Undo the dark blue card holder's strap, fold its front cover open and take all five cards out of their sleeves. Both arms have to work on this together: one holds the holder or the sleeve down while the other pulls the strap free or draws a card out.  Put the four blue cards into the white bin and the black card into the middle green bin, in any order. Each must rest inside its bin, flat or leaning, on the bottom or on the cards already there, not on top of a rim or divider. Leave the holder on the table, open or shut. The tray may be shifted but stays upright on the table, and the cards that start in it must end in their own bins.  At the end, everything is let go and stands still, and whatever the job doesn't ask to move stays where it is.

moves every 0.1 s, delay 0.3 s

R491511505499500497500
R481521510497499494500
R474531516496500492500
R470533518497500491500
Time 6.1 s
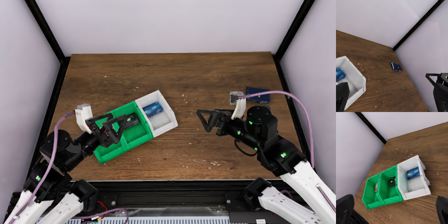C559 R528662350435532569570559539088 L461653343561507579564437456088

R470529518499501491500
R471522517502501493500
R470519516503501493500
R470519515504502493500
R470518513504501493500
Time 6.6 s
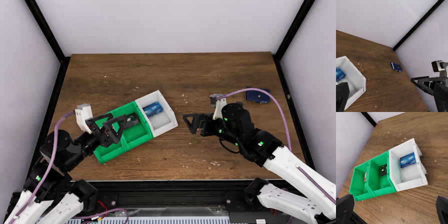C559 R518677353438548562577553536088 L461653343561507579564437456088

R468517510505501493500
R468516510506501492500
R466513508507500493500
R465510507508500493500
R464508507509500493500
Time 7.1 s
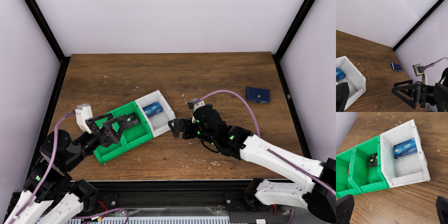C559 R506693356445560558583543536088 L461653343561507579564437456088

R464507505509500493500
R464509502509499493500
R466511500509499492500
R466512498510499492500
R467514496510499492500
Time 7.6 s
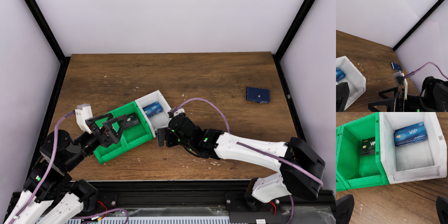C559 R495706354452567556587529539088 L461653343561507579564437456088

R468515493511499491500
R470515492511499491500
R471515490511498491500
R472515489512498492500
R475514490512498492500
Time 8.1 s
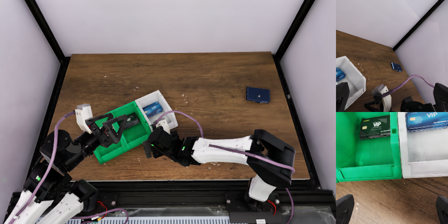C559 R484719349459571557588514545088 L461653343561507579564437456088

R480507494511499494500
R484503504509500498500
R488500512507502501500
R488501516506502502500
R489501516506502502500
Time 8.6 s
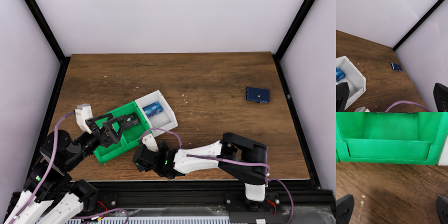C559 R477730343466573560586499551088 L461653343561507579564437456088

R490499514506502502500
R490495516505502503500
R490493516505502503500
R490493517505502502500
R490494517505501502500
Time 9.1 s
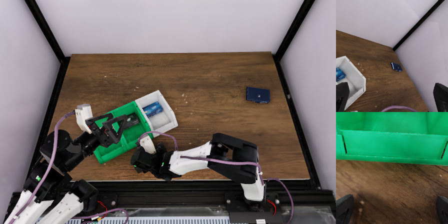C559 R475735344466572561586497551088 L461653343561507579564437456088

R490495515504501502500
R492493513504501502500
R493493510503501501500
R494493508503501501500
R495493507503501501500
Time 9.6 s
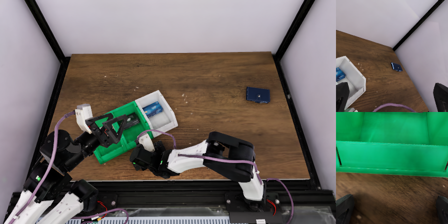C559 R473736347465571562586498551088 L461653343561507579564437456088

R495493507503501501500
R496493507503501501500
R496494507503501501500
R498495506
R500497504
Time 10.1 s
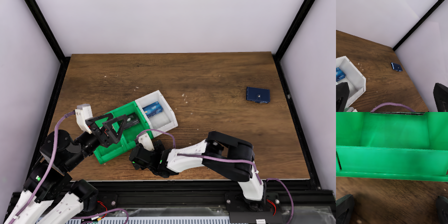C559 R472735348465570562586498551088 L461653343561507579564437456088

R500498502
hold
hold
hold
hold
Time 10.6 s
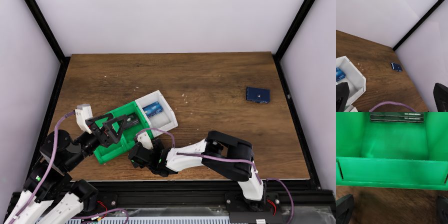C559 R471734349465568564587497550088 L461653343561507579564437456088

R496500505
R493500510
R490500515
R491501517
R490501517
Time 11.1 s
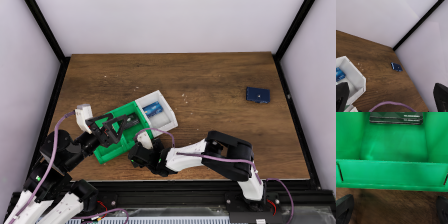C559 R471734350465568565587497550088 L461653343561507579564437456088

R490500517
R489500517
R489500517498498500500
R492500510497498500500
R492500508497498500500
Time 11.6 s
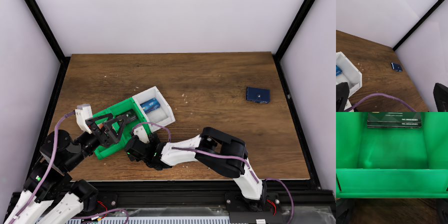C559 R467734357466567566587496548088 L461653343561507579564437456088

R493500507497497500500
R492501508498497500500
R494501506498498500500
R494501505498498500500
R494500504497498500500
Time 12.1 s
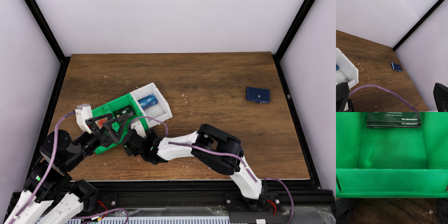C559 R464734362467567566587496548088 L461653343561507579564437456088

R494500506497498501500
R494500507497498501500
R495500505498498501500
R496500503
R497500500
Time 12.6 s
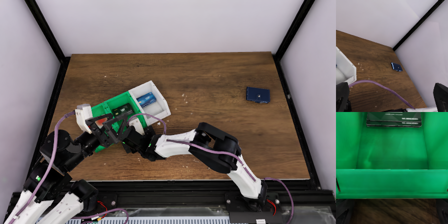C559 R462735365467568566587496548088 L461653343561507579564437456088

R497500499498498501500
R497500499498498501500
R497500499498498501500
R497500499
R498500499
R498500499
hold
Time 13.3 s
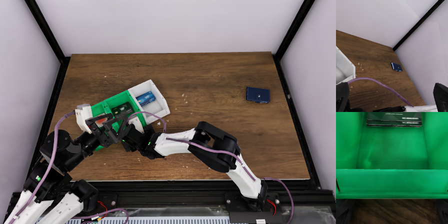C559 R462735366466568565587496549088 L461653343561507579564437456088

hold
hold
hold
R503496492
R507492486
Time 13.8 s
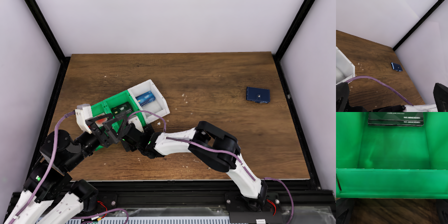C559 R461735366465569564587497550088 L461653343561507579564437456088

R511473480
R516454476
R521438493500499496500
R526432513501499492500
R533439532501499486500
R538448542500498482500
R543454541498497478500
R542455536498495477500
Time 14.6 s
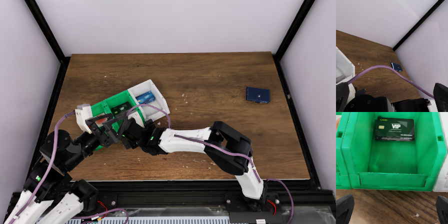C559 R464718366465569564585496552088 L461653343561507579564437456088

R539463528497493479500
R539480523495493479500
R540498518493493478500
R540507519492493478500
R540509520492493480500
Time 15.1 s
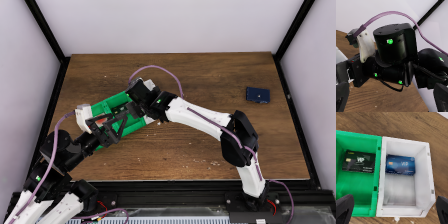C559 R474695386475571566583481552088 L461653343561507579564437456088

R541507521492493481500
R530507512493495486500
R529505512493494486500
R530506513493494486500
R534505519493494485500
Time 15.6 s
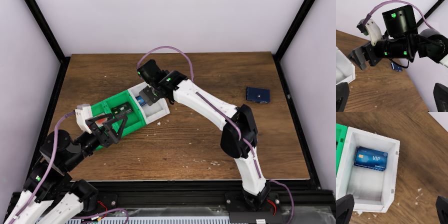C559 R488692398486578562576468557088 L461653343561507579564437456088

R542506520493494485500
R547507519492494485500
R547508515491493486500
R544508514491492487500
R542509513491492488500
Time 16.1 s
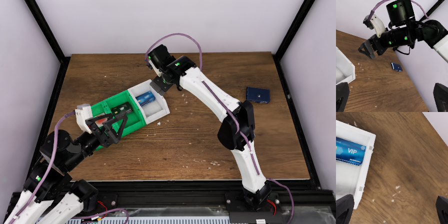C559 R499690408493581558568462562088 L461653343561507579564437456088

R543510513491492488500
R530510506492494490500
R531509504493493491500
R533509503493493491500
R539507506493493491500
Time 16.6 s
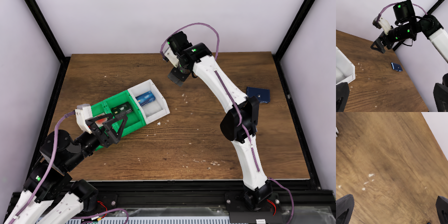C559 R516689418499584554560457568088 L461653343561507579564437456088

R545506507493493492500
R549506507494493492500
R548508504494492492500
R530507499494493494500
R528503498495493495500
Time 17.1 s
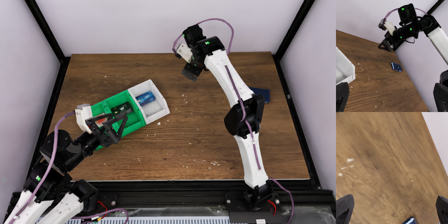C559 R530689424503586551552455573088 L461653343561507579564437456088

R530498500497493496500
R538498501497493495500
R531498499497495496500
R535499497496495496500
R534501494495493496500
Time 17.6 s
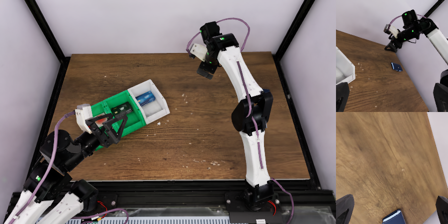C559 R544691427506588547544455578088 L461653343561507579564437456088

R539502493494492496500
R543504491493492496500
R547506489493492495500
R546507487492492495500
R528505487493493497500
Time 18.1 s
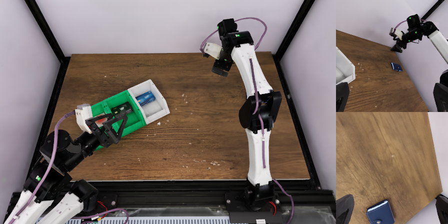C559 R560691430508589545537455581088 L461653343561507579564437456088

R525501488494492498500
R527506487493492499500
R532509486492492499500
R535519484490493499500
R535528481487493500500
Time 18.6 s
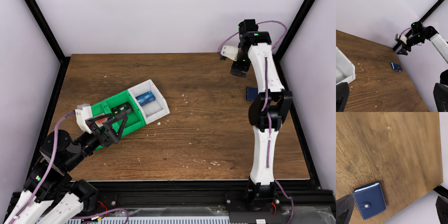C559 R577695430510591540530458586088 L461653343561507579564437456088

R531537479485492501500
R516533482486493502500
R516538481485493503500
R517540480484494503500
R521540479484494503500
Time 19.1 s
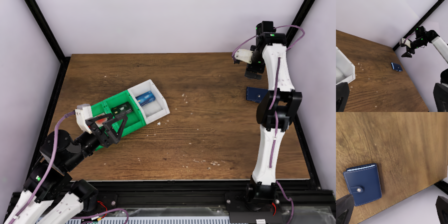C559 R592698428510593536524463590088 L461653343561507579564437456088

R517533480486495503500
R516528482488496503500
R511522484490496503500
R508519485491496503500
R507518485491496503500
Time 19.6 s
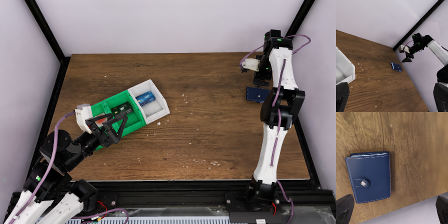C559 R601710424507597524519475595088 L461653343561507579564437456088

R506516485491497503500
R504514486491498503500
R502513487492498503500
R501513486492498503500
R501513485492498503500
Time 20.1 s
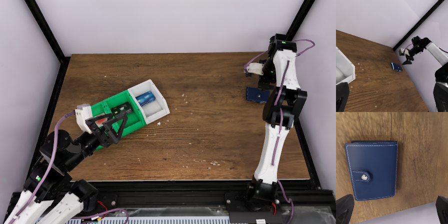C559 R606715423506598519515480597088 L461653343561507579564437456088

R502513485492499503500
R500511486492499503500
R498509487493500503500
R496507487494500503500
R495507487494500503500
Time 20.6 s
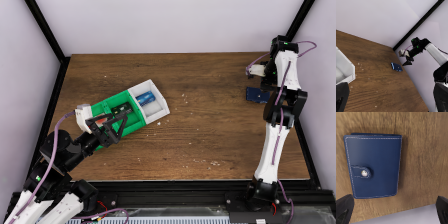C559 R609717422506598517513482598088 L461653343561507579564437456088

R494507487494500503500
R494507487494500503500
R495506488494500503500
R496505490495500503500
R497503494497500502500
R499502497
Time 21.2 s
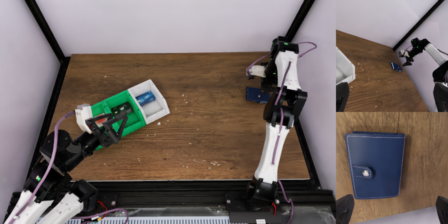C559 R609718421505599515513485598088 L461653343561507579564437456088

hold
hold
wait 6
R508510496497502500500
R515518493494504501500
R518523491493505501500
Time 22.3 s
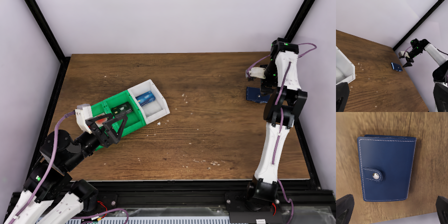C559 R608719419503599511514489598088 L461653343561507579564437456088

R514524494493504501500
R506517496495502501500
R500509501497500500500
R500502502
R499502503
R499502502
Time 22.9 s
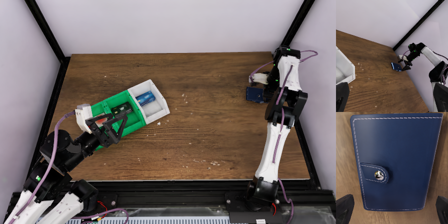C559 R613729416501600502518498598088 L461653343561507579564437456088

R498504502
R498506502
R499506503
R500504505
R500500505503500499500
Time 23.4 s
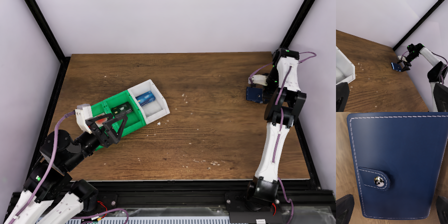C559 R613732415500600500518500598088 L461653343561507579564437456088

R500497505503500499500
R499494505503500499500
R498494504
R498494504
R498495504
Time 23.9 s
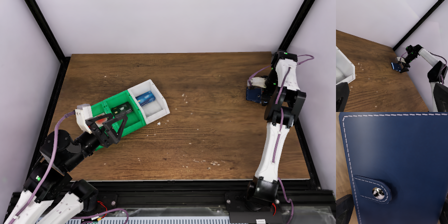C559 R613736415500600499518501598088 L461653343561507579564437456088

R499495504
R500495504
R500495504
R499495503
R499495501
R499494500
R499495500
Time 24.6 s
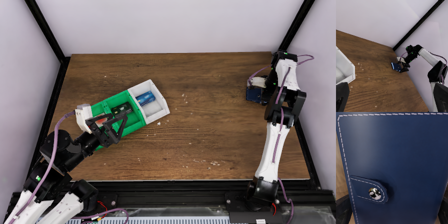C559 R613736416500600500518500598088 L461653343561507579564437456088

R499495500
R499495501
R499495501
R499495502
R499495502
R500496501
R500498501
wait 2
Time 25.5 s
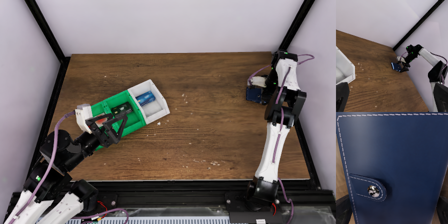C559 R613735416500600501519499598088 L461653343561507579564437456088

hold
R500499501500500499460
R500499501500500499460
R500499500500500499460
R501500500500500500460
R501500499500500500460
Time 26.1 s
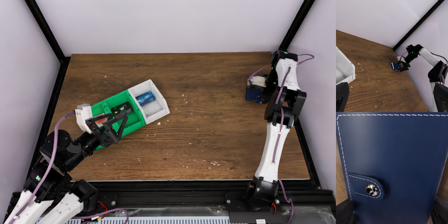C559 R613734416500600502519498598073 L461653343561507579564437456088

R502500499500500500460
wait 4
R501497498
R501493496
R499486493
R498480490
R497473485
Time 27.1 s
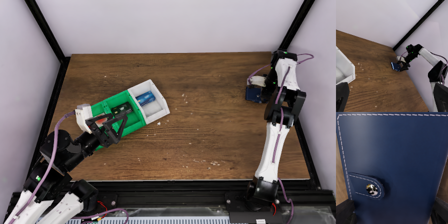C559 R613734417501600502518498598073 L461653343561507579564437456088

R496469482
R497479484
R497490488497500500490
R499502491496500501490
R499509492495500501490
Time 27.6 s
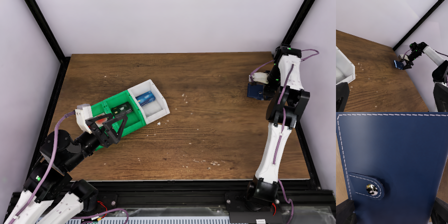C559 R612724415501600505518495598073 L461653343561507579564437456088

R499509493496500501490
R500509494496500501490
R500509495497500501490
R500507497
R499506498
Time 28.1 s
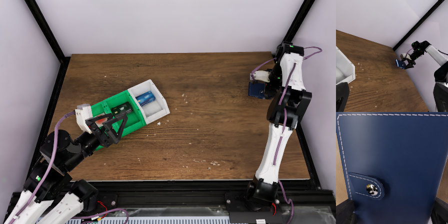C559 R612721413501600504518496598073 L461653343561507579564437456088

R500505500
R501503501
R500503501
R500503501
R500503501
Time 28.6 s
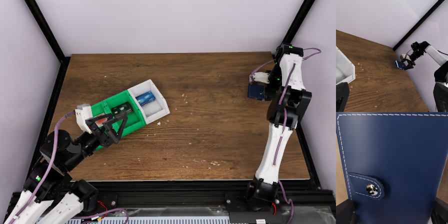C559 R611722412501600502518498598073 L461653343561507579564437456088

R501503501
R500503501
R500503501
R500502501
R500502500
R500502500
R500502500
R500502500
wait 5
R485500500500504500490
R471500500500508500490
R457500498500512500490
R462491502502510500490
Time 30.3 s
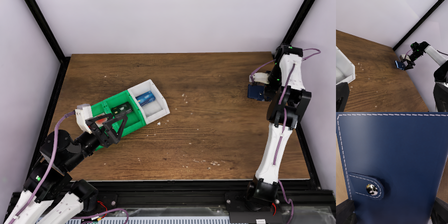C559 R611723412500600501518498598073 L461653343561507579564437456088

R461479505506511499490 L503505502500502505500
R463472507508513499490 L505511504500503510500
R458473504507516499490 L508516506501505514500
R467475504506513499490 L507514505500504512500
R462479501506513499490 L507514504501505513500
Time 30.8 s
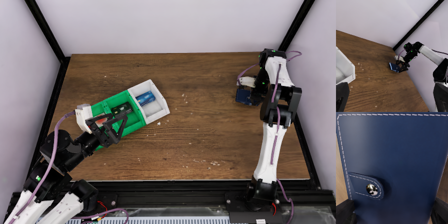C559 R598730410500600495525505597073 L461653343562508578564438456088

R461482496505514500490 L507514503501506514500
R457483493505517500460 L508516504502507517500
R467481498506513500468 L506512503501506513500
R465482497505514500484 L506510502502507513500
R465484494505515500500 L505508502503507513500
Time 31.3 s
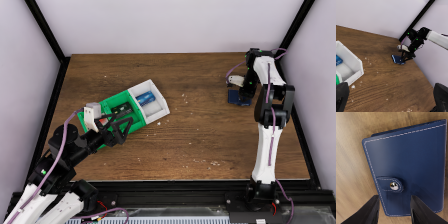C559 R585728408501600496538504592025 L464659345563518575571447453088

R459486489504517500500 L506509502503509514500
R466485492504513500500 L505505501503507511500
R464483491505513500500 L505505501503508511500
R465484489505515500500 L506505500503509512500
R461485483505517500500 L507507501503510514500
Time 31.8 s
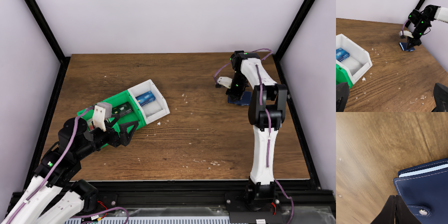C559 R571728404502600495550504587000 L466667347564529571575460448088

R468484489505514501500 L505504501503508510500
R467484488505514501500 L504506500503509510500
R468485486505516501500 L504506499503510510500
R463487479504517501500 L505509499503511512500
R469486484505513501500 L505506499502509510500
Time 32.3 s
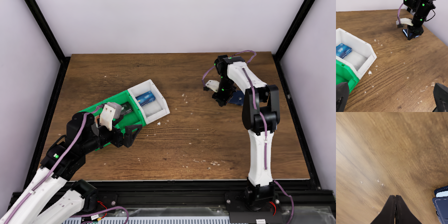C559 R558728398502600495560503580000 L468672348565539565576471442088

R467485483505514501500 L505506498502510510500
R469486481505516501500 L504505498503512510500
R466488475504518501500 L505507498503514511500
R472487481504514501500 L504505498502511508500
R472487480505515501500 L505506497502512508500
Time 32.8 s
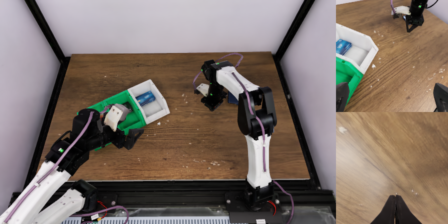C559 R547728391503600495571501571000 L469678349565547559573481435088

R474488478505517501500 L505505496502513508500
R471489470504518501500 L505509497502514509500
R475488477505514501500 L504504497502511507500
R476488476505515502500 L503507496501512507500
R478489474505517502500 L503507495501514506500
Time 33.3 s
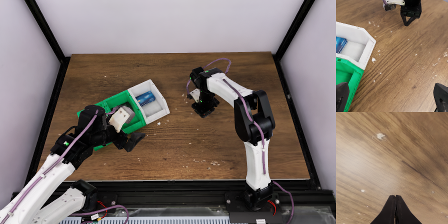C559 R537728381504600495580500559000 L470684349566556551566490426088

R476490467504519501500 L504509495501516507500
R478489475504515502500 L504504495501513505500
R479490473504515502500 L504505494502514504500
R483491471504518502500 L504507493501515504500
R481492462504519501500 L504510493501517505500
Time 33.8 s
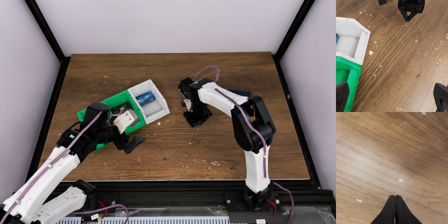C559 R528727369506600495588498547000 L471691348565564541557495418088

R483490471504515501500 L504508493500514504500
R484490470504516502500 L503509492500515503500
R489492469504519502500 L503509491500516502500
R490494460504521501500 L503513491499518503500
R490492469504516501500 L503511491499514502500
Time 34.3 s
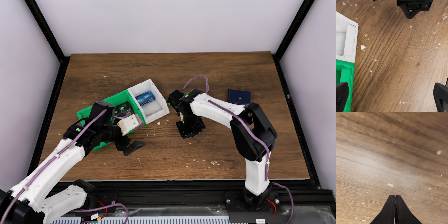C559 R521727356506600495594496535000 L472698347565569531544499410088

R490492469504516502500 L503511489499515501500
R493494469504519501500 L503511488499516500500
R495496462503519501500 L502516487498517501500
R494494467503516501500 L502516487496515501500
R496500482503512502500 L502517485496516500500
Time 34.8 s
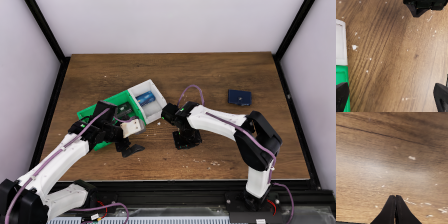C559 R518727344506600497598494518000 L472703346566572522530502405088

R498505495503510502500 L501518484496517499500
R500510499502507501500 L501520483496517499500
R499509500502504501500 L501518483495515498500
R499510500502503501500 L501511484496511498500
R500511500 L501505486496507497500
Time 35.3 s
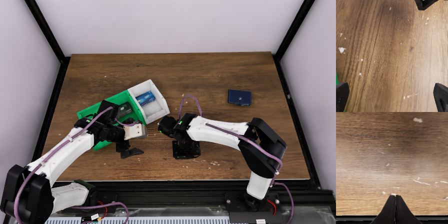C559 R516728334507600497600493506000 L473709345566575511513502401088

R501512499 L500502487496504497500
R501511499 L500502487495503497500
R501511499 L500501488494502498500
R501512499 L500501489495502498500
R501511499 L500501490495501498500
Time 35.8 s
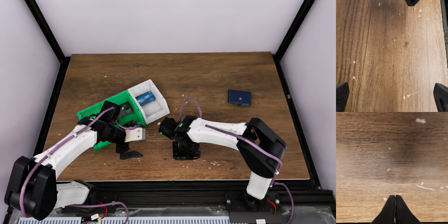C559 R516731335505600498600495504000 L473713344566575505504503400088

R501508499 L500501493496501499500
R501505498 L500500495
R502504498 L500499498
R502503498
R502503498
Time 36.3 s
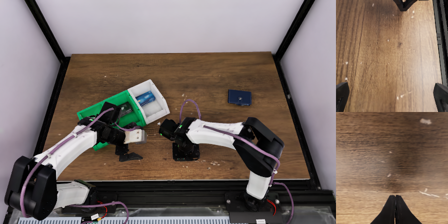C559 R516733335505600498600495504000 L473713341567574501502499400088

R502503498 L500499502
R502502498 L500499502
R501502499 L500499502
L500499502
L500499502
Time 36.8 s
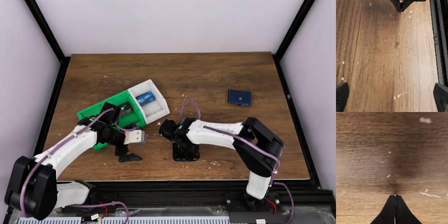C559 R516734334505600498600495502000 L473713340567574499502497400088

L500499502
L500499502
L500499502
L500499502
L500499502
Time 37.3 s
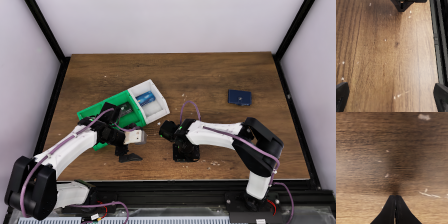C559 R516735334506600498600494502000 L473713340567574499502497400088

L500499502
L500499502
L500499502
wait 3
R500491501500500501540
R501484502500500500540
R507468509500500501540
R512452515501500501540
R514456528500494501540
R515466538500488501527
R513481538499484500509
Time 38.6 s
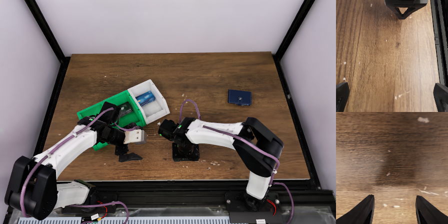C559 R516732335506600498600494502052 L473713341568574500502498400088

R515492537498480499500
R514496537497478498500
R513495537498479499500
R514493540499479500500
R517493540499478500500
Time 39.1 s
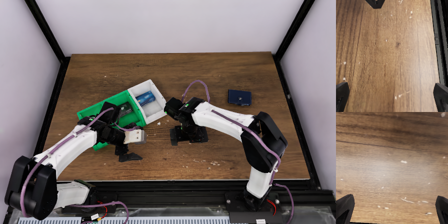C559 R519722350504600500599496514088 L473713341568574500502498400088

R518493539498478500500
R522494539498478500500
R524494538498477500500
R525494535498478500500
R527493535499478500500
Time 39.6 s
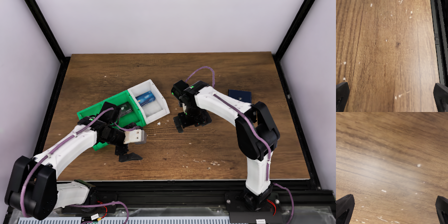C559 R523721366503600500594497535088 L473713341568574500502498400088

R529493534499478500500
R530493534499478500500
R533493533499478500500
R535494532499478500500
R537494529498478500500
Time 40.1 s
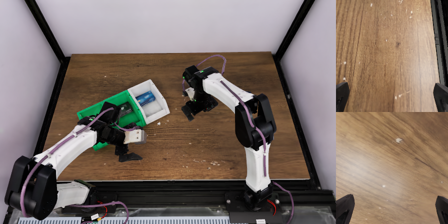C559 R532720382503600501583497555088 L473713341567574500502498400088

R539493528498478500500
R540493526498478500500
R541494524498478501500
R542494521498478501500
R543494519498478501500
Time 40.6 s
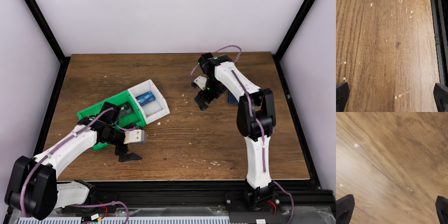C559 R545719396502600502569497572088 L473713341567574500502498400088

R543494518498479501500
R530495510498483501500
R531495508498484501500
R534495506498483501500
R538494509499482501500
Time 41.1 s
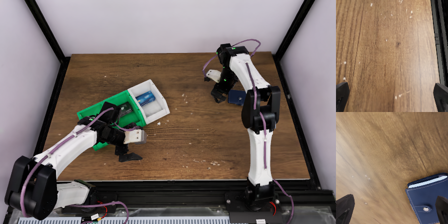C559 R561718407502600503552497585088 L473713341567574500502498400088

R533495507499486501500
R531497503498488501500
R524496502498488501500
R521496501498489502500
R519496501499490502500
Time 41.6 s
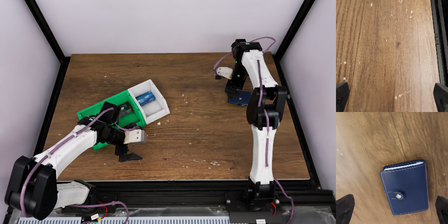C559 R573717412502600503537496593088 L473713341567574500502498400088

R518497499499492502500
R517497499499494502500
R514497500499495502500
R511497500499495502500
R511498499498496502500
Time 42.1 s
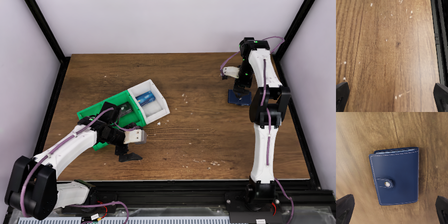C559 R580716414502600503527497596088 L473713341567574500502498400088

R512497498498496502500
R510497498499497502500
R508498496499498502500
R505498495
R504498495
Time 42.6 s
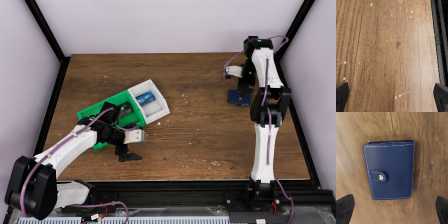C559 R583716415502600503522496598088 L473713341567574500502498400088

R504498496
R504497496
R503497496
R502497497
R499496497
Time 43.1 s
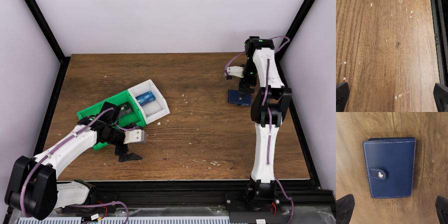C559 R584716415502600503520497598088 L473713341567574500502498400088

R497494499
R497495500
R498495500
R498495501
R499495501
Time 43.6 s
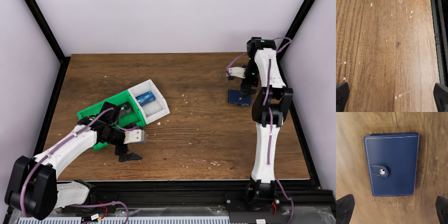C559 R585717414502600501520499598088 L473713341567574500502498400088

R499495501
R499495501
R500495501
R500496501
R500497501
hold
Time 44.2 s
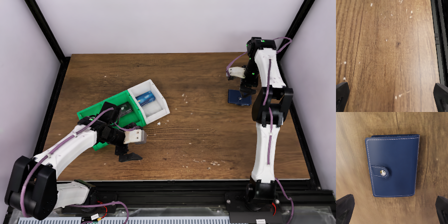C559 R585717414501600501520499598088 L473713341567574500502498400088

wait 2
R507513499498499500500
R513524498497497500500
R517533497496496501500
R517533497496496501500
R512530501499497500500
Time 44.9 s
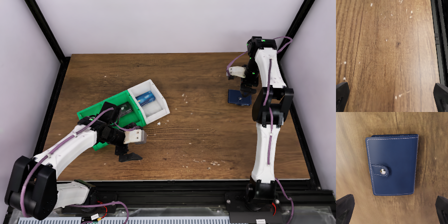C559 R585716414501600501520498598088 L473713341567574500502498400088

R505530504
R500531502
R501521504
R500518504
R501515504
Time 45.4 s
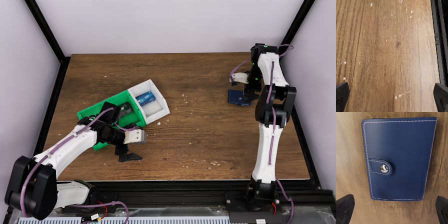C559 R590725412500600497518502598088 L473713341567574500502498400088

R500518502
R500518501
R500518501
R500519500
R500517500
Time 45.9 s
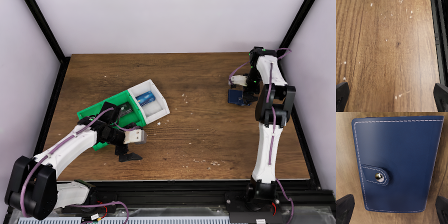C559 R590729413500600498517502598088 L473713341567574500502498400088

R500514500
R500511500
R500510499
R500510498
R500510498
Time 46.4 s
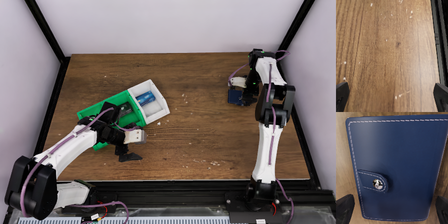C559 R590732413500600499517501598088 L473713341567574500502498400088

R500509498
R500506500
R501505500
R500504499
R500504499
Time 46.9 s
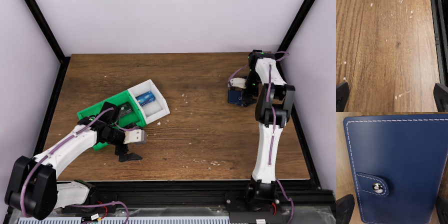C559 R590733412500600498517502599088 L473713341567574500502498400088

R500504499
R500503499
R500503499
R500503499
R501503499
R500503500
R500503500
R500503499
R500503500
R500503500
R500502500
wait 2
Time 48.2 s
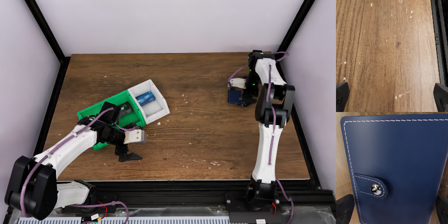C559 R590734413500600499517501599088 L473713341567574500502498400088

hold
R500498501
R500498501501500500460
R500498501501500500460
R500498500500500500460
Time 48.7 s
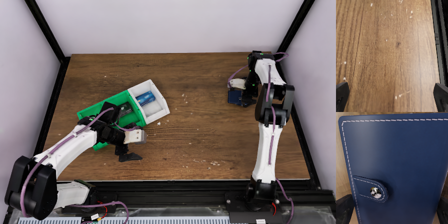C559 R590735413500600498517502599088 L473713341567574500502498400088

R500499500500500500460
R500499500500500500460
R500499500500500500460
hold
hold
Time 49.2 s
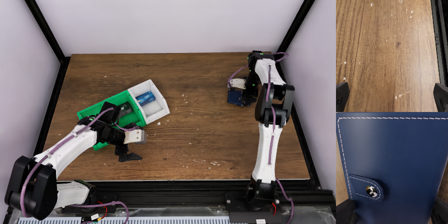C559 R590735413501600498517502599073 L473713341567574500502498400088

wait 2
R500496498
R500493497
R499488494
R499482492
R499483492
R499483492
R499483493
R499483494
R499483494
R499483494
R500484496
R500488499
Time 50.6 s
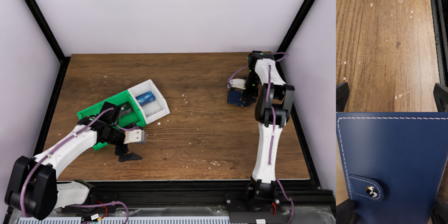C559 R590734412500600497517503599073 L473713341567574500502498400088

R500495500
R500502500
R500505499
R500505500
R500505500
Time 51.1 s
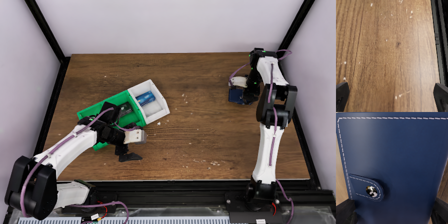C559 R590729411501600499517501599073 L473713341567574500502498400088

R500504501
R501504501
R500503502
R500503501
R500503501
R500503501
R500503501
R500503501
R500503500
R500503500
R500503500
R500503500
R486503496499505500490
R471503493499510500490
R457502489499514500490
R460495493501512500490
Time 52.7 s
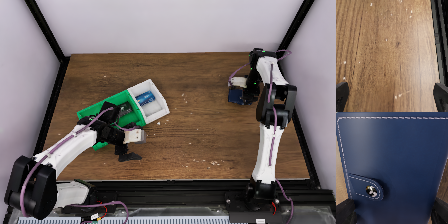C559 R590730411500600498517501599073 L473713341567574500502498400088

R460485496504514500490
R500500500500500500490
R500500500
R505500501499496501490
R504499501
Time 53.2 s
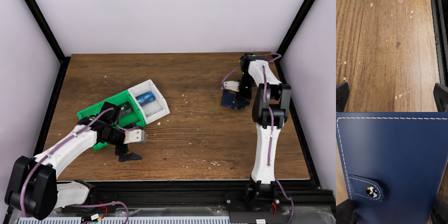C559 R582734407501600494524505597073 L473713341567574500502498400088

R503499501
R503499501
R503499501
R503493500502500500490
R502487499504500500490
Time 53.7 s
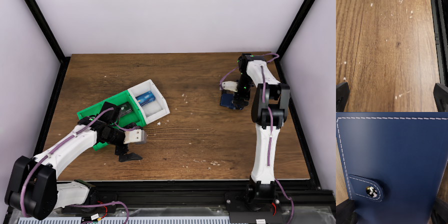C559 R581734407501600495521505598073 L473713341567574500502498400088

R499476496504501500490
R495466493504502500490
R485455489503505500490
R475446486503508500490
R464453483504513500490
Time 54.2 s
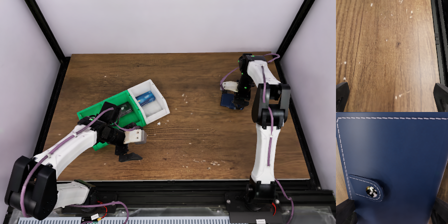C559 R581734407501600495521505598073 L473713341567574500502498400088

R453464482504515500490
R448476480504518500490
R461485484502515500490
R465489485503517500490
R465488486505519501490
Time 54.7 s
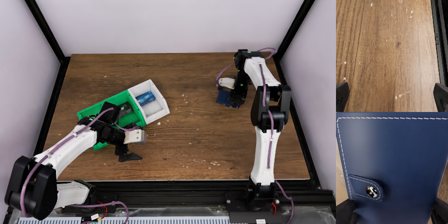C559 R573724402501600495531504595073 L473713341567574500502498400088

R459488481505521501490
R464484487506516501490
R462483488507516501490
R464485485507518501490
R461488478506521501490
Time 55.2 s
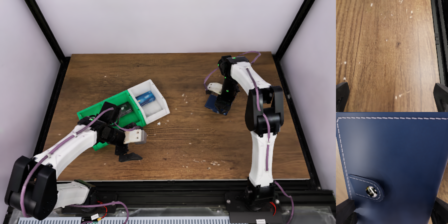C559 R560725394503600492547506588073 L473713341567574500502498400088

R457487473506522501490
R457486473506522502490
R460487473507523502490
R463488472506524502490
R464489469506524502490
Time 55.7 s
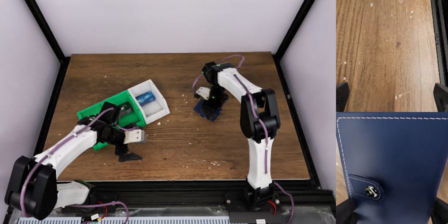C559 R546725385503600492562504579073 L473713341567574500502498400088

R466489470506524502490
R467490467506524502490
R469490466506525503490
R472491467506524503490
R474491465506524503490
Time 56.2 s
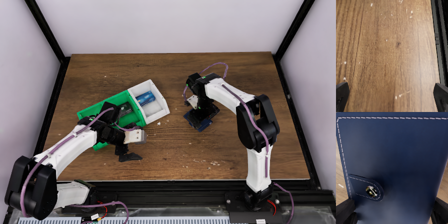C559 R534725372505600493578501563073 L473713341567574500502498400088

R475491464505525503490
R478492466505523503490
R480492464505524503490
R482493462505525503490
R484494464505523503490
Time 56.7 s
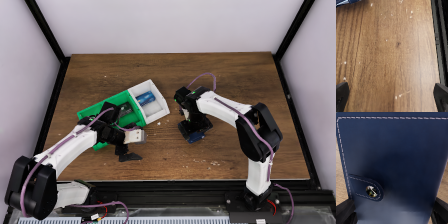C559 R525725357505600494590498543073 L473713341567574500502498400088

R485494462504524503490
R488494464504524503490
R490495465504524503490
R492494476504518503490
R494502488504513503490
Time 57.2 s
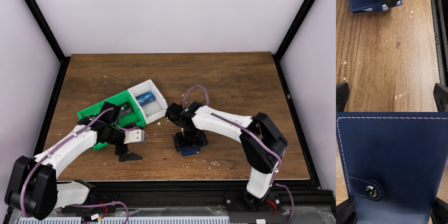C559 R520725342505600495598497521073 L473713341567574500502498400088

R496509498504508503490
R498514500503505502490
R498512500503503502490
R497511501503502502490
R497511500503502502490
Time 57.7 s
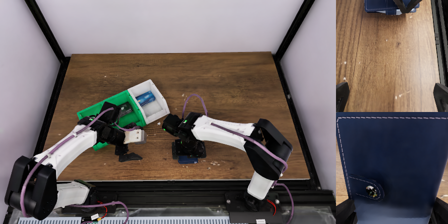C559 R518727334504600496600497505073 L473713341567574500502498400088

R498512500
R498512499
R498512499
R499512499
R499510499
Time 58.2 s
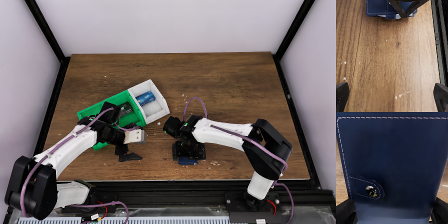C559 R518730334502600497600498504073 L473713341567574500502498400088

R499508499
R499505499
R499504499
R500503498
R500503498
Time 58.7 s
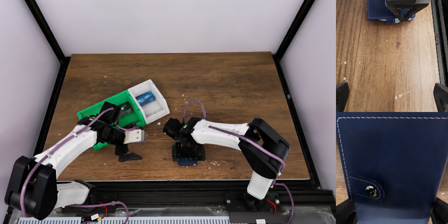C559 R518733334501600497600499504073 L473713341567574500502498400088

R501503498
hold
hold
hold
hold
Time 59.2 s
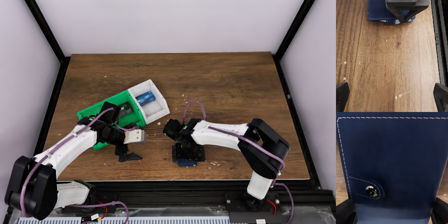C559 R518734334501600497600499503073 L473713341567574500502498400088

hold
hold
hold
hold
hold
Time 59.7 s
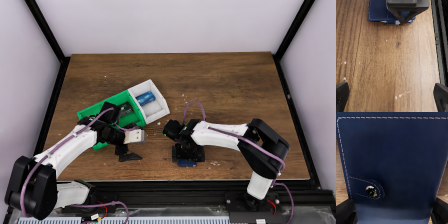C559 R518734334501600498600499502073 L473713341567574500502498400088

R502499499499499500514 L500500500500500499460
R504500498499499501514 L500500500500500500460
R504498498499500501514 L500500500500500500460
R503496498 L501500500500500500484
R500487501 L501500500500500500491
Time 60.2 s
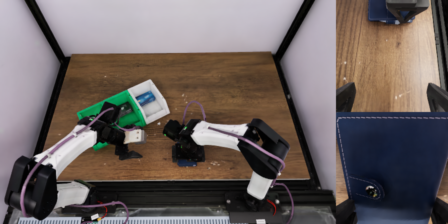C559 R518734334502600498600498502079 L473713341567574500502498400062

R500479501
R500471503500500506500
R500463504500500509500
R506465507500499516500
R511470509499499522500
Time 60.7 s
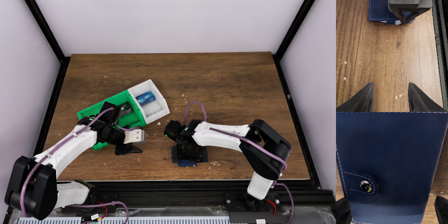C559 R519733333502600498600498502086 L473713341567574500502498400035

R516480508498499524500 L515504499
R515489505497497524500 L529508499
R506493504497495522500 L537510499
R501493506498494523500 L540513502
R500492506499494523500 L537513506500495500500
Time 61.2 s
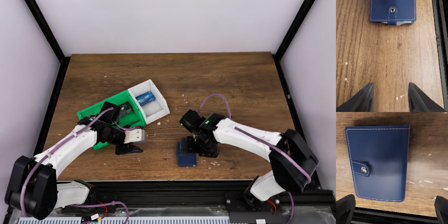C559 R525723336484599500599516499086 L474713341568574500502499400035

R500491506500495523500 L536512507501495500500
R496490504501495519500 L526507508501495500500
R494490503502494517500 L522504508502495500500
R494491503501495516500 L520502509502496499500
R496492503501496515500 L521501509503497499500
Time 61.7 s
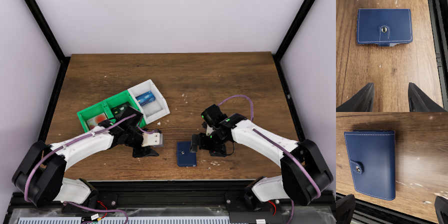C559 R530723338464593498593535497086 L489718339567574496498496400035

R497492504501497514500 L521499508503498499500
R495492503501496513500 L518497509504497499500
R495491503501496512500 L516495509504497499500
R496492503501497511500 L515496508503498499500
R496492503501497511500 L514497508503498499500
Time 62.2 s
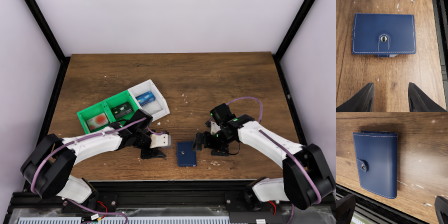C559 R531722339454589497589546498086 L496721339567575497500495400035

R496493502501497511500 L514497508503498499500
R496493502502497510500 L512497507503498499500
R495493502502497509500 L510496507503498499500
R494493502502498508500 L507495507503499499500
R494492502502498507500 L505495506503499499500
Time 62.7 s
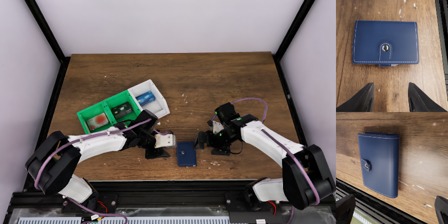C559 R532722339449586497586551499086 L499721340566575498501496400035

R494493502501498507500 L505495506503499499500
R495493502501498506500 L505495506503499499500
R495494502501499505500 L504496505
R496496501501499504500 L503497503
R497497501 L501499501
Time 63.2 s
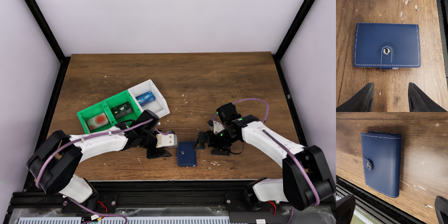C559 R532721340446584497584554500086 L500721340567575499502497400035

R499498501
R500500500
hold
hold
hold
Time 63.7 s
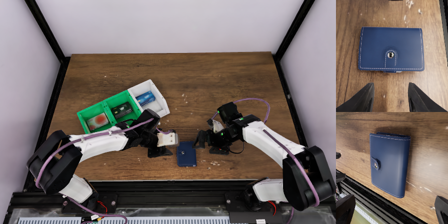C559 R530720340442582497582558502086 L501720341567574501503499400035

R494503502500501499460 L507502501
R488505505500502499460 L514505502500501500500
R483508505499503499460 L519508502
R480513503499502498460 L518510502
R480518503498503497460 L516511502
R480521503499503497479 L515511503
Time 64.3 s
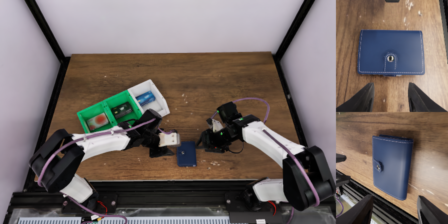C559 R529720341441581498581559502044 L504721341567574500502498400035

R483522504499504497500 L514512503
R485521505500504497500 L512512503
R490516506501503497500 L508508503
R493515506501503497500 L506506504
R495515505501503498500 L505505503
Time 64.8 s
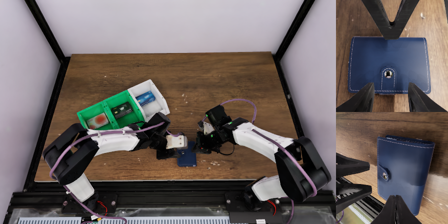C559 R521725340441581496581559501000 L510726341566575499501498400035

R497515503500502497500 L504505502
R498516501500502497500 L502506501
R498515502500501497500 L501506501
R498513501500501497500 L500506501
R499514501500501497500 L499507500
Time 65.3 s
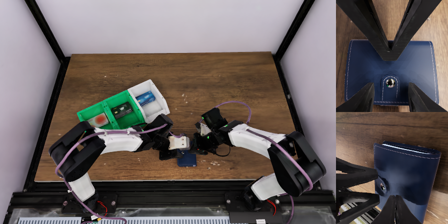C559 R519728341441581498581559501000 L512729342567574500501498400034

R499513501500501497500 L498508500
R500512500500501497500 L497507499
R500510501499502497500 L497507498
R500508501500502497500 L496506498
R500507500500501497500 L496506498
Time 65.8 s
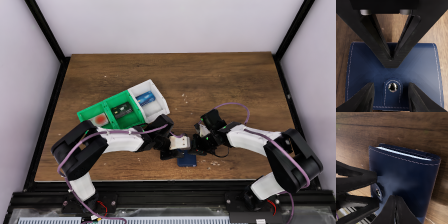C559 R518731341441581498581559501000 L513730343568574500501499400034

R501508500499501497500 L495506497
R501508499499501497500 L495507497
R501507499499501497500 L495506497
R501507499499501497500 L495506497
R501507499499501497500 L495506497
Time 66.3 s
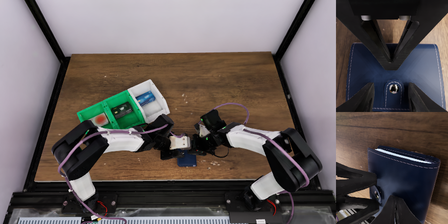C559 R518732342441581499581559501000 L513730343568573501501500400034

R501507499499500497500 L497505498
R501507499499500497500 L497504498
R501506499499500497500 L497504498
R503507499499500497500 L497504498498500501473
R505507498499500497500 L497504498498500501473
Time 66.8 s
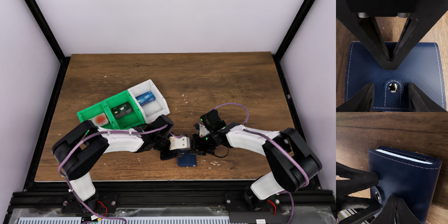C559 R518732342441581499581559500000 L513730343568573501502500400034

R505507498499500497500 L496504497498500501484
R505507498499500497500 L497504499499500502489
R505507498499500497500 L496500499499500495489
R505507498499500497500 L495497499499500488489
R505507498499500497500 L496497498499500488490
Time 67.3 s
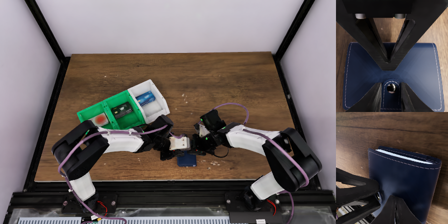C559 R518732342441581499581559500000 L513730342569573500501499400019

R505507498499500497500 L496496497499500485490
R505507498499500497500 L496496498499500481490
R506507498499500497500 L494496497499501477490
R506507498499500497500 L495496497499502474490
R506507498499501496500 L496496498499502475490
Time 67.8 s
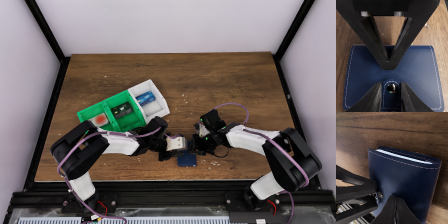C559 R518732342441580499580559500000 L512729342578563501502500400019

R506507498499501496500 L496496498499502477490
R506507498499501496500 L496496498499502480490
R506507498499501496500 L496497498499502482490
R506507498499501496500 L498498498499502488490
R506507498499501496500 L498499498499502493490
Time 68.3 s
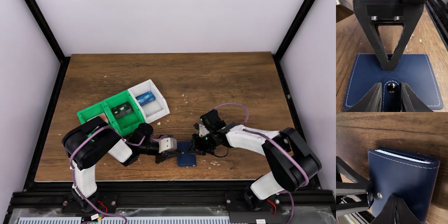C559 R518732342440580499580560501000 L511728342594535502502500400019

R506507498499501496500
R506507498499501496500 L499501498
R506507498499501496500 L499501498
R506507498499501496500 L499501498
R506507498499501496500 L499501498
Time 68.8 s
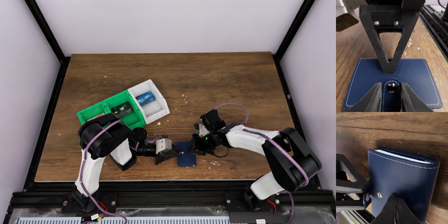C559 R518732342440580499580560501000 L510727342597523502502499400019

R506507498499501496500 L499501498
R506507498499501496500 L499501498
R506507498499501496500 L499501498
R507507498499501496500 L500501498
R507507498499501496500 L500501498
R507507498498501496500
R507507498498501496514 L500501498499501501516
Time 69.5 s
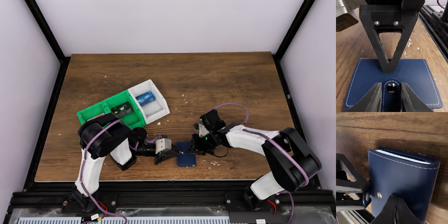C559 R517732342440580499580560501000 L510727342597523501502499400019

R507507498499501496512 L500501499499501501516
R507507498498501496511 L501501499499500501514
R511511498498502493500 L502497504502498499500
R511511498498502493500 L502495505503497499500
R511511498498502493500 L502495505503497499500
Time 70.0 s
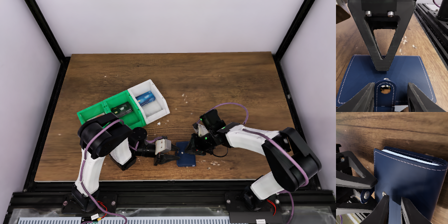C559 R516731342438579498579562502012 L509728340597524498499496400033

R510506498498502493500 L502495505503498499500
R508502498498502493500 L502496505503497499500
R509496498498502495500 L498494506503497502500
R509490499499502498500 L494492505503498505500
R522484499499502504500 L487492505503498508500
R534479499499502511500 L483494501503500509500
R537477498500501515500 L480501501501500510500
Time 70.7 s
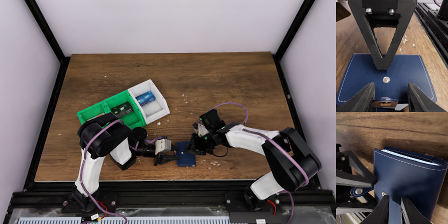C559 R516731342439579498579561502012 L509728341597525499500495400033

R535477495500497519500 L481511499500500511500
R532478492501494522500 L483516497499501512500
R529481491501493523500 L485516496500501511500
R532484490502493523500 L489514498501501510500
R530487487502492524500 L493511500502501508500
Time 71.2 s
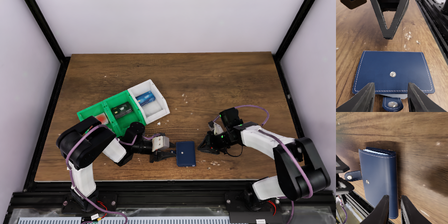C559 R531728344433575502574566494012 L505726342594534501502497400033

R529485489503493524500 L497510502502501507500
R519480496505494520500 L500505503503501504500
R514477500508494519500 L503501505504501502500
R512477501508496517500 L505498505504502500500
R513479502506498516500 L506497505504502499500
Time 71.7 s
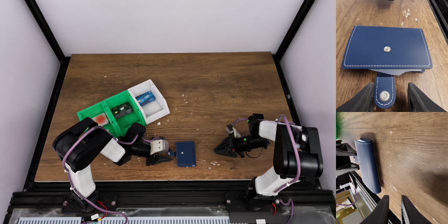C559 R547729341420560499560580491012 L501732340589546499502494400033

R513480503505500514500 L507497505504502498500
R509480504505500512500 L506498505504502498500
R508480505505501511500 L506498505504502498500
R507482505503502510500 L506498504503502498500
R508483505502502510500 L506498504503502499500
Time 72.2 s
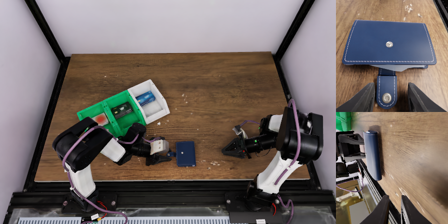C559 R553728340413549496549587497012 L501734341588547500503495400033

R508484506502503509500 L506498504503501499500
R508484506502503508500 L506499503503502499500
R505484505501503507500 L505499502502502499500
R503485505501502506500 L504499501
R501486505500502505500 L502499500
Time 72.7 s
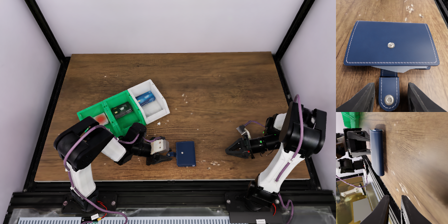C559 R556727340410543496543590500012 L501734341588547501503496400033

R501486506500503504500
R501486506500503504500
R501487506500504504500
R501488506500504503500
R500490504500503503500
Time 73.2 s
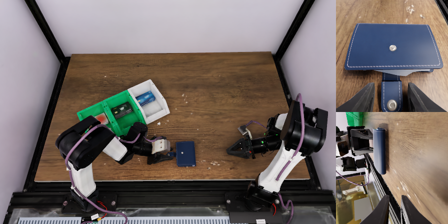C559 R557726340409541496541591501012 L502734342588547500502498400033

R499492503
R499495503
R500497502
hold
hold
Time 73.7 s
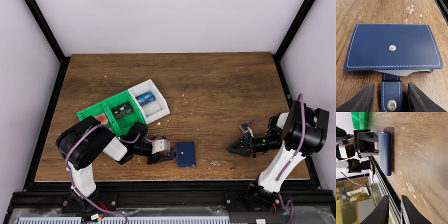C559 R557724341407538497538593499012 L502734342588547500502498400033

hold
hold
hold
hold
L507499499501497499500
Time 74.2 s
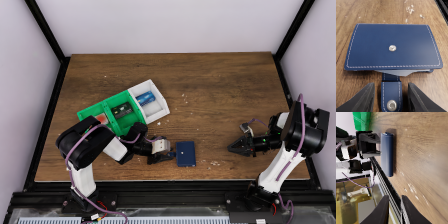C559 R557723342407537498537593499012 L502734342588547500501498400033

L514499497501495499500
L516500498500495500500
L514502503500493501500
L508502508499493502500
L505502509500494501500
L502499509500494501500
L500498508500495501500
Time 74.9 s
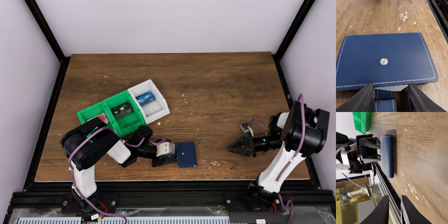C559 R557723342407537498537593499012 L508733339589545500500499400033

L500495507500495501500
L501492507500496501500
L502488506500496501500
L503484506500496501500
L505481506501496501500
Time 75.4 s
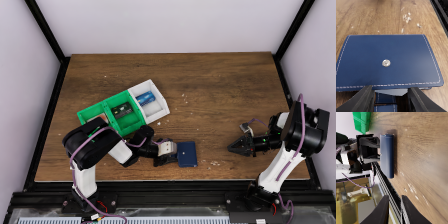C559 R557723342407537498537593499012 L509733340589545501502498400033

L507481506501496501500
L509482506500496501500
L510483505499495502500
L513483505499495502500
L516483505499495502500
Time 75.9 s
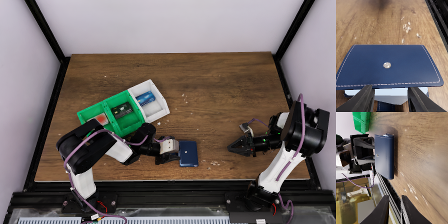C559 R557723342407538499538593500012 L511728340589545501501499400034

L521485506499495502500
L524488507499495503500
L527493507499494503500
L529500507498494503500
L528512507497494505500
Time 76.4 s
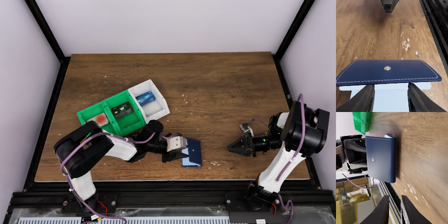C559 R557723342407538499538593500012 L519722341590544500500500400034

L527519508496493505500
L524522509497493505500
L523523509498493503500
L520523510499494502500
L519522510500494501500
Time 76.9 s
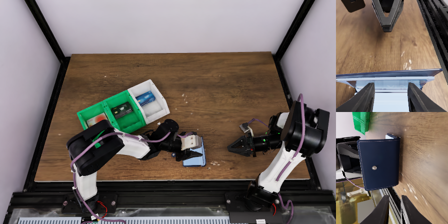C559 R557723342407538498538593500012 L532722341590544500500500400034

L505505510501494507500
L492488509501494514500
L478479508501495520500
L468477507502496524500
L461485505502496527500
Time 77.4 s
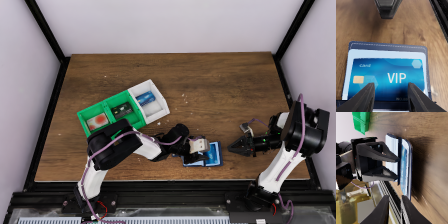C559 R557723342407538498538593500012 L539731341587550499501496400034

L454499501501497530500
L449509501500497533500
L448510501500497533500
L458505504500497525500
L460502505501497523500
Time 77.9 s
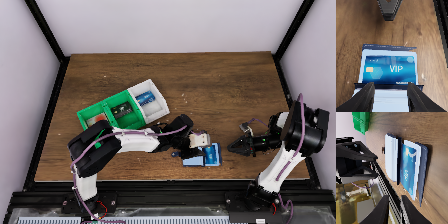C559 R557723342407538498538593500012 L533723341574567500502498400034

L462500505502497521500
L464498505502497520500
L470496506502497515500
L472497505502497514500
L474497506502497513500
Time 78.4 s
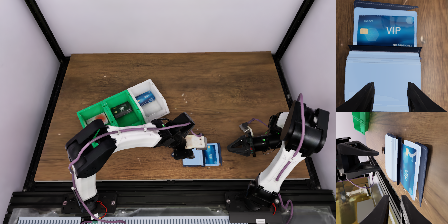C559 R557723342407538498538593500012 L523726340553585498502496400034

L475496507503497513500
L476496507503498512500
L475498506502498513500
L475499505502498513500
L478499505502498511500
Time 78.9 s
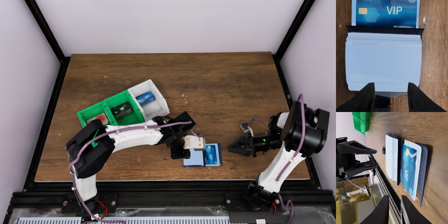C559 R557723342407538498538593500012 L518726340543590498503496400034

L481501505502498509500
L483502505502498507500
L485501505502498506500
L486500505502498506500
L486500505502498506500
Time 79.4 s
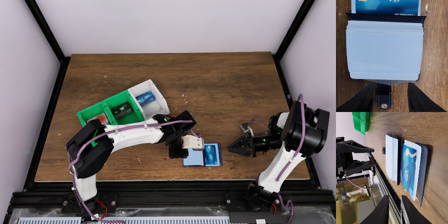C559 R557723342407538498538593500012 L515725340536593498503497400034

L488500505501498505500
L492498504501498503500
L497497503
L500497501
L502497500
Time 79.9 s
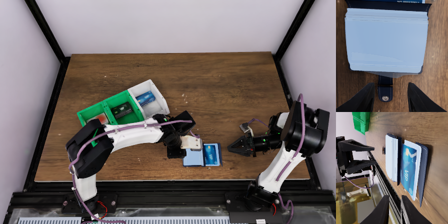C559 R557723342407538498538593500012 L512726340532595499505498400034

L502497500
L502498500
L502498500
L502498500
L502498500
L502498500
L501498500
L501498499
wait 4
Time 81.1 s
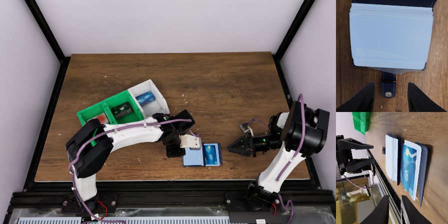C559 R557723342407538498538593500012 L511726341530595500505499400034

hold
hold
L515502498502496503538
L530503496504492506538
L529505498504492507524
L531515494504490512500
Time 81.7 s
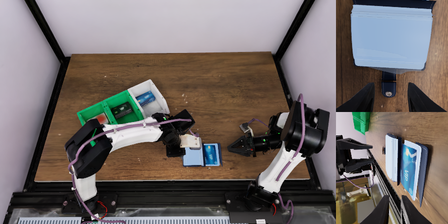C559 R557723342407538498538593500012 L511725341531595501506499400040

L523522494504486516500
L516521498504486516500
L519519498505486516500
L517519496505486517500
L515518498505487516500
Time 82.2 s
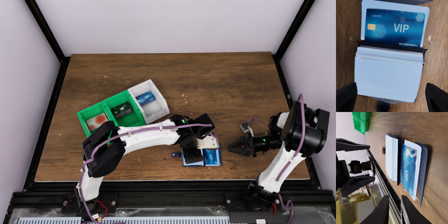C559 R557723342407538498538593500012 L527722340529595509513505401071

L511520497504488516500
L502521496503489516500
L503518499504489515500
L500519498504491514500
L497519497503492514500
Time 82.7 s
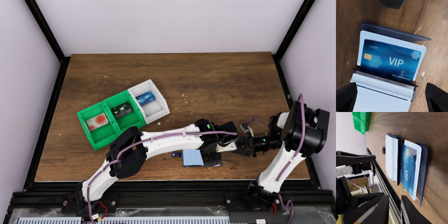C559 R557723342407538498538593500012 L540723339519597516524511404071

L493520497503494514500
L490518498500472507500
L486518499499450501500
L486517500497431495500
L488516500497422491500
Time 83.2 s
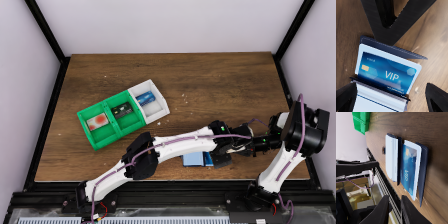C559 R557723342407538498538593500012 L546724339512597520533515407071

L491516500497417489500
L491517501497414488500
L491520501499436494500
L491523501500458500500
L491524501501478505500
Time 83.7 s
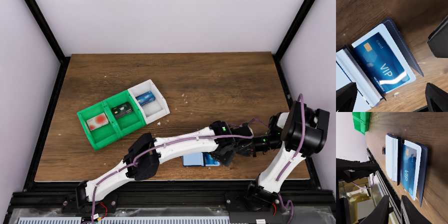C559 R557723342407538498538593500012 L544724339508598521590502456071

L492525501502488507500
L490525501502493509500
L490522500503496509500
L490519500503498509500
L490518500503499509500
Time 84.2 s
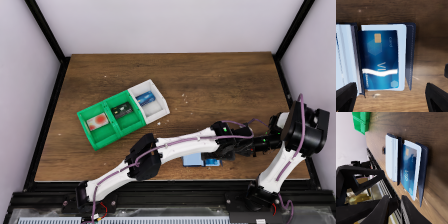C559 R557723342407538498538593500012 L545726339507598521600493499071

L490517501503499509500
L490518501503499509500
L489518501502499509500
L489517500502500508500
L492510500501500505500
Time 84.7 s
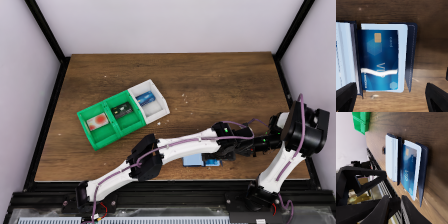C559 R557723342407538498538593500012 L545727339505598521600494501071

L496502501
L497500501
L498500500
L498500499
L498500499
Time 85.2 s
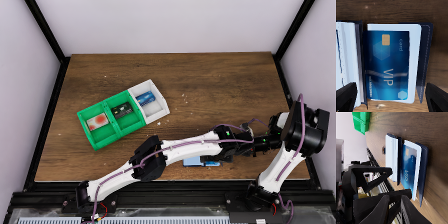C559 R557723342407538498538593500012 L543731339499597523600501501071

hold
hold
L501497500
L501496500
L502496500
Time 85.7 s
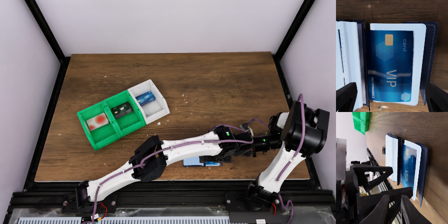C559 R557723342407538498538593500012 L542732339497597523600503501071

L502496500
L502496500
L502496500
L502496500
L502496500
L502496500
L502496500
L504498500
L505500500
L505503500
L505506501
L505506501
L505509500
L504511500
L503513500
L502514500
L501514499
L501511499
L501510499
L500510499
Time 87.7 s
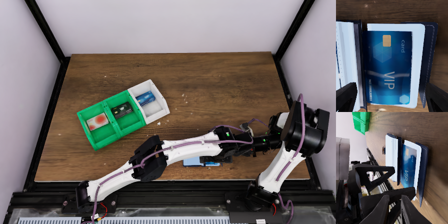C559 R557723342407538498538593500012 L542733340498597523600502501071

L500510499
L500510499
L500509499
L499509499
L499508499
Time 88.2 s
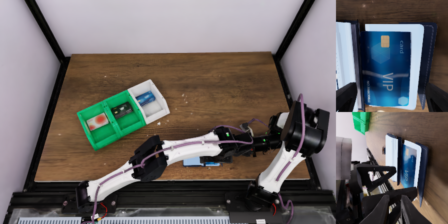C559 R557723342407538498538593500012 L543733340499597523600501501071

L499508499
L500507499
L500506499
L500505499
L500502500
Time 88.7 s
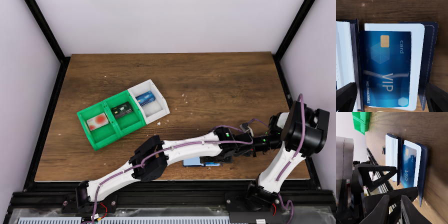C559 R557723342408538498538593500012 L543734340499597523600501502071

L501501500
hold
L501501500500500498495
L501502500500501497495
L500502500500501498495
L500502500500501498495
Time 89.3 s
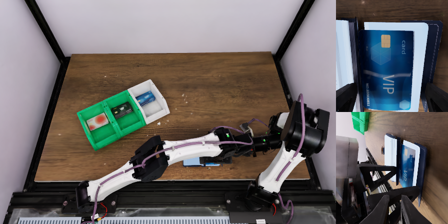C559 R557723342408538498538592500012 L542735339498597523600502502071

L500502500500500499495
L501501500500500499495
L502501500500500499495
L502502500500501498495
L503501500500501498495
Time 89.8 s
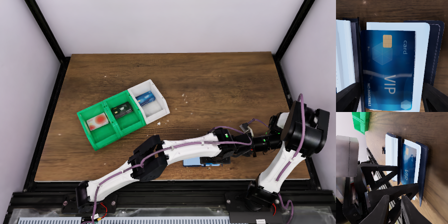C559 R557723341408538498538592500012 L542735339499597523600501502063

L503502500500501498495
L503502500499501498495
L503502500499501498495
L502502500499500499495
L502502500500500499495
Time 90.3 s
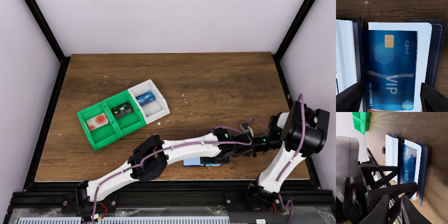C559 R557723342407538498538593500012 L542735339499597523600501502058

L502502500500500499495
L501502500500500499508
L502502500
L501499500
L501496499
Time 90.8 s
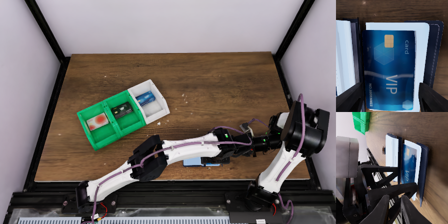C559 R557723342407538498538593500012 L542735339499597524600501502056

L501494500500500497500
L501493500500500495500
L501491500500500493500
L501489500500500493500
L501489500499500492500
L500488500499500491500
L500487499499500489500
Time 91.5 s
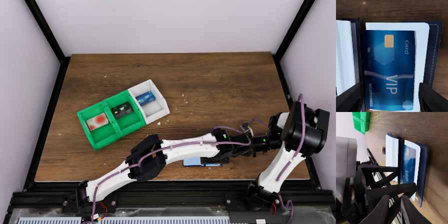C559 R557723342407538498538593500012 L542735339502597524600497502056

L501486498498500488500
L501486498498501487500
L501485498497501487500
L499485497497501486500
L500484498497501485500
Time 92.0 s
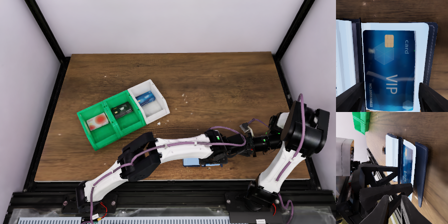C559 R557723342407538498538593500012 L542734339512596526599487501056

L499484497497501485500
L499483498497501485500
L500485498497501489500
L500486498497501493500
L500486498498501496500
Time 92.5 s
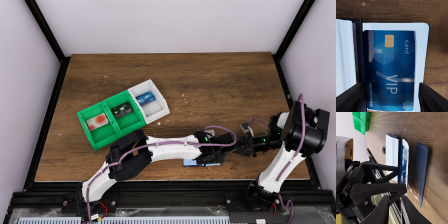C559 R557723342407538498538593500012 L542733339527593526596471501056

L499487497498501497500
L499487497498501497500
L499487498498501497500
L499487497498501498500
L499488499
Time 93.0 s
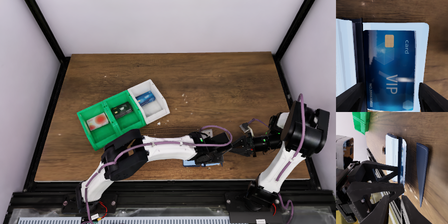C559 R557723342407538498538593500012 L542732339532591526594467501056

L499489502
L499490504
L499492505
L500495506
L501497505
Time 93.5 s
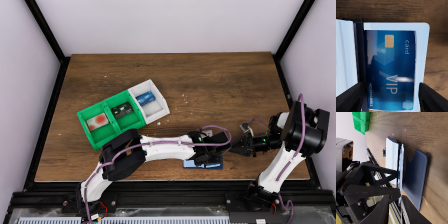C559 R557723342407538498538593500012 L541731337534592521594465501056

L502498505
L502498505
L502498505
L502498504
L502498504
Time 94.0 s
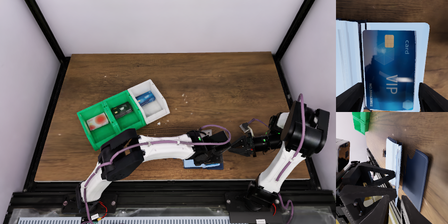C559 R557723342407538498538593500012 L541730337534592521594465501056

L502498503
L503498502
L503498501
L503498501
L503498501
L503498501
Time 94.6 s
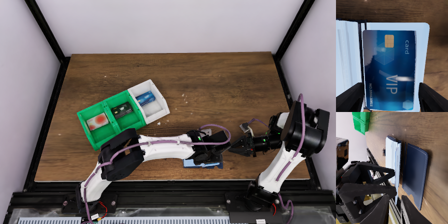C559 R557723342407538498538593500012 L541730338533591523594465501056

L503498500
L503499500
hold
hold
hold
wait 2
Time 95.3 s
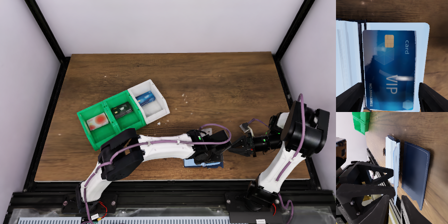C559 R557723342407538498538593500012 L541729339534591523594465501056

R500501500500501500488 L499501499499500497500
R500502501500501500488 L499501499499500494500
R497503503 L497501499499500490500
R495504504 L493501497499500488500
R491506505 L494498496498500486500
R486507506 L496495496498501485500
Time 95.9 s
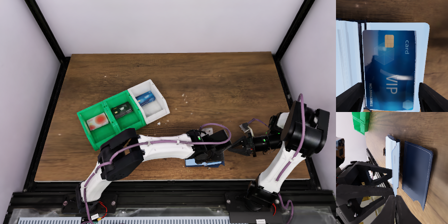C559 R557723342408538499538592501000 L542729339537590524592461501056

R482508507 L499495496498501483500
R480509507 L499496496498500483500
R479509507 L499496496498500482500
R478508507 L499495496497500481500
R478505506 L499495496497500480500
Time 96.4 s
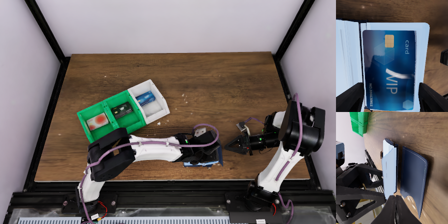C559 R554725344408539499539592501000 L540728339550583525585448500056

R479502506 L499495496497501480500
R486499506501503500500 L501496496497501484500
R488497506502503500500 L501496496497501485500
R489496506502502501500 L500496496497501486500
R488497504 L498496495497501487500
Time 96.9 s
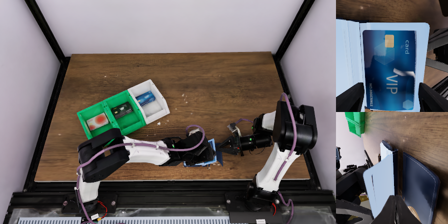C559 R546729344408539497539592498000 L539727339565571525574432500056

R488496503 L498496495497501488500
R489496503 L498496494497501488500
R490495503 L498496494497501489500
R490495503 L498497494497501491500
R489495503 L499497494497501494500
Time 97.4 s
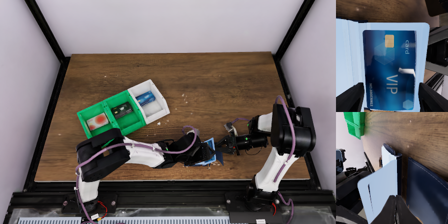C559 R543729345408539498540592498000 L539727340574562526564424500056

R491496502 L499498494497501496500
R494495502 L498500494497501497500
R497495503 L497501493497501498500
R497495502 L497501494497501498500
R497495501 L498501495
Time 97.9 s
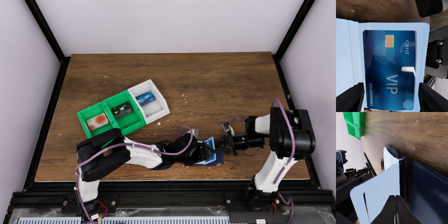C559 R540729346408540498540592498000 L539726340578557526559419500056

R497495501 L499500497
R497496501
R498498500
hold
hold
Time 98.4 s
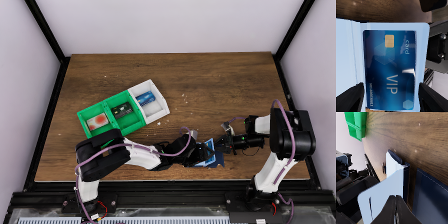C559 R540728346408539499539592498000 L538726339579556524557418502056

hold
hold
hold
L499501500500500501514
L499501500500500501508
L499501500500500501505
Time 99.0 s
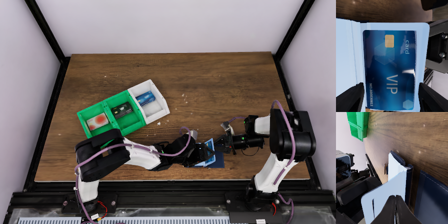C559 R539728346408538500538592499000 L538726339579556524557418502056

L499503500
L499504500
L499504500
L499503500
R500500500 L499503500
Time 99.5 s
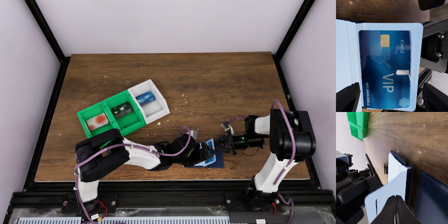C559 R539728346408538500538592499000 L538725339580555524557418502065

R499500500 L500502500
R499499500 L495499499
R498499500 L490495498
R498499500 L480490495499501506500
R497498500 L472485494498503510500
R497497500 L468486498496504516500
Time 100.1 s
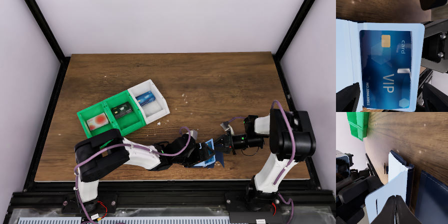C559 R539728346408538499538592499000 L538725338579556524557418502065

R497496501 L465492500495506520500
R496495501 L466502505493507524500
R495495501 L467504507493508526500
R492495500 L467505506492509526500
R490495501 L466505504492509526500
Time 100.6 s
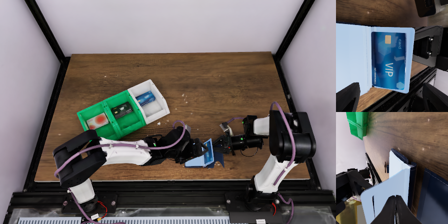C559 R538727345408539499539592499000 L529718339573565522566425504065

R486495501 L467510499491509527500
R484496503 L467515496490509528500
R483497504 L468522492490509528500
R482497506501503500500 L467526490489509529500
R483499507501503500500 L473522491501528523500
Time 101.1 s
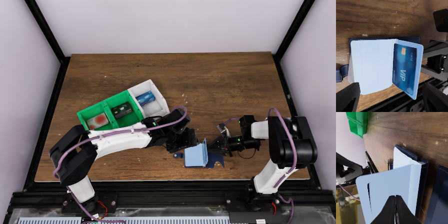C559 R534727343408539497539592498000 L519714345555582514583444504065

R484500509502503500500 L481516493511547517500
R490501512503504500500 L487511495519563510500
R495502512503504499500 L493508498523571507500
R505500511503504499500 L497506500526576505500
R513499508503503498500 L498506501527578504500
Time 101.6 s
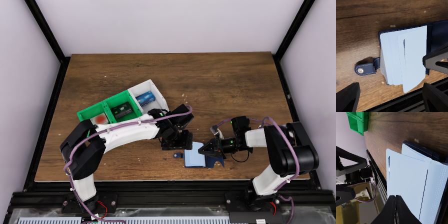C559 R527727341408538496539592497000 L512719343536593502592465481065

R525500506503502498500 L499506501527579503500
R532500505503502498500 L499506501525576503500
R526498505503500499500 L499506501519560503500
R522502498 L502509501512539503500
R518503494 L505512501506522503500
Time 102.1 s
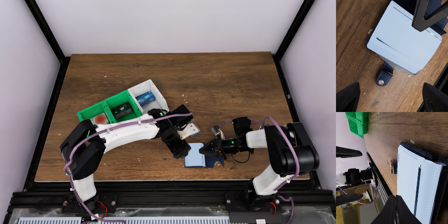C559 R530727342408539499539592496000 L511719342534594501542485411065

R519502496 L507513501503511503500
R518501498 L508513501501506502500
R512500499 L508510501501504501500
R508501499 L510509501501503501500
R505501500 L512510501501503502500
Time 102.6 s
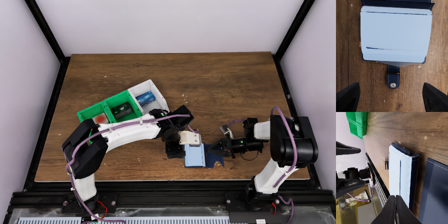C559 R538727342408539500539592498000 L511721342533594499504498400065

R505502502 L513512500501503502500
R505502504 L513512500500502502500
R505502504 L513511498500502502500
R504502504 L511508499
R502502501 L510506499
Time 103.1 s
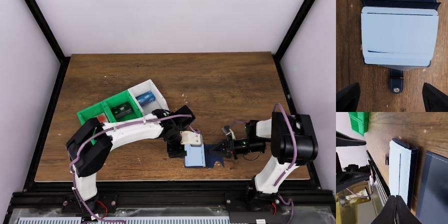C559 R539727341407538499538593499000 L512723343532595499504498400065

R501502500 L507506499
R501502500 L507505499
L507506498
L507506498
L506505498
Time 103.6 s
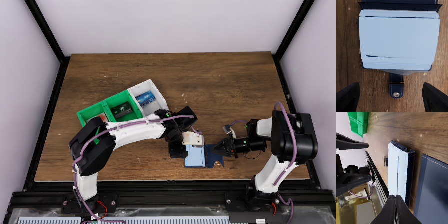C559 R540727342408538499538592499000 L513724343531595499503499400065

L503503499
hold
hold
hold
R497504498501501500514 L503503499500500501460
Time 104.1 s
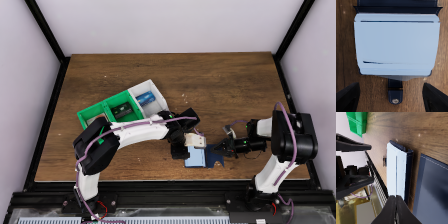C559 R541727342408539499539592499000 L515726343530595499501498400065

R495507496501501500512 L505505498500500501460
R493509494501501501511 L506507497500501502460
R493508494 L504508496500500502474
R493505496 L504507497500500502480
R494501497 L505507498
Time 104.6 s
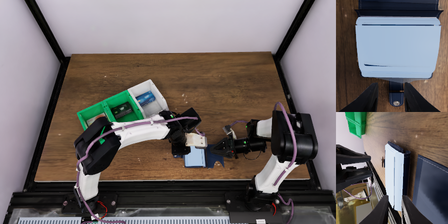C559 R541729342408539500539592499013 L516726343530595499501499400023

R495500497 L506507498500500502500
R495499496 L506508498
R495499495 L504506498
R495499495 L501504498
R496498495
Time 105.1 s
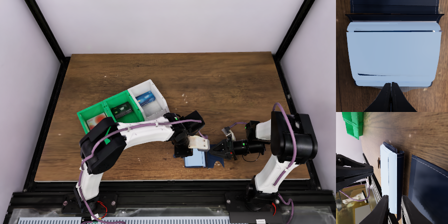C559 R540731342408540501540592499013 L518729342528596499500499400000

R497497498
R498497500
R499497501
R500497501
R500498501
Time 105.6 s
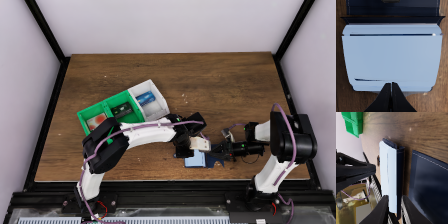C559 R539731340408539500539592498013 L519730341527596499500499400000

hold
hold
hold
L499503500
R500499500 L499506500500500501500
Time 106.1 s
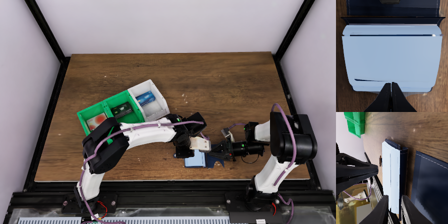C559 R539730340408538501538592499013 L519730341527596499500499400000

L499507499
L498509499
L497510499
L497509499
L496508498
L494508498
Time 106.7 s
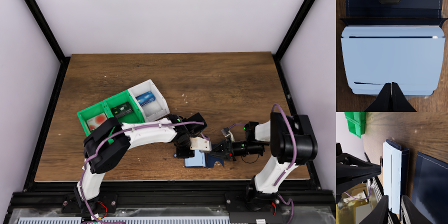C559 R539730341408538501538592500013 L520731342527596500500499400000

L494507497
L493508497498500503500
L493508497498500503500
L493507497498500503500
L493507497498500503500
L493507497498500503500
L493507497498500503500
L494507497498500503500
L495501497
L497496496
L495496497
L493495498
L493496498
L493496497
L494496496
L494496496
L494496496
L494496497
L494496496
L494496496
L495499496
L496502497
L496502497
L496504497
L496506497
L496506497
L496506497
L496506497
L496506497
L496506497
L496506498
L496506498
L496506498
L500506497
L503506497
L504506497
L507506498
L510506498
L512506498
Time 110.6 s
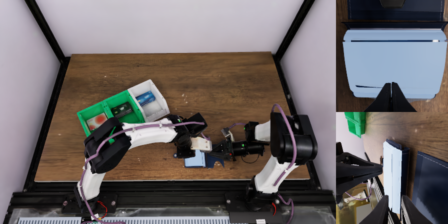C559 R539730340408538501538592499013 L521731342528596500500500400000

L512506498
L510506498
L510506498
L511506498
L511506498
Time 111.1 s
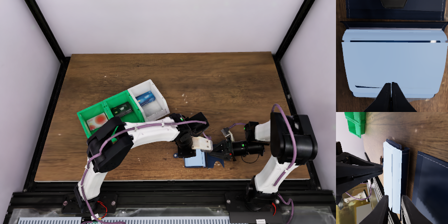C559 R539730340408538501538592499013 L521731342525597498501498400000

L511506498
L511506498
L511506498
L506501497
L501496496
L500493496
L499489496
L497490496
L495492496
L495495497
L498496498501501497500
L501495500501501497500
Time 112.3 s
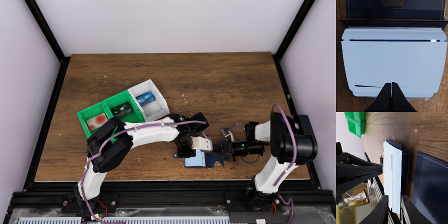C559 R539730340408538501538592499013 L520731342525597498501498400000

L502495500501501497500
L502495500
L503495500
L503495500
L503495500
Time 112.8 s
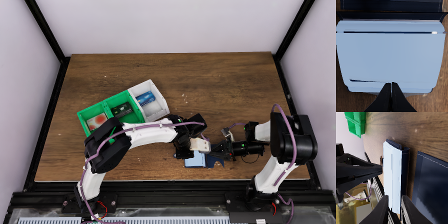C559 R539730340408538501538592499013 L519732341525597498501498400000

L502495500
L502495500
L504497500
L505500499
L508500499
L511501500
L512501500
L515501500
L518501500
L520501500501501497500
L519501500501501497500
L518501500502501496500
L517501500502501496500
L516501500502501496500
L516501500502501496500
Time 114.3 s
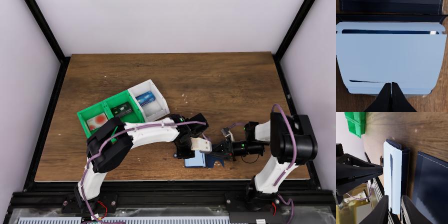C559 R539730340408538501538592499013 L519732341523597498501497400000

L516501500502501496500
L516501500502501496500
L516501500502501496500
L516499500502501496500
L515497500501501496500
L515495500501501496500
L515494500501501496500
L516493500502501495500
L516493501502501495500
L516493501502501495500
L516494501502501495500
L516493501502501495500
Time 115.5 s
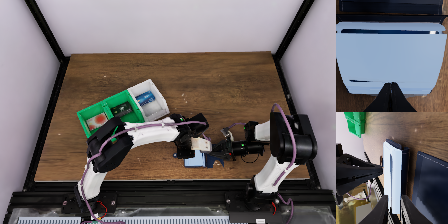C559 R539730340408538501538592499013 L519732341523597498501497400000

L516493501502501495500
L516493501502501495500
L516494501502501495500
L519494501502501494500
L521493501502501493500
L523494500502501492500
L525494500501501492500
L525494500501501492500
L525494500502501492500
L523494500502501492500
L522494500501501492500
L522494500501501492500
L521494500501501492500
L521494500501501492500
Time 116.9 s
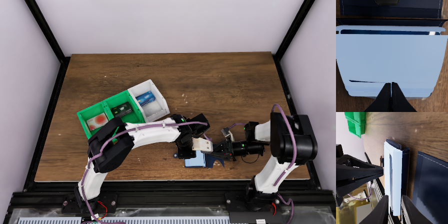C559 R539730340408538501538592499013 L520732341523597498502498400000

L521494500501501492500
L524494500501501492500
L526494500501501492500
L528494500501501492500
L530494500501502492500
L527494500501501493500
L524494500501501493500
L520494501501501493500
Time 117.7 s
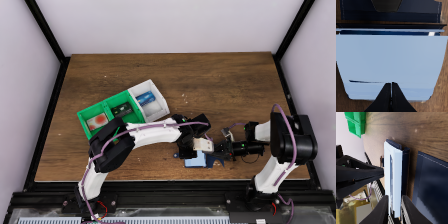C559 R539730340408538501538592499013 L522732341524597498501498400000

L519494501501501493500
L519494501501501493500
L519494501501501493500
L519494501501501493500
L519494501501501493500
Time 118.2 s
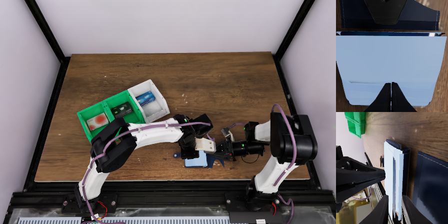C559 R539730340408538501538592499013 L523732341524597498501498400000

R500502499499501499500 L516495501501501494500
R499503497 L513495501501501495500
R498504496 L511496501501501496500
R497504495 L509497501501501497500
R496503496 L507497501501501497500
R496502497 L506498501501501497500
R497501498 L507498501502501497500
R499500498 L507498501502501497500
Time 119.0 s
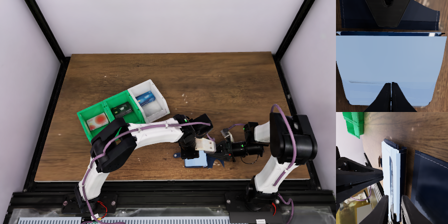C559 R538731340408539501539592498013 L523732341524597498501498400000

L507498501502501497500
R500500498 L507498501501501497500
R500500498 L506498501501501497500
R500500498 L507498501501501497500
R500499498 L507498501502501497500
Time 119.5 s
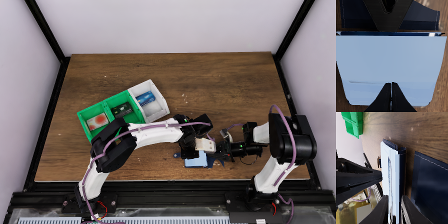C559 R538731340408539501539592498013 L523732341524597498501498400000

L507498501502501497500
L507498501501501497500
L507498501501501497500
L507498501501501497500
L507498501502501497500
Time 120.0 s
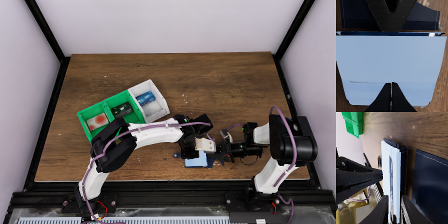C559 R538731340408539501539592498013 L523732341524597498501498400000

R498501499 L507498501501501497500
R497501499 L507498501502501497500
R497500500 L507498501501501497500
R498499502 L507498501501501497500
R499499503 L507498501501501497500
R500499502 L507498501502501497500
L507498501502501497500
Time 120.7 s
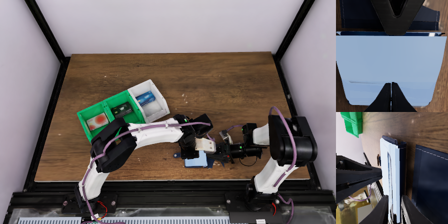C559 R537732339408539501539592497013 L523732341524597498501498400000

L507498501501501497500
L507498501501501497500
L507498501501501497500
L507498501502501497500
R500498501 L507497501502501497500
R501498501 L507498501501501497500
R501498502 L507498501501501497500
R501499501 L507498501502501497500
R500499501 L507498501502501497500
L507498501501501497500
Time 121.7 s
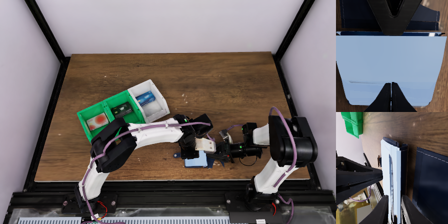C559 R537731339408539501539592498013 L523732341524597498501498400000

L507498501501501497500
L507498501502501497500
L507497501502501497500
R501499501 L507498501501501497500
R502499501 L507498501501501497500
R502499500 L507498501501501497500
L507498501502501497500
L507498501502501497500
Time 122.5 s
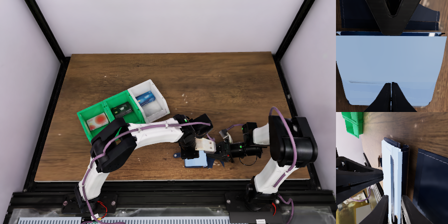C559 R537731339408539501539592498013 L523732341524597498501498400000

L507498501501501497500
L507498501501501497500
L507498501501501497500
L507498501502501497500
L507498501502501497500
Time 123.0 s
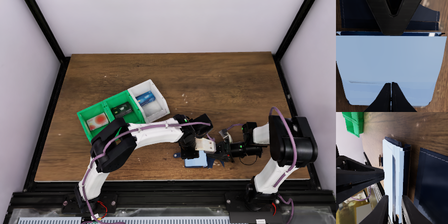C559 R537731339408539500539592498013 L523732341524597498501498400000

R501501500500501500488 L506498501501501497500
R501501500500501500488 L505499501501501497500
L505499501501501497500
L505499501502501497500
L505499501501501497500
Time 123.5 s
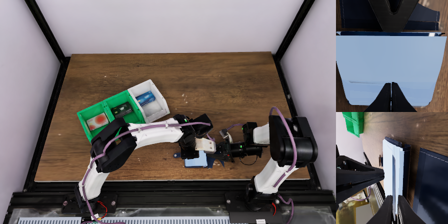C559 R537731339408539501539592499002 L523732341524597498501498400000

L505499501501501497500
R502500499 L505499501501501497500
R504500498 L505499501501501497500
R507499498 L505499501501501497500
R507499498 L505499501
R507499498 L504499501
R506500499 L504499501
R504501499 L504499501
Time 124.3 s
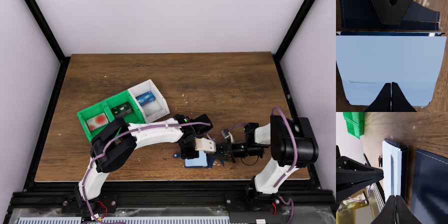C559 R539731339408539503539592499000 L523732341524597498501498400000

R502501498 L504499501
R501501498 L504499501
L505499500
L505499500
L504499501
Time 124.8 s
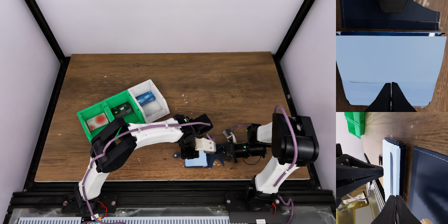C559 R540730339408539503539592499000 L523732341524597498501498400000

L504499501
L504499501
L505499500
L504499501
L504499501
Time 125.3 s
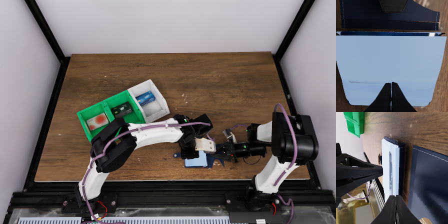C559 R541730339408539501539592499000 L523732341524597498501498400000

L504499501
L504499501
R498499500499500501514 L504499500
R496499500499499501512 L504499501
R493499500499499501511 L504499501
R491499500 L505499501
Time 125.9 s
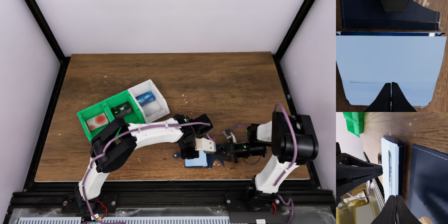C559 R541730339408539501539592499001 L523732341524597498501498400000

R491499500 L505499500
R490500499 L505499500
R490500498 L505499501
R489500497 L505499501
R490498499 L505499501
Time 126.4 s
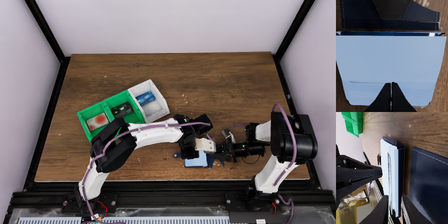C559 R539731340408540500539592497013 L523732341524597498501498400000

R492497500 L505499501
R494496500 L505499501
R495495499 L505499501
R495495498 L505499501
R495495497 L505499501
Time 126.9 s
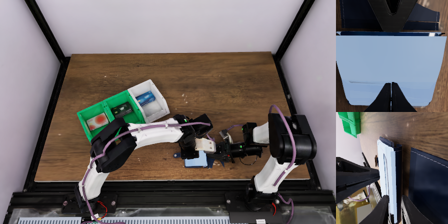C559 R538732339408540500540591496013 L523732341524597498501498400000

R495495498 L505499501
R497496499 L505499501
R498497500 L505499501
L505499501
L505499501
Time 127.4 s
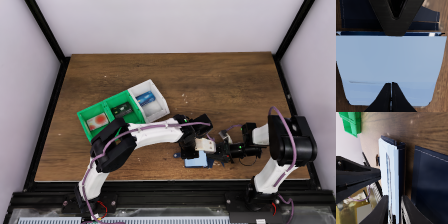C559 R537732339408540500540592497013 L523732341524597498501498400000

L505499501
L505499501
R500500499500500500488 L505499501
R500500499500500500488 L505499501
L505499501
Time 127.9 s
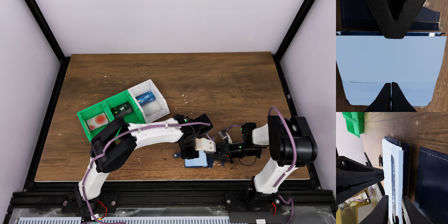C559 R536731339408538500538592497013 L523732341524597498501498400000

L505499501
L505499501
L505499501
L505499501
L505499501
L505499501
L505499501
R502499501 L505499501
R505498501 L505499501
R508498501 L505499501
R510498500 L505499501
R508499500 L505499501
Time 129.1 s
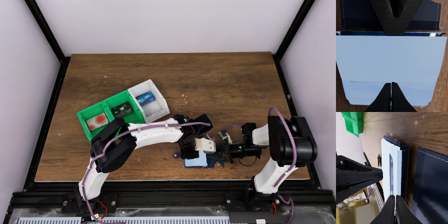C559 R536732339408539501539592499001 L523732341524597498501498400000

R508499500 L504499502
R508499501 L504499502
R508499501 L504499502
R506499501 L504498502
R504499501 L504498502
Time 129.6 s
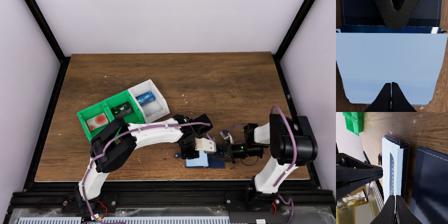C559 R538731338408539500539592499001 L524732340525597498501497400000

R503499501 L503498502
R503499502 L503498502
R503499502 L503498502
R502499501 L503498501
L503498502
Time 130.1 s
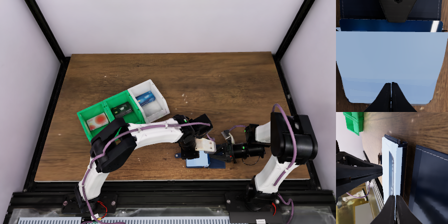C559 R539731338408539500539592500000 L524732340525597497501497400000

L503498502
L503498501
L503498501
R500500500499501500514 L503498502
R500500500500501500512 L502499501
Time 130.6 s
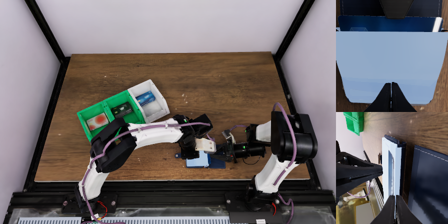C559 R540731338408539500539592499000 L524732340525597498501497400000

R498500500500501500510 L503498502
R497504499 L503498502
R497505499502499498500 L503498502
R498505499503499498500 L503498502
R498505498504499497500 L503498502
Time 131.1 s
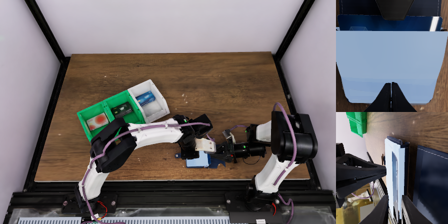C559 R540730339407536501536593496013 L524732340525597498501497400000

R498505497504498497500 L503498502
R498505496504498497500 L503498501
R498505496504498497500 L503498502
R499504496503498497500 L503498502
R500504498503498497500 L503498502
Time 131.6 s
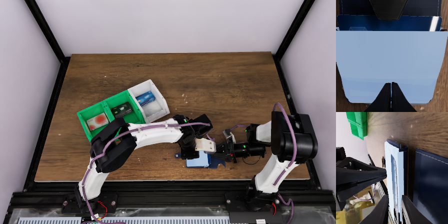C559 R540730340407536502536593494013 L524732340525597498501497400000

R501504500502499497500 L503498502
R501504499 L503498502
R501504499 L503498502
R501503498 L503498502
R501502499 L503498502
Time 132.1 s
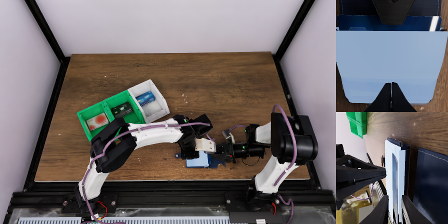C559 R539730339407537502536593498013 L524732340525597498501497400000

L503498502
L503498502
L503498502
L503498502
R500499499499500501488 L501498502
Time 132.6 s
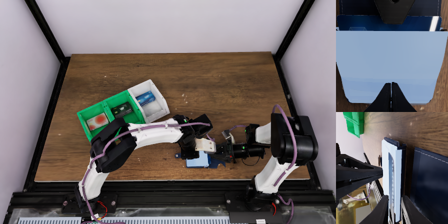C559 R539731339408539502539592499013 L524732340525597498501497400000

R500499499499500501488 L499499502
L499499502
L500498501
R502498499 L501498501
R504498499 L501498501
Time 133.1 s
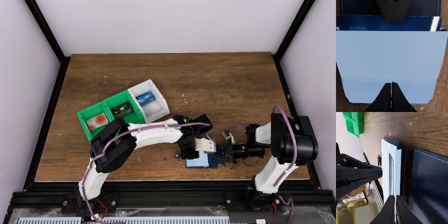C559 R539731339408539502539592500001 L524732340526597498501497400000

R506498500 L501498502
R508498500 L501498501
R508498500 L501498501
R509497500 L501498501
R509497500 L501498502
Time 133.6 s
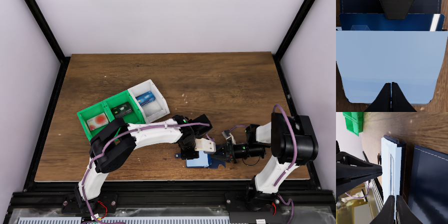C559 R540731338408539501539592500001 L524732340526597498501498400000

R507498500 L501498502
R504498500 L501498502
R502498500 L501498501
L501498501
L501498501
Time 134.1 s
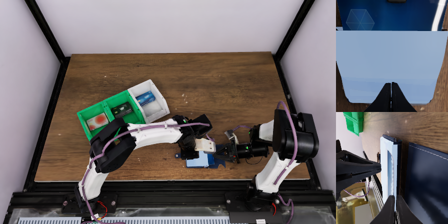C559 R543731338408539501539592500001 L524732340526597498501498400000

L501498501
L501498502
L501498502
L501498502
L501498501
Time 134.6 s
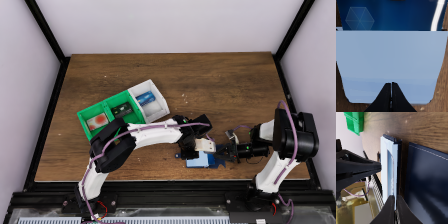C559 R543731338408539501539592500001 L524732340526597498501498400000

L501498501
R507498500 L501498501
R514498500 L501498501
R523495500 L501498501
R528493498 L501498502
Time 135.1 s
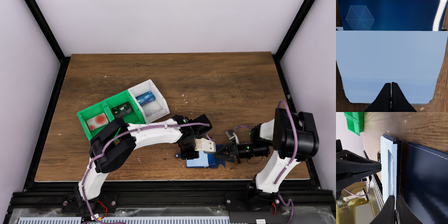C559 R543731338408538501538592499001 L524732340526597498501498400000

R530490496502497498500 L501498502
R530488493503495498500 L501498502
R525484490503493497500 L501498501
R521480488502492497500 L501498501
R510478500506493491500 L501498501
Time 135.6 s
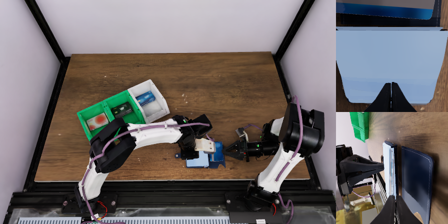C559 R553727341407536506535593495001 L524732340526597498501498400000

R502476513511494485500 L501498501
R496475526516495480500 L501498501
R494475534518497477500 L501498501
R497488527512499483500 L501498502
R495492530512501483500 L501494502
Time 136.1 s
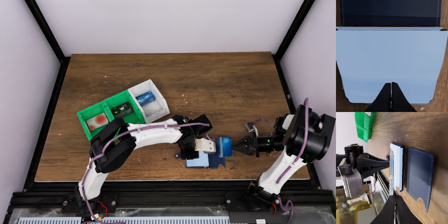C559 R559718343409540506540592501001 L524732340526597498501498400000

R492493534512502481500 L502489502
R493494532513501483500 L502489501
R487490536515502484500 L502484501
R482491538513504486500 L501480501501501497500
R481494534511503488500 L501479502501501497500
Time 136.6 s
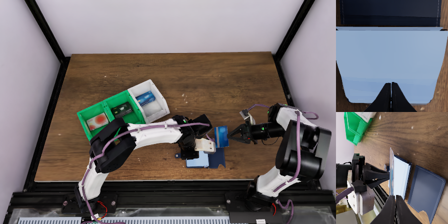C559 R555711351417555509555582513000 L524732340526597498501498400000

R475490536513503489500 L498478501501501495500
R475488541515504489500 L496477500501501493500
R470485543516504489500 L494476501502501491500
R466482545517504490500 L495477504502501490500
R466480547517506490500 L499477508503501488500
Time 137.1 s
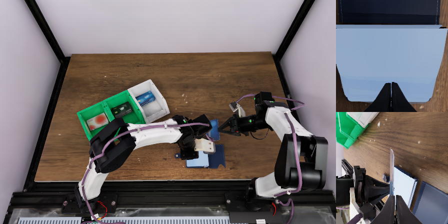C559 R546709357423563511564575517000 L522732340525597497500497400000

R466480548518506491500 L505476510504501486500
R464480548518506492500 L513472512505501485500
R464482548517506492500 L514472511505501487500
R464483547516506493500 L516473511505500489500
R462480548517506493500 L516473511505500489500
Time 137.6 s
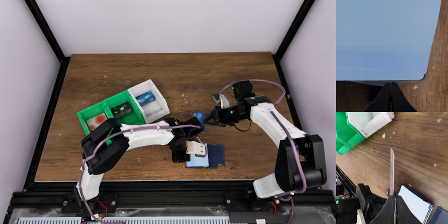C559 R532706365430570514571566524000 L515734337524597495500494400000

R461479548518506494500 L516473511505500489500
R460478547518506494500 L516473511505500489500
R459477546518506494500 L515475510504500490500
R459476546518506495500 L513480508503501492500
R459476544517506495500 L509489505501501495500
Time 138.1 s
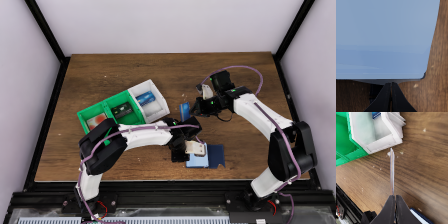C559 R518704374437575518577558528000 L515732338527596495500495400000

R459477542516505495500 L507495503
R459477541516505495500 L506497502
R460478539515505495500 L505498502
R459481538516505494500 L502500501
R458483537516505494500 L500502500
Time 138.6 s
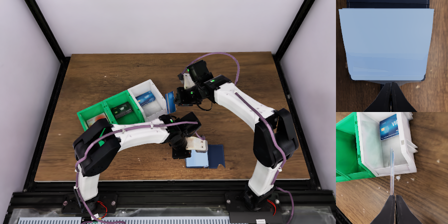C559 R503700384443578525581548533000 L518727340534594498500498400000

R468486531515505495500 L499503500
R474499527510505495500 L499503500
R480510525506505495500 L499503499
R482519525504505495500 L498504499
R484525521504504496500 L498504499
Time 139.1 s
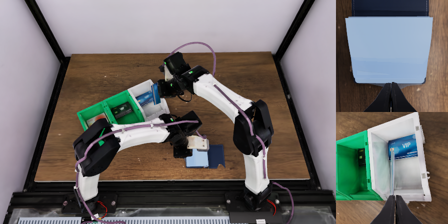C559 R488698393450581530584539537000 L519726340535594498499499400000

R487523516504503497500 L498504499
R488507515507503499500 L498504499
R487500517508503501500 L498504499
R486496518509503501500 L498503499
R485497518509503501500 L498503499
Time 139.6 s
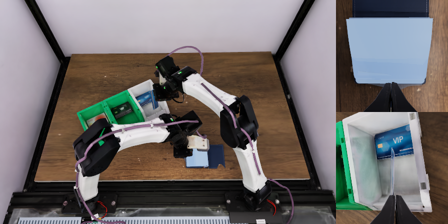C559 R486711395458587525588533533000 L519726340535594499499499400000

R486499517509502501500 L498502499
R487500516509502501500 L498501499
R487498516509502501500 L498501499
R486496517510502501500 L498501500
R486496517510502501500 L498502499
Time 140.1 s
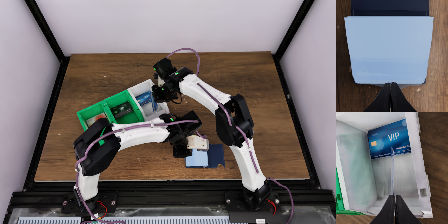C559 R486716396460589522589532532000 L519726340535594498499498400000

R486495517510502502500 L499502499
R487492516510502502500 L499501499
R487490516510502503500 L499501500
R487487516511502503500 L499501500
R487487516511502503500
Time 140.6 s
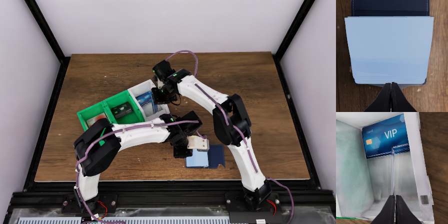C559 R485719396462590521590531531000 L519726340535594498499498400000

R487487516511502503500
R487487516511502503500
R487487516510502503500
R488488515509501504500
R492490514507501504500
R496496510505501503500
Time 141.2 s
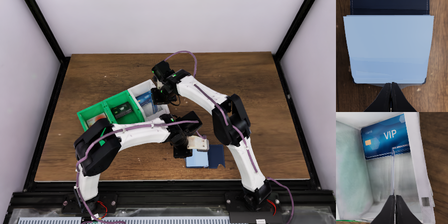C559 R485719397463590523590529531000 L519726340535594498499498400000

R498499505
R500501502
R502503499
R503504497
R503504497
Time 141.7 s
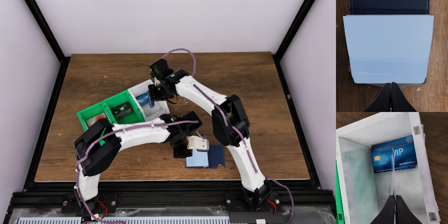C559 R481716401460586531590530533000 L519727340534594498499498400000

R503504497
R502501498
R502501498
R502500499
hold
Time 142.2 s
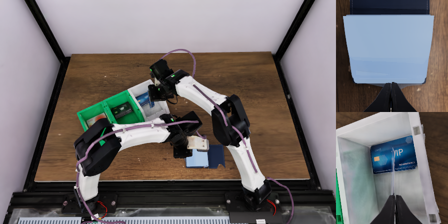C559 R481717401460586531590530533000 L519727340534594498499498400000

hold
R500498499
R500499499
R500498499
hold
R500498499499500500514
R500498499500500500512
R500498500500500500510
R499497501
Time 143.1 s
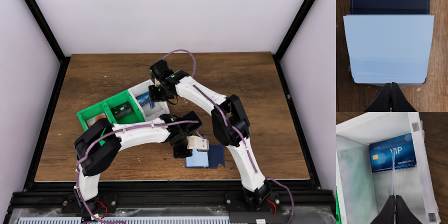C559 R482717400460587530590530532001 L519727340534594498499498400000

R499497501
R499497501
R499497502
R499497502
R502482499
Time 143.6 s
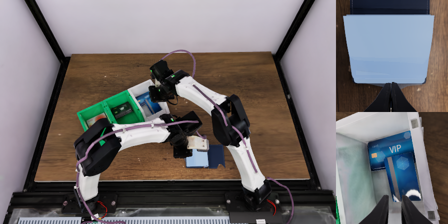C559 R482718400461587529590529532013 L519727340534594498499498400000

R506469495
R506470496
R505460496505500504500
R502450497509500508500
R501450499511500509500
R511455492508500510500
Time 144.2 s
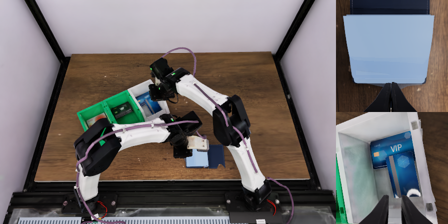C559 R483714399461588529590529532013 L519727340534594498499498400000

R520465486505500511500
R521480487501500508500
R525485486500500509500
R526489485499500510500
R532497476496499509500
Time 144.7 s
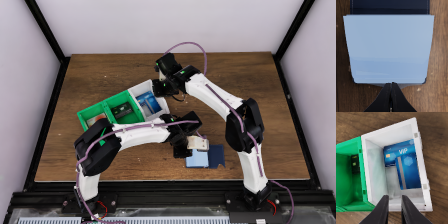C559 R487700395455582534588534534013 L519727340534594498499498400000

R534494475496499510500
R533490476497499511500
R532491475497498511500
R532493474497498510500
R532496473496497510500
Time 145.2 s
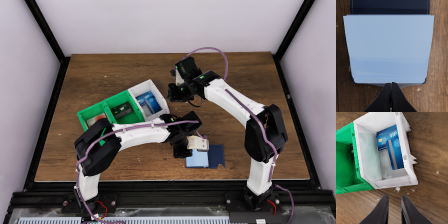C559 R500699387450581530586542530013 L519727340534594498499498400000

R532498472496496509500
R532499471496496509500
R533500470495495509500
R533502467494495509500
R534503465493495509500
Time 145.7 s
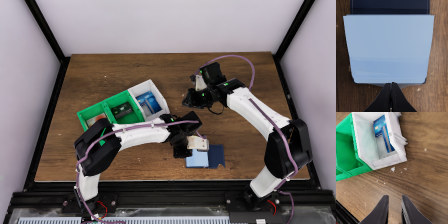C559 R515696379442577527581553524013 L519727340534594498499498400000

R533505463492495508500
R532505462492494508500
R529510459491494510500
R527516456490493511500
R519517459490493510500
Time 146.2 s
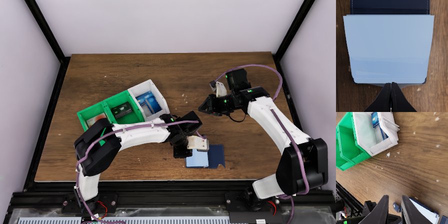C559 R530695370436573524577561520013 L519727340534594498499498400000

R507523460489493512500
R497528461488494515500
R494533461487495516500
R493533464488496517500
R491531469491497517500
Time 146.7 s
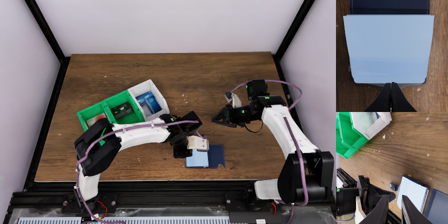C559 R541700359429569516570569514013 L519727340534594498499498400000

R489533470491497518500
R486536472490498517500
R484536475491498517500
R487525483494499514500
R483518491498499511500 L495502500501500495500
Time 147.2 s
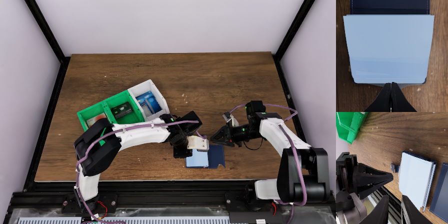C559 R539713345420559504559580503013 L519727340534594498499498400000

R479514496500499508500 L491503501501499490500
R480514496500499507500 L487505501500499485500
R485513495498500506500 L489497502501500480500
R492510497498501505500 L504490504503501481500
R494509496498500505500 L514489503503503484500
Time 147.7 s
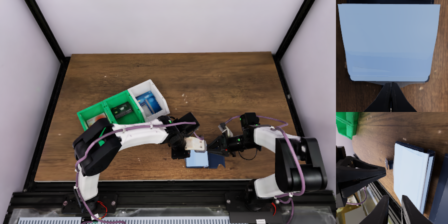C559 R535724341415552501552585499013 L515730340535594498501497400000

R495509493497499505500 L521492501503503489500
R497510490496498504500 L519497498502503492500
R499509488496498504500 L518500496501502495500
R502507488496498504500 L518502495500502496500
R504506489497498504500 L518501495499502497500
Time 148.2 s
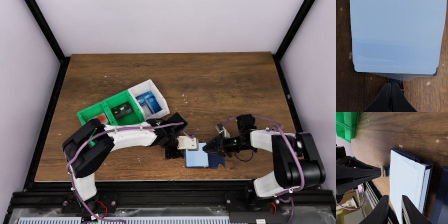C559 R533727342414551503551586499013 L514731342547588500502499400000

R505506488497498504500 L520496496500502496500
R505505488497498505500 L519492498500501495500
R505505488497498504500 L514493497500500496500
R505506489496498504500 L511495496500500496500
R504506490497498504500 L510496496500500497500
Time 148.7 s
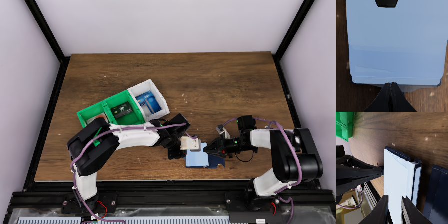C559 R535729342414551502551586499013 L517732342547588499501499400000

R502504491497498504500 L510496496500501497500
R500502491497498504500 L510496496500501497500
R499500491498498504500 L509496497500501497500
R498500492497499504500 L507496499
R498500492497499504500 L504497500
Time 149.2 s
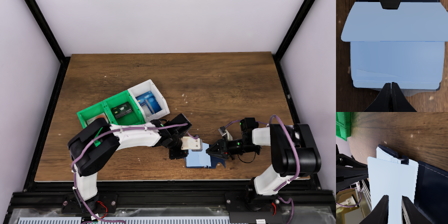C559 R537731341414551502551586500013 L518732342548588500501499400000

R498500492496499504500 L502498500
R498499493497499503500
R498499494497499502500
R499499496
R499499497
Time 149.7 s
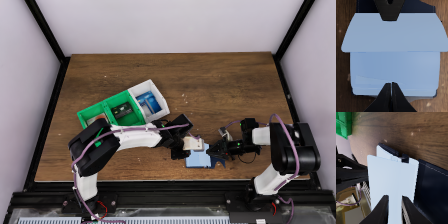C559 R537732341413550501550587500013 L520731342550587500500499400000

hold
hold
hold
hold
L505500500
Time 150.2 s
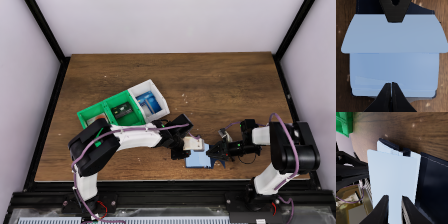C559 R537731339412548499548588498013 L520731341550586499500499400000

L511500500
L517500499
L519502497
L519502497
L517502498499498503500
R508496500500500502500 L516501499499498503500
R517492500500500504500 L518500499500498503500
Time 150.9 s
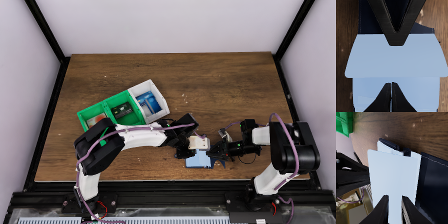C559 R537731339412548499548588498013 L527730342552585499499500400000

R529487500500500506500 L521498499
R537484499500499507500 L520499499501498503500
R538483494500497508500 L518502500500498504500
R535482488500495508500 L516505500500497504500
R524485484499494506500 L501499501500497508500
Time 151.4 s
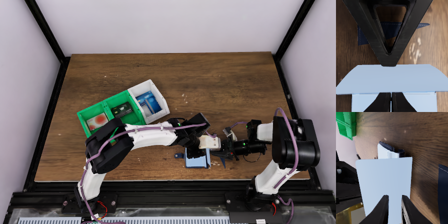C559 R543730341411546502546589497013 L537728342553585498498499400000

R516488482499493503500 L486492500501497511500
R507491483498492501500 L466490500501498515500
R503495486498493500500 L453492501502498518500
R501498490497494499500 L450492501502499517500
R501499492496496499500 L452491502503500516500
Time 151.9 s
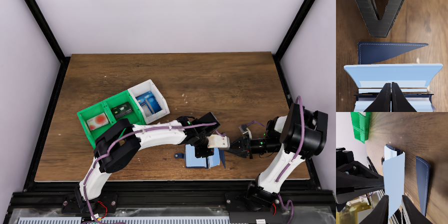C559 R555725342407537506537593499013 L542727341550586497499497400000

R502500493496497499500 L454494504503500514500
R502500493496497499500 L455500504503500515500
R502500494496497499500 L458503503503500514500
R501500496497498499500 L463505502503500511500
R500500497 L468505502503500508500
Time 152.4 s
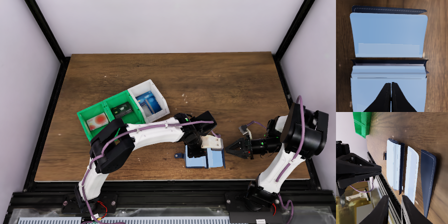C559 R555724341407537503537593500013 L531726340537593497500496400000

L472504503503500506500
L476502504503500504500
L481499505503500503500
L484500505503500502500
L487500506504500501500
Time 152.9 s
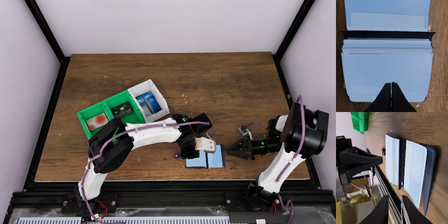C559 R556724339407538499538593499013 L524730340528596496501496400000

L488501505504500501500
L488500505503500501500
L489497505504500501500
L489497505503500501500
L488497504503500502500
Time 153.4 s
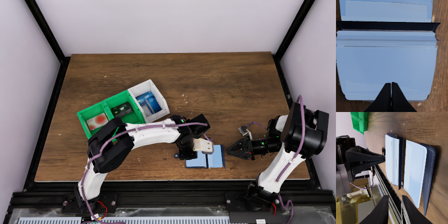C559 R556724339407538499538592499013 L522732340527596496501496400000

L487497504503500502500
L488497504503500502500
L492497503
L497497502
hold
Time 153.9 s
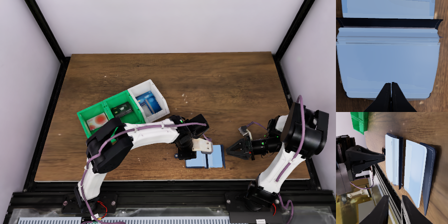C559 R555724339407538499538593498013 L521732340527596497501497400000

hold
L499501498
L499501498
L499501498
L499501498
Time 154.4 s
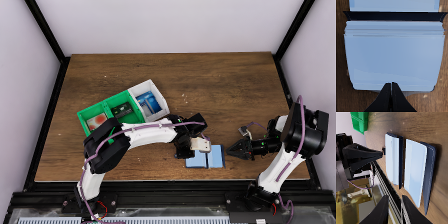C559 R555724339407538499538593498013 L519731341526596500501499400000

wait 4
R487502501 L500503499
R477504501 L499505498
R471506502501501501500 L499506498499501500500
R479504505 L500505499
R484505509501503501500 L503504500
R487506509501503500500 L503505500
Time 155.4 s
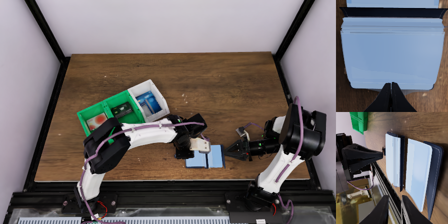C559 R552725338408538498538592498013 L518731341525597499501499400000

R485506506 L503506500
R486505506 L504506501
R491503508 L505505501
R492504507 L505504501
R492504506 L505504501
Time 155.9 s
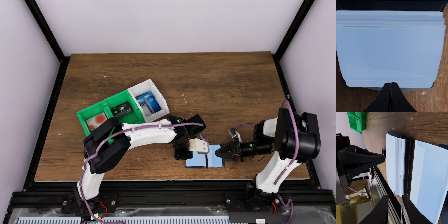C559 R545727338408539499539592498013 L518732340524597498500498400000

R490504504 L504504501
R490503505 L504504501
R492502506 L504504500
R494501506 L502504500
R496500505 L501505499
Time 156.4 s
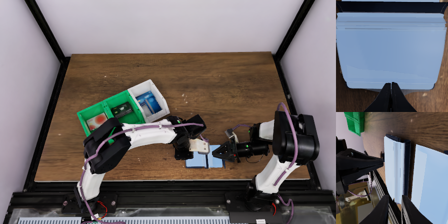C559 R542729338408539500539592497013 L518732340525597499500499400000

R497500504 L500505499
R498499503 L499504499
R498499503 L499504499
R498499502 L499504499
R498499502 L499504499
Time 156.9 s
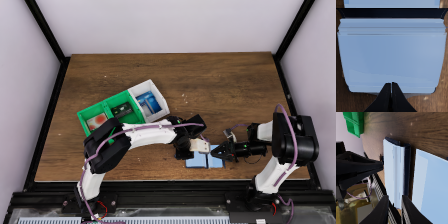C559 R541729339408540501540592497013 L519732341527596499500499400000

R498500502 L499503499
L499504499
L499504499
L499503499
L499503499
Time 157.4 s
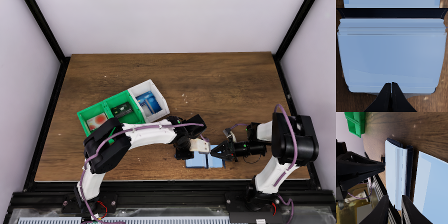C559 R540729340408539501539592498013 L519732341527596499500499400000

L503503499
L507502499
L512500499
L514499499500500499500
L512499500
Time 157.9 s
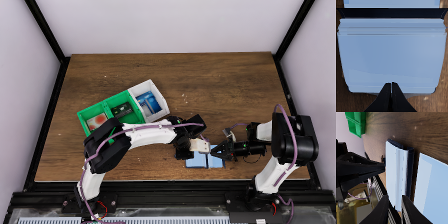C559 R540729340408539501539592499013 L519732341527596499500499400000

L510499500
L512498500
L514497500501499499500
L512497500
L510497500
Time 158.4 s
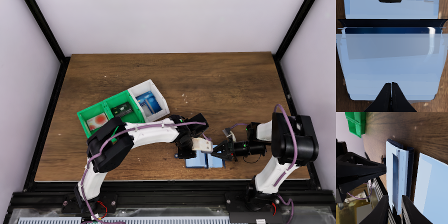C559 R540729340408539501539592499013 L522732341528596497499497400000

L510497500
L509497499
L507497499
L505497499
L505497499
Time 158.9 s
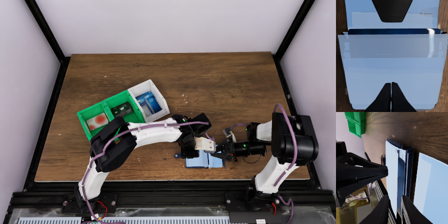C559 R540729340408538501538592498013 L525732341529596497499497400000

L505497499
L505497499
L505497499
L505497499
R501503500500500498500 L505497499
R501506501501500496500 L505497499
R501506501501500496500 L505497499
R500508500501500496500 L505497499
R499509499500500497500 L505497499
R497510498500499497500 L505497499
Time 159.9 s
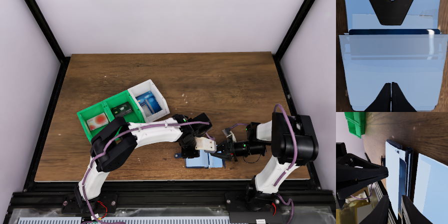C559 R540729340408539501539592498013 L525732341529596497499497400000

R496510497500499497500 L505497499
R497508496499500497500 L505497499
R499507496 L505497499
R501505497 L505497499
R501504497 L505497499
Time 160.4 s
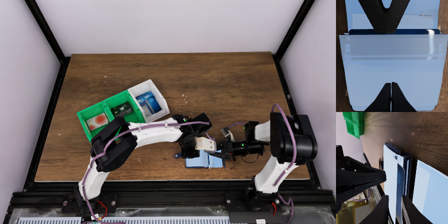C559 R539731341408539501539592499013 L525732341529596497499497400000

R501504497 L505497499
R501504497 L505497499
R501504497 L505497499
R501502498 L505497499
L505497499
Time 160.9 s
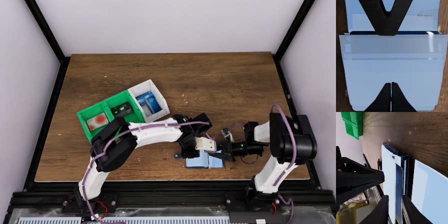C559 R538732341408540502540592498013 L525732341529596497499497400000

L505497499
L505497499
L505497499
L505497499
L505497499
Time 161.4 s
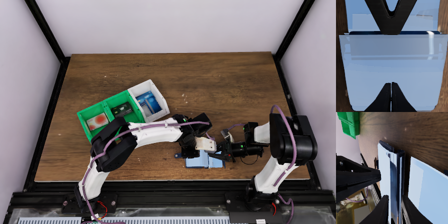C559 R539732340409542501542591498013 L525732341529596497499497400000

R499500500 L505497499
R498500500 L505497499
L505497499
L505497499
L505497499
L505497499
L505497499
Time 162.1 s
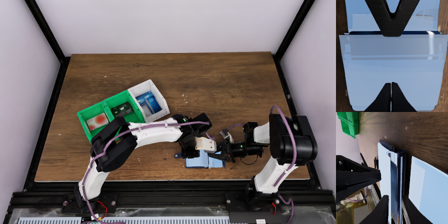C559 R538732340409542501542591498013 L525732341529596497499497400000

L505497499
L505497499
L505497499
R499499500 L505497499
R498499500 L505497499
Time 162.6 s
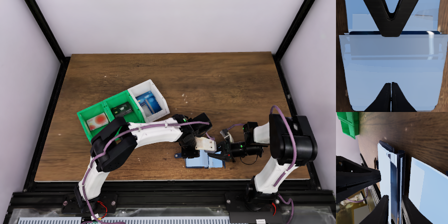C559 R538732340409542501542591498013 L525732341529596497499497400000

R498499500 L505497499
L505497499
L505497499
L505497499
L505497499
L505497499
L505497499
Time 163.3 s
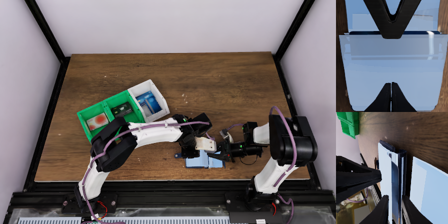C559 R538732340409542501542591498013 L525732341529596497499497400000

L505497499
R500500500500500501488 L503498499502498501500
R500501500500500501488 L501499499502498503500
L501499499502498503500
L502499499502499503500
L501499499502499502500
L501499499502499502500
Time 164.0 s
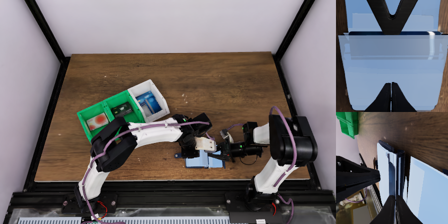C559 R538733340410543501543590498001 L525732341528596497499497400000

R502499500 L502499499502499502500
R505499500 L502499499502499502500
R508499500 L502499499502499502500
R510498500 L502499499502499502500
R509498500 L501499499502499502500
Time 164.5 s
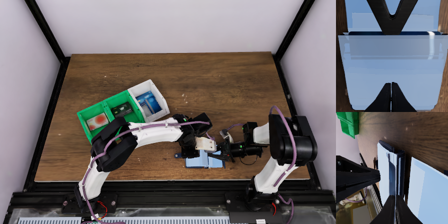C559 R538733340409542501542591499001 L525732341528596497499497400000

R510498500 L500499499502498502500
R510498500 L499500500502498502500
R509498501
R507498501 L498499501
R505498501 L498499501
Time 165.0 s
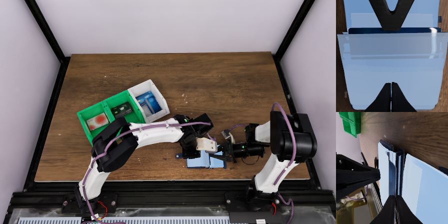C559 R540733340408540501540592499001 L526732341528596497499497400000

R504498502 L498499501
R504498502 L499499502
R504498502 L499499501
R504499501 L499499501
R503499501
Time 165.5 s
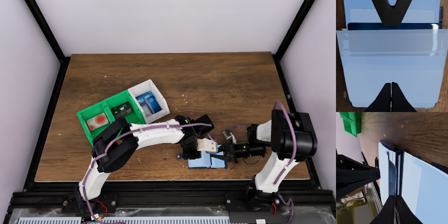C559 R541732339408540501540592499001 L526732341527596498500498400000

hold
hold
hold
hold
hold
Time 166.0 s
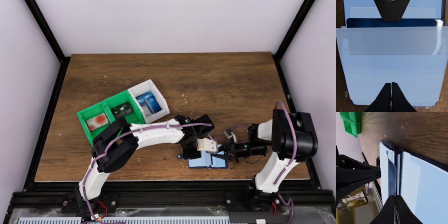C559 R542732340408540501540592498001 L526732341527596499500499400000

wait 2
R500501500501499499514 L501502499
R500501500501499499512 L502505500
R500501500501500499510 L503505500
R498502499501499500500 L504504500
R496503498501499501500 L503504500
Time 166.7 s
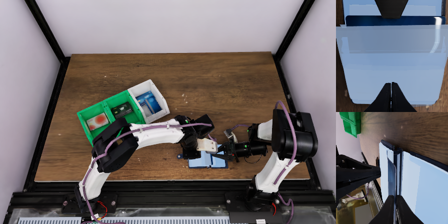C559 R542732340409541501541591498007 L525732341526597499500499400000

R496503498 L503504500
R496502498 L503504500
R497502496 L503504500
R496502496 L503504500
R496502495 L503504500
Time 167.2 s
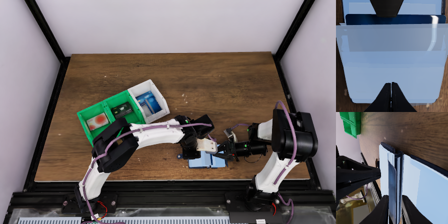C559 R542732341409541501541591500013 L525732341526597499500499400000

R496501495 L503504500
R496501495 L503504500
R497500496 L503504500
R498500498 L503504500
R499500498 L503504500
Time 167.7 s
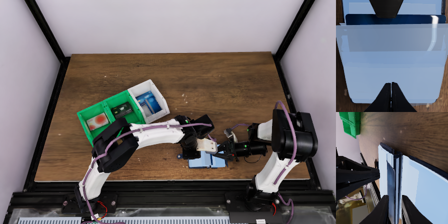C559 R542732340409541502541591500013 L525732341526597499500499400000

L503504500
L503504500
L503504500
L503504500
L503504500
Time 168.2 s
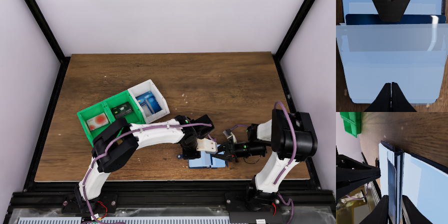C559 R541732340408540501540592500013 L525732341526597499500499400000

R500500500500500500488 L503506500
R500500500500500500488 L503507500
L503507500
L503507500
R502499500 L503507500
R504499500 L502507500
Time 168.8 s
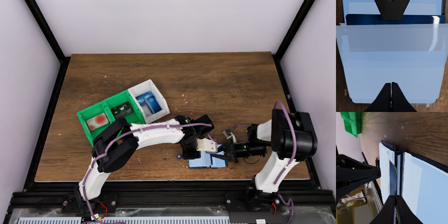C559 R541732340408540501540592500001 L525732341526597499500499400000

R507499500 L503507500
R510499500 L503507500
R510499500 L503507500
R511498500 L503507500
R511498500 L502507500
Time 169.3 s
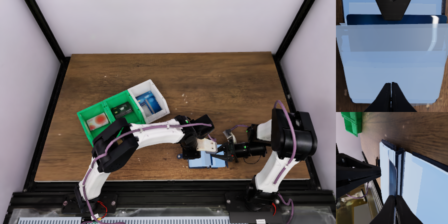C559 R542732339408539501539592500001 L525732341526597499500499400000

R512498500 L502507500
R509498500 L502507500
R507498500 L502507500
R505498500 L502507500
R505499500 L502507500
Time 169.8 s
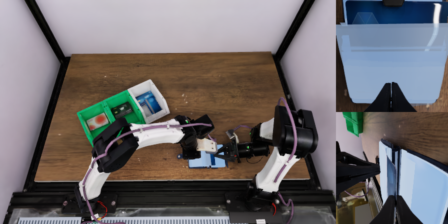C559 R544732339408538501538592500001 L525732341526597499500499400000

R504499500 L502507500
R504499500 L502507500
R503499500 L502507500
R503499500 L502507500
L502507500
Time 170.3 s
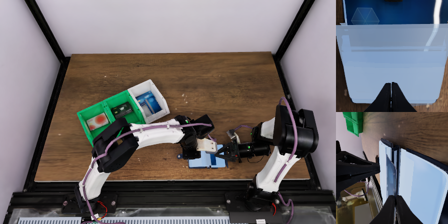C559 R545732339408539501539592500001 L525732341526597499500499400000

L502507500
L502507500
L502507500
L502507500
R508499500 L502507500
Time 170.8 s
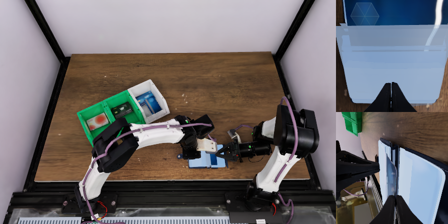C559 R546732339408539500539592500001 L525732341526597499500499400000

R515499500 L502507500
R525496500 L502507500
R529495498 L502507500
R531490496 L502507500
R530487493501496501500 L502507500
R525481491501495501500 L502507500
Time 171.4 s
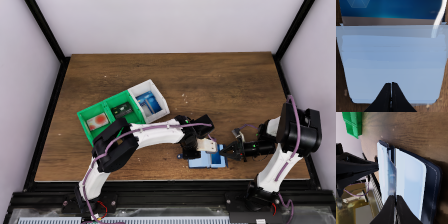C559 R551731341408540503540592498001 L525732341526597499500499400000

R520476491500495501500 L502507500
R507473503504495495500 L502507500
R497472516509496490500 L502507500
R494477518511498489500 L502507500
R491478525512499487500 L502507500
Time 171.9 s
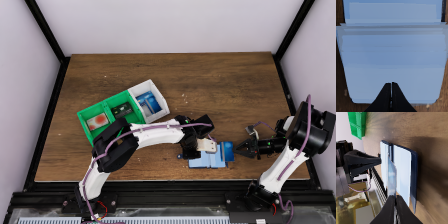C559 R563725341408539504539592498001 L525732341526597499500499400000

R491480532512503487500 L502507500
R493486531511503489500 L502507500
R489483537514503488500 L502499498
R486482540514504487500 L502491496500499500500
R486485537513503489500 L502489496
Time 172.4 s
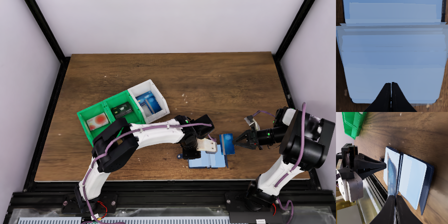C559 R561717347415552505553584511001 L525732341526597499500499400000

R480485537513504490500 L502486496500499499500
R476487537512505492500 L502482497500500497500
R473489535510504493500 L503480499500500496500
R468487535511503494500 L500478499500500494500
R468486537511505494500 L497476499500500492500
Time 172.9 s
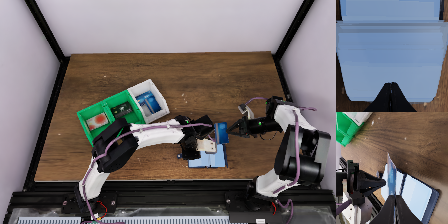C559 R555711356423562512563575519001 L525732340525597499501499400000

R464484540512504494500 L495474499500500490500
R462480542514504494500 L493476497500501489500
R461477545515505495500 L497477501501501488500
R461478544515505495500 L500479504502500488500
R459479544514505495500 L504479505502501488500
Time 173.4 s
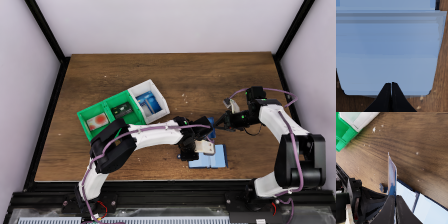C559 R542710362428569512569569521001 L522732339524597498501497400000

R459481544513505495500 L507478504502501489500
R458482543513505496500 L509476504502502489500
R458481542513505496500 L510476504502502490500
R457480542514505497500 L509476504502502490500
R456479542514504497500 L508476504502502491500
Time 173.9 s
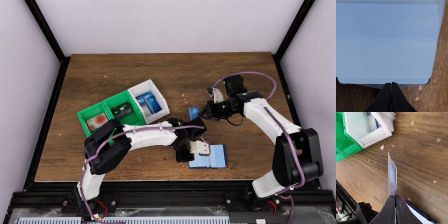C559 R527705371435574518575560527001 L519733338526597497503497400000

R455478541514504497500 L507478504502501491500
R454478540514504497500 L505485502502501494500
R454478538514504497500 L503494500501501497500
R454479536513503497500 L501502499
R455481534512503497500 L499505499
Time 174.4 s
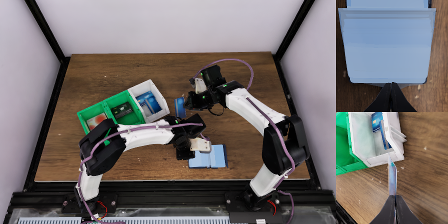C559 R512702381441577524580552530001 L521727339533594499501498400000

R456481534511503497500 L499505499
R455484532511503497500 L499504499
R454486531511503496500 L499504499
R462489526510503497500 L499504499
R469502522506503496500 L499504499
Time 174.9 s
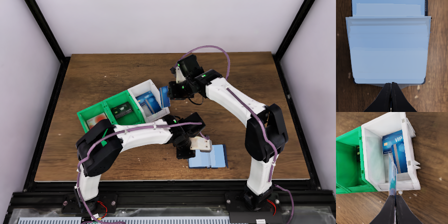C559 R496697391446578531583543535001 L522726339536593499501499400000

R475514519503503496500 L499503500
R481526516500503496500 L499503500
R484531512500502496500 L500503500
R487529508500502497500 L500503500
R487513509503501500500 L500503500
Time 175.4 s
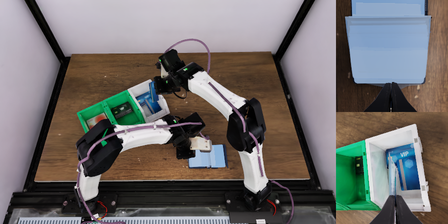C559 R486699398453582534587535535001 L522726339535594499501499400000

R486507510504501502500
R485504510505501502500
R484505511505501502500
R484506511505501502500
R484505510505501502500
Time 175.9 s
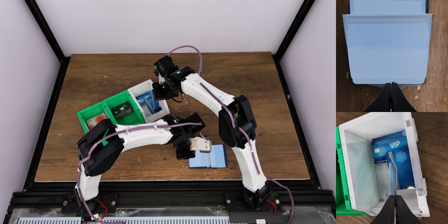C559 R486711398460587528589531532001 L521727339535594499501499400000

R485502510505500503500
R485501510505500503500
R484501511505500503500
R484501511505500503500
R485498510506500503500
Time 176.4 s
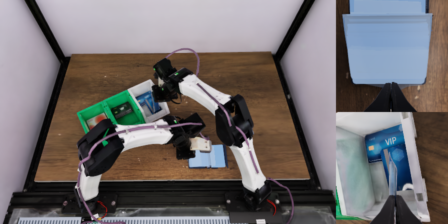C559 R486716398462589526590530531001 L521727339535594499501498400000

R486495509506500504500
R486493509507501504500
R485493509507500504500
R485493509507500504500
R486493509506500504500
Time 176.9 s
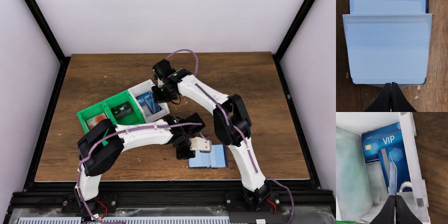C559 R486718398463590525591529531001 L521727339535594499501498400000

R489494509506501504500
R492495509504501503500
R496496508503501502500
R498499504
hold
hold
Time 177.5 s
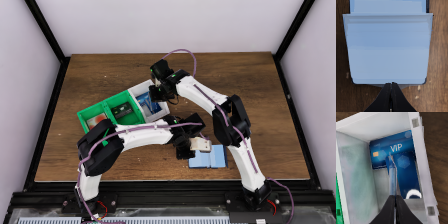C559 R482716399460587529590530532001 L521727339534594499501499400000

hold
hold
hold
hold
hold
hold
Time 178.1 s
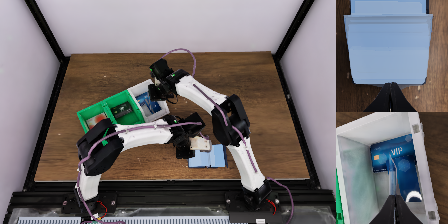C559 R482716400460586530590530532001 L521727340535594499501499400000

R501501499499500500514
R501501499499500500512
R501501499500500500510
hold
hold
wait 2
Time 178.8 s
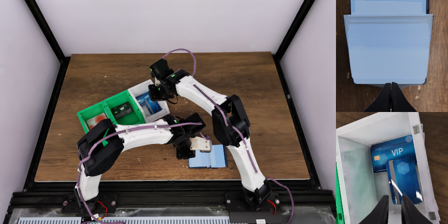C559 R482716400460586530590530532013 L521727340535594499501499400000

hold
R505486496
R509472493
R509472493
R507456496505500504500
R504439500511500509500
R502438501512500510500
R513445493509500512500
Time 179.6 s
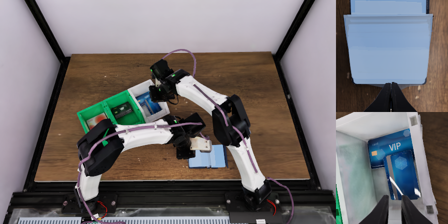C559 R483716399462588528590529532013 L521727340535594499501499400000

R523457487505500512500
R524473486502500509500
R528478487500500510500
R527481486500499511500
R532488478498499511500
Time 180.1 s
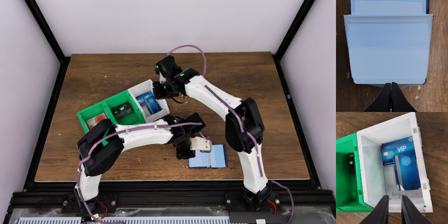C559 R487704395455583533588534534013 L521727340535594499501499400000

R534486477498499511500
R533483478499498512500
R532483478499497512500
R533486476498497512500
R533489475498496511500
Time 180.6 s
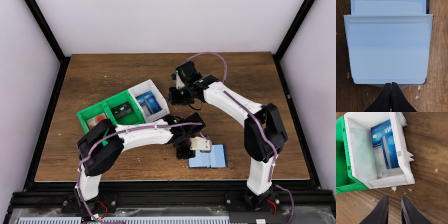C559 R501704387450582530586542529013 L521727340535594499501499400000

R532491474498496511500
R532491473498495511500
R532492472498495511500
R532493471497495510500
R532495469496494510500
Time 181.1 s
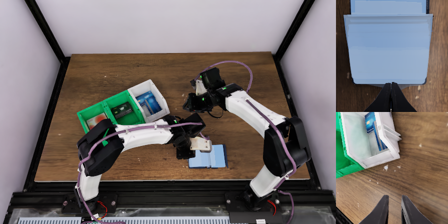C559 R516704378443578525582552523013 L521727340535594499501499400000

R532497467495494510500
R533499465494494510500
R531502461493494510500
R528504458493493511500
R520503461493493511500
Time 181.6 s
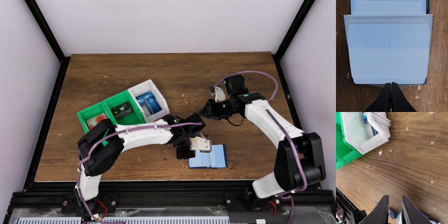C559 R531704370436573523577561520013 L521727340535594499501499400000

R510509459491493514500
R501514457489493517500
R497515460489494517500
R494516461488495518500
R491516464488496519500
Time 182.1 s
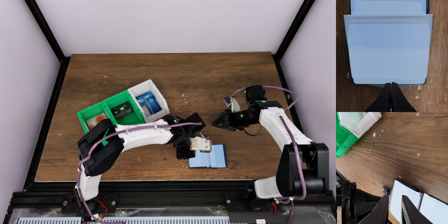C559 R542708359429569515571569515013 L521727340535594499501499400000

R490518466488497518500
R487519469488498518500
R485518475491499518500
R480516484495499515500 L495502500499500495500
R477514491498499512500 L491504501500499490500
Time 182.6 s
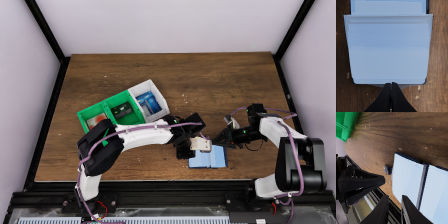C559 R542718345420560502560580504013 L521727340535594499501499400000

R480507499501500509500 L486506501499499485500
R484503503502500508500 L485500503500499481500
R491502503500501507500 L499492506502500481500
R493502501499501506500 L509491505503501485500
R495502498498500506500 L515495503502502490500
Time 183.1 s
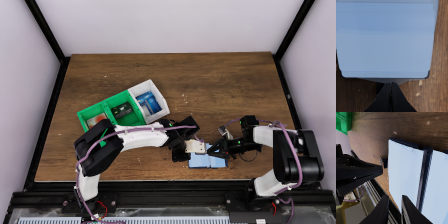C559 R537727339415553498553585499013 L517732339537593498502496400000

R496501496497500506500 L515498500501502493500
R499500495497499506500 L514501497500502495500
R501499494497499506500 L515503497499502496500
R503499494498499505500 L516501498499502496500
R505500494498499504500 L518497498499501496500
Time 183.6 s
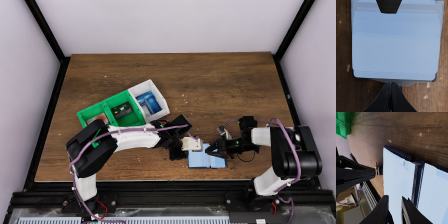C559 R536730341414552500552586500013 L518731341548588501504499400000

R504499495498499503500 L516494498500501496500
R505500495498499502500 L512494498500501496500
R506501496497499501500 L508496498499500496500
R508504496497500501500 L506497498499500497500
R508506496497500501500 L506497498499500497500
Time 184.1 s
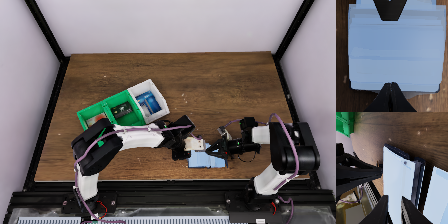C559 R537730341412548500548588501013 L521732341548588500502499400000

R506505496 L506497498499500497500
R504505496 L505497498499500497500
R503504496498498498500 L505498498
R503504496498499498500 L503499498
R503504495497499498500
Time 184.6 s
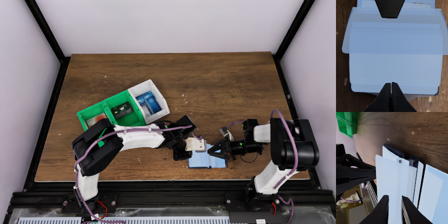C559 R538731341411546500546589500013 L522732341549587500503499400000

R503504496497499498500
R502503496497499498500
R501503496497499499500
R500502496 L498501500
R501501497
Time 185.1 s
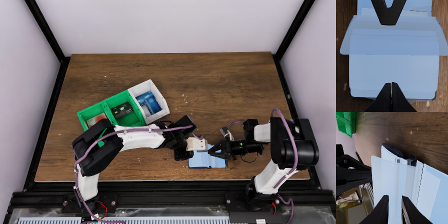C559 R539731341411546500546589501013 L523731341551586500503498400000

R500501497
R500501497
R499501496
R500501497
R500500497
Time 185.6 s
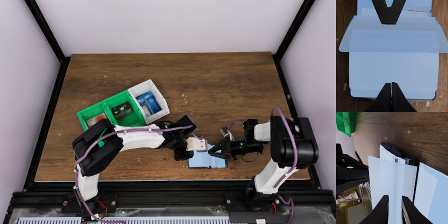C559 R539731341411547499547589501013 L523731341551586500503498400000

R500500498
R500500498
hold
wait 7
L505501499
L511500499
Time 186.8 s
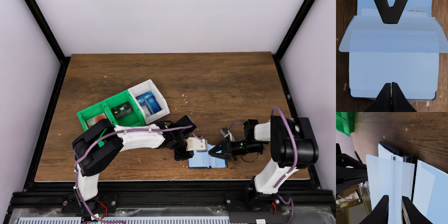C559 R539732340412547499547588499012 L523731341551586500503498400000

L518500500
L525498501
L529496502
L528495502
R508496500500500502500 L526494503
R516491500500500504500 L526493503
R528487500500500506500 L529492504
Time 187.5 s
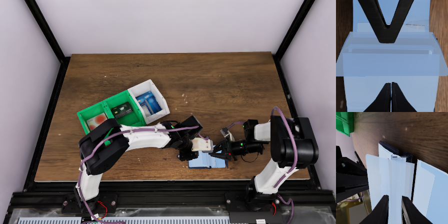C559 R539732340412547499547588499012 L529731340551586498501497400000

R537480506504499508500 L531492503
R539477508508498509500 L529494504
R537476504508497509500 L528496504
R526478500507496507500 L512490504502498504500
R518481500507496505500 L497482504502498507500
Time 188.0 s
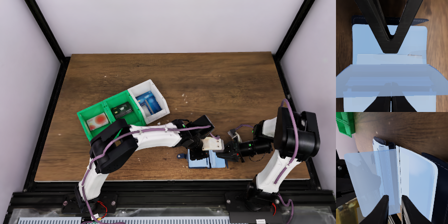C559 R549731339410544498544589492012 L539730340551586497500497400000

R509485502507497503500 L477481504502498511500
R505489504506498503500 L463483504502498514500
R503492507505499502500 L462483504503499512500
R504494509505501501500 L463482505504500511500
R504494511505502501500 L464486507504500511500
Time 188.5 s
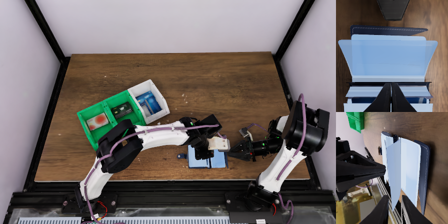C559 R557727338408538496539592496012 L540729340544590496501495400000

R504494511505502501500 L465493507503499511500
R503495511504502501500 L468498506503499511500
R502496508503502501500 L474500505503500507500
R500497505502502501500 L480499506504500504500
R499497503 L485498507504500501500
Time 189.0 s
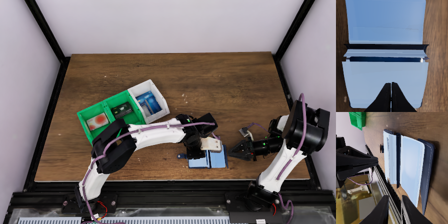C559 R558726338408538495538592498012 L529728339531595496502495400000

R499498502 L489496509504499499500
R500499502 L494493510505499498500
R500499501 L497493511505500497500
L500493510505500496500
L500493510505500496500
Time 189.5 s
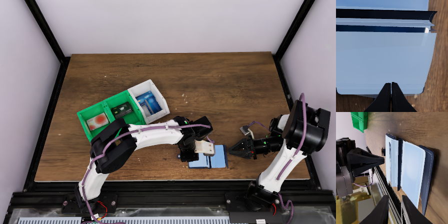C559 R558725340407537497537593500012 L522733337523597494502494400000

L500492510505500497500
L500492510504500497500
L500492510504500498500
L500492510504499498500
L500492510504499498500
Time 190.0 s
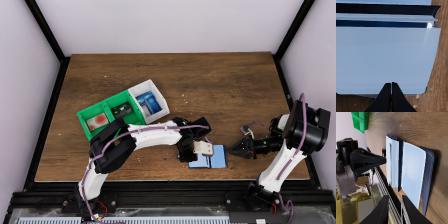C559 R558725340407537498537593500012 L522733338524597495501495400000

L500492510504499498500
L501492509504499498500
L501492506503500498500
L501494502
L500497500
hold
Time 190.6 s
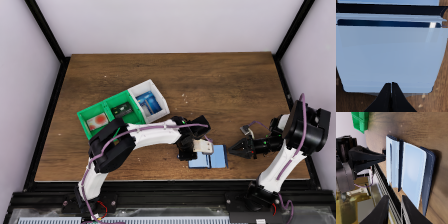C559 R558725340407537498537593500012 L522733340525597498502497400000

L499502499
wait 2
R487503499 L501504499
R477504499499501500500 L502506499
R470506499 L502507500
R477505502 L502508500
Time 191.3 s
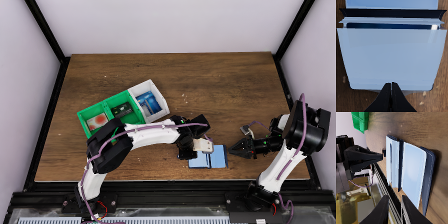C559 R558725340407537498537593500012 L522731340526596499502499400000

R482507506501503500500 L501509499
R485507508502504501500 L500511499
R482507504 L499512498
R484506505 L499512498
R489505506 L499511498
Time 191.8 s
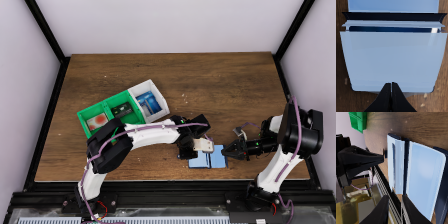C559 R550726339408538498538592498012 L523731341527596500502499400000

R490505506 L500511498
R490505505 L500510498
R488504503 L499510498
R488504504 L499510498
R490503504 L499509498
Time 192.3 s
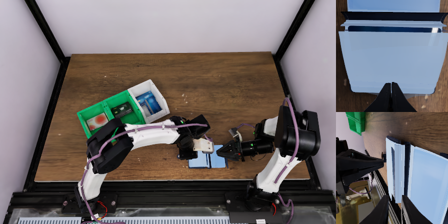C559 R546728339408539499539592497012 L523732341528596500502499400000

R492502504 L499507498
R495502504 L500504498
R496501503 L500504498
R496500502 L500503499
R496500502 L500503499
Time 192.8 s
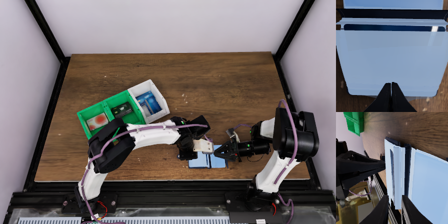C559 R544729339408539499539592497012 L522733341527596499502499400000

R496500501 L500503499
R497500501 L500503499
L500503499
L500503499
L500503499
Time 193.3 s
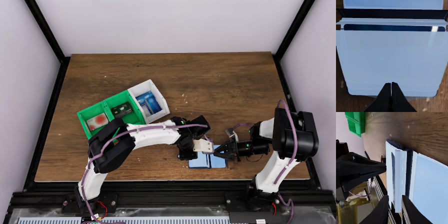C559 R543729340408538500538592498012 L522733341527596499502499400000

L499503499
L502503500
L505503499
L507501499500501500500
L509499500
L507500501
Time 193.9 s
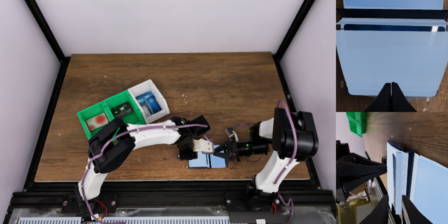C559 R543729340407538501538593499012 L522733341527596499502499400000

L510498501500500499500
L512497501500500497500
L514497500500500497500
L515497501501500497500
L514497501501500497500
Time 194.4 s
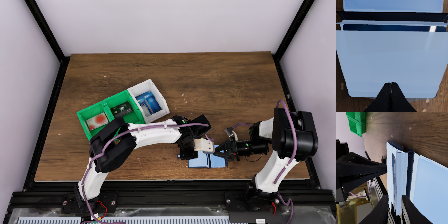C559 R543729340407538501538593499012 L523733341526597498502498400000

L513497500501500497500
L510497500
L508497500
L508497500
L508497500
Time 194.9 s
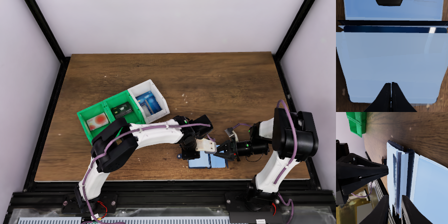C559 R543729340407538501538593499012 L525733341527596499501498400000

L508497500
L507497500
L505497500
L505497500
L505497500
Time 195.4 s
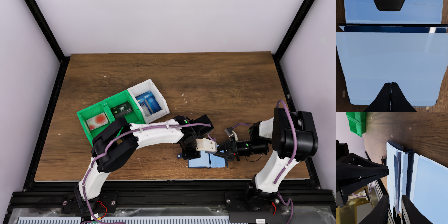C559 R543729340407538501538593499012 L526733341527596499501498400000

L504497500
L503497500
L503497500
L503497500
L502498500
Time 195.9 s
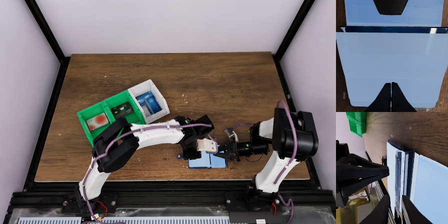C559 R543729340407537500537593499012 L526733341527596499502498400000

L501498500
L501498500
R500503500499499499500 L501498500
R500505500 L501498500
R498507500 L501498500
R497507501 L501498500
R495506502 L501498500
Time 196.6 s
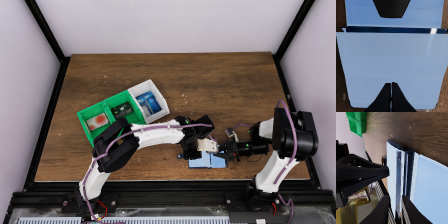C559 R542730340407537500537593498012 L526733341528596499502498400000

R494506503 L501498500
R496504505503501498500 L501498500
R499502507504501499500 L501498500
R501499508504501499500 L501498500
R502499508505501499500 L501498500
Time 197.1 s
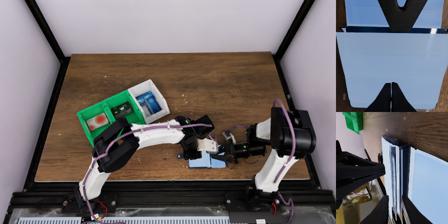C559 R540732338407538497538592495012 L526733341528596499502498400000

R502499508505501499500 L501498500
R502499508505501499500
R502499508505501499500
R501499506505500499500
R501499504
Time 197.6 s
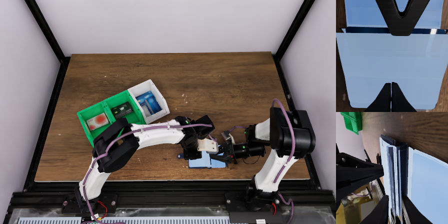C559 R540732338408538497538592494012 L527733341528596499502498400000

R501499502
hold
hold
hold
hold
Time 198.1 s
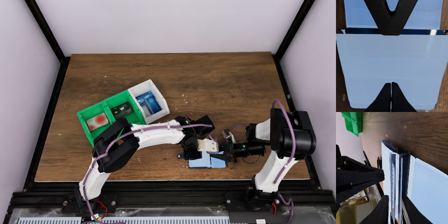C559 R540732340408539499539592499012 L527733341528596499501499400000

R500500500499500500488 L500501500
R500500500500500500488 L500503499500500501500
L499506499
L499509499500500502500
L499509499
L499509499
L499508499
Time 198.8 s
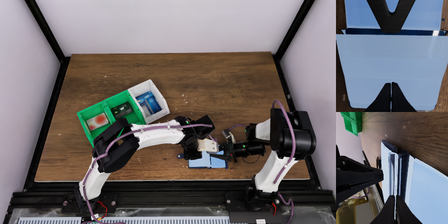C559 R540732340408539499539592499001 L527733341528596499501499400000

L499508499
R502499500 L499508499
R505498500 L498508499
R507498499 L498508499
R509498499 L497508499
R507498498 L495508499499500503500
R507498498498500502500 L492508499498500504500
R507498497497500502500 L491507498498500504500
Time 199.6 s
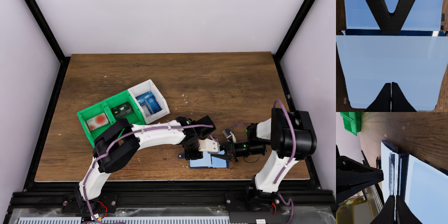C559 R542732340408540499540592500001 L528733341529596500501500400000

R506498497497500502500 L490507498498499505500
R503498497497500502500 L489507497498499505500
R501498497498500502500 L488507497498499505500
R500499497497501502500 L489507498498499505500
R500499497497501502500 L489507498498499505500
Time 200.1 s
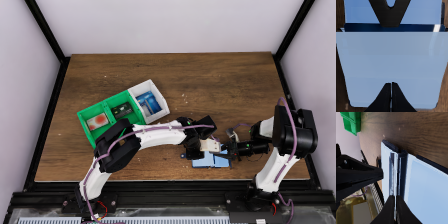C559 R544732340409541499541591501001 L530733341530595500501500400000

R500499497497501502500 L489507498498500505500
R499499497497501502500 L489507498498500505500
R499499497497501502500 L489507498498499504500
R498499497498500502500 L489507498498499504500
R499499498 L489507498498500504500
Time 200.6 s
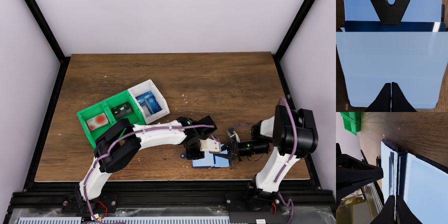C559 R545732340409540499540591501001 L530733341530595500501500400000

R498499498 L489507497498500504500
R499498498 L489507497498500504500
R499498498 L489507497498500504500
R499498498 L489506497498500504500
R499499498 L489506497498500504500
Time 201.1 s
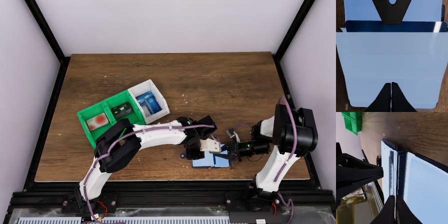C559 R545732340408539499539592501001 L530733341530595500501500400000

R499499499 L489507497498500504500
R499499499 L490507497498500504500
R499499499 L490507497498500504500
L490507497498500504500
L489507497498500504500
L489506497498500504500
R499499499499501501514 L490506497498500504500
R499499499499501501512 L489507497498500504500
R500500500499501500510 L489507497498500504500
R501504502503499498500 L489507497499500504500
R502504502503499498500 L490507497499500504500
R502504502504499498500 L489506497499500504500
R500504502504499498500 L489506498498499504500
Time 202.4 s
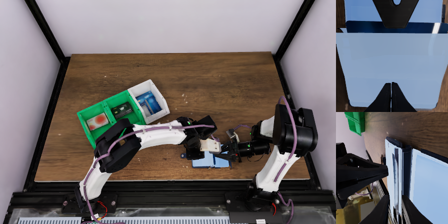C559 R544730339407537499537593495013 L530733341530595500501500400000

R497504502504499498500 L489506498498500504500
R497503502503499498500 L489507498498500504500
R498502504504499498500 L489506497499500504500
R499501505505499498500 L490506497499500504500
R499500505505499498500 L489507497498500504500
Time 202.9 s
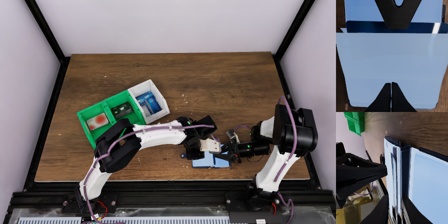C559 R544731339407537499537593495013 L530733341530595500501500400000

R500500504505499498500 L489507498498500504500
R500499504505499498500 L489506498498500504500
R500499504505499499500 L489506497499500504500
R500500503503499499500 L490506497499500504500
L489507497498500504500
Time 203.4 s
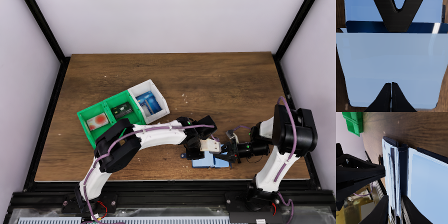C559 R544731339407538499538592495013 L530733341530595500501500400000

L489507498498500504500
L489507498498500504500
L489507497499500504500
R501501500500500500488 L491507498499500504500
R501501500500500500488 L491508499499501504500
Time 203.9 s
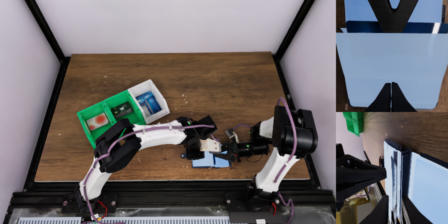C559 R544731340408538500538592498013 L530733341530595500501500400000

L491509499498501504500
L491509499498501504500
L492509499498501504500
L492509498499501504500
R502498500 L492508498499501504500
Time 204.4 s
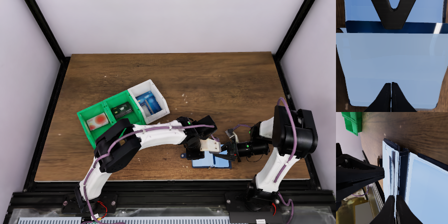C559 R544732340408539499539592500001 L530733341530595500501500400000

R504498500 L492509498499501504500
R506498500 L491509499499501504500
R509497499 L491509499499501504500
R509497499 L491508499499501504500
R509497498 L491508499499501504500
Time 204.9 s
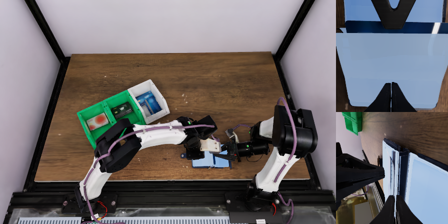C559 R544732340408539499539592500001 L530733341530595500501500400000

R509498497 L491508499499501504500
R508498497 L491508499499501504500
R506499497 L491508499499501504500
R504499497498499499500 L491508499499501504500
R502500497497499499500 L491508499499501504500
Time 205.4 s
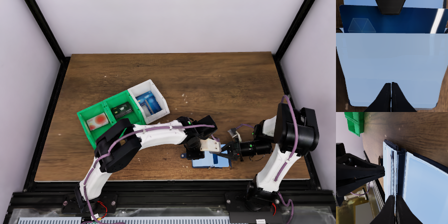C559 R547731340407538500538593500001 L530733341530595500501500400000

R502500497497499499500 L491508499499501504500
R502500497497499499500 L491508499499501504500
R502500497497499499500 L491508499499501504500
R502500496 L491508499499501504500
R501501496 L491508499499501504500
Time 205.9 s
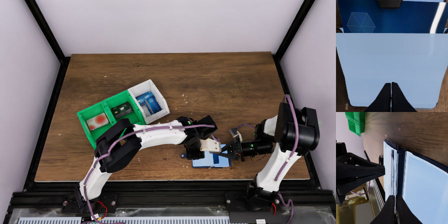C559 R548731340407538500538593501001 L530733341530595500501500400000

R501501497 L491508499499501504500
R500501497 L491508499499501504500
R500501497 L491508499499501504500
R500501498 L491508499499501504500
L491508499499501503500
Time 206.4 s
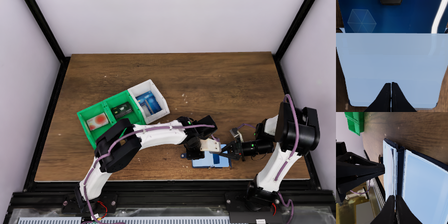C559 R548730340408538499538592500001 L530733341530596500501500400000

L491508499499501503500
L491508499499501504500
L491509498498501504500
L491508498498501504500
R507500500 L491508499499501504500
R516499499 L492508498499501503500
R526496499 L492508498499501503500
R532494499 L491508499499501504500
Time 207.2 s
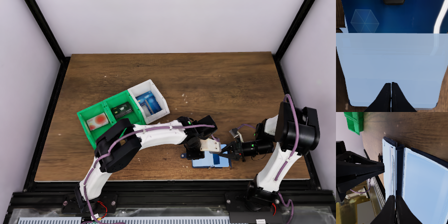C559 R548731340408538499538592498001 L530733341530596500501500400000

R533490498504497498500 L491509498498501504500
R532486496504495498500 L491509498498501504500
R527480494503495499500 L491508499499501503500
R523475494503494499500 L492508498499501503500
R509473505507495494500 L492508498499501503500
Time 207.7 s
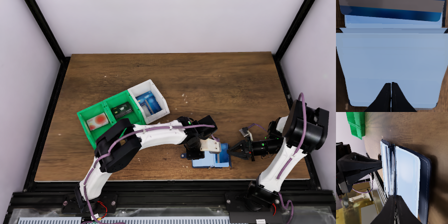C559 R559728341407538502537593494000 L530733341530596500501500400000

R498472517512496489500 L491509498498501504500
R491471529517498483500 L490509498498501504500
R489470537519499481500 L491508498498501504500
R487473544520502481500 L497499497499501503500
R485476548520504483500 L502490497499501503500
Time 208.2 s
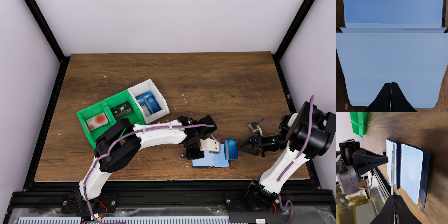C559 R565721343409542501542591500000 L530733341530596500501500400000

R488483540516505488500 L502489497499501503500
R483484540515505490500 L501485498
R478484540514505491500 L499481498500501499500
R479486536513503493500 L500481499
R475484536514503493500 L499478500501500494500
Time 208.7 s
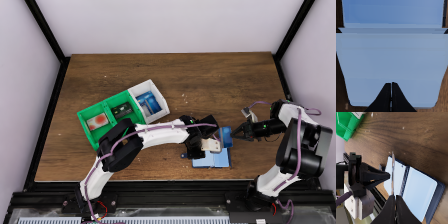C559 R559712352420560507561578516000 L530733341526597499501498400000

R474484538514504493500 L497474501501500491500
R469483539515504493500 L494472501501500490500
R463479540517503493500 L491474500501501490500
R464477544517504493500 L493475502501501489500
R465475545518504494500 L495476505502501488500
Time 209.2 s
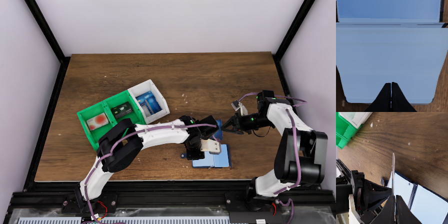C559 R549711359426566510567573517000 L528733340525597498501497400000

R463473546518505495500 L500476507502501489500
R462475545517505495500 L505474507503501489500
R461477543516504496500 L508474506503502489500
R460477544516504496500 L507474505503502490500
R459477544516504496500 L506474505502502491500
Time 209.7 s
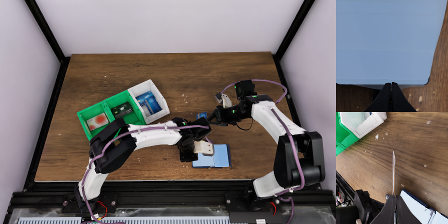C559 R535708366432572514573564523000 L523734339526597496502496400000

R459475543517504497500 L506474505502502491500
R457473543517504497500 L506475505502501491500
R456473543517504497500 L505482503502501494500
R457473542517504498500 L503491501501501497500
R456472541517503498500
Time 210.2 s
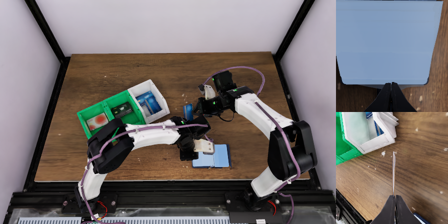C559 R521705374439577519578556527000 L524730339530595497501497400000

R456472539517503498500 L500504499
R456471538516503499500 L499504499
R455472536515503498500 L499504500
R455474534514503498500 L499504500
R456474533514503498500 L499504499
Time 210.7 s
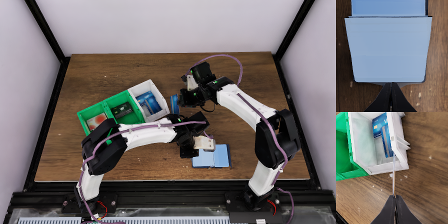C559 R506702384445579526582547531000 L525726340535594499500499400000

R456478532514503497500 L499504500
R456481531514503496500 L499504500
R463495528510502496500 L500504500
R470509523506502496500 L499504500
R483521517502502496500 L499504500
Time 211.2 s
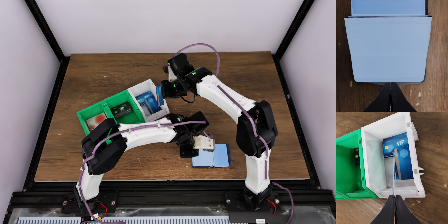C559 R491698393450581532585539535000 L525726340535594499500499400000

R488521514502502497500 L500503500
R489515512503502499500
R488500512506501502500
R486495513508501503500
R485493514508501503500
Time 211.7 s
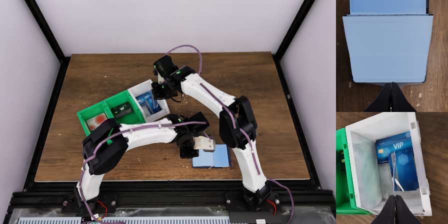C559 R485710397459587528589531533000 L525727340534594498500498400000

R485496514508501503500
R484498514507500503500
R485496513507500503500
R484493513508500504500
R484491513508500504500
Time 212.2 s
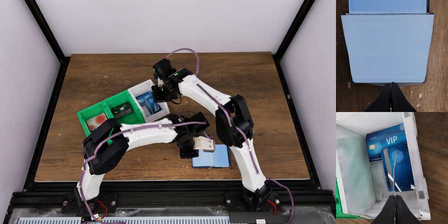C559 R486716397463589526590529532000 L525727340534594498500498400000

R484491513508500504500
R484491513508500504500
R484489513508500504500
R484486513509500505500
R484483513510500505500
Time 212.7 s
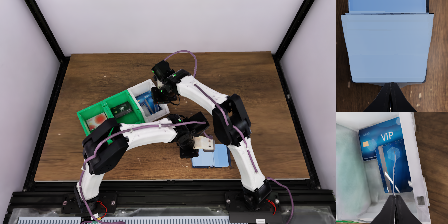C559 R486720397464590524591528531000 L525727340534594498500498400000

R484483513510500505500
R484483513510500505500
R485483513509500505500
R487484512508500505500
R491487511506501505500
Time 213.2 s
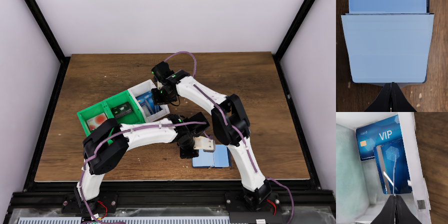C559 R485721397465591524591527531000 L525727340534594498500498400000

R495492508504501503500
R498496504
R500498501
hold
hold
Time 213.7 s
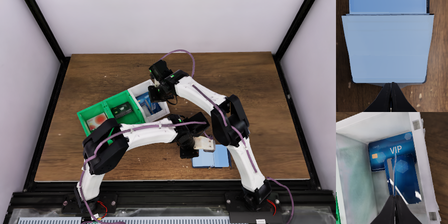C559 R482717400461587530590529533000 L525727340534594498500498400000

R501499499
R501499499
hold
hold
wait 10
R500498500500500501514
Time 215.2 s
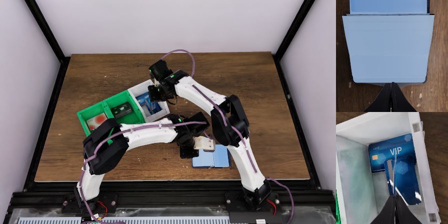C559 R482717400461587530590528533000 L525727340534594498500498400000

R500498500500500501512
R500498500500500500510
hold
hold
hold
hold
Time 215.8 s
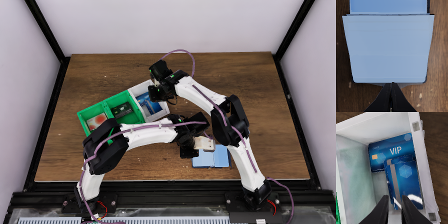C559 R482717400462587530590528533013 L525727340534594498500498400000

hold
R504486497
R507473494
R507458495504500504500
R504446498508500508500
R502452500509500508500
R511465494506500509500
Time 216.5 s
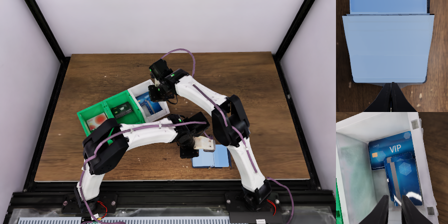C559 R482715399462588530590528532013 L525727340534594498500498400000

R519481488502499509500
R530498481497499508500
R536498482497500508500
R535497483497500509500
R533499481497499509500
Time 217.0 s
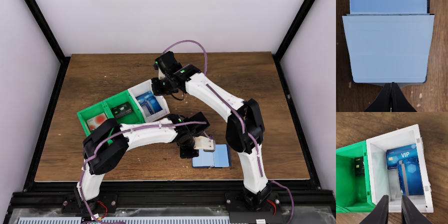C559 R486698395454581536587534535013 L525727340534594498500498400000

R532501479496498509500
R530504479495497508500
R532505479495497508500
R532506478495497508500
R532508476495496507500
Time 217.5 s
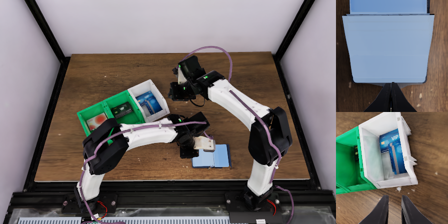C559 R501696387448579533585543530013 L525727340534594498500498400000

R532507475495496508500
R532507474495495508500
R532509473494495507500
R533510472493495507500
R533511469492495507500
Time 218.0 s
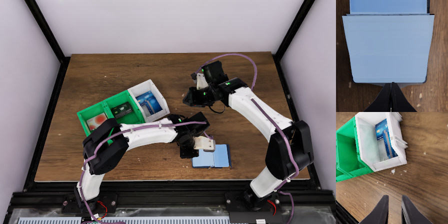C559 R516694379442576529581552526013 L525727340534594498500498400000

R532513468491494506500
R533513466490494507500
R532513465490494507500
R531515464489494508500
R526521460488493509500
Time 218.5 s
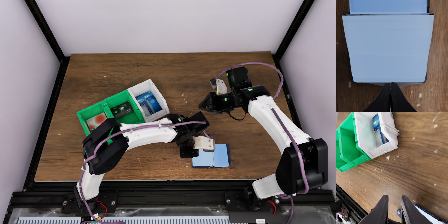C559 R530693372436572527577559524013 L525727340534594498500498400000

R521526457487493512500
R512526462487493511500
R503531462487494513500
R496533464487494515500
R494537464486495516500
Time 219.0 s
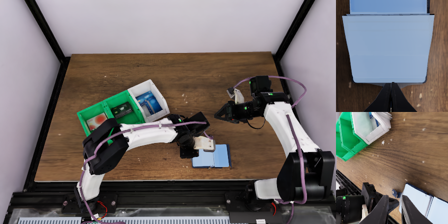C559 R544697362431569520572567518013 L525727340534594498500498400000

R494538467486496517500
R492538469486497518500
R492539469486497518500
R489539472488498517500
R486536476490499516500
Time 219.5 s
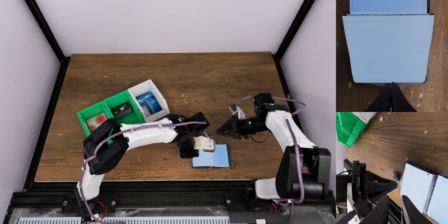C559 R545708350422563508563577510013 L525727340534594498500498400000

R481532483494499513500 L495502501500499495500
R478527489497500510500 L491505501500499490500
R480519495499500508500 L487508501500499485500
R485514496498500507500 L487503503500499481500
R491511498497501506500 L500497506501499482500
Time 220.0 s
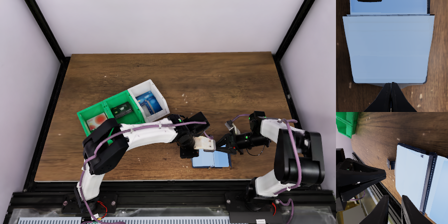C559 R542722342415553500553585500013 L524728340535594498500498400000

R494512494495501506500 L511495506502500485500
R495513490493500506500 L518497503501502489500
R496513488493500506500 L515501500500502493500
R499511487493500505500 L513505497499501496500
R502509487494500505500 L513507496499501497500
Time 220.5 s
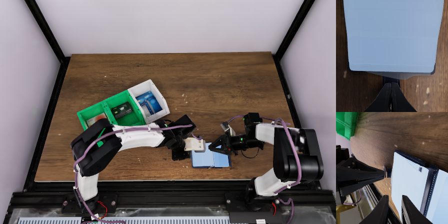C559 R539726344415552502552585504013 L520731341546589500502499400000

R504508487495499505500 L514506498
R505508487494499505500 L517502498499501497500
R505508487494499505500 L515500499499500497500
R505506489495499505500 L511500499
R504504490495499505500 L506502498
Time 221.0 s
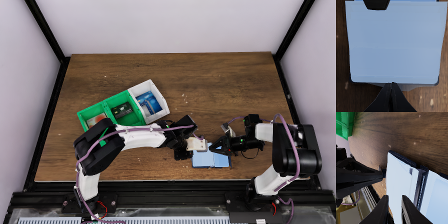C559 R540729343415552502552585503013 L523732342548588500502499400000

R503506490495499505500 L505502498
R503507490495499504500 L505503498
R501506490495500504500 L505502498
R500505489495500504500 L505502498
R498503490495500504500 L504500498
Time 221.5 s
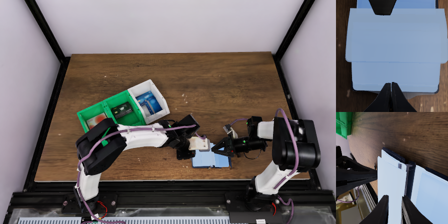C559 R543730343414551501551586503013 L525732342549587501502500400000

R498503489494500504500 L503499498
R498503489494500504500 L502499499
R498503489494500504500
R498502490494500504500
R497502491495500503500
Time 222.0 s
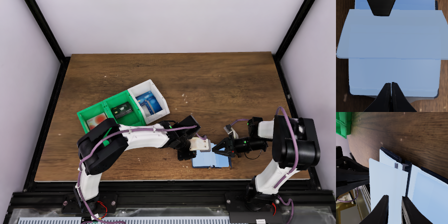C559 R543731343414551501551586504013 L526732342550587500502499400000

R498501493496500502500
R498500495
R499499497
R499500498
hold
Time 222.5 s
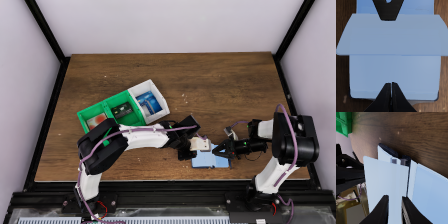C559 R543732341413548499548587500013 L526732341550586500502498400000

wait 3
L505500500
L511500500
L518500500
L520500500
L519500499
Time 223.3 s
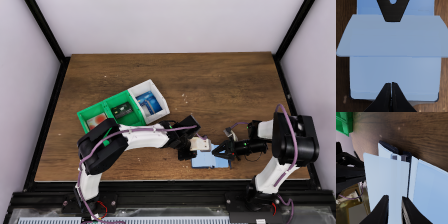C559 R543732340412548499548588499013 L527732342551586500502499400000

L517500500
R508496501501500502500 L517497500500499503500
R517492501501500503500 L519494501
R530487500500500505500 L520493501500498503500
R538482501502498506500 L519496501500498503500
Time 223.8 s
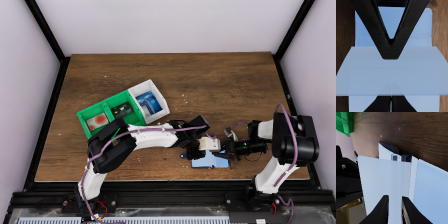C559 R543731340412547499547588499013 L536731341552585499500498400000

R540481497502496506500 L517501501500497504500
R537482491501494506500 L516505501500497505500
R526484486500492504500 L501498501500497508500
R518486486500491503500 L487490502501498511500
R508489487499492501500 L465489503501498515500
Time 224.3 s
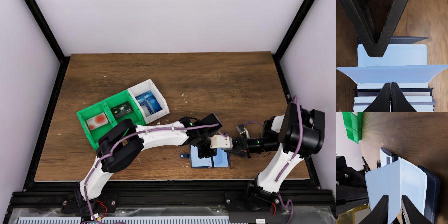C559 R556729344409541505541591497013 L547728341554584498499498400000

R504492490499493500500 L453490503501498517500
R501494491498494500500 L451490503502499516500
R502495493498495500500 L451489504503499515500
R502496494498496499500 L452492506503499515500
R502496495498496499500 L453499506503499515500
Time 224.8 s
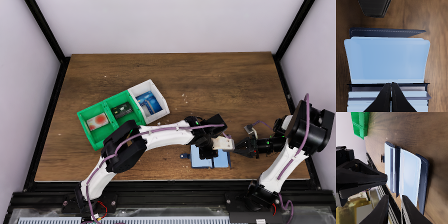C559 R561726342407537503537593500013 L544728340543590496500496400000

R502497496498497499500 L459502505502500514500
R502497498 L465505504502500510500
R501498498 L471503504503500507500
L474504505503500505500
L479501507503500503500
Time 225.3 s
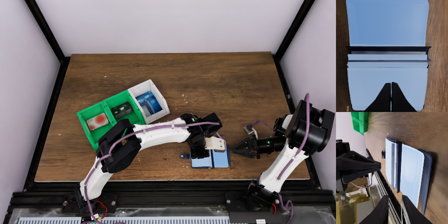C559 R562725341407538499538593500013 L533728340531595497501496400000

L483498508504500501500
L487495509504500500500
L489495508504500499500
L491496508504500499500
L490497508504500500500
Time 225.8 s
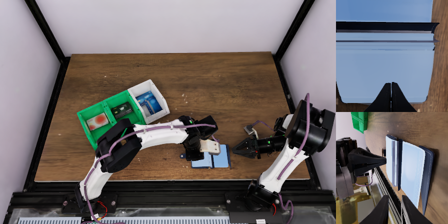C559 R562725340407538498538593499013 L528733339525597495501495400000

L490497508504500500500
L490497508504500501500
L489497507503500501500
L489497507503500501500
L489497507503500501500
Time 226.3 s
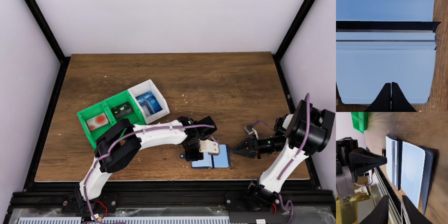C559 R562725340407538498538593499013 L528733339527596496501496400000

L489497507503499502500
L492497505
L496497502
L497497499
L498498498
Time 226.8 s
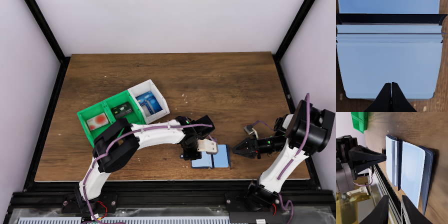C559 R562725340407538498538593500013 L526733341527596498501498400000

L499498497
L499500497
L500501498
L500501498
hold
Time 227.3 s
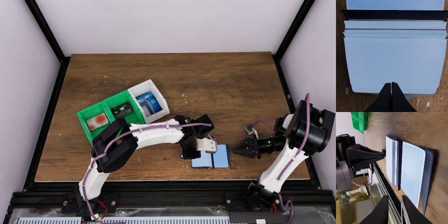C559 R562724340407538498538593500013 L525732341526597500502499400000

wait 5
R486502500 L500502498
R475504500 L498504498
R469505500 L498505498499501499500
R477504503 L500502499
R483506506 L504500501500501497500
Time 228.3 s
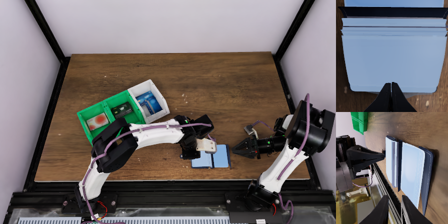C559 R560725340407538499538593499013 L524733341525597499502499400000

R486507507 L507499501501501496500
R484507504 L507500501501501496500
R485505504 L506500501501501497500
R490504505 L506500502500501497500
R491504506 L506500502500501497500
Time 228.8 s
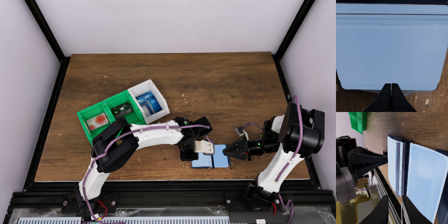C559 R552726339408538498538592499013 L523735340523597498502498400000

R491504505 L506500501
R489504503 L506500501500501497500
R489504503 L506500501500501497500
R491504504 L506500501
R494503505 L506500501
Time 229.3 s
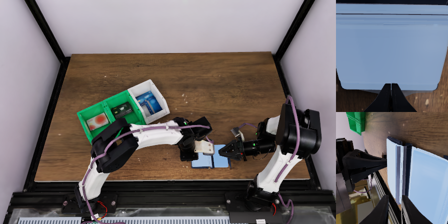C559 R548728339408539499539592498013 L523735340524597498502498400000

R496502504 L505500501
R497501503 L502501501
R497500502
R497500502
R497500502
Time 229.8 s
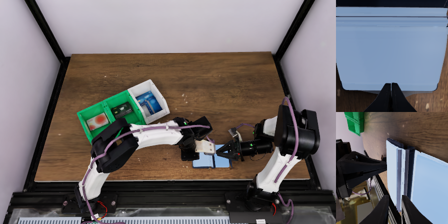C559 R546729340408539499539592498013 L524734340526596498501498400000

R497500502 L499502500
R498500501 L499502500
L498502500
L498502500
L498502500
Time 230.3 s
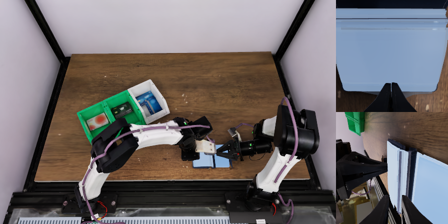C559 R546729340408539499539592499013 L525734340527596498500498400000

L498502500
L498502500
L498501500
L498502500
L498501500
L498501500
L498501500
L499501500
L499501500
hold
L499501500
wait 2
L503501501
L507501501
L510499501
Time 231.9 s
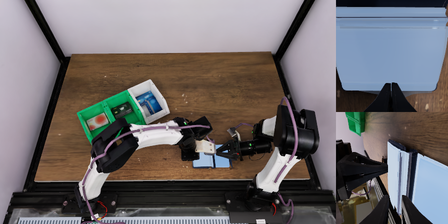C559 R546729340408538499538592499013 L524734340527596498500498400000

L513497501501500498500
L513497501
L515496501502500496500
L518495502501499495500
L518495502501499495500
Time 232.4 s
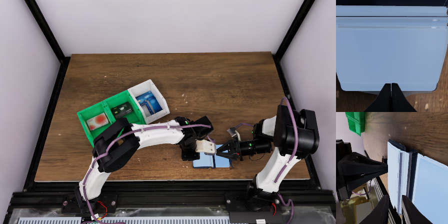C559 R546729340408538499538592499013 L524735340525597497501497400000

L518495502502499495500
L518495501502500496500
L517495501502500496500
L516495501502500496500
L513495500501500496500
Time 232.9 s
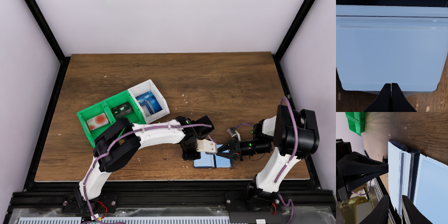C559 R546729340408538499538592499013 L525735340525597497501497400000

L513495500501500496500
L513495500501500496500
L512495500501500496500
L510496499501500497500
L507497499
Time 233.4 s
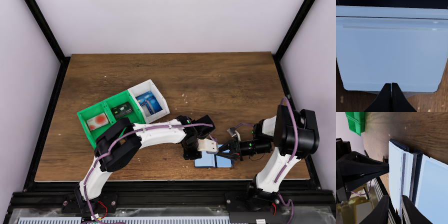C559 R546729340408538499538592499012 L527734341526597498502497400000

L504498500
hold
L498500501
L498500500
L498500500
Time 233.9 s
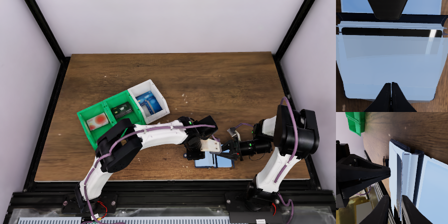C559 R546729340408538499538592499012 L530733341529596499501498400000

L498500500
L498500500
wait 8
R504498500500502501500 L498501500500502502500
R507497500 L498502500500502503500
R507497500 L498502501500502503500
R509498501 L499504501501502502500
R511500501 L498505501
R513501502 L498506501
R511503503 L498506501
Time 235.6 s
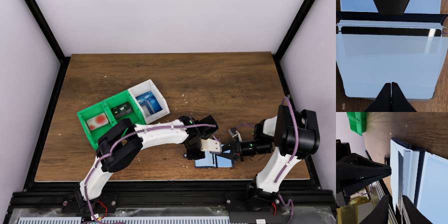C559 R546728339407537500537593498012 L530733341527596498502498400000

R508504502 L498507501
R506505501 L498509501
R506505501 L498509501
R506505502 L498509502
R505504502 L498508502
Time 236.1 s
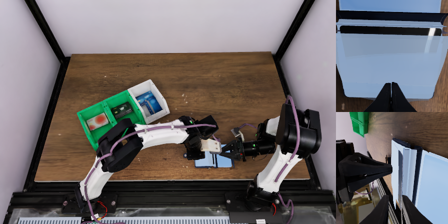C559 R548728340407536501536593499012 L530733341527596498501497400000

R505504502 L499508502
R505504502 L499508501
R505503502 L499508501
R503502501 L498508502
L498507502
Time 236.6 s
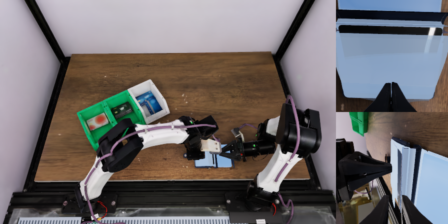C559 R549728340407536501536593499012 L530734341527596498501497400000

L498507501
L497507500
L497507500
L496507500
L496507500
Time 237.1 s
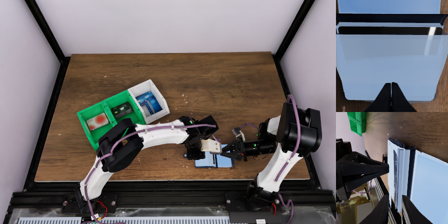C559 R550729340407538500538593499012 L530734341528596498499498400000

L496507500
L496507500
L496507500
L498506500
L501505500
L504505500
L506504501
L506504501
L505503500499499502500
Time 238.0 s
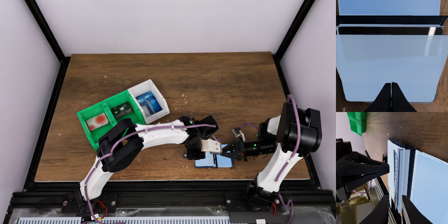C559 R550729340407538500538593499012 L530734341528596498499498400000

L505502500
L504503500
L503503500
L503503500
L503502500
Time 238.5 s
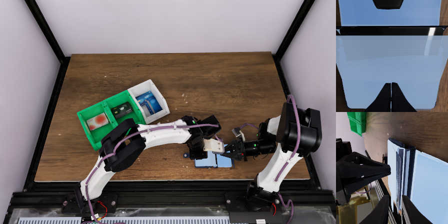C559 R550729340407538500538593499012 L533734341528596498499498400000

L503503500
L503503500
L503503500
L503502500
L503503500
R499502500499501499500 L503502500
R498504500 L503502500
R495505500 L503503500
R493506500 L503502500
R492505500 L503502500
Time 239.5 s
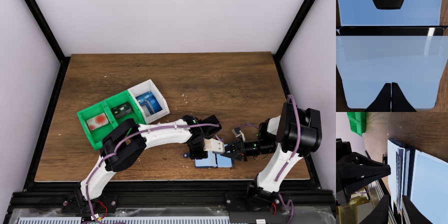C559 R550729340407538500538593498012 L533734341528596497499498400000

R491504501 L503503500
R491503503503501500500 L503503500
R491502502503501501500 L503502500
R494500503504501501500 L503503500
R497499504504501500500 L503503500
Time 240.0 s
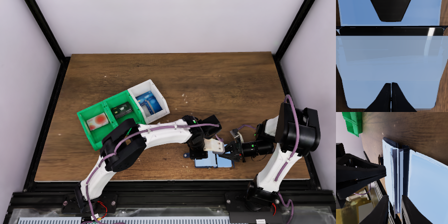C559 R548731339408539500539592496012 L533734341528596497499498400000

R498499504505501500500 L503503500
R498499503505500499500 L503502500
R498499503505500499500 L503502500
R499499502504499499500 L503503500
L503503500
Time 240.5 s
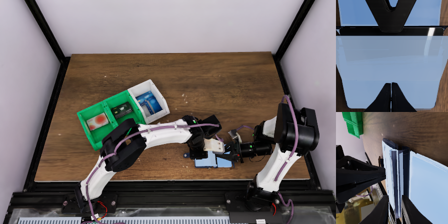C559 R547731339407538501538592494012 L533734341528596497499498400000

L503503500
L503502500
L503503500
R499500499500500500488 L502504499
R499500499500500500488 L500506499
L500506499
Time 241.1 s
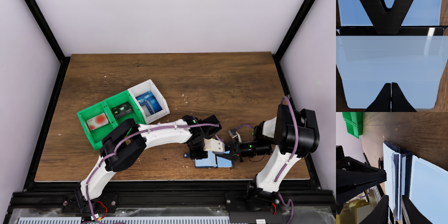C559 R546731340408539502539592498012 L533734341528596497499498400000

R499498500 L500506499
R499498500 L500506499
R499498499 L500506499
R501498499 L500506499
R503498499 L500506499
R505498499 L500506499
R507497499 L500506499
R509497499 L500506499
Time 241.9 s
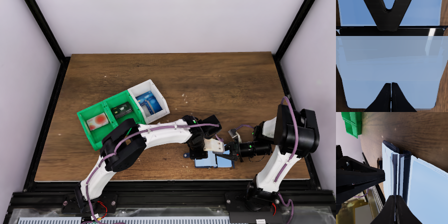C559 R546732340408540502540592499000 L533734341528596497499498400000

R511497499 L499506499
R509497499497500502500 L498506498
R506498499497500502500 L495506498499499503500
R503497499497500502500 L493506497499499504500
R503497499497501502500 L493506497499499504500
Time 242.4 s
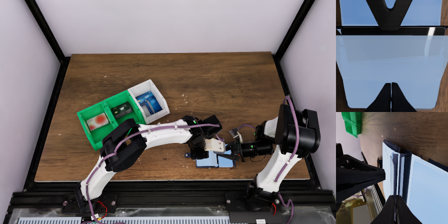C559 R548732340408540502540592501000 L534734341530595498498499400000

R503497499497501502500 L493506497499499504500
R503497499497501502500 L493505497499499504500
R502497499497501502500 L493505497499499504500
R501498499497501501500 L492506498499498504500
R500498499 L491506497499498504500
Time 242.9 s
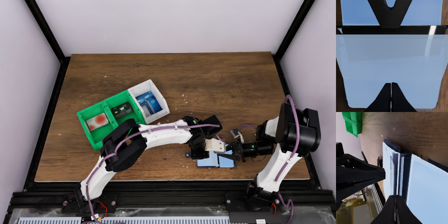C559 R549732340408540502540592501000 L535734341530595499498499400000

R500498499 L491506497498498505500
R499498499 L491506497498498505500
L491505497498498505500
L491505497498498505500
L491506497499498505500
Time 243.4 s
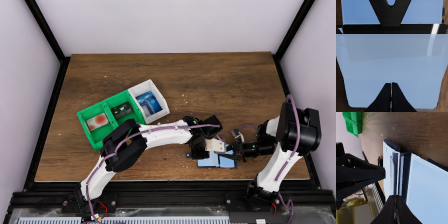C559 R549731340408539501539592499000 L535734341531595499498499400000

L491505497499498505500
L491505497498498505500
L491505497498498505500
R499499500499500501514 L491505497498498505500
R499499500500500501512 L491505497499498505500
R500499500500500501510 L491506497499498505500
R502503502504499498500 L491505498499498504500
R502504502504499498500 L491505498499498505500
R501504502504499498500 L491505498499498505500
R500504502504499498500 L491505498498498505500
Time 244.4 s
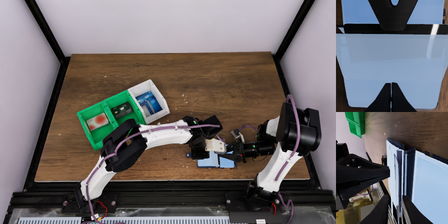C559 R549730339407537501537593495013 L535734341531595499498499400000

R498504502503499498500 L491505498499498504500
R498504503503499498500 L491505498499498505500
R499504503504499498500 L491505498499498505500
R499504503504499498500 L491505498498498505500
R499503502505499499500 L491505497498498505500
R499503502505499498500 L491505497499498505500
R499503502505499498500 L491505497499498505500
R499503502504499499500 L491505498499498505500
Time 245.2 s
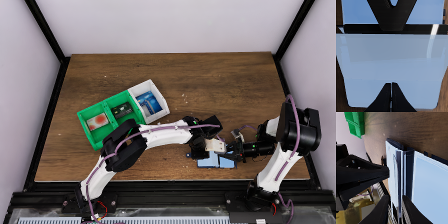C559 R549730339407537501537593494013 L535734341531595499498499400000

R500503501 L491505498499498505500
R500503501 L491505498498498505500
R500503499 L491505497498498505500
R500503499 L491505498499498504500
R500502498 L491505497499498504500
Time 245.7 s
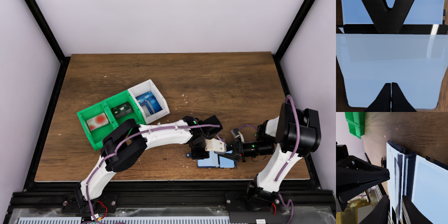C559 R548730340407538502538593498013 L535734341531595499498499400000

R500502498 L491505497498498505500
R500502498 L491505497498498505500
R500502498 L491505497498498505500
R500501498 L491505497499498505500
L491505498499498505500
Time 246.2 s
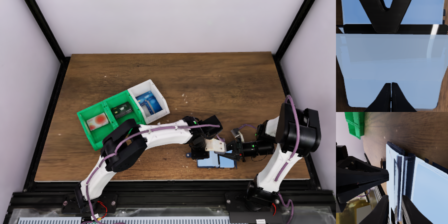C559 R549731341408538503538593498013 L535734341531595499498499400000

L491505498499498504500
L491505498498498505500
R501500499500499499488 L490506498499499505500
R501500499500500499488 L490506499499501505500
L490506500499501505500
L490506499498500504500
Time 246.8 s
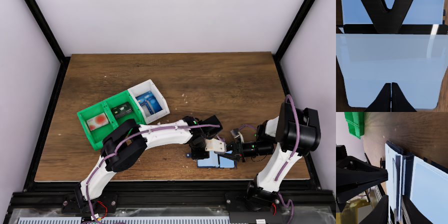C559 R549731340407538502538593498009 L535734341531595499498499400000

R500498499 L490507498498500505500
R500498499 L491506497498501504500
R502498499 L491507497498501505500
R504498499 L491506497498501504500
R506497499 L491506497499501505500
R508497498 L491506497499500505500
R510497499 L491506497498500505500
R511497499 L491506498498500504500
R509498499 L490506498498500505500
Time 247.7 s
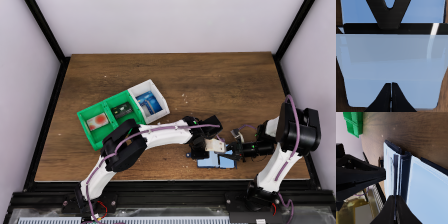C559 R549731340408539502539592499001 L535734341530595499497499400000

R506498500 L491506497498500504500
R503499500 L491506497498500505500
R502499500 L491506497498500505500
R502499500 L491506497498500505500
R502499500 L491506497498500504500
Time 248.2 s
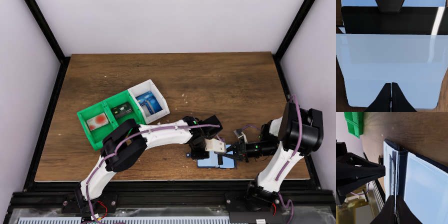C559 R552731340408539503539592499001 L535734341531595499497499400000

L491506497498500504500
L491506497498500504500
L491506497498500505500
L491506497498500505500
L491506497498500505500
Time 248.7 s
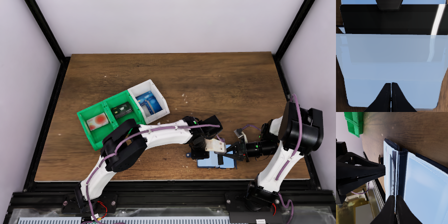C559 R552731340408539502539592499001 L535734341531595499497499400000

L491506497498500504500
R508499500 L491506497498500505500
R517498499 L491506497498500505500
R527495499 L491506497498500505500
R532494497 L491506497498500504500
R532491496502496499500 L491506497498500504500
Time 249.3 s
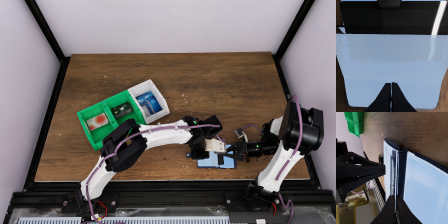C559 R553730340408538502538592498000 L535734341531595499497499400000

R531489494503495498500 L491506497498500505500
R524483493503494498500 L491506497498500505500
R519478492503494498500 L491506497498500505500
R504472498505495495500 L491506497498500504500
R493466505509496492500 L491506497498500504500
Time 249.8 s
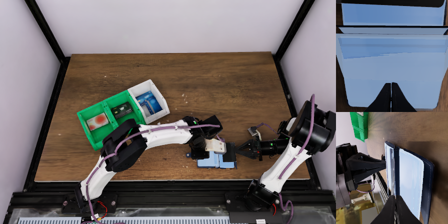C559 R566726341407536505536593494000 L535734341531595499497499400000

R485462512513498488500 L491506497498500504500
R481460517513500488500 L495501497498500505500
R480461521512503490500 L498495498498501505500
R481462524511505491500 L502489498499501504500
R479463526512506491500 L499485499499501502500
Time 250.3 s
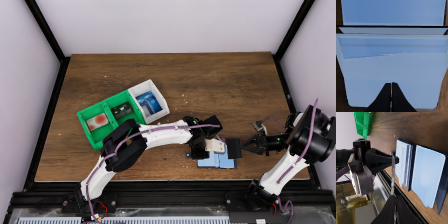C559 R566715342409542504542591501000 L535734341531595499497499400000

R477463528513506491500 L497480500499501499500
R474461528513507495500 L497477500499501496500
R464463529511507500500 L497476496499501491500
R455465529509507504500 L499476492500502485500
R452469528509506506500 L504474490500503480500
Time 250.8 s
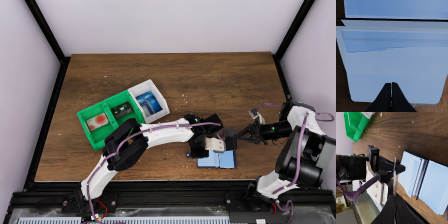C559 R561704347420559510559579513000 L533734343526597498499498400000

R450472529510506507500 L512471490500504476500
R448477531511505508500 L517471489500505474500
R449485531511504505500 L516470488498505473500
R452488533512505502500 L511469491499504474500
R455487536514506500500 L508468492499503474500
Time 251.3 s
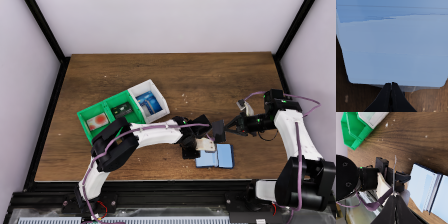C559 R547696351424563515565575514000 L526734342533594499501499400000

R456487537516507498500 L506468493499502475500
R455486538516507498500 L505467496498501475500
R454486539517507499500 L505467497498501476500
R454485540517507499500 L504468497498501476500
R452479542518507500500 L504468497499501476500
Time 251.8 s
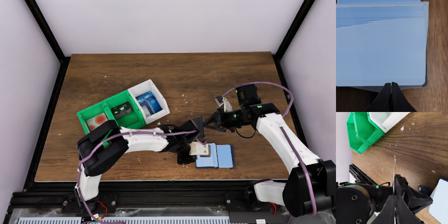C559 R529696354424564515565574515000 L526734337553585497497499400000

R449472544520507501500 L503467497499500476500
R448470543520507502500 L503468497498500476500
R447471541520507503500 L506467499499500480500
R447472540519506503500 L514461505501501482500
R447471539519506504500 L515461506501501486500
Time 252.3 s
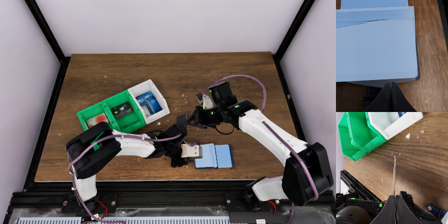C559 R513698359431570517572567516000 L523734335568573496497498400000

R445469538519506504500 L514463506502501488500
R444469536519506505500 L512465505501501489500
R443468535519505505500 L512465505501501489500
R443468535519505506500 L511468505502500490500
R443468534518505506500 L509477504502500493500
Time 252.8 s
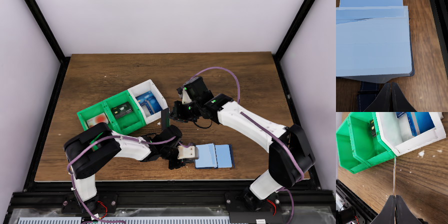C559 R497698366436573523577561520000 L522733334573568495497496400000

R443468532517505506500 L506488503501500497500
R442468531517505506500 L503497502
R443471528516505505500 L502500501
R448473526515505504500
R451482524513505503500 L499503500
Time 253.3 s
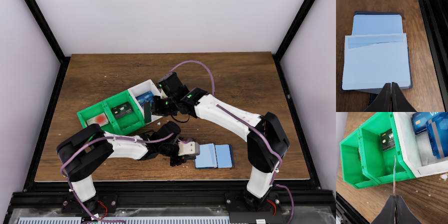C559 R479697373439574529579556524000 L525725335579561496496498400000

R454490523511505502500 L499504500
R463505520508504501500 L499504500
R472516517505504499500 L498504500
R481511513505503501500 L498504500
R482509513506503502500 L498504500
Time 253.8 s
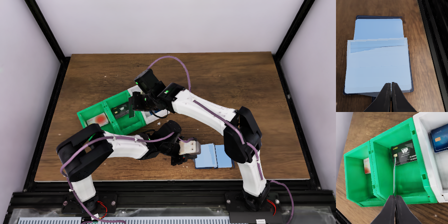C559 R463698379443575535582550527000 L526724335580560496496499400000

R481504513507502504500 L499503500
R480503514507502504500 L499503500
R479497513508502506500 L500502501
R480495513508502506500 L500502500
R480491513508502507500 L500502500
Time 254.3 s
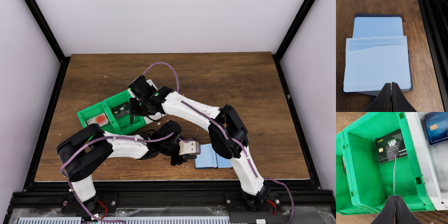C559 R462712379452582530587543523000 L525724335579561496496498400000

R479492513508502506500 L499502500
R479494513508502506500 L500502500
R480494512508502506500 L500502500
R482493511508501506500 L500502500
R482494510507501506500
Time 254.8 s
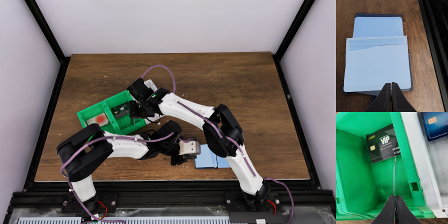C559 R461717380455584529589540522000 L525724335579561496496498400000

R481496510507501505500
R482496509507501505500
R483494509507501505500
R484490507507501506500
R484489507507501506500
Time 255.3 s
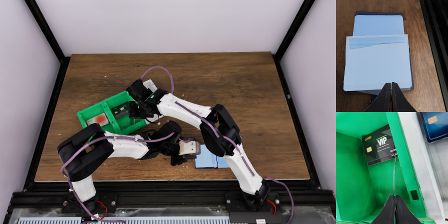C559 R461720381456585529589539521000 L525725335579562496497498400000

R484489507507500506500
R484489507507500506500
R484489507507501506500
R484489507507500506500
R484489507507500506500
R486489508506500506500
R490489509505501505500
R494490510504501504500
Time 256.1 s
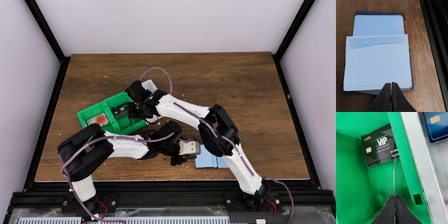C559 R459721381456585529589539522000 L525725335579562496497498400000

R496491508503501503500
R498494505502501502500
R500497503
R502500501
R502500501
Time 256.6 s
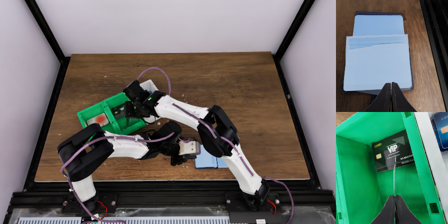C559 R456719382452581533588542524000 L525725335579562496497498400000

R502501500
R502501500
R502501500
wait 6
R501501499500500500514
R501501499500500500512
R501501499500500500510
hold
hold
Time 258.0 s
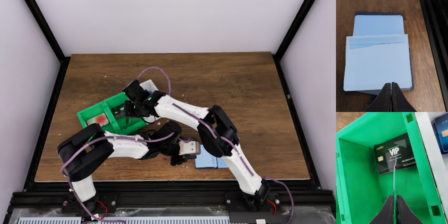C559 R456718383452581534588542524007 L525725335579562496497498400000

hold
hold
R499497500
R504483497
R508470494
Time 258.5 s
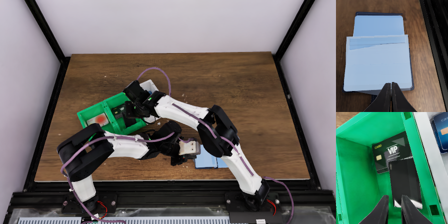C559 R456719382452581534588542524013 L525725335579561496497498400000

R507455496503500504500
R505440498505500508500
R503440500506500509500
R510447497505499510500
R518455496503499510500
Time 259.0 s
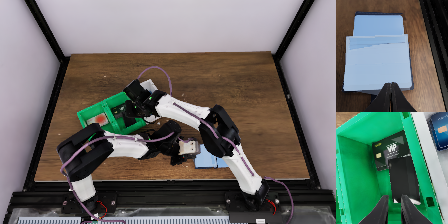C559 R457715382452581534588542524013 L525725335579561496497498400000

R531470493500498510500
R537474493498498510500
R538478492498497510500
R536479491497496510500
R534482488497495510500
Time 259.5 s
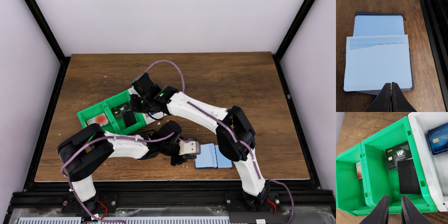C559 R464703380446576537584548524013 L525725335579561496497498400000

R533485487497494510500
R535486486497494510500
R535487486498493510500
R534487486498493509500
R534487486498493509500
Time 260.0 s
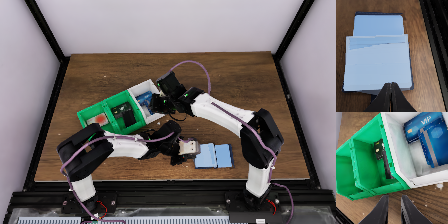C559 R482701377441574533581556519013 L525725335579561496497498400000

R534488485497492509500
R534490484497492509500
R536491483496492508500
R536493481496491508500
R536495479495491507500
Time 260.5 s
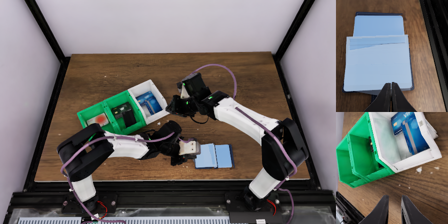C559 R499699374436571529576563516013 L525725335579561496497498400000

R537497477494491507500
R537498475493491507500
R536498475493490507500
R537499474493490507500
R536499472492490508500
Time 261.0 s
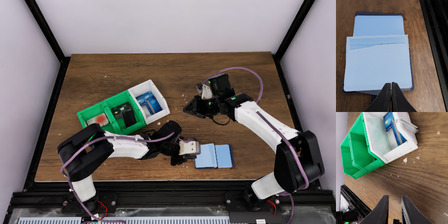C559 R516698371430567526571569514013 L525725335579561496497498400000

R534500471492490508500
R530506465491490510500
R526511461491489511500
R518512462491490511500
R510515461492490512500
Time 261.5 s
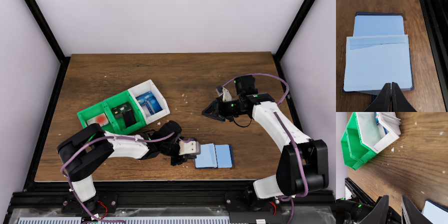C559 R533698368427565520568573510013 L525725335579561496497498400000

R505519461492491512500
R504524460491492513500
R505525461490493513500
R504525463491494514500
R503523464491494514500
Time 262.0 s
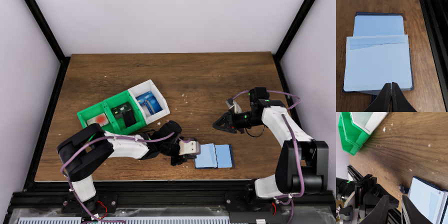C559 R542707356422562510563578508013 L525725335579561496497498400000

R499523466492495514500 L498503503500499507500
R495523469493495514500 L497506506500498514500
R486519478495497512500 L496509510500497521500
R480515488498498510500 L494513512501496525500
R482507498501500509500 L488520508500496529500
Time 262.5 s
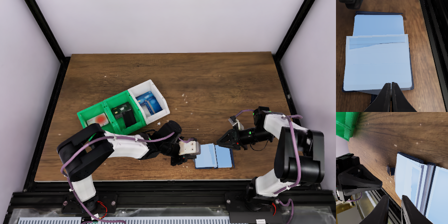C559 R546720344418557500557582502013 L525725336578563496497498400000

R484503502501501508500 L483524504499496532500
R489501503499502508500 L484524501499497526500
R491501500497501508500 L486522499499498518500
R493501498496501508500 L490520497499499512500
R494501496496500508500 L497515497500500508500
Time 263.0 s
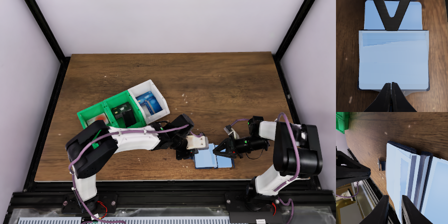C559 R544728340416554498554584503013 L527726341562579500502499400000

R496499495496500508500 L504510498500500506500
R499498495497500507500 L508505499501501504500
R502499495497500505500 L509502500
R505500495497500504500 L508502500
R506501495496500503500 L504502500500499503500
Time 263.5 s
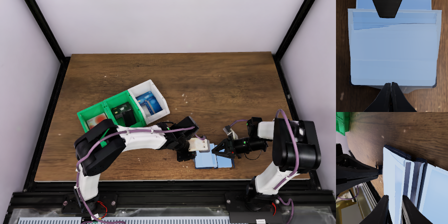C559 R543730341414552499552586503013 L526732340553585500503498400000

R507503495496499503500 L501503499500499503500
R506504495496498502500 L498502499499499503500
R506505495497498502500 L497502499499499503500
R503504495497498501500 L498502499499499503500
R502502495497498501500 L498502499499499503500
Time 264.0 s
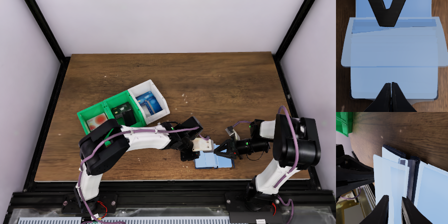C559 R545731341413549500549587502012 L529732341553585500502499400000

R500501495497498501500 L498502500
R500501495497498501500 L498502499
R500501495496498501500 L498501499
R500501495496498501500 L500501500
R500501495496499500500 L500500500
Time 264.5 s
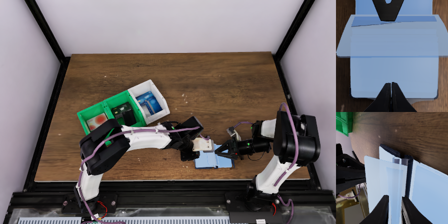C559 R546731341413548500548587503012 L529732341551586500503498400000

R500501495497499500500
R500501496
R499501496
R499500496
R499500497
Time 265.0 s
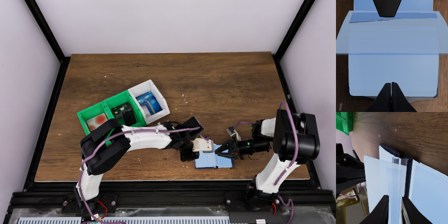C559 R546731341412548499548588502012 L529732340550586500503498400000

R500500497
R500500498
hold
hold
hold
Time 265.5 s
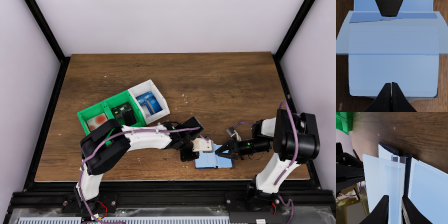C559 R546732340412548498548588501012 L529732340550586500503498400000

hold
L506499500
L513499500
L519499501
L523500501
L521501500
L519500499
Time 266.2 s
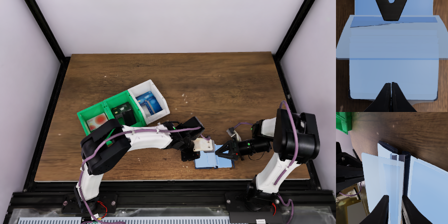C559 R546732340412548497548588500012 L531732341551586500503498400000

R508495500500500502500 L519497499
R516490501500500505500 L521494499
R529486502501500506500 L522494499
R538481505503500508500 L522497499
R538478503504499508500 L520501499499499503500
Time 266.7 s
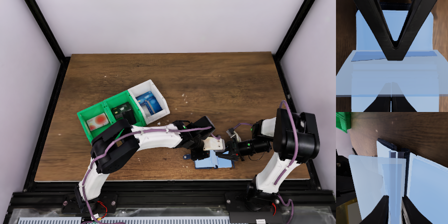C559 R547732339412548496548588499012 L540730341552585500502499400000

R536477500504498509500 L520504498499499503500
R525480497504497507500 L504498498499499506500
R517483497503497506500 L490490498499499509500
R507486498503498504500 L469489499499499514500
R503489501502499503500 L459489499499499515500
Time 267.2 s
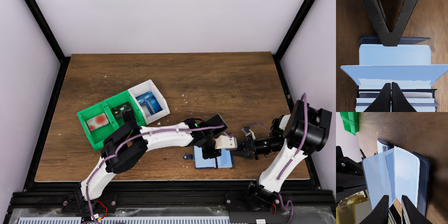C559 R562729341409542498542591497012 L550728342553585501502499400000

R501491503 L456489499500500515500
R501493505 L459487499501501513500
R501494506 L462489502501501511500
R501494506 L464495503501500511500
R501495506 L466500503500500510500
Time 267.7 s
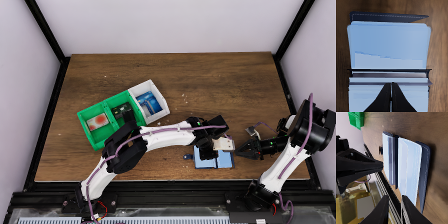C559 R565726339408539495539592499012 L543728340540592499503497400000

R500496505 L470500502500501509500
R500497504 L474497501501501508500
R500497504 L477495502501501505500
R500498503 L478495502501501503500
R500499502 L478495502
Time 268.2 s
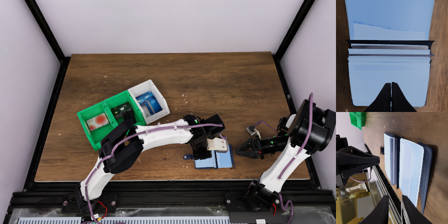C559 R565725339408538495538592500012 L535728339530595499504497400000

L482493503
L487492504
L492491504
L493491505
L494491505
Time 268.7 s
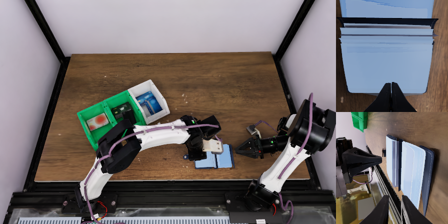C559 R565725340407537497537593500012 L530730339526597498503497400000

L493491504
L495491504
L496494502
L499498501
L498503500
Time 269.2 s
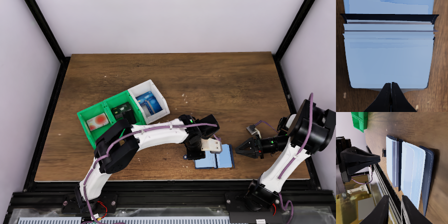C559 R565725340407537497537593500012 L529729339526596498503498400000

L499504499
L499504499
L499503500
L499503500
L499503499
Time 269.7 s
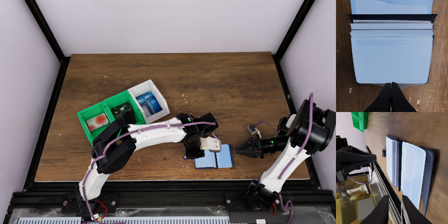C559 R565725340407537497537593500012 L528727340527596499502499400000

L499503500
L499503499
L500502500
L500502500
L500502500
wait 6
L504503500499494505540
L508504500498488510540
L513503500497482513540
L514501498497479515526
L510499493496478516520
L506499490496479517509
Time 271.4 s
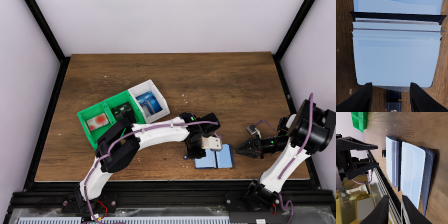C559 R565725340407538497538593500012 L530729342523597500508498400040

L499499490497484515500
L492499490496465511500
L489497490495446508500
L492495492496429504500
L497494494497420502500
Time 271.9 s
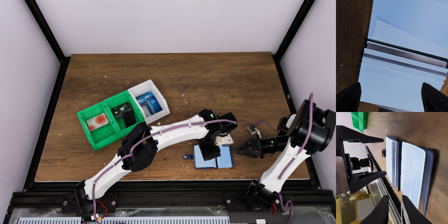C559 R565725340407538497538593500012 L537730343509600500532497405063

L500494495498415501500
L500494495498412501500
L500497495499435501500
L500500495500458501500
L500502495500478501500
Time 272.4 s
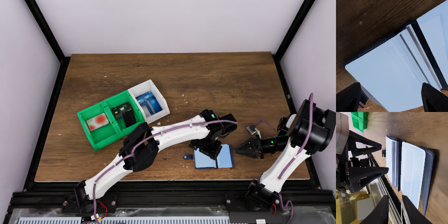C559 R565725340407538497538593500012 L534731342504600499591496458063

L500505495501489501500
L500508495501495501500
L500507495
L501504496
L501502496
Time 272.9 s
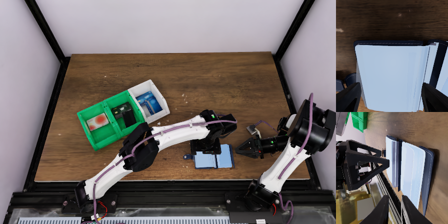C559 R565725340407538497538593500012 L534731343503600499600497502063

L501501495
L500501495
L500501495
L500501496
L499501497
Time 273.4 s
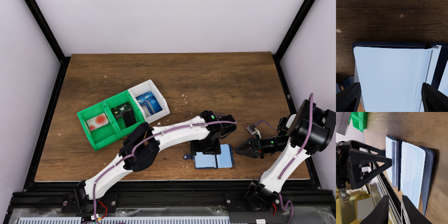C559 R565725340407538497538593500012 L534732343503600500600497504063

hold
hold
L500498501
L501498501
L501498501
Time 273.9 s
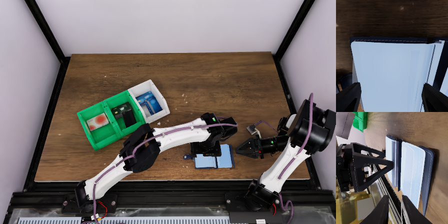C559 R565725340407538497538593500012 L534733341502600500600498503063

L501498501
L501498501
L501498501
L501498501
L501498501
L501498501
L501498500
L501498500
L501498500
L501498500
hold
L501498500
L501498501
L501501501
L502503501
L501506500
L501508500
L499509499
L497510499
L496510498
L496509498
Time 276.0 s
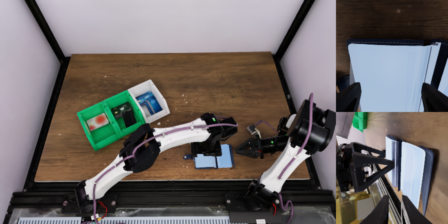C559 R565725340407538497538593500012 L535733342504600501600496503063

L496508498
L495508498
L495508498
L495508498
L496507498
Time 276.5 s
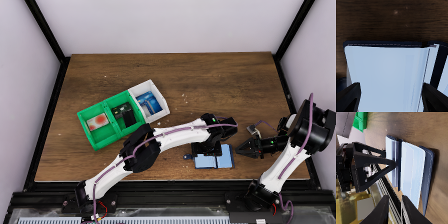C559 R565725340407538497538593500012 L535734342504600502600496503063

L497505498
L497505498
L497505499
L498505499499500501495
L498505499499500501495
L499505498499500501495
L500504498499500500495
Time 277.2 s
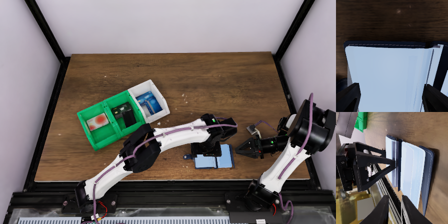C559 R565725340407538497538593500012 L535735342504600501600496503062

L501504498499500500495
L501504499499500500495
L501504499499500500495
L501504499499500500495
L501504499499500500495
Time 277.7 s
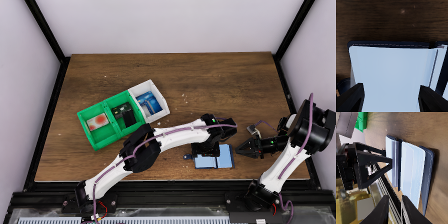C559 R565725340407538497538593500012 L534735342502600501600498503054

L501504499499500500495
L501504499499500500495
L501504499499500500508
L501504499
L501504499
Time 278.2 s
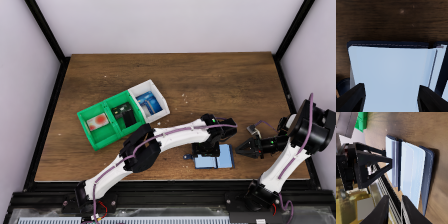C559 R565725340407538497538593500012 L534735342503600501600497503052

L500504500
L500504500
L500504500
L501504499
L501501499499500498500
L501498500499500496500
L502496500499500493500
L505494498499500490500
L506494498499500488500
L508493498499500486500
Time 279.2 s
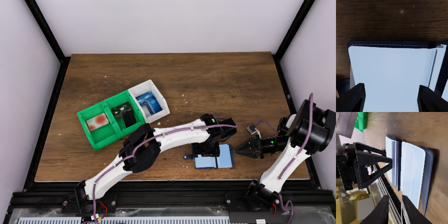C559 R565725340407538497538593500012 L534735342504600502600496503052

L508493498498500487500
L508493498498501488500
L507493498498501491500
L507494497498501493500
L507494497498501494500
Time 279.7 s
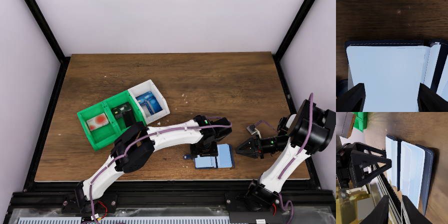C559 R565725340407538497538593500012 L534734342515599503599485504052

L506494497498501495500
L507494497498501495500
L506494497498501495500
L506494497498501495500
L506494497498501495500
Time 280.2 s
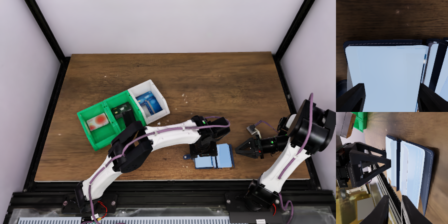C559 R565725340407538497538593500012 L535734342517598503598483504052

L507493497498501495500
L508491497498501495500
L508491497498501495500
L508490497498501495500
L508490498498501495500
L508490497498501495500
L508490497498501495500
L508490497498501495500
L508490497498501495500
L508490497498501495500
L508490497498501495500
L508490498498501495500
L509489497498501494500
L510487498498501493500
L511486497498501493500
L511485497498501492500
L511485497498501492500
L511485498498501492500
L511485497498501493500
L511485497498501493500
L511485497499501493500
L511485497499501493500
L511485498499501493500
L511485498499501493500
L513486498499501493500
L516486498499501493500
L518487499499501493500
L519487499499501493500
L518487500499500493500
L516487500499500493500
L515487500499500493500
L515487500499500493500
L515487500499500493500
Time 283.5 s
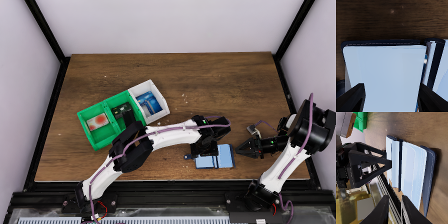C559 R565725340407538497538593500012 L536733342518598502598482504052

L513488501500500494500
L509488502501500496500
L505490502
L501492502
L498495501
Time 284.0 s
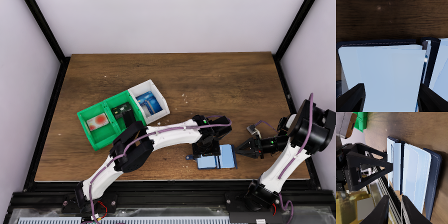C559 R565725340407538497538593500012 L539733341523597500597477504052

L497496501
L497496501
L497497500
L497497500
L497497500
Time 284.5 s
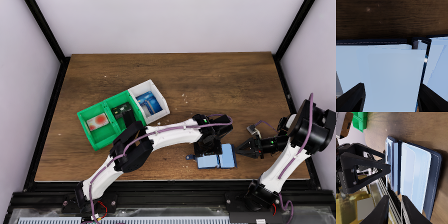C559 R565725340407538497538593500012 L540731342525597500597475504052

L497497500
L498496500
L499496501
L500496501
L500496501
L501496501
L501496501
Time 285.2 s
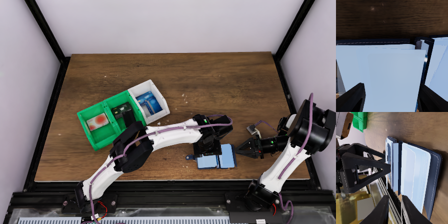C559 R565725340407538497538593500012 L539732342523597501597477504052

L501496501
L501496501
L501496501
L501497501
hold
hold
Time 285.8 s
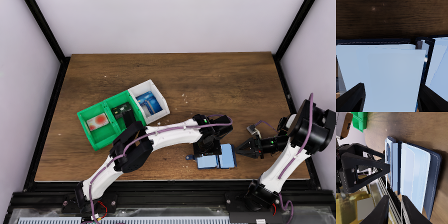C559 R565725340407538497538593500012 L539731342523597501597477504052

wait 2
L500503499
L501505497500500501500
L501507497
L501508497500500502500
L501508498
L501507498
L500509498
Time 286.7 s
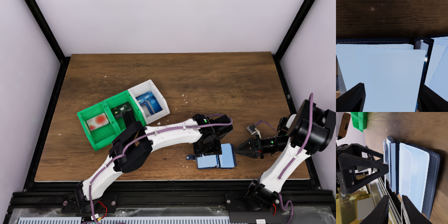C559 R565725340407538497538593500012 L539731341523597501597476504052

L499510498499500503500
L498511498499500503500
L498511498499500503500
L498512498498500503500
L497512498498500503500
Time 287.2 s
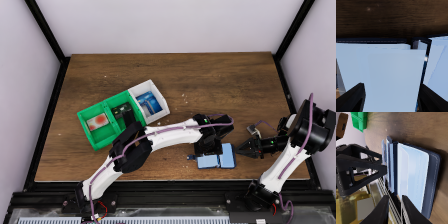C559 R565725340407538497538593500012 L540730342524597502597476504052

L497511498
L497508498
L498503498
L499501499
hold
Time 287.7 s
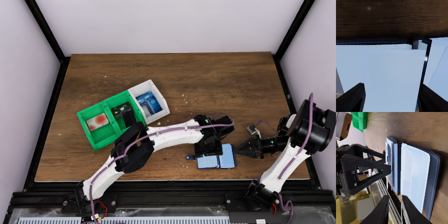C559 R565725340407538497538593500012 L540732341522597501597478504052

hold
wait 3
L500500500500500500514
L500501500500500500510
L500501500500500500506
hold
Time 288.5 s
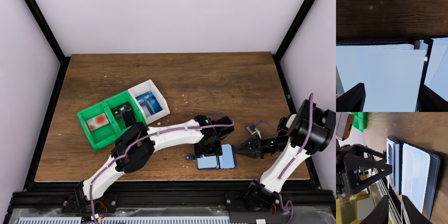C559 R565725340407538497538593500012 L540732341522598501598478504054

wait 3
L499496500
L499492500
L496487500500500498500
L493481500500500496500
L487480500501500495500
L482478499501500494500
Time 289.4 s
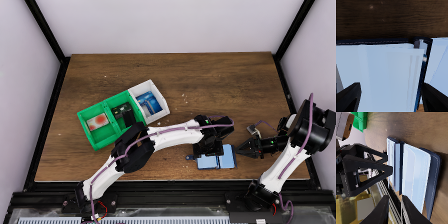C559 R565725340407538497538593500012 L540732341521598501598479504062

L484475500501500493500
L491475505502500492500
L497478507508522492500
L499483507513544493500
L501485506518563495500
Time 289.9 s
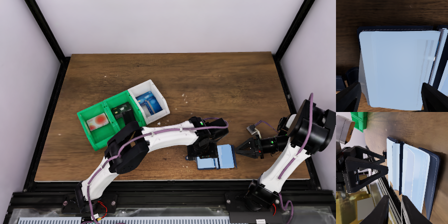C559 R565725340407538497538593500012 L534731338521598500598479504062

L501485505521573495500
L501484506522578495500
L501484506523581495500
L501484506523582495500
L501484506523582495500
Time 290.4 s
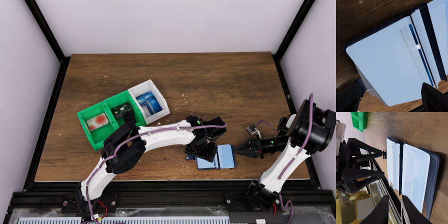C559 R565725340407538497538593500012 L533730339523597499585480452062

L499487506518561495500
L497490505512539495500
L495492505507520496500
L496489506505511495500
L499488507504506495500
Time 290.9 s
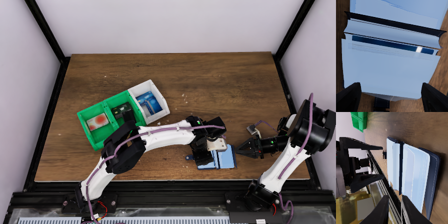C559 R565725340407538497538593500012 L533730338523597498517494402062

L500489508503503495500
L501488508503502495500
L500487507503501495500
L500487507502501496500
L499487507502501496500
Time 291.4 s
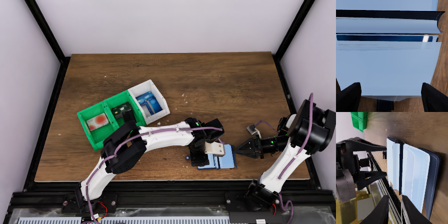C559 R565725340407538497538593500012 L532733337522597497504496400062

L500486507502501496500
L500486507502501495500
L500487506502500496500
L501489503502500496500
L503493501
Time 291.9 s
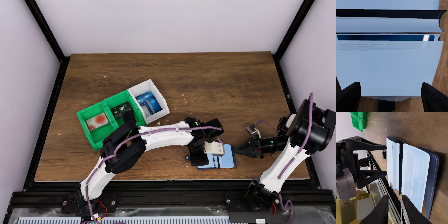C559 R565725340407538497538593500012 L531733338523597498504497400062

hold
L500504498
L499504498
L499504498
L500503499
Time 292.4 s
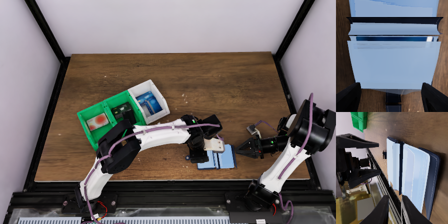C559 R565725340407538497538593500012 L532729340527596500504499400062

L500503499
L500502499
L500502499
L500502499
L500502499
L500502499
L500502499
L500502499
L500502499
L500502500
L500502500
L500502500
R488503498 L499503499499500501460
R477506497500499500500 L497504498499500501460
R478506498 L497504498499500501460
R477507502 L496506498499500501476
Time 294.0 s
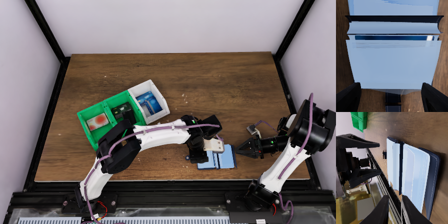C559 R565725340407538497538593500012 L531729340527596500504499400055

R481507507504502499500 L495508498499500501483
R484506506503503499500 L496508498
R485506507503502500500 L498508498
R487506508504503500500 L500507499
R488506508503503500500 L500507500
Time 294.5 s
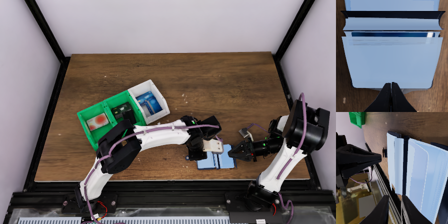C559 R557727337408538494538593498012 L530730339526597499504498400000

R491504507503502500500 L499509499
R495501508504502500500 L499511499
R497500507504502500500 L499510499
R498499506503502501500 L500510499
R497499505503501501500 L500510500
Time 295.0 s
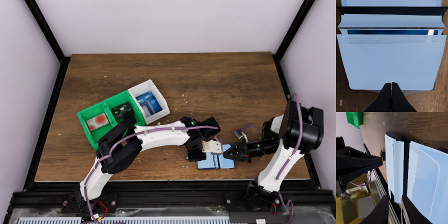C559 R553729337408538494539592498012 L530732339526597500504499400000

R497499505503501501500 L500510499
R498499504 L499510499
R499500503 L499508499
L499508499
L499508499
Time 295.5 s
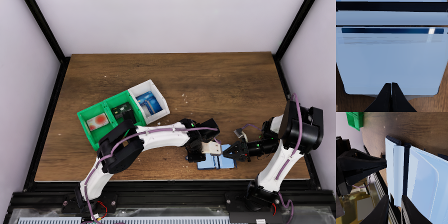C559 R553729338408538496538592499012 L530734339526597500504499400000

L498508499
L498508499
L497508499
L497508499
L497508499
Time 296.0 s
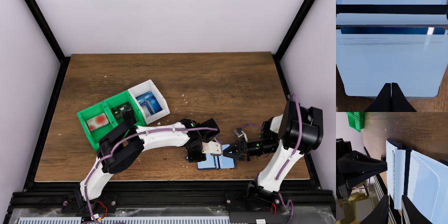C559 R553729339408538497538592501012 L530734339527596500503499400000

L496508499
L496508499
L496508499
L496508499
L496508498
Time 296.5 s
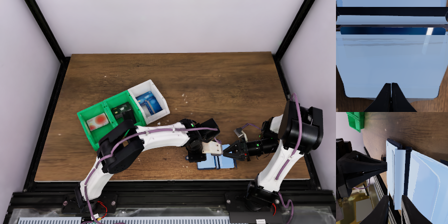C559 R553729339408538497538592501012 L531734339528596500503499400000

L496508499
L499507499
L503506499
L503506499
L506505500
L507504501
L506504501
L506503501
L506502500500499502500
L506502500
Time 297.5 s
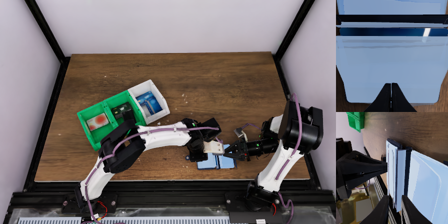C559 R553729339408538497538592501012 L533734340528596499503498400000

L505502500
L505502500
L505502500
L505502500
L505502500
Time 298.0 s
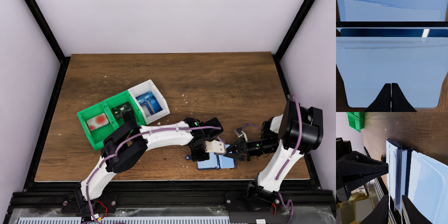C559 R553729339408538497538592501012 L534734340527596498503497400000

L505502500
L505502500
L505502500
R499500498 L506503500
R499501497 L508504500
R498502498 L509504500
R498502500 L509504500
R499502501 L509504500
R499502501 L509504500
R500502502 L509504500
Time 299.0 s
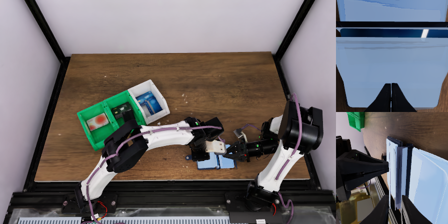C559 R552729338407538497538593500012 L534734340526596498504497400000

R500502502 L509504500
R500502502 L509504500
R500501502 L509504500
L509504500
L509504500
L509504500
L509504500
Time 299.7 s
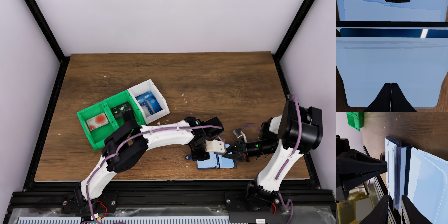C559 R552730338408538497538592500012 L534734340526597498504497400000

R497499500 L509504500
R494499500500501501500 L509504500
R492500500 L509504500
R491501502 L509504500
R492501503 L509504500
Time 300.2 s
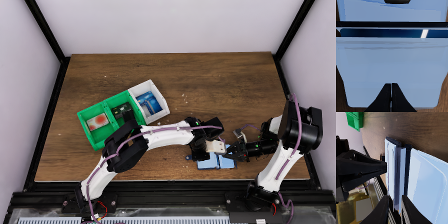C559 R552730338408539496539592500012 L534734340526597498504497400000

R492501504 L509504500
R492501504501503501500 L509504500
R493501505501503501500 L509504500
R495500505 L509504500
R498499505 L509504500
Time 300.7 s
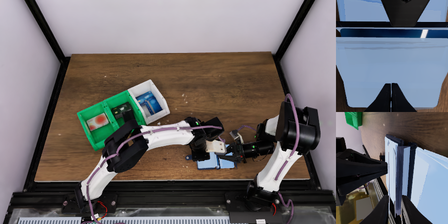C559 R548731337408539495539592500012 L534734340526597498504497400000

R499499504 L509504500
R499498503 L509504500
R499498503 L509504500
R500498503 L509504500
R500499502 L509504500
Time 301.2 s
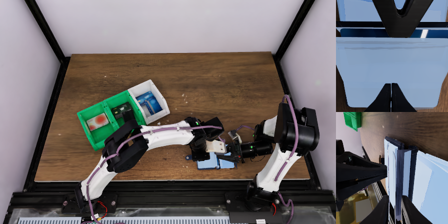C559 R547731337408539496539592500012 L534734340526597498504497400000

L509504500
L509504500
L509504500
R500500500500500500488 L509504500
R500501500500500500488 L509504500
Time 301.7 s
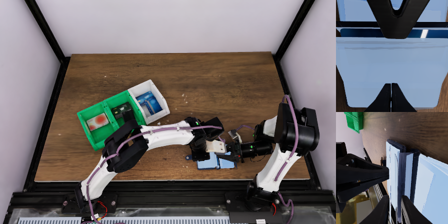C559 R547731338408538498538592500012 L534734340526597498504497400000

L503506500
R499498499 L498507499
R499498499 L494507499
R499498499 L490508499
R499498499 L490508499
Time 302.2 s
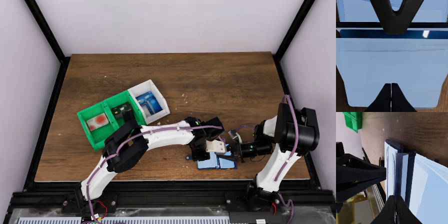C559 R547731338408539498539592501000 L534734340526596498504497400000

R499498499 L491508499500500503500
R499498499 L491508497500500504500
R501498499 L491508497500500505500
R503498499 L491508498500500505500
R506497499 L491508499500500505500
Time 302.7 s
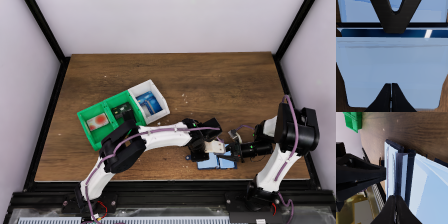C559 R547731338408539498539592501000 L534734340530595500504498400000

R508497499 L491508499500500505500
R510497499 L490508499500500505500
R511497500 L490508499500500505500
R509498500 L489508498500500505500
R507499500 L489509498500500506500
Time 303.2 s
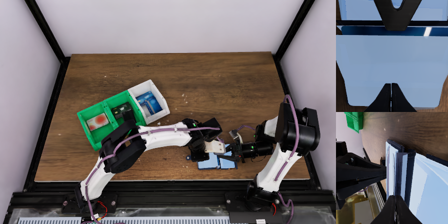C559 R548731338407538499538593501000 L534734340530595500504499400000

R504500499 L489509498500500506500
R504501499498498498500 L488509498500500506500
R504501499498498498500 L488509498500500506500
R503501499498498499500 L488509498500500506500
R503501499 L488509498500499506500
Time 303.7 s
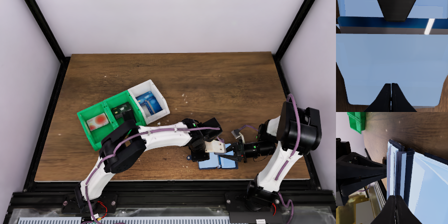C559 R550730338407537499537593501000 L534734340531595500504499400000

R502502498 L488509498499500506500
R502502498 L489509498499500506500
R501502498 L488509498500500506500
R501502498 L489509497499500506500
R500502499 L489508498499500505500
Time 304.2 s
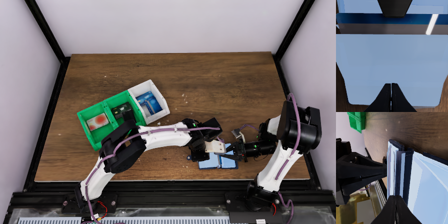C559 R550730339407537498537593500000 L534734340531595500504499400000

R500502499 L489508498499500505500
R500502499 L490508498500500505500
R500502499 L491508497499500505500
R500502499 L491508497499500505500
L490508498499500505500
L490507498499500505500
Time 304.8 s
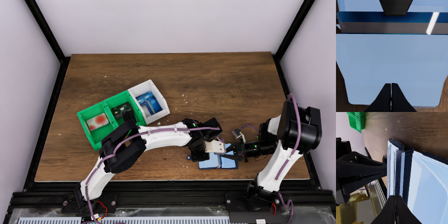C559 R550730338407537498537593500000 L534734340531595500504499400000

L491507498499500505500
L491507498499500504500
L491507498499500504500
L491507498499500504500
L491507497499500504500
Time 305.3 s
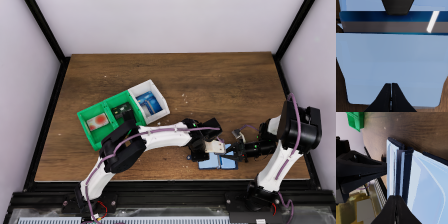C559 R551730338407538497538593500000 L534734340531595500504499400000

L492507497499500504500
L492507497499500504500
L491506498499500504500
R509499501 L491507498499500504500
R518498501 L491507498499500504500
R528495501 L492507497499500504500
R534492500 L492506497499500504500
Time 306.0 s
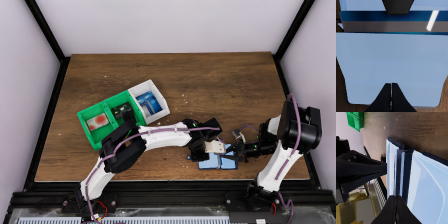C559 R551730338407538497538593500000 L534734340530595500504499400000

R534487497502496499500 L492506497499500504500
R534484497503496499500 L492506498499500504500
R528478495502495499500 L492506498499500504500
R521472491500495500500 L492506498499500504500
R502468498503495497500 L492506498499500504500
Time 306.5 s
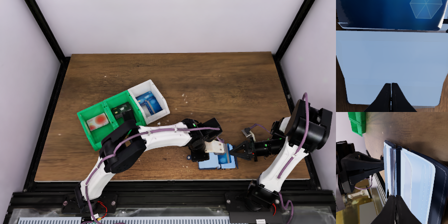C559 R561728340407537501537593498000 L534734340530595500504499400000

R488464509507496492500 L492506498499500504500
R482464516511497489500 L492506498499500504500
R474460526513500486500 L497496498499500504500
R471459535514504486500 L502485498499500504500
R471462539515505486500 L502479499499500503500
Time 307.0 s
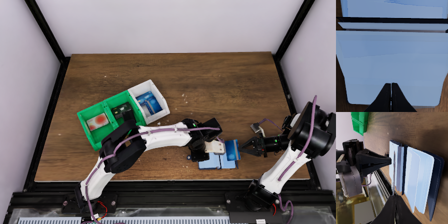C559 R566720342409542500542591503000 L534734340530595500504499400000

R472464541516506487500 L502472499500500499500
R477471539513508490500 L504468500501500495500
R473475538511508493500 L504466499502500487500
R467474538510507496500 L503464499503500480500
R467476536510505496500 L504462498503500475500
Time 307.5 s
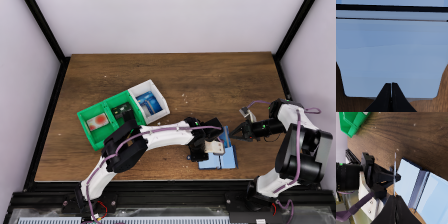C559 R556709350421560506560577520000 L532734339523597498504497400000

R467480538511505495500 L509459499503500472500
R468482541512506494500 L513459502503500469500
R467483540514505493500 L514459504503500468500
R465481542515505493500 L513458504503500468500
R464480544516506493500 L514456504503500467500
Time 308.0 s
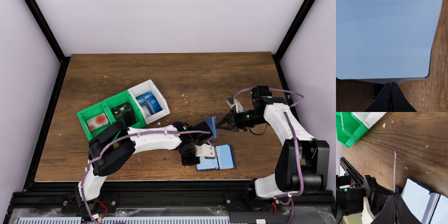C559 R543704358425565510566572521000 L524733335531595498504497400000

R464481544515506494500 L515456505503500467500
R463483545515506494500 L521455507504501471500
R463483545515505494500 L527455509504501475500
R463481544515505495500 L533453512505501478500
R461479543516505495500 L531454511505501480500
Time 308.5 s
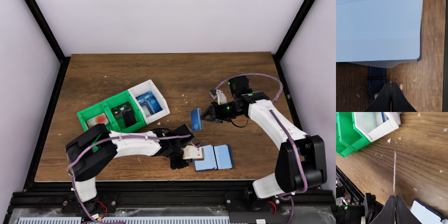C559 R529702366431571515572564525000 L517733332547588498504495400000

R461479543516505495500 L528456511504500481500
R461479541516504496500 L527456510504500482500
R460478542516504496500 L525459510504500483500
R460478541516504496500 L521467509504500487500
R460477540515504496500 L515479507503500491500
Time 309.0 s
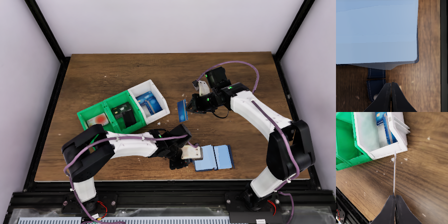C559 R514700376438576521578556529000 L519731332553585497503495400000

R459477538515504496500 L510489506502500495500
R460478537514504496500 L504497503
R461480534513504495500 L501499502
R461484534513504495500
R461487533514504493500
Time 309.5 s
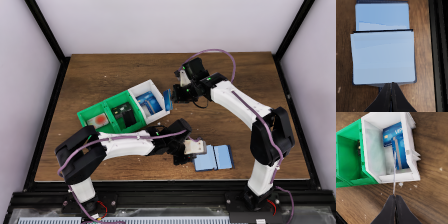C559 R499698387444578528582547534000 L525721335564577500503498400000

R472489526512504495500 L499502500
R479501522508503495500 L499502500
R485511518503503495500 L499503500
R489519518502503495500 L499502500
R490524515501502496500 L499503500
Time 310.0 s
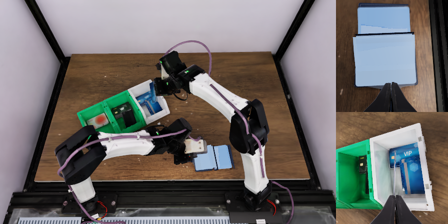C559 R485698396450580534585537537000 L525721335565576500503498400000

R493522509501502496500 L499503500
R493508509504501499500 L498503500
R492502509505501500500 L499503500
R490498510506501501500 L499503500
R490501510505501500500 L499502500
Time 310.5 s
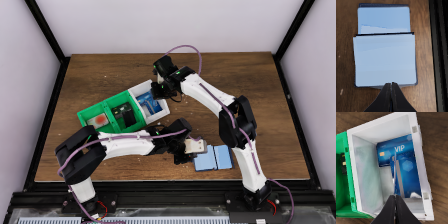C559 R484710398458586529589532533000 L525721335565576500503498400000

R490503510505501500500 L499502500
R490501511505501500500 L499502500
R491497511506501501500 L499502500
R490494511507501501500 L499502500
R490495511507500501500 L499502500
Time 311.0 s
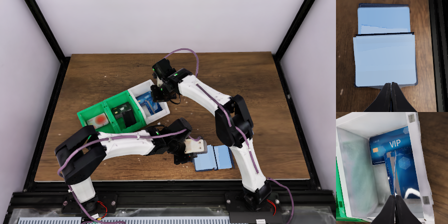C559 R484715397461588526590530532000 L525721335565576500503498400000

R490495511507500501500 L499502500
R490493511507500502500 L499502500
R490489512507501502500
R490486512508501503500
R490486512508500503500
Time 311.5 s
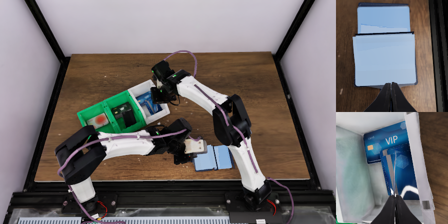C559 R484719397462589525590529531000 L525721335565576500503498400000

R490487511508500503500
R491487511508500503500
R492489509507500503500
R494491507505500502500
R498494504
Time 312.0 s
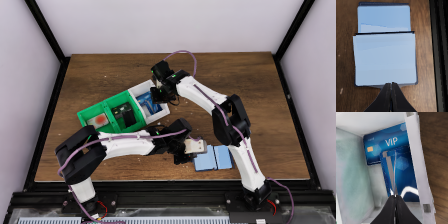C559 R484718398462589526590529532000 L525721335565576500503498400000

R500495502
R500497500
R501498499
R501498499
R501498499
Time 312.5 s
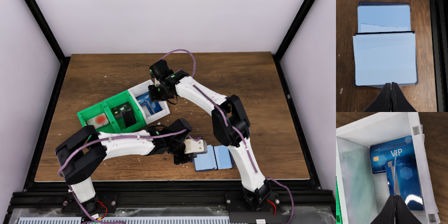C559 R482717401461586531590529533000 L525721335564576501503498400000

R501499499
R501498499
R501499499
R501498499
R501499499
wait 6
R501499499499500500514 L500500500500500500520
R501499499499500500514 L500501500500500500520
R500498499499500500512 L500500500500500500517
R500498500
R499497501
R499498502
R499499502
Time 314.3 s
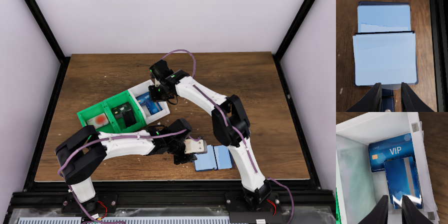C559 R482717400461587530590529533013 L525721335564576500503498400019

hold
R500502500
R505490496
R509477493
R514465489502501502500
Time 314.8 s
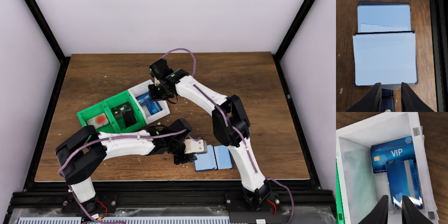C559 R482715400461587531590529533013 L525721335564576500503498400019

R516452487506501505500
R524455482506500506500
R530468480505500504500
R530484483503500503500
R521498491
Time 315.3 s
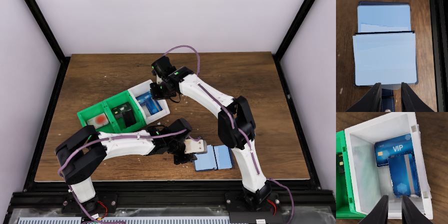C559 R485707397460586532589529534013 L525721335564576500503498400019

R516504493
R513505494
R515505492
R514501493
R511499495
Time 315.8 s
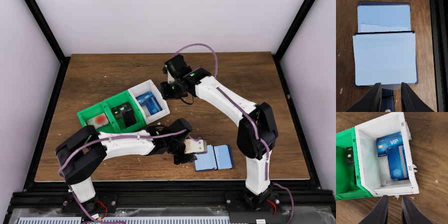C559 R494698390457583535589531534013 L525721335564576500503498400019

R509500496
R509503496
R509505496
R509504496
R507504497
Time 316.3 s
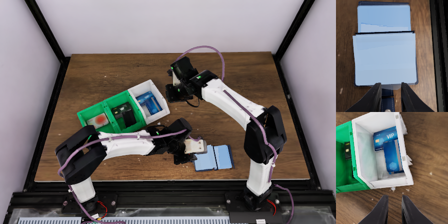C559 R499697387457583535589531534013 L525721335564576500503498400019

R505504499
R503505500
R502507501
R502507501
R502507500
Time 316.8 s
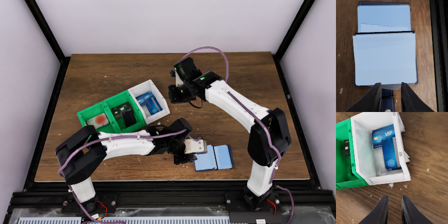C559 R501696386457583535589531534013 L525721335564576500503498400019

R502506500
R501502501
R499498501
R499498501
hold
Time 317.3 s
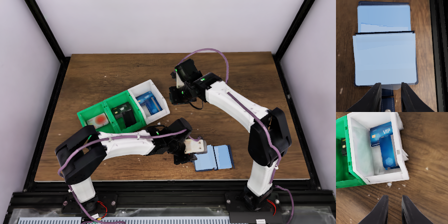C559 R502698386457584534589531534013 L525721335564576500503498400019

hold
hold
hold
hold
hold
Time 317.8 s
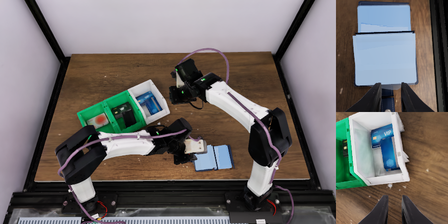C559 R502698386456583535588532535013 L525721335564576500503498400019

hold
hold
hold
hold
hold
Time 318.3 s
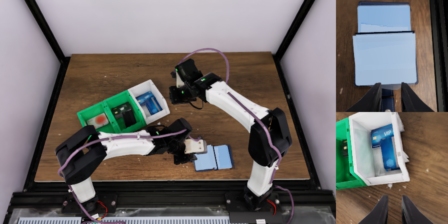C559 R502698386456583535588532535013 L525721335564576500503498400019

hold
hold
hold
hold
hold
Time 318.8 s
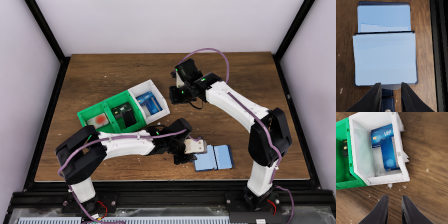C559 R502698386456583535588532535013 L525721335564576500503498400019

done
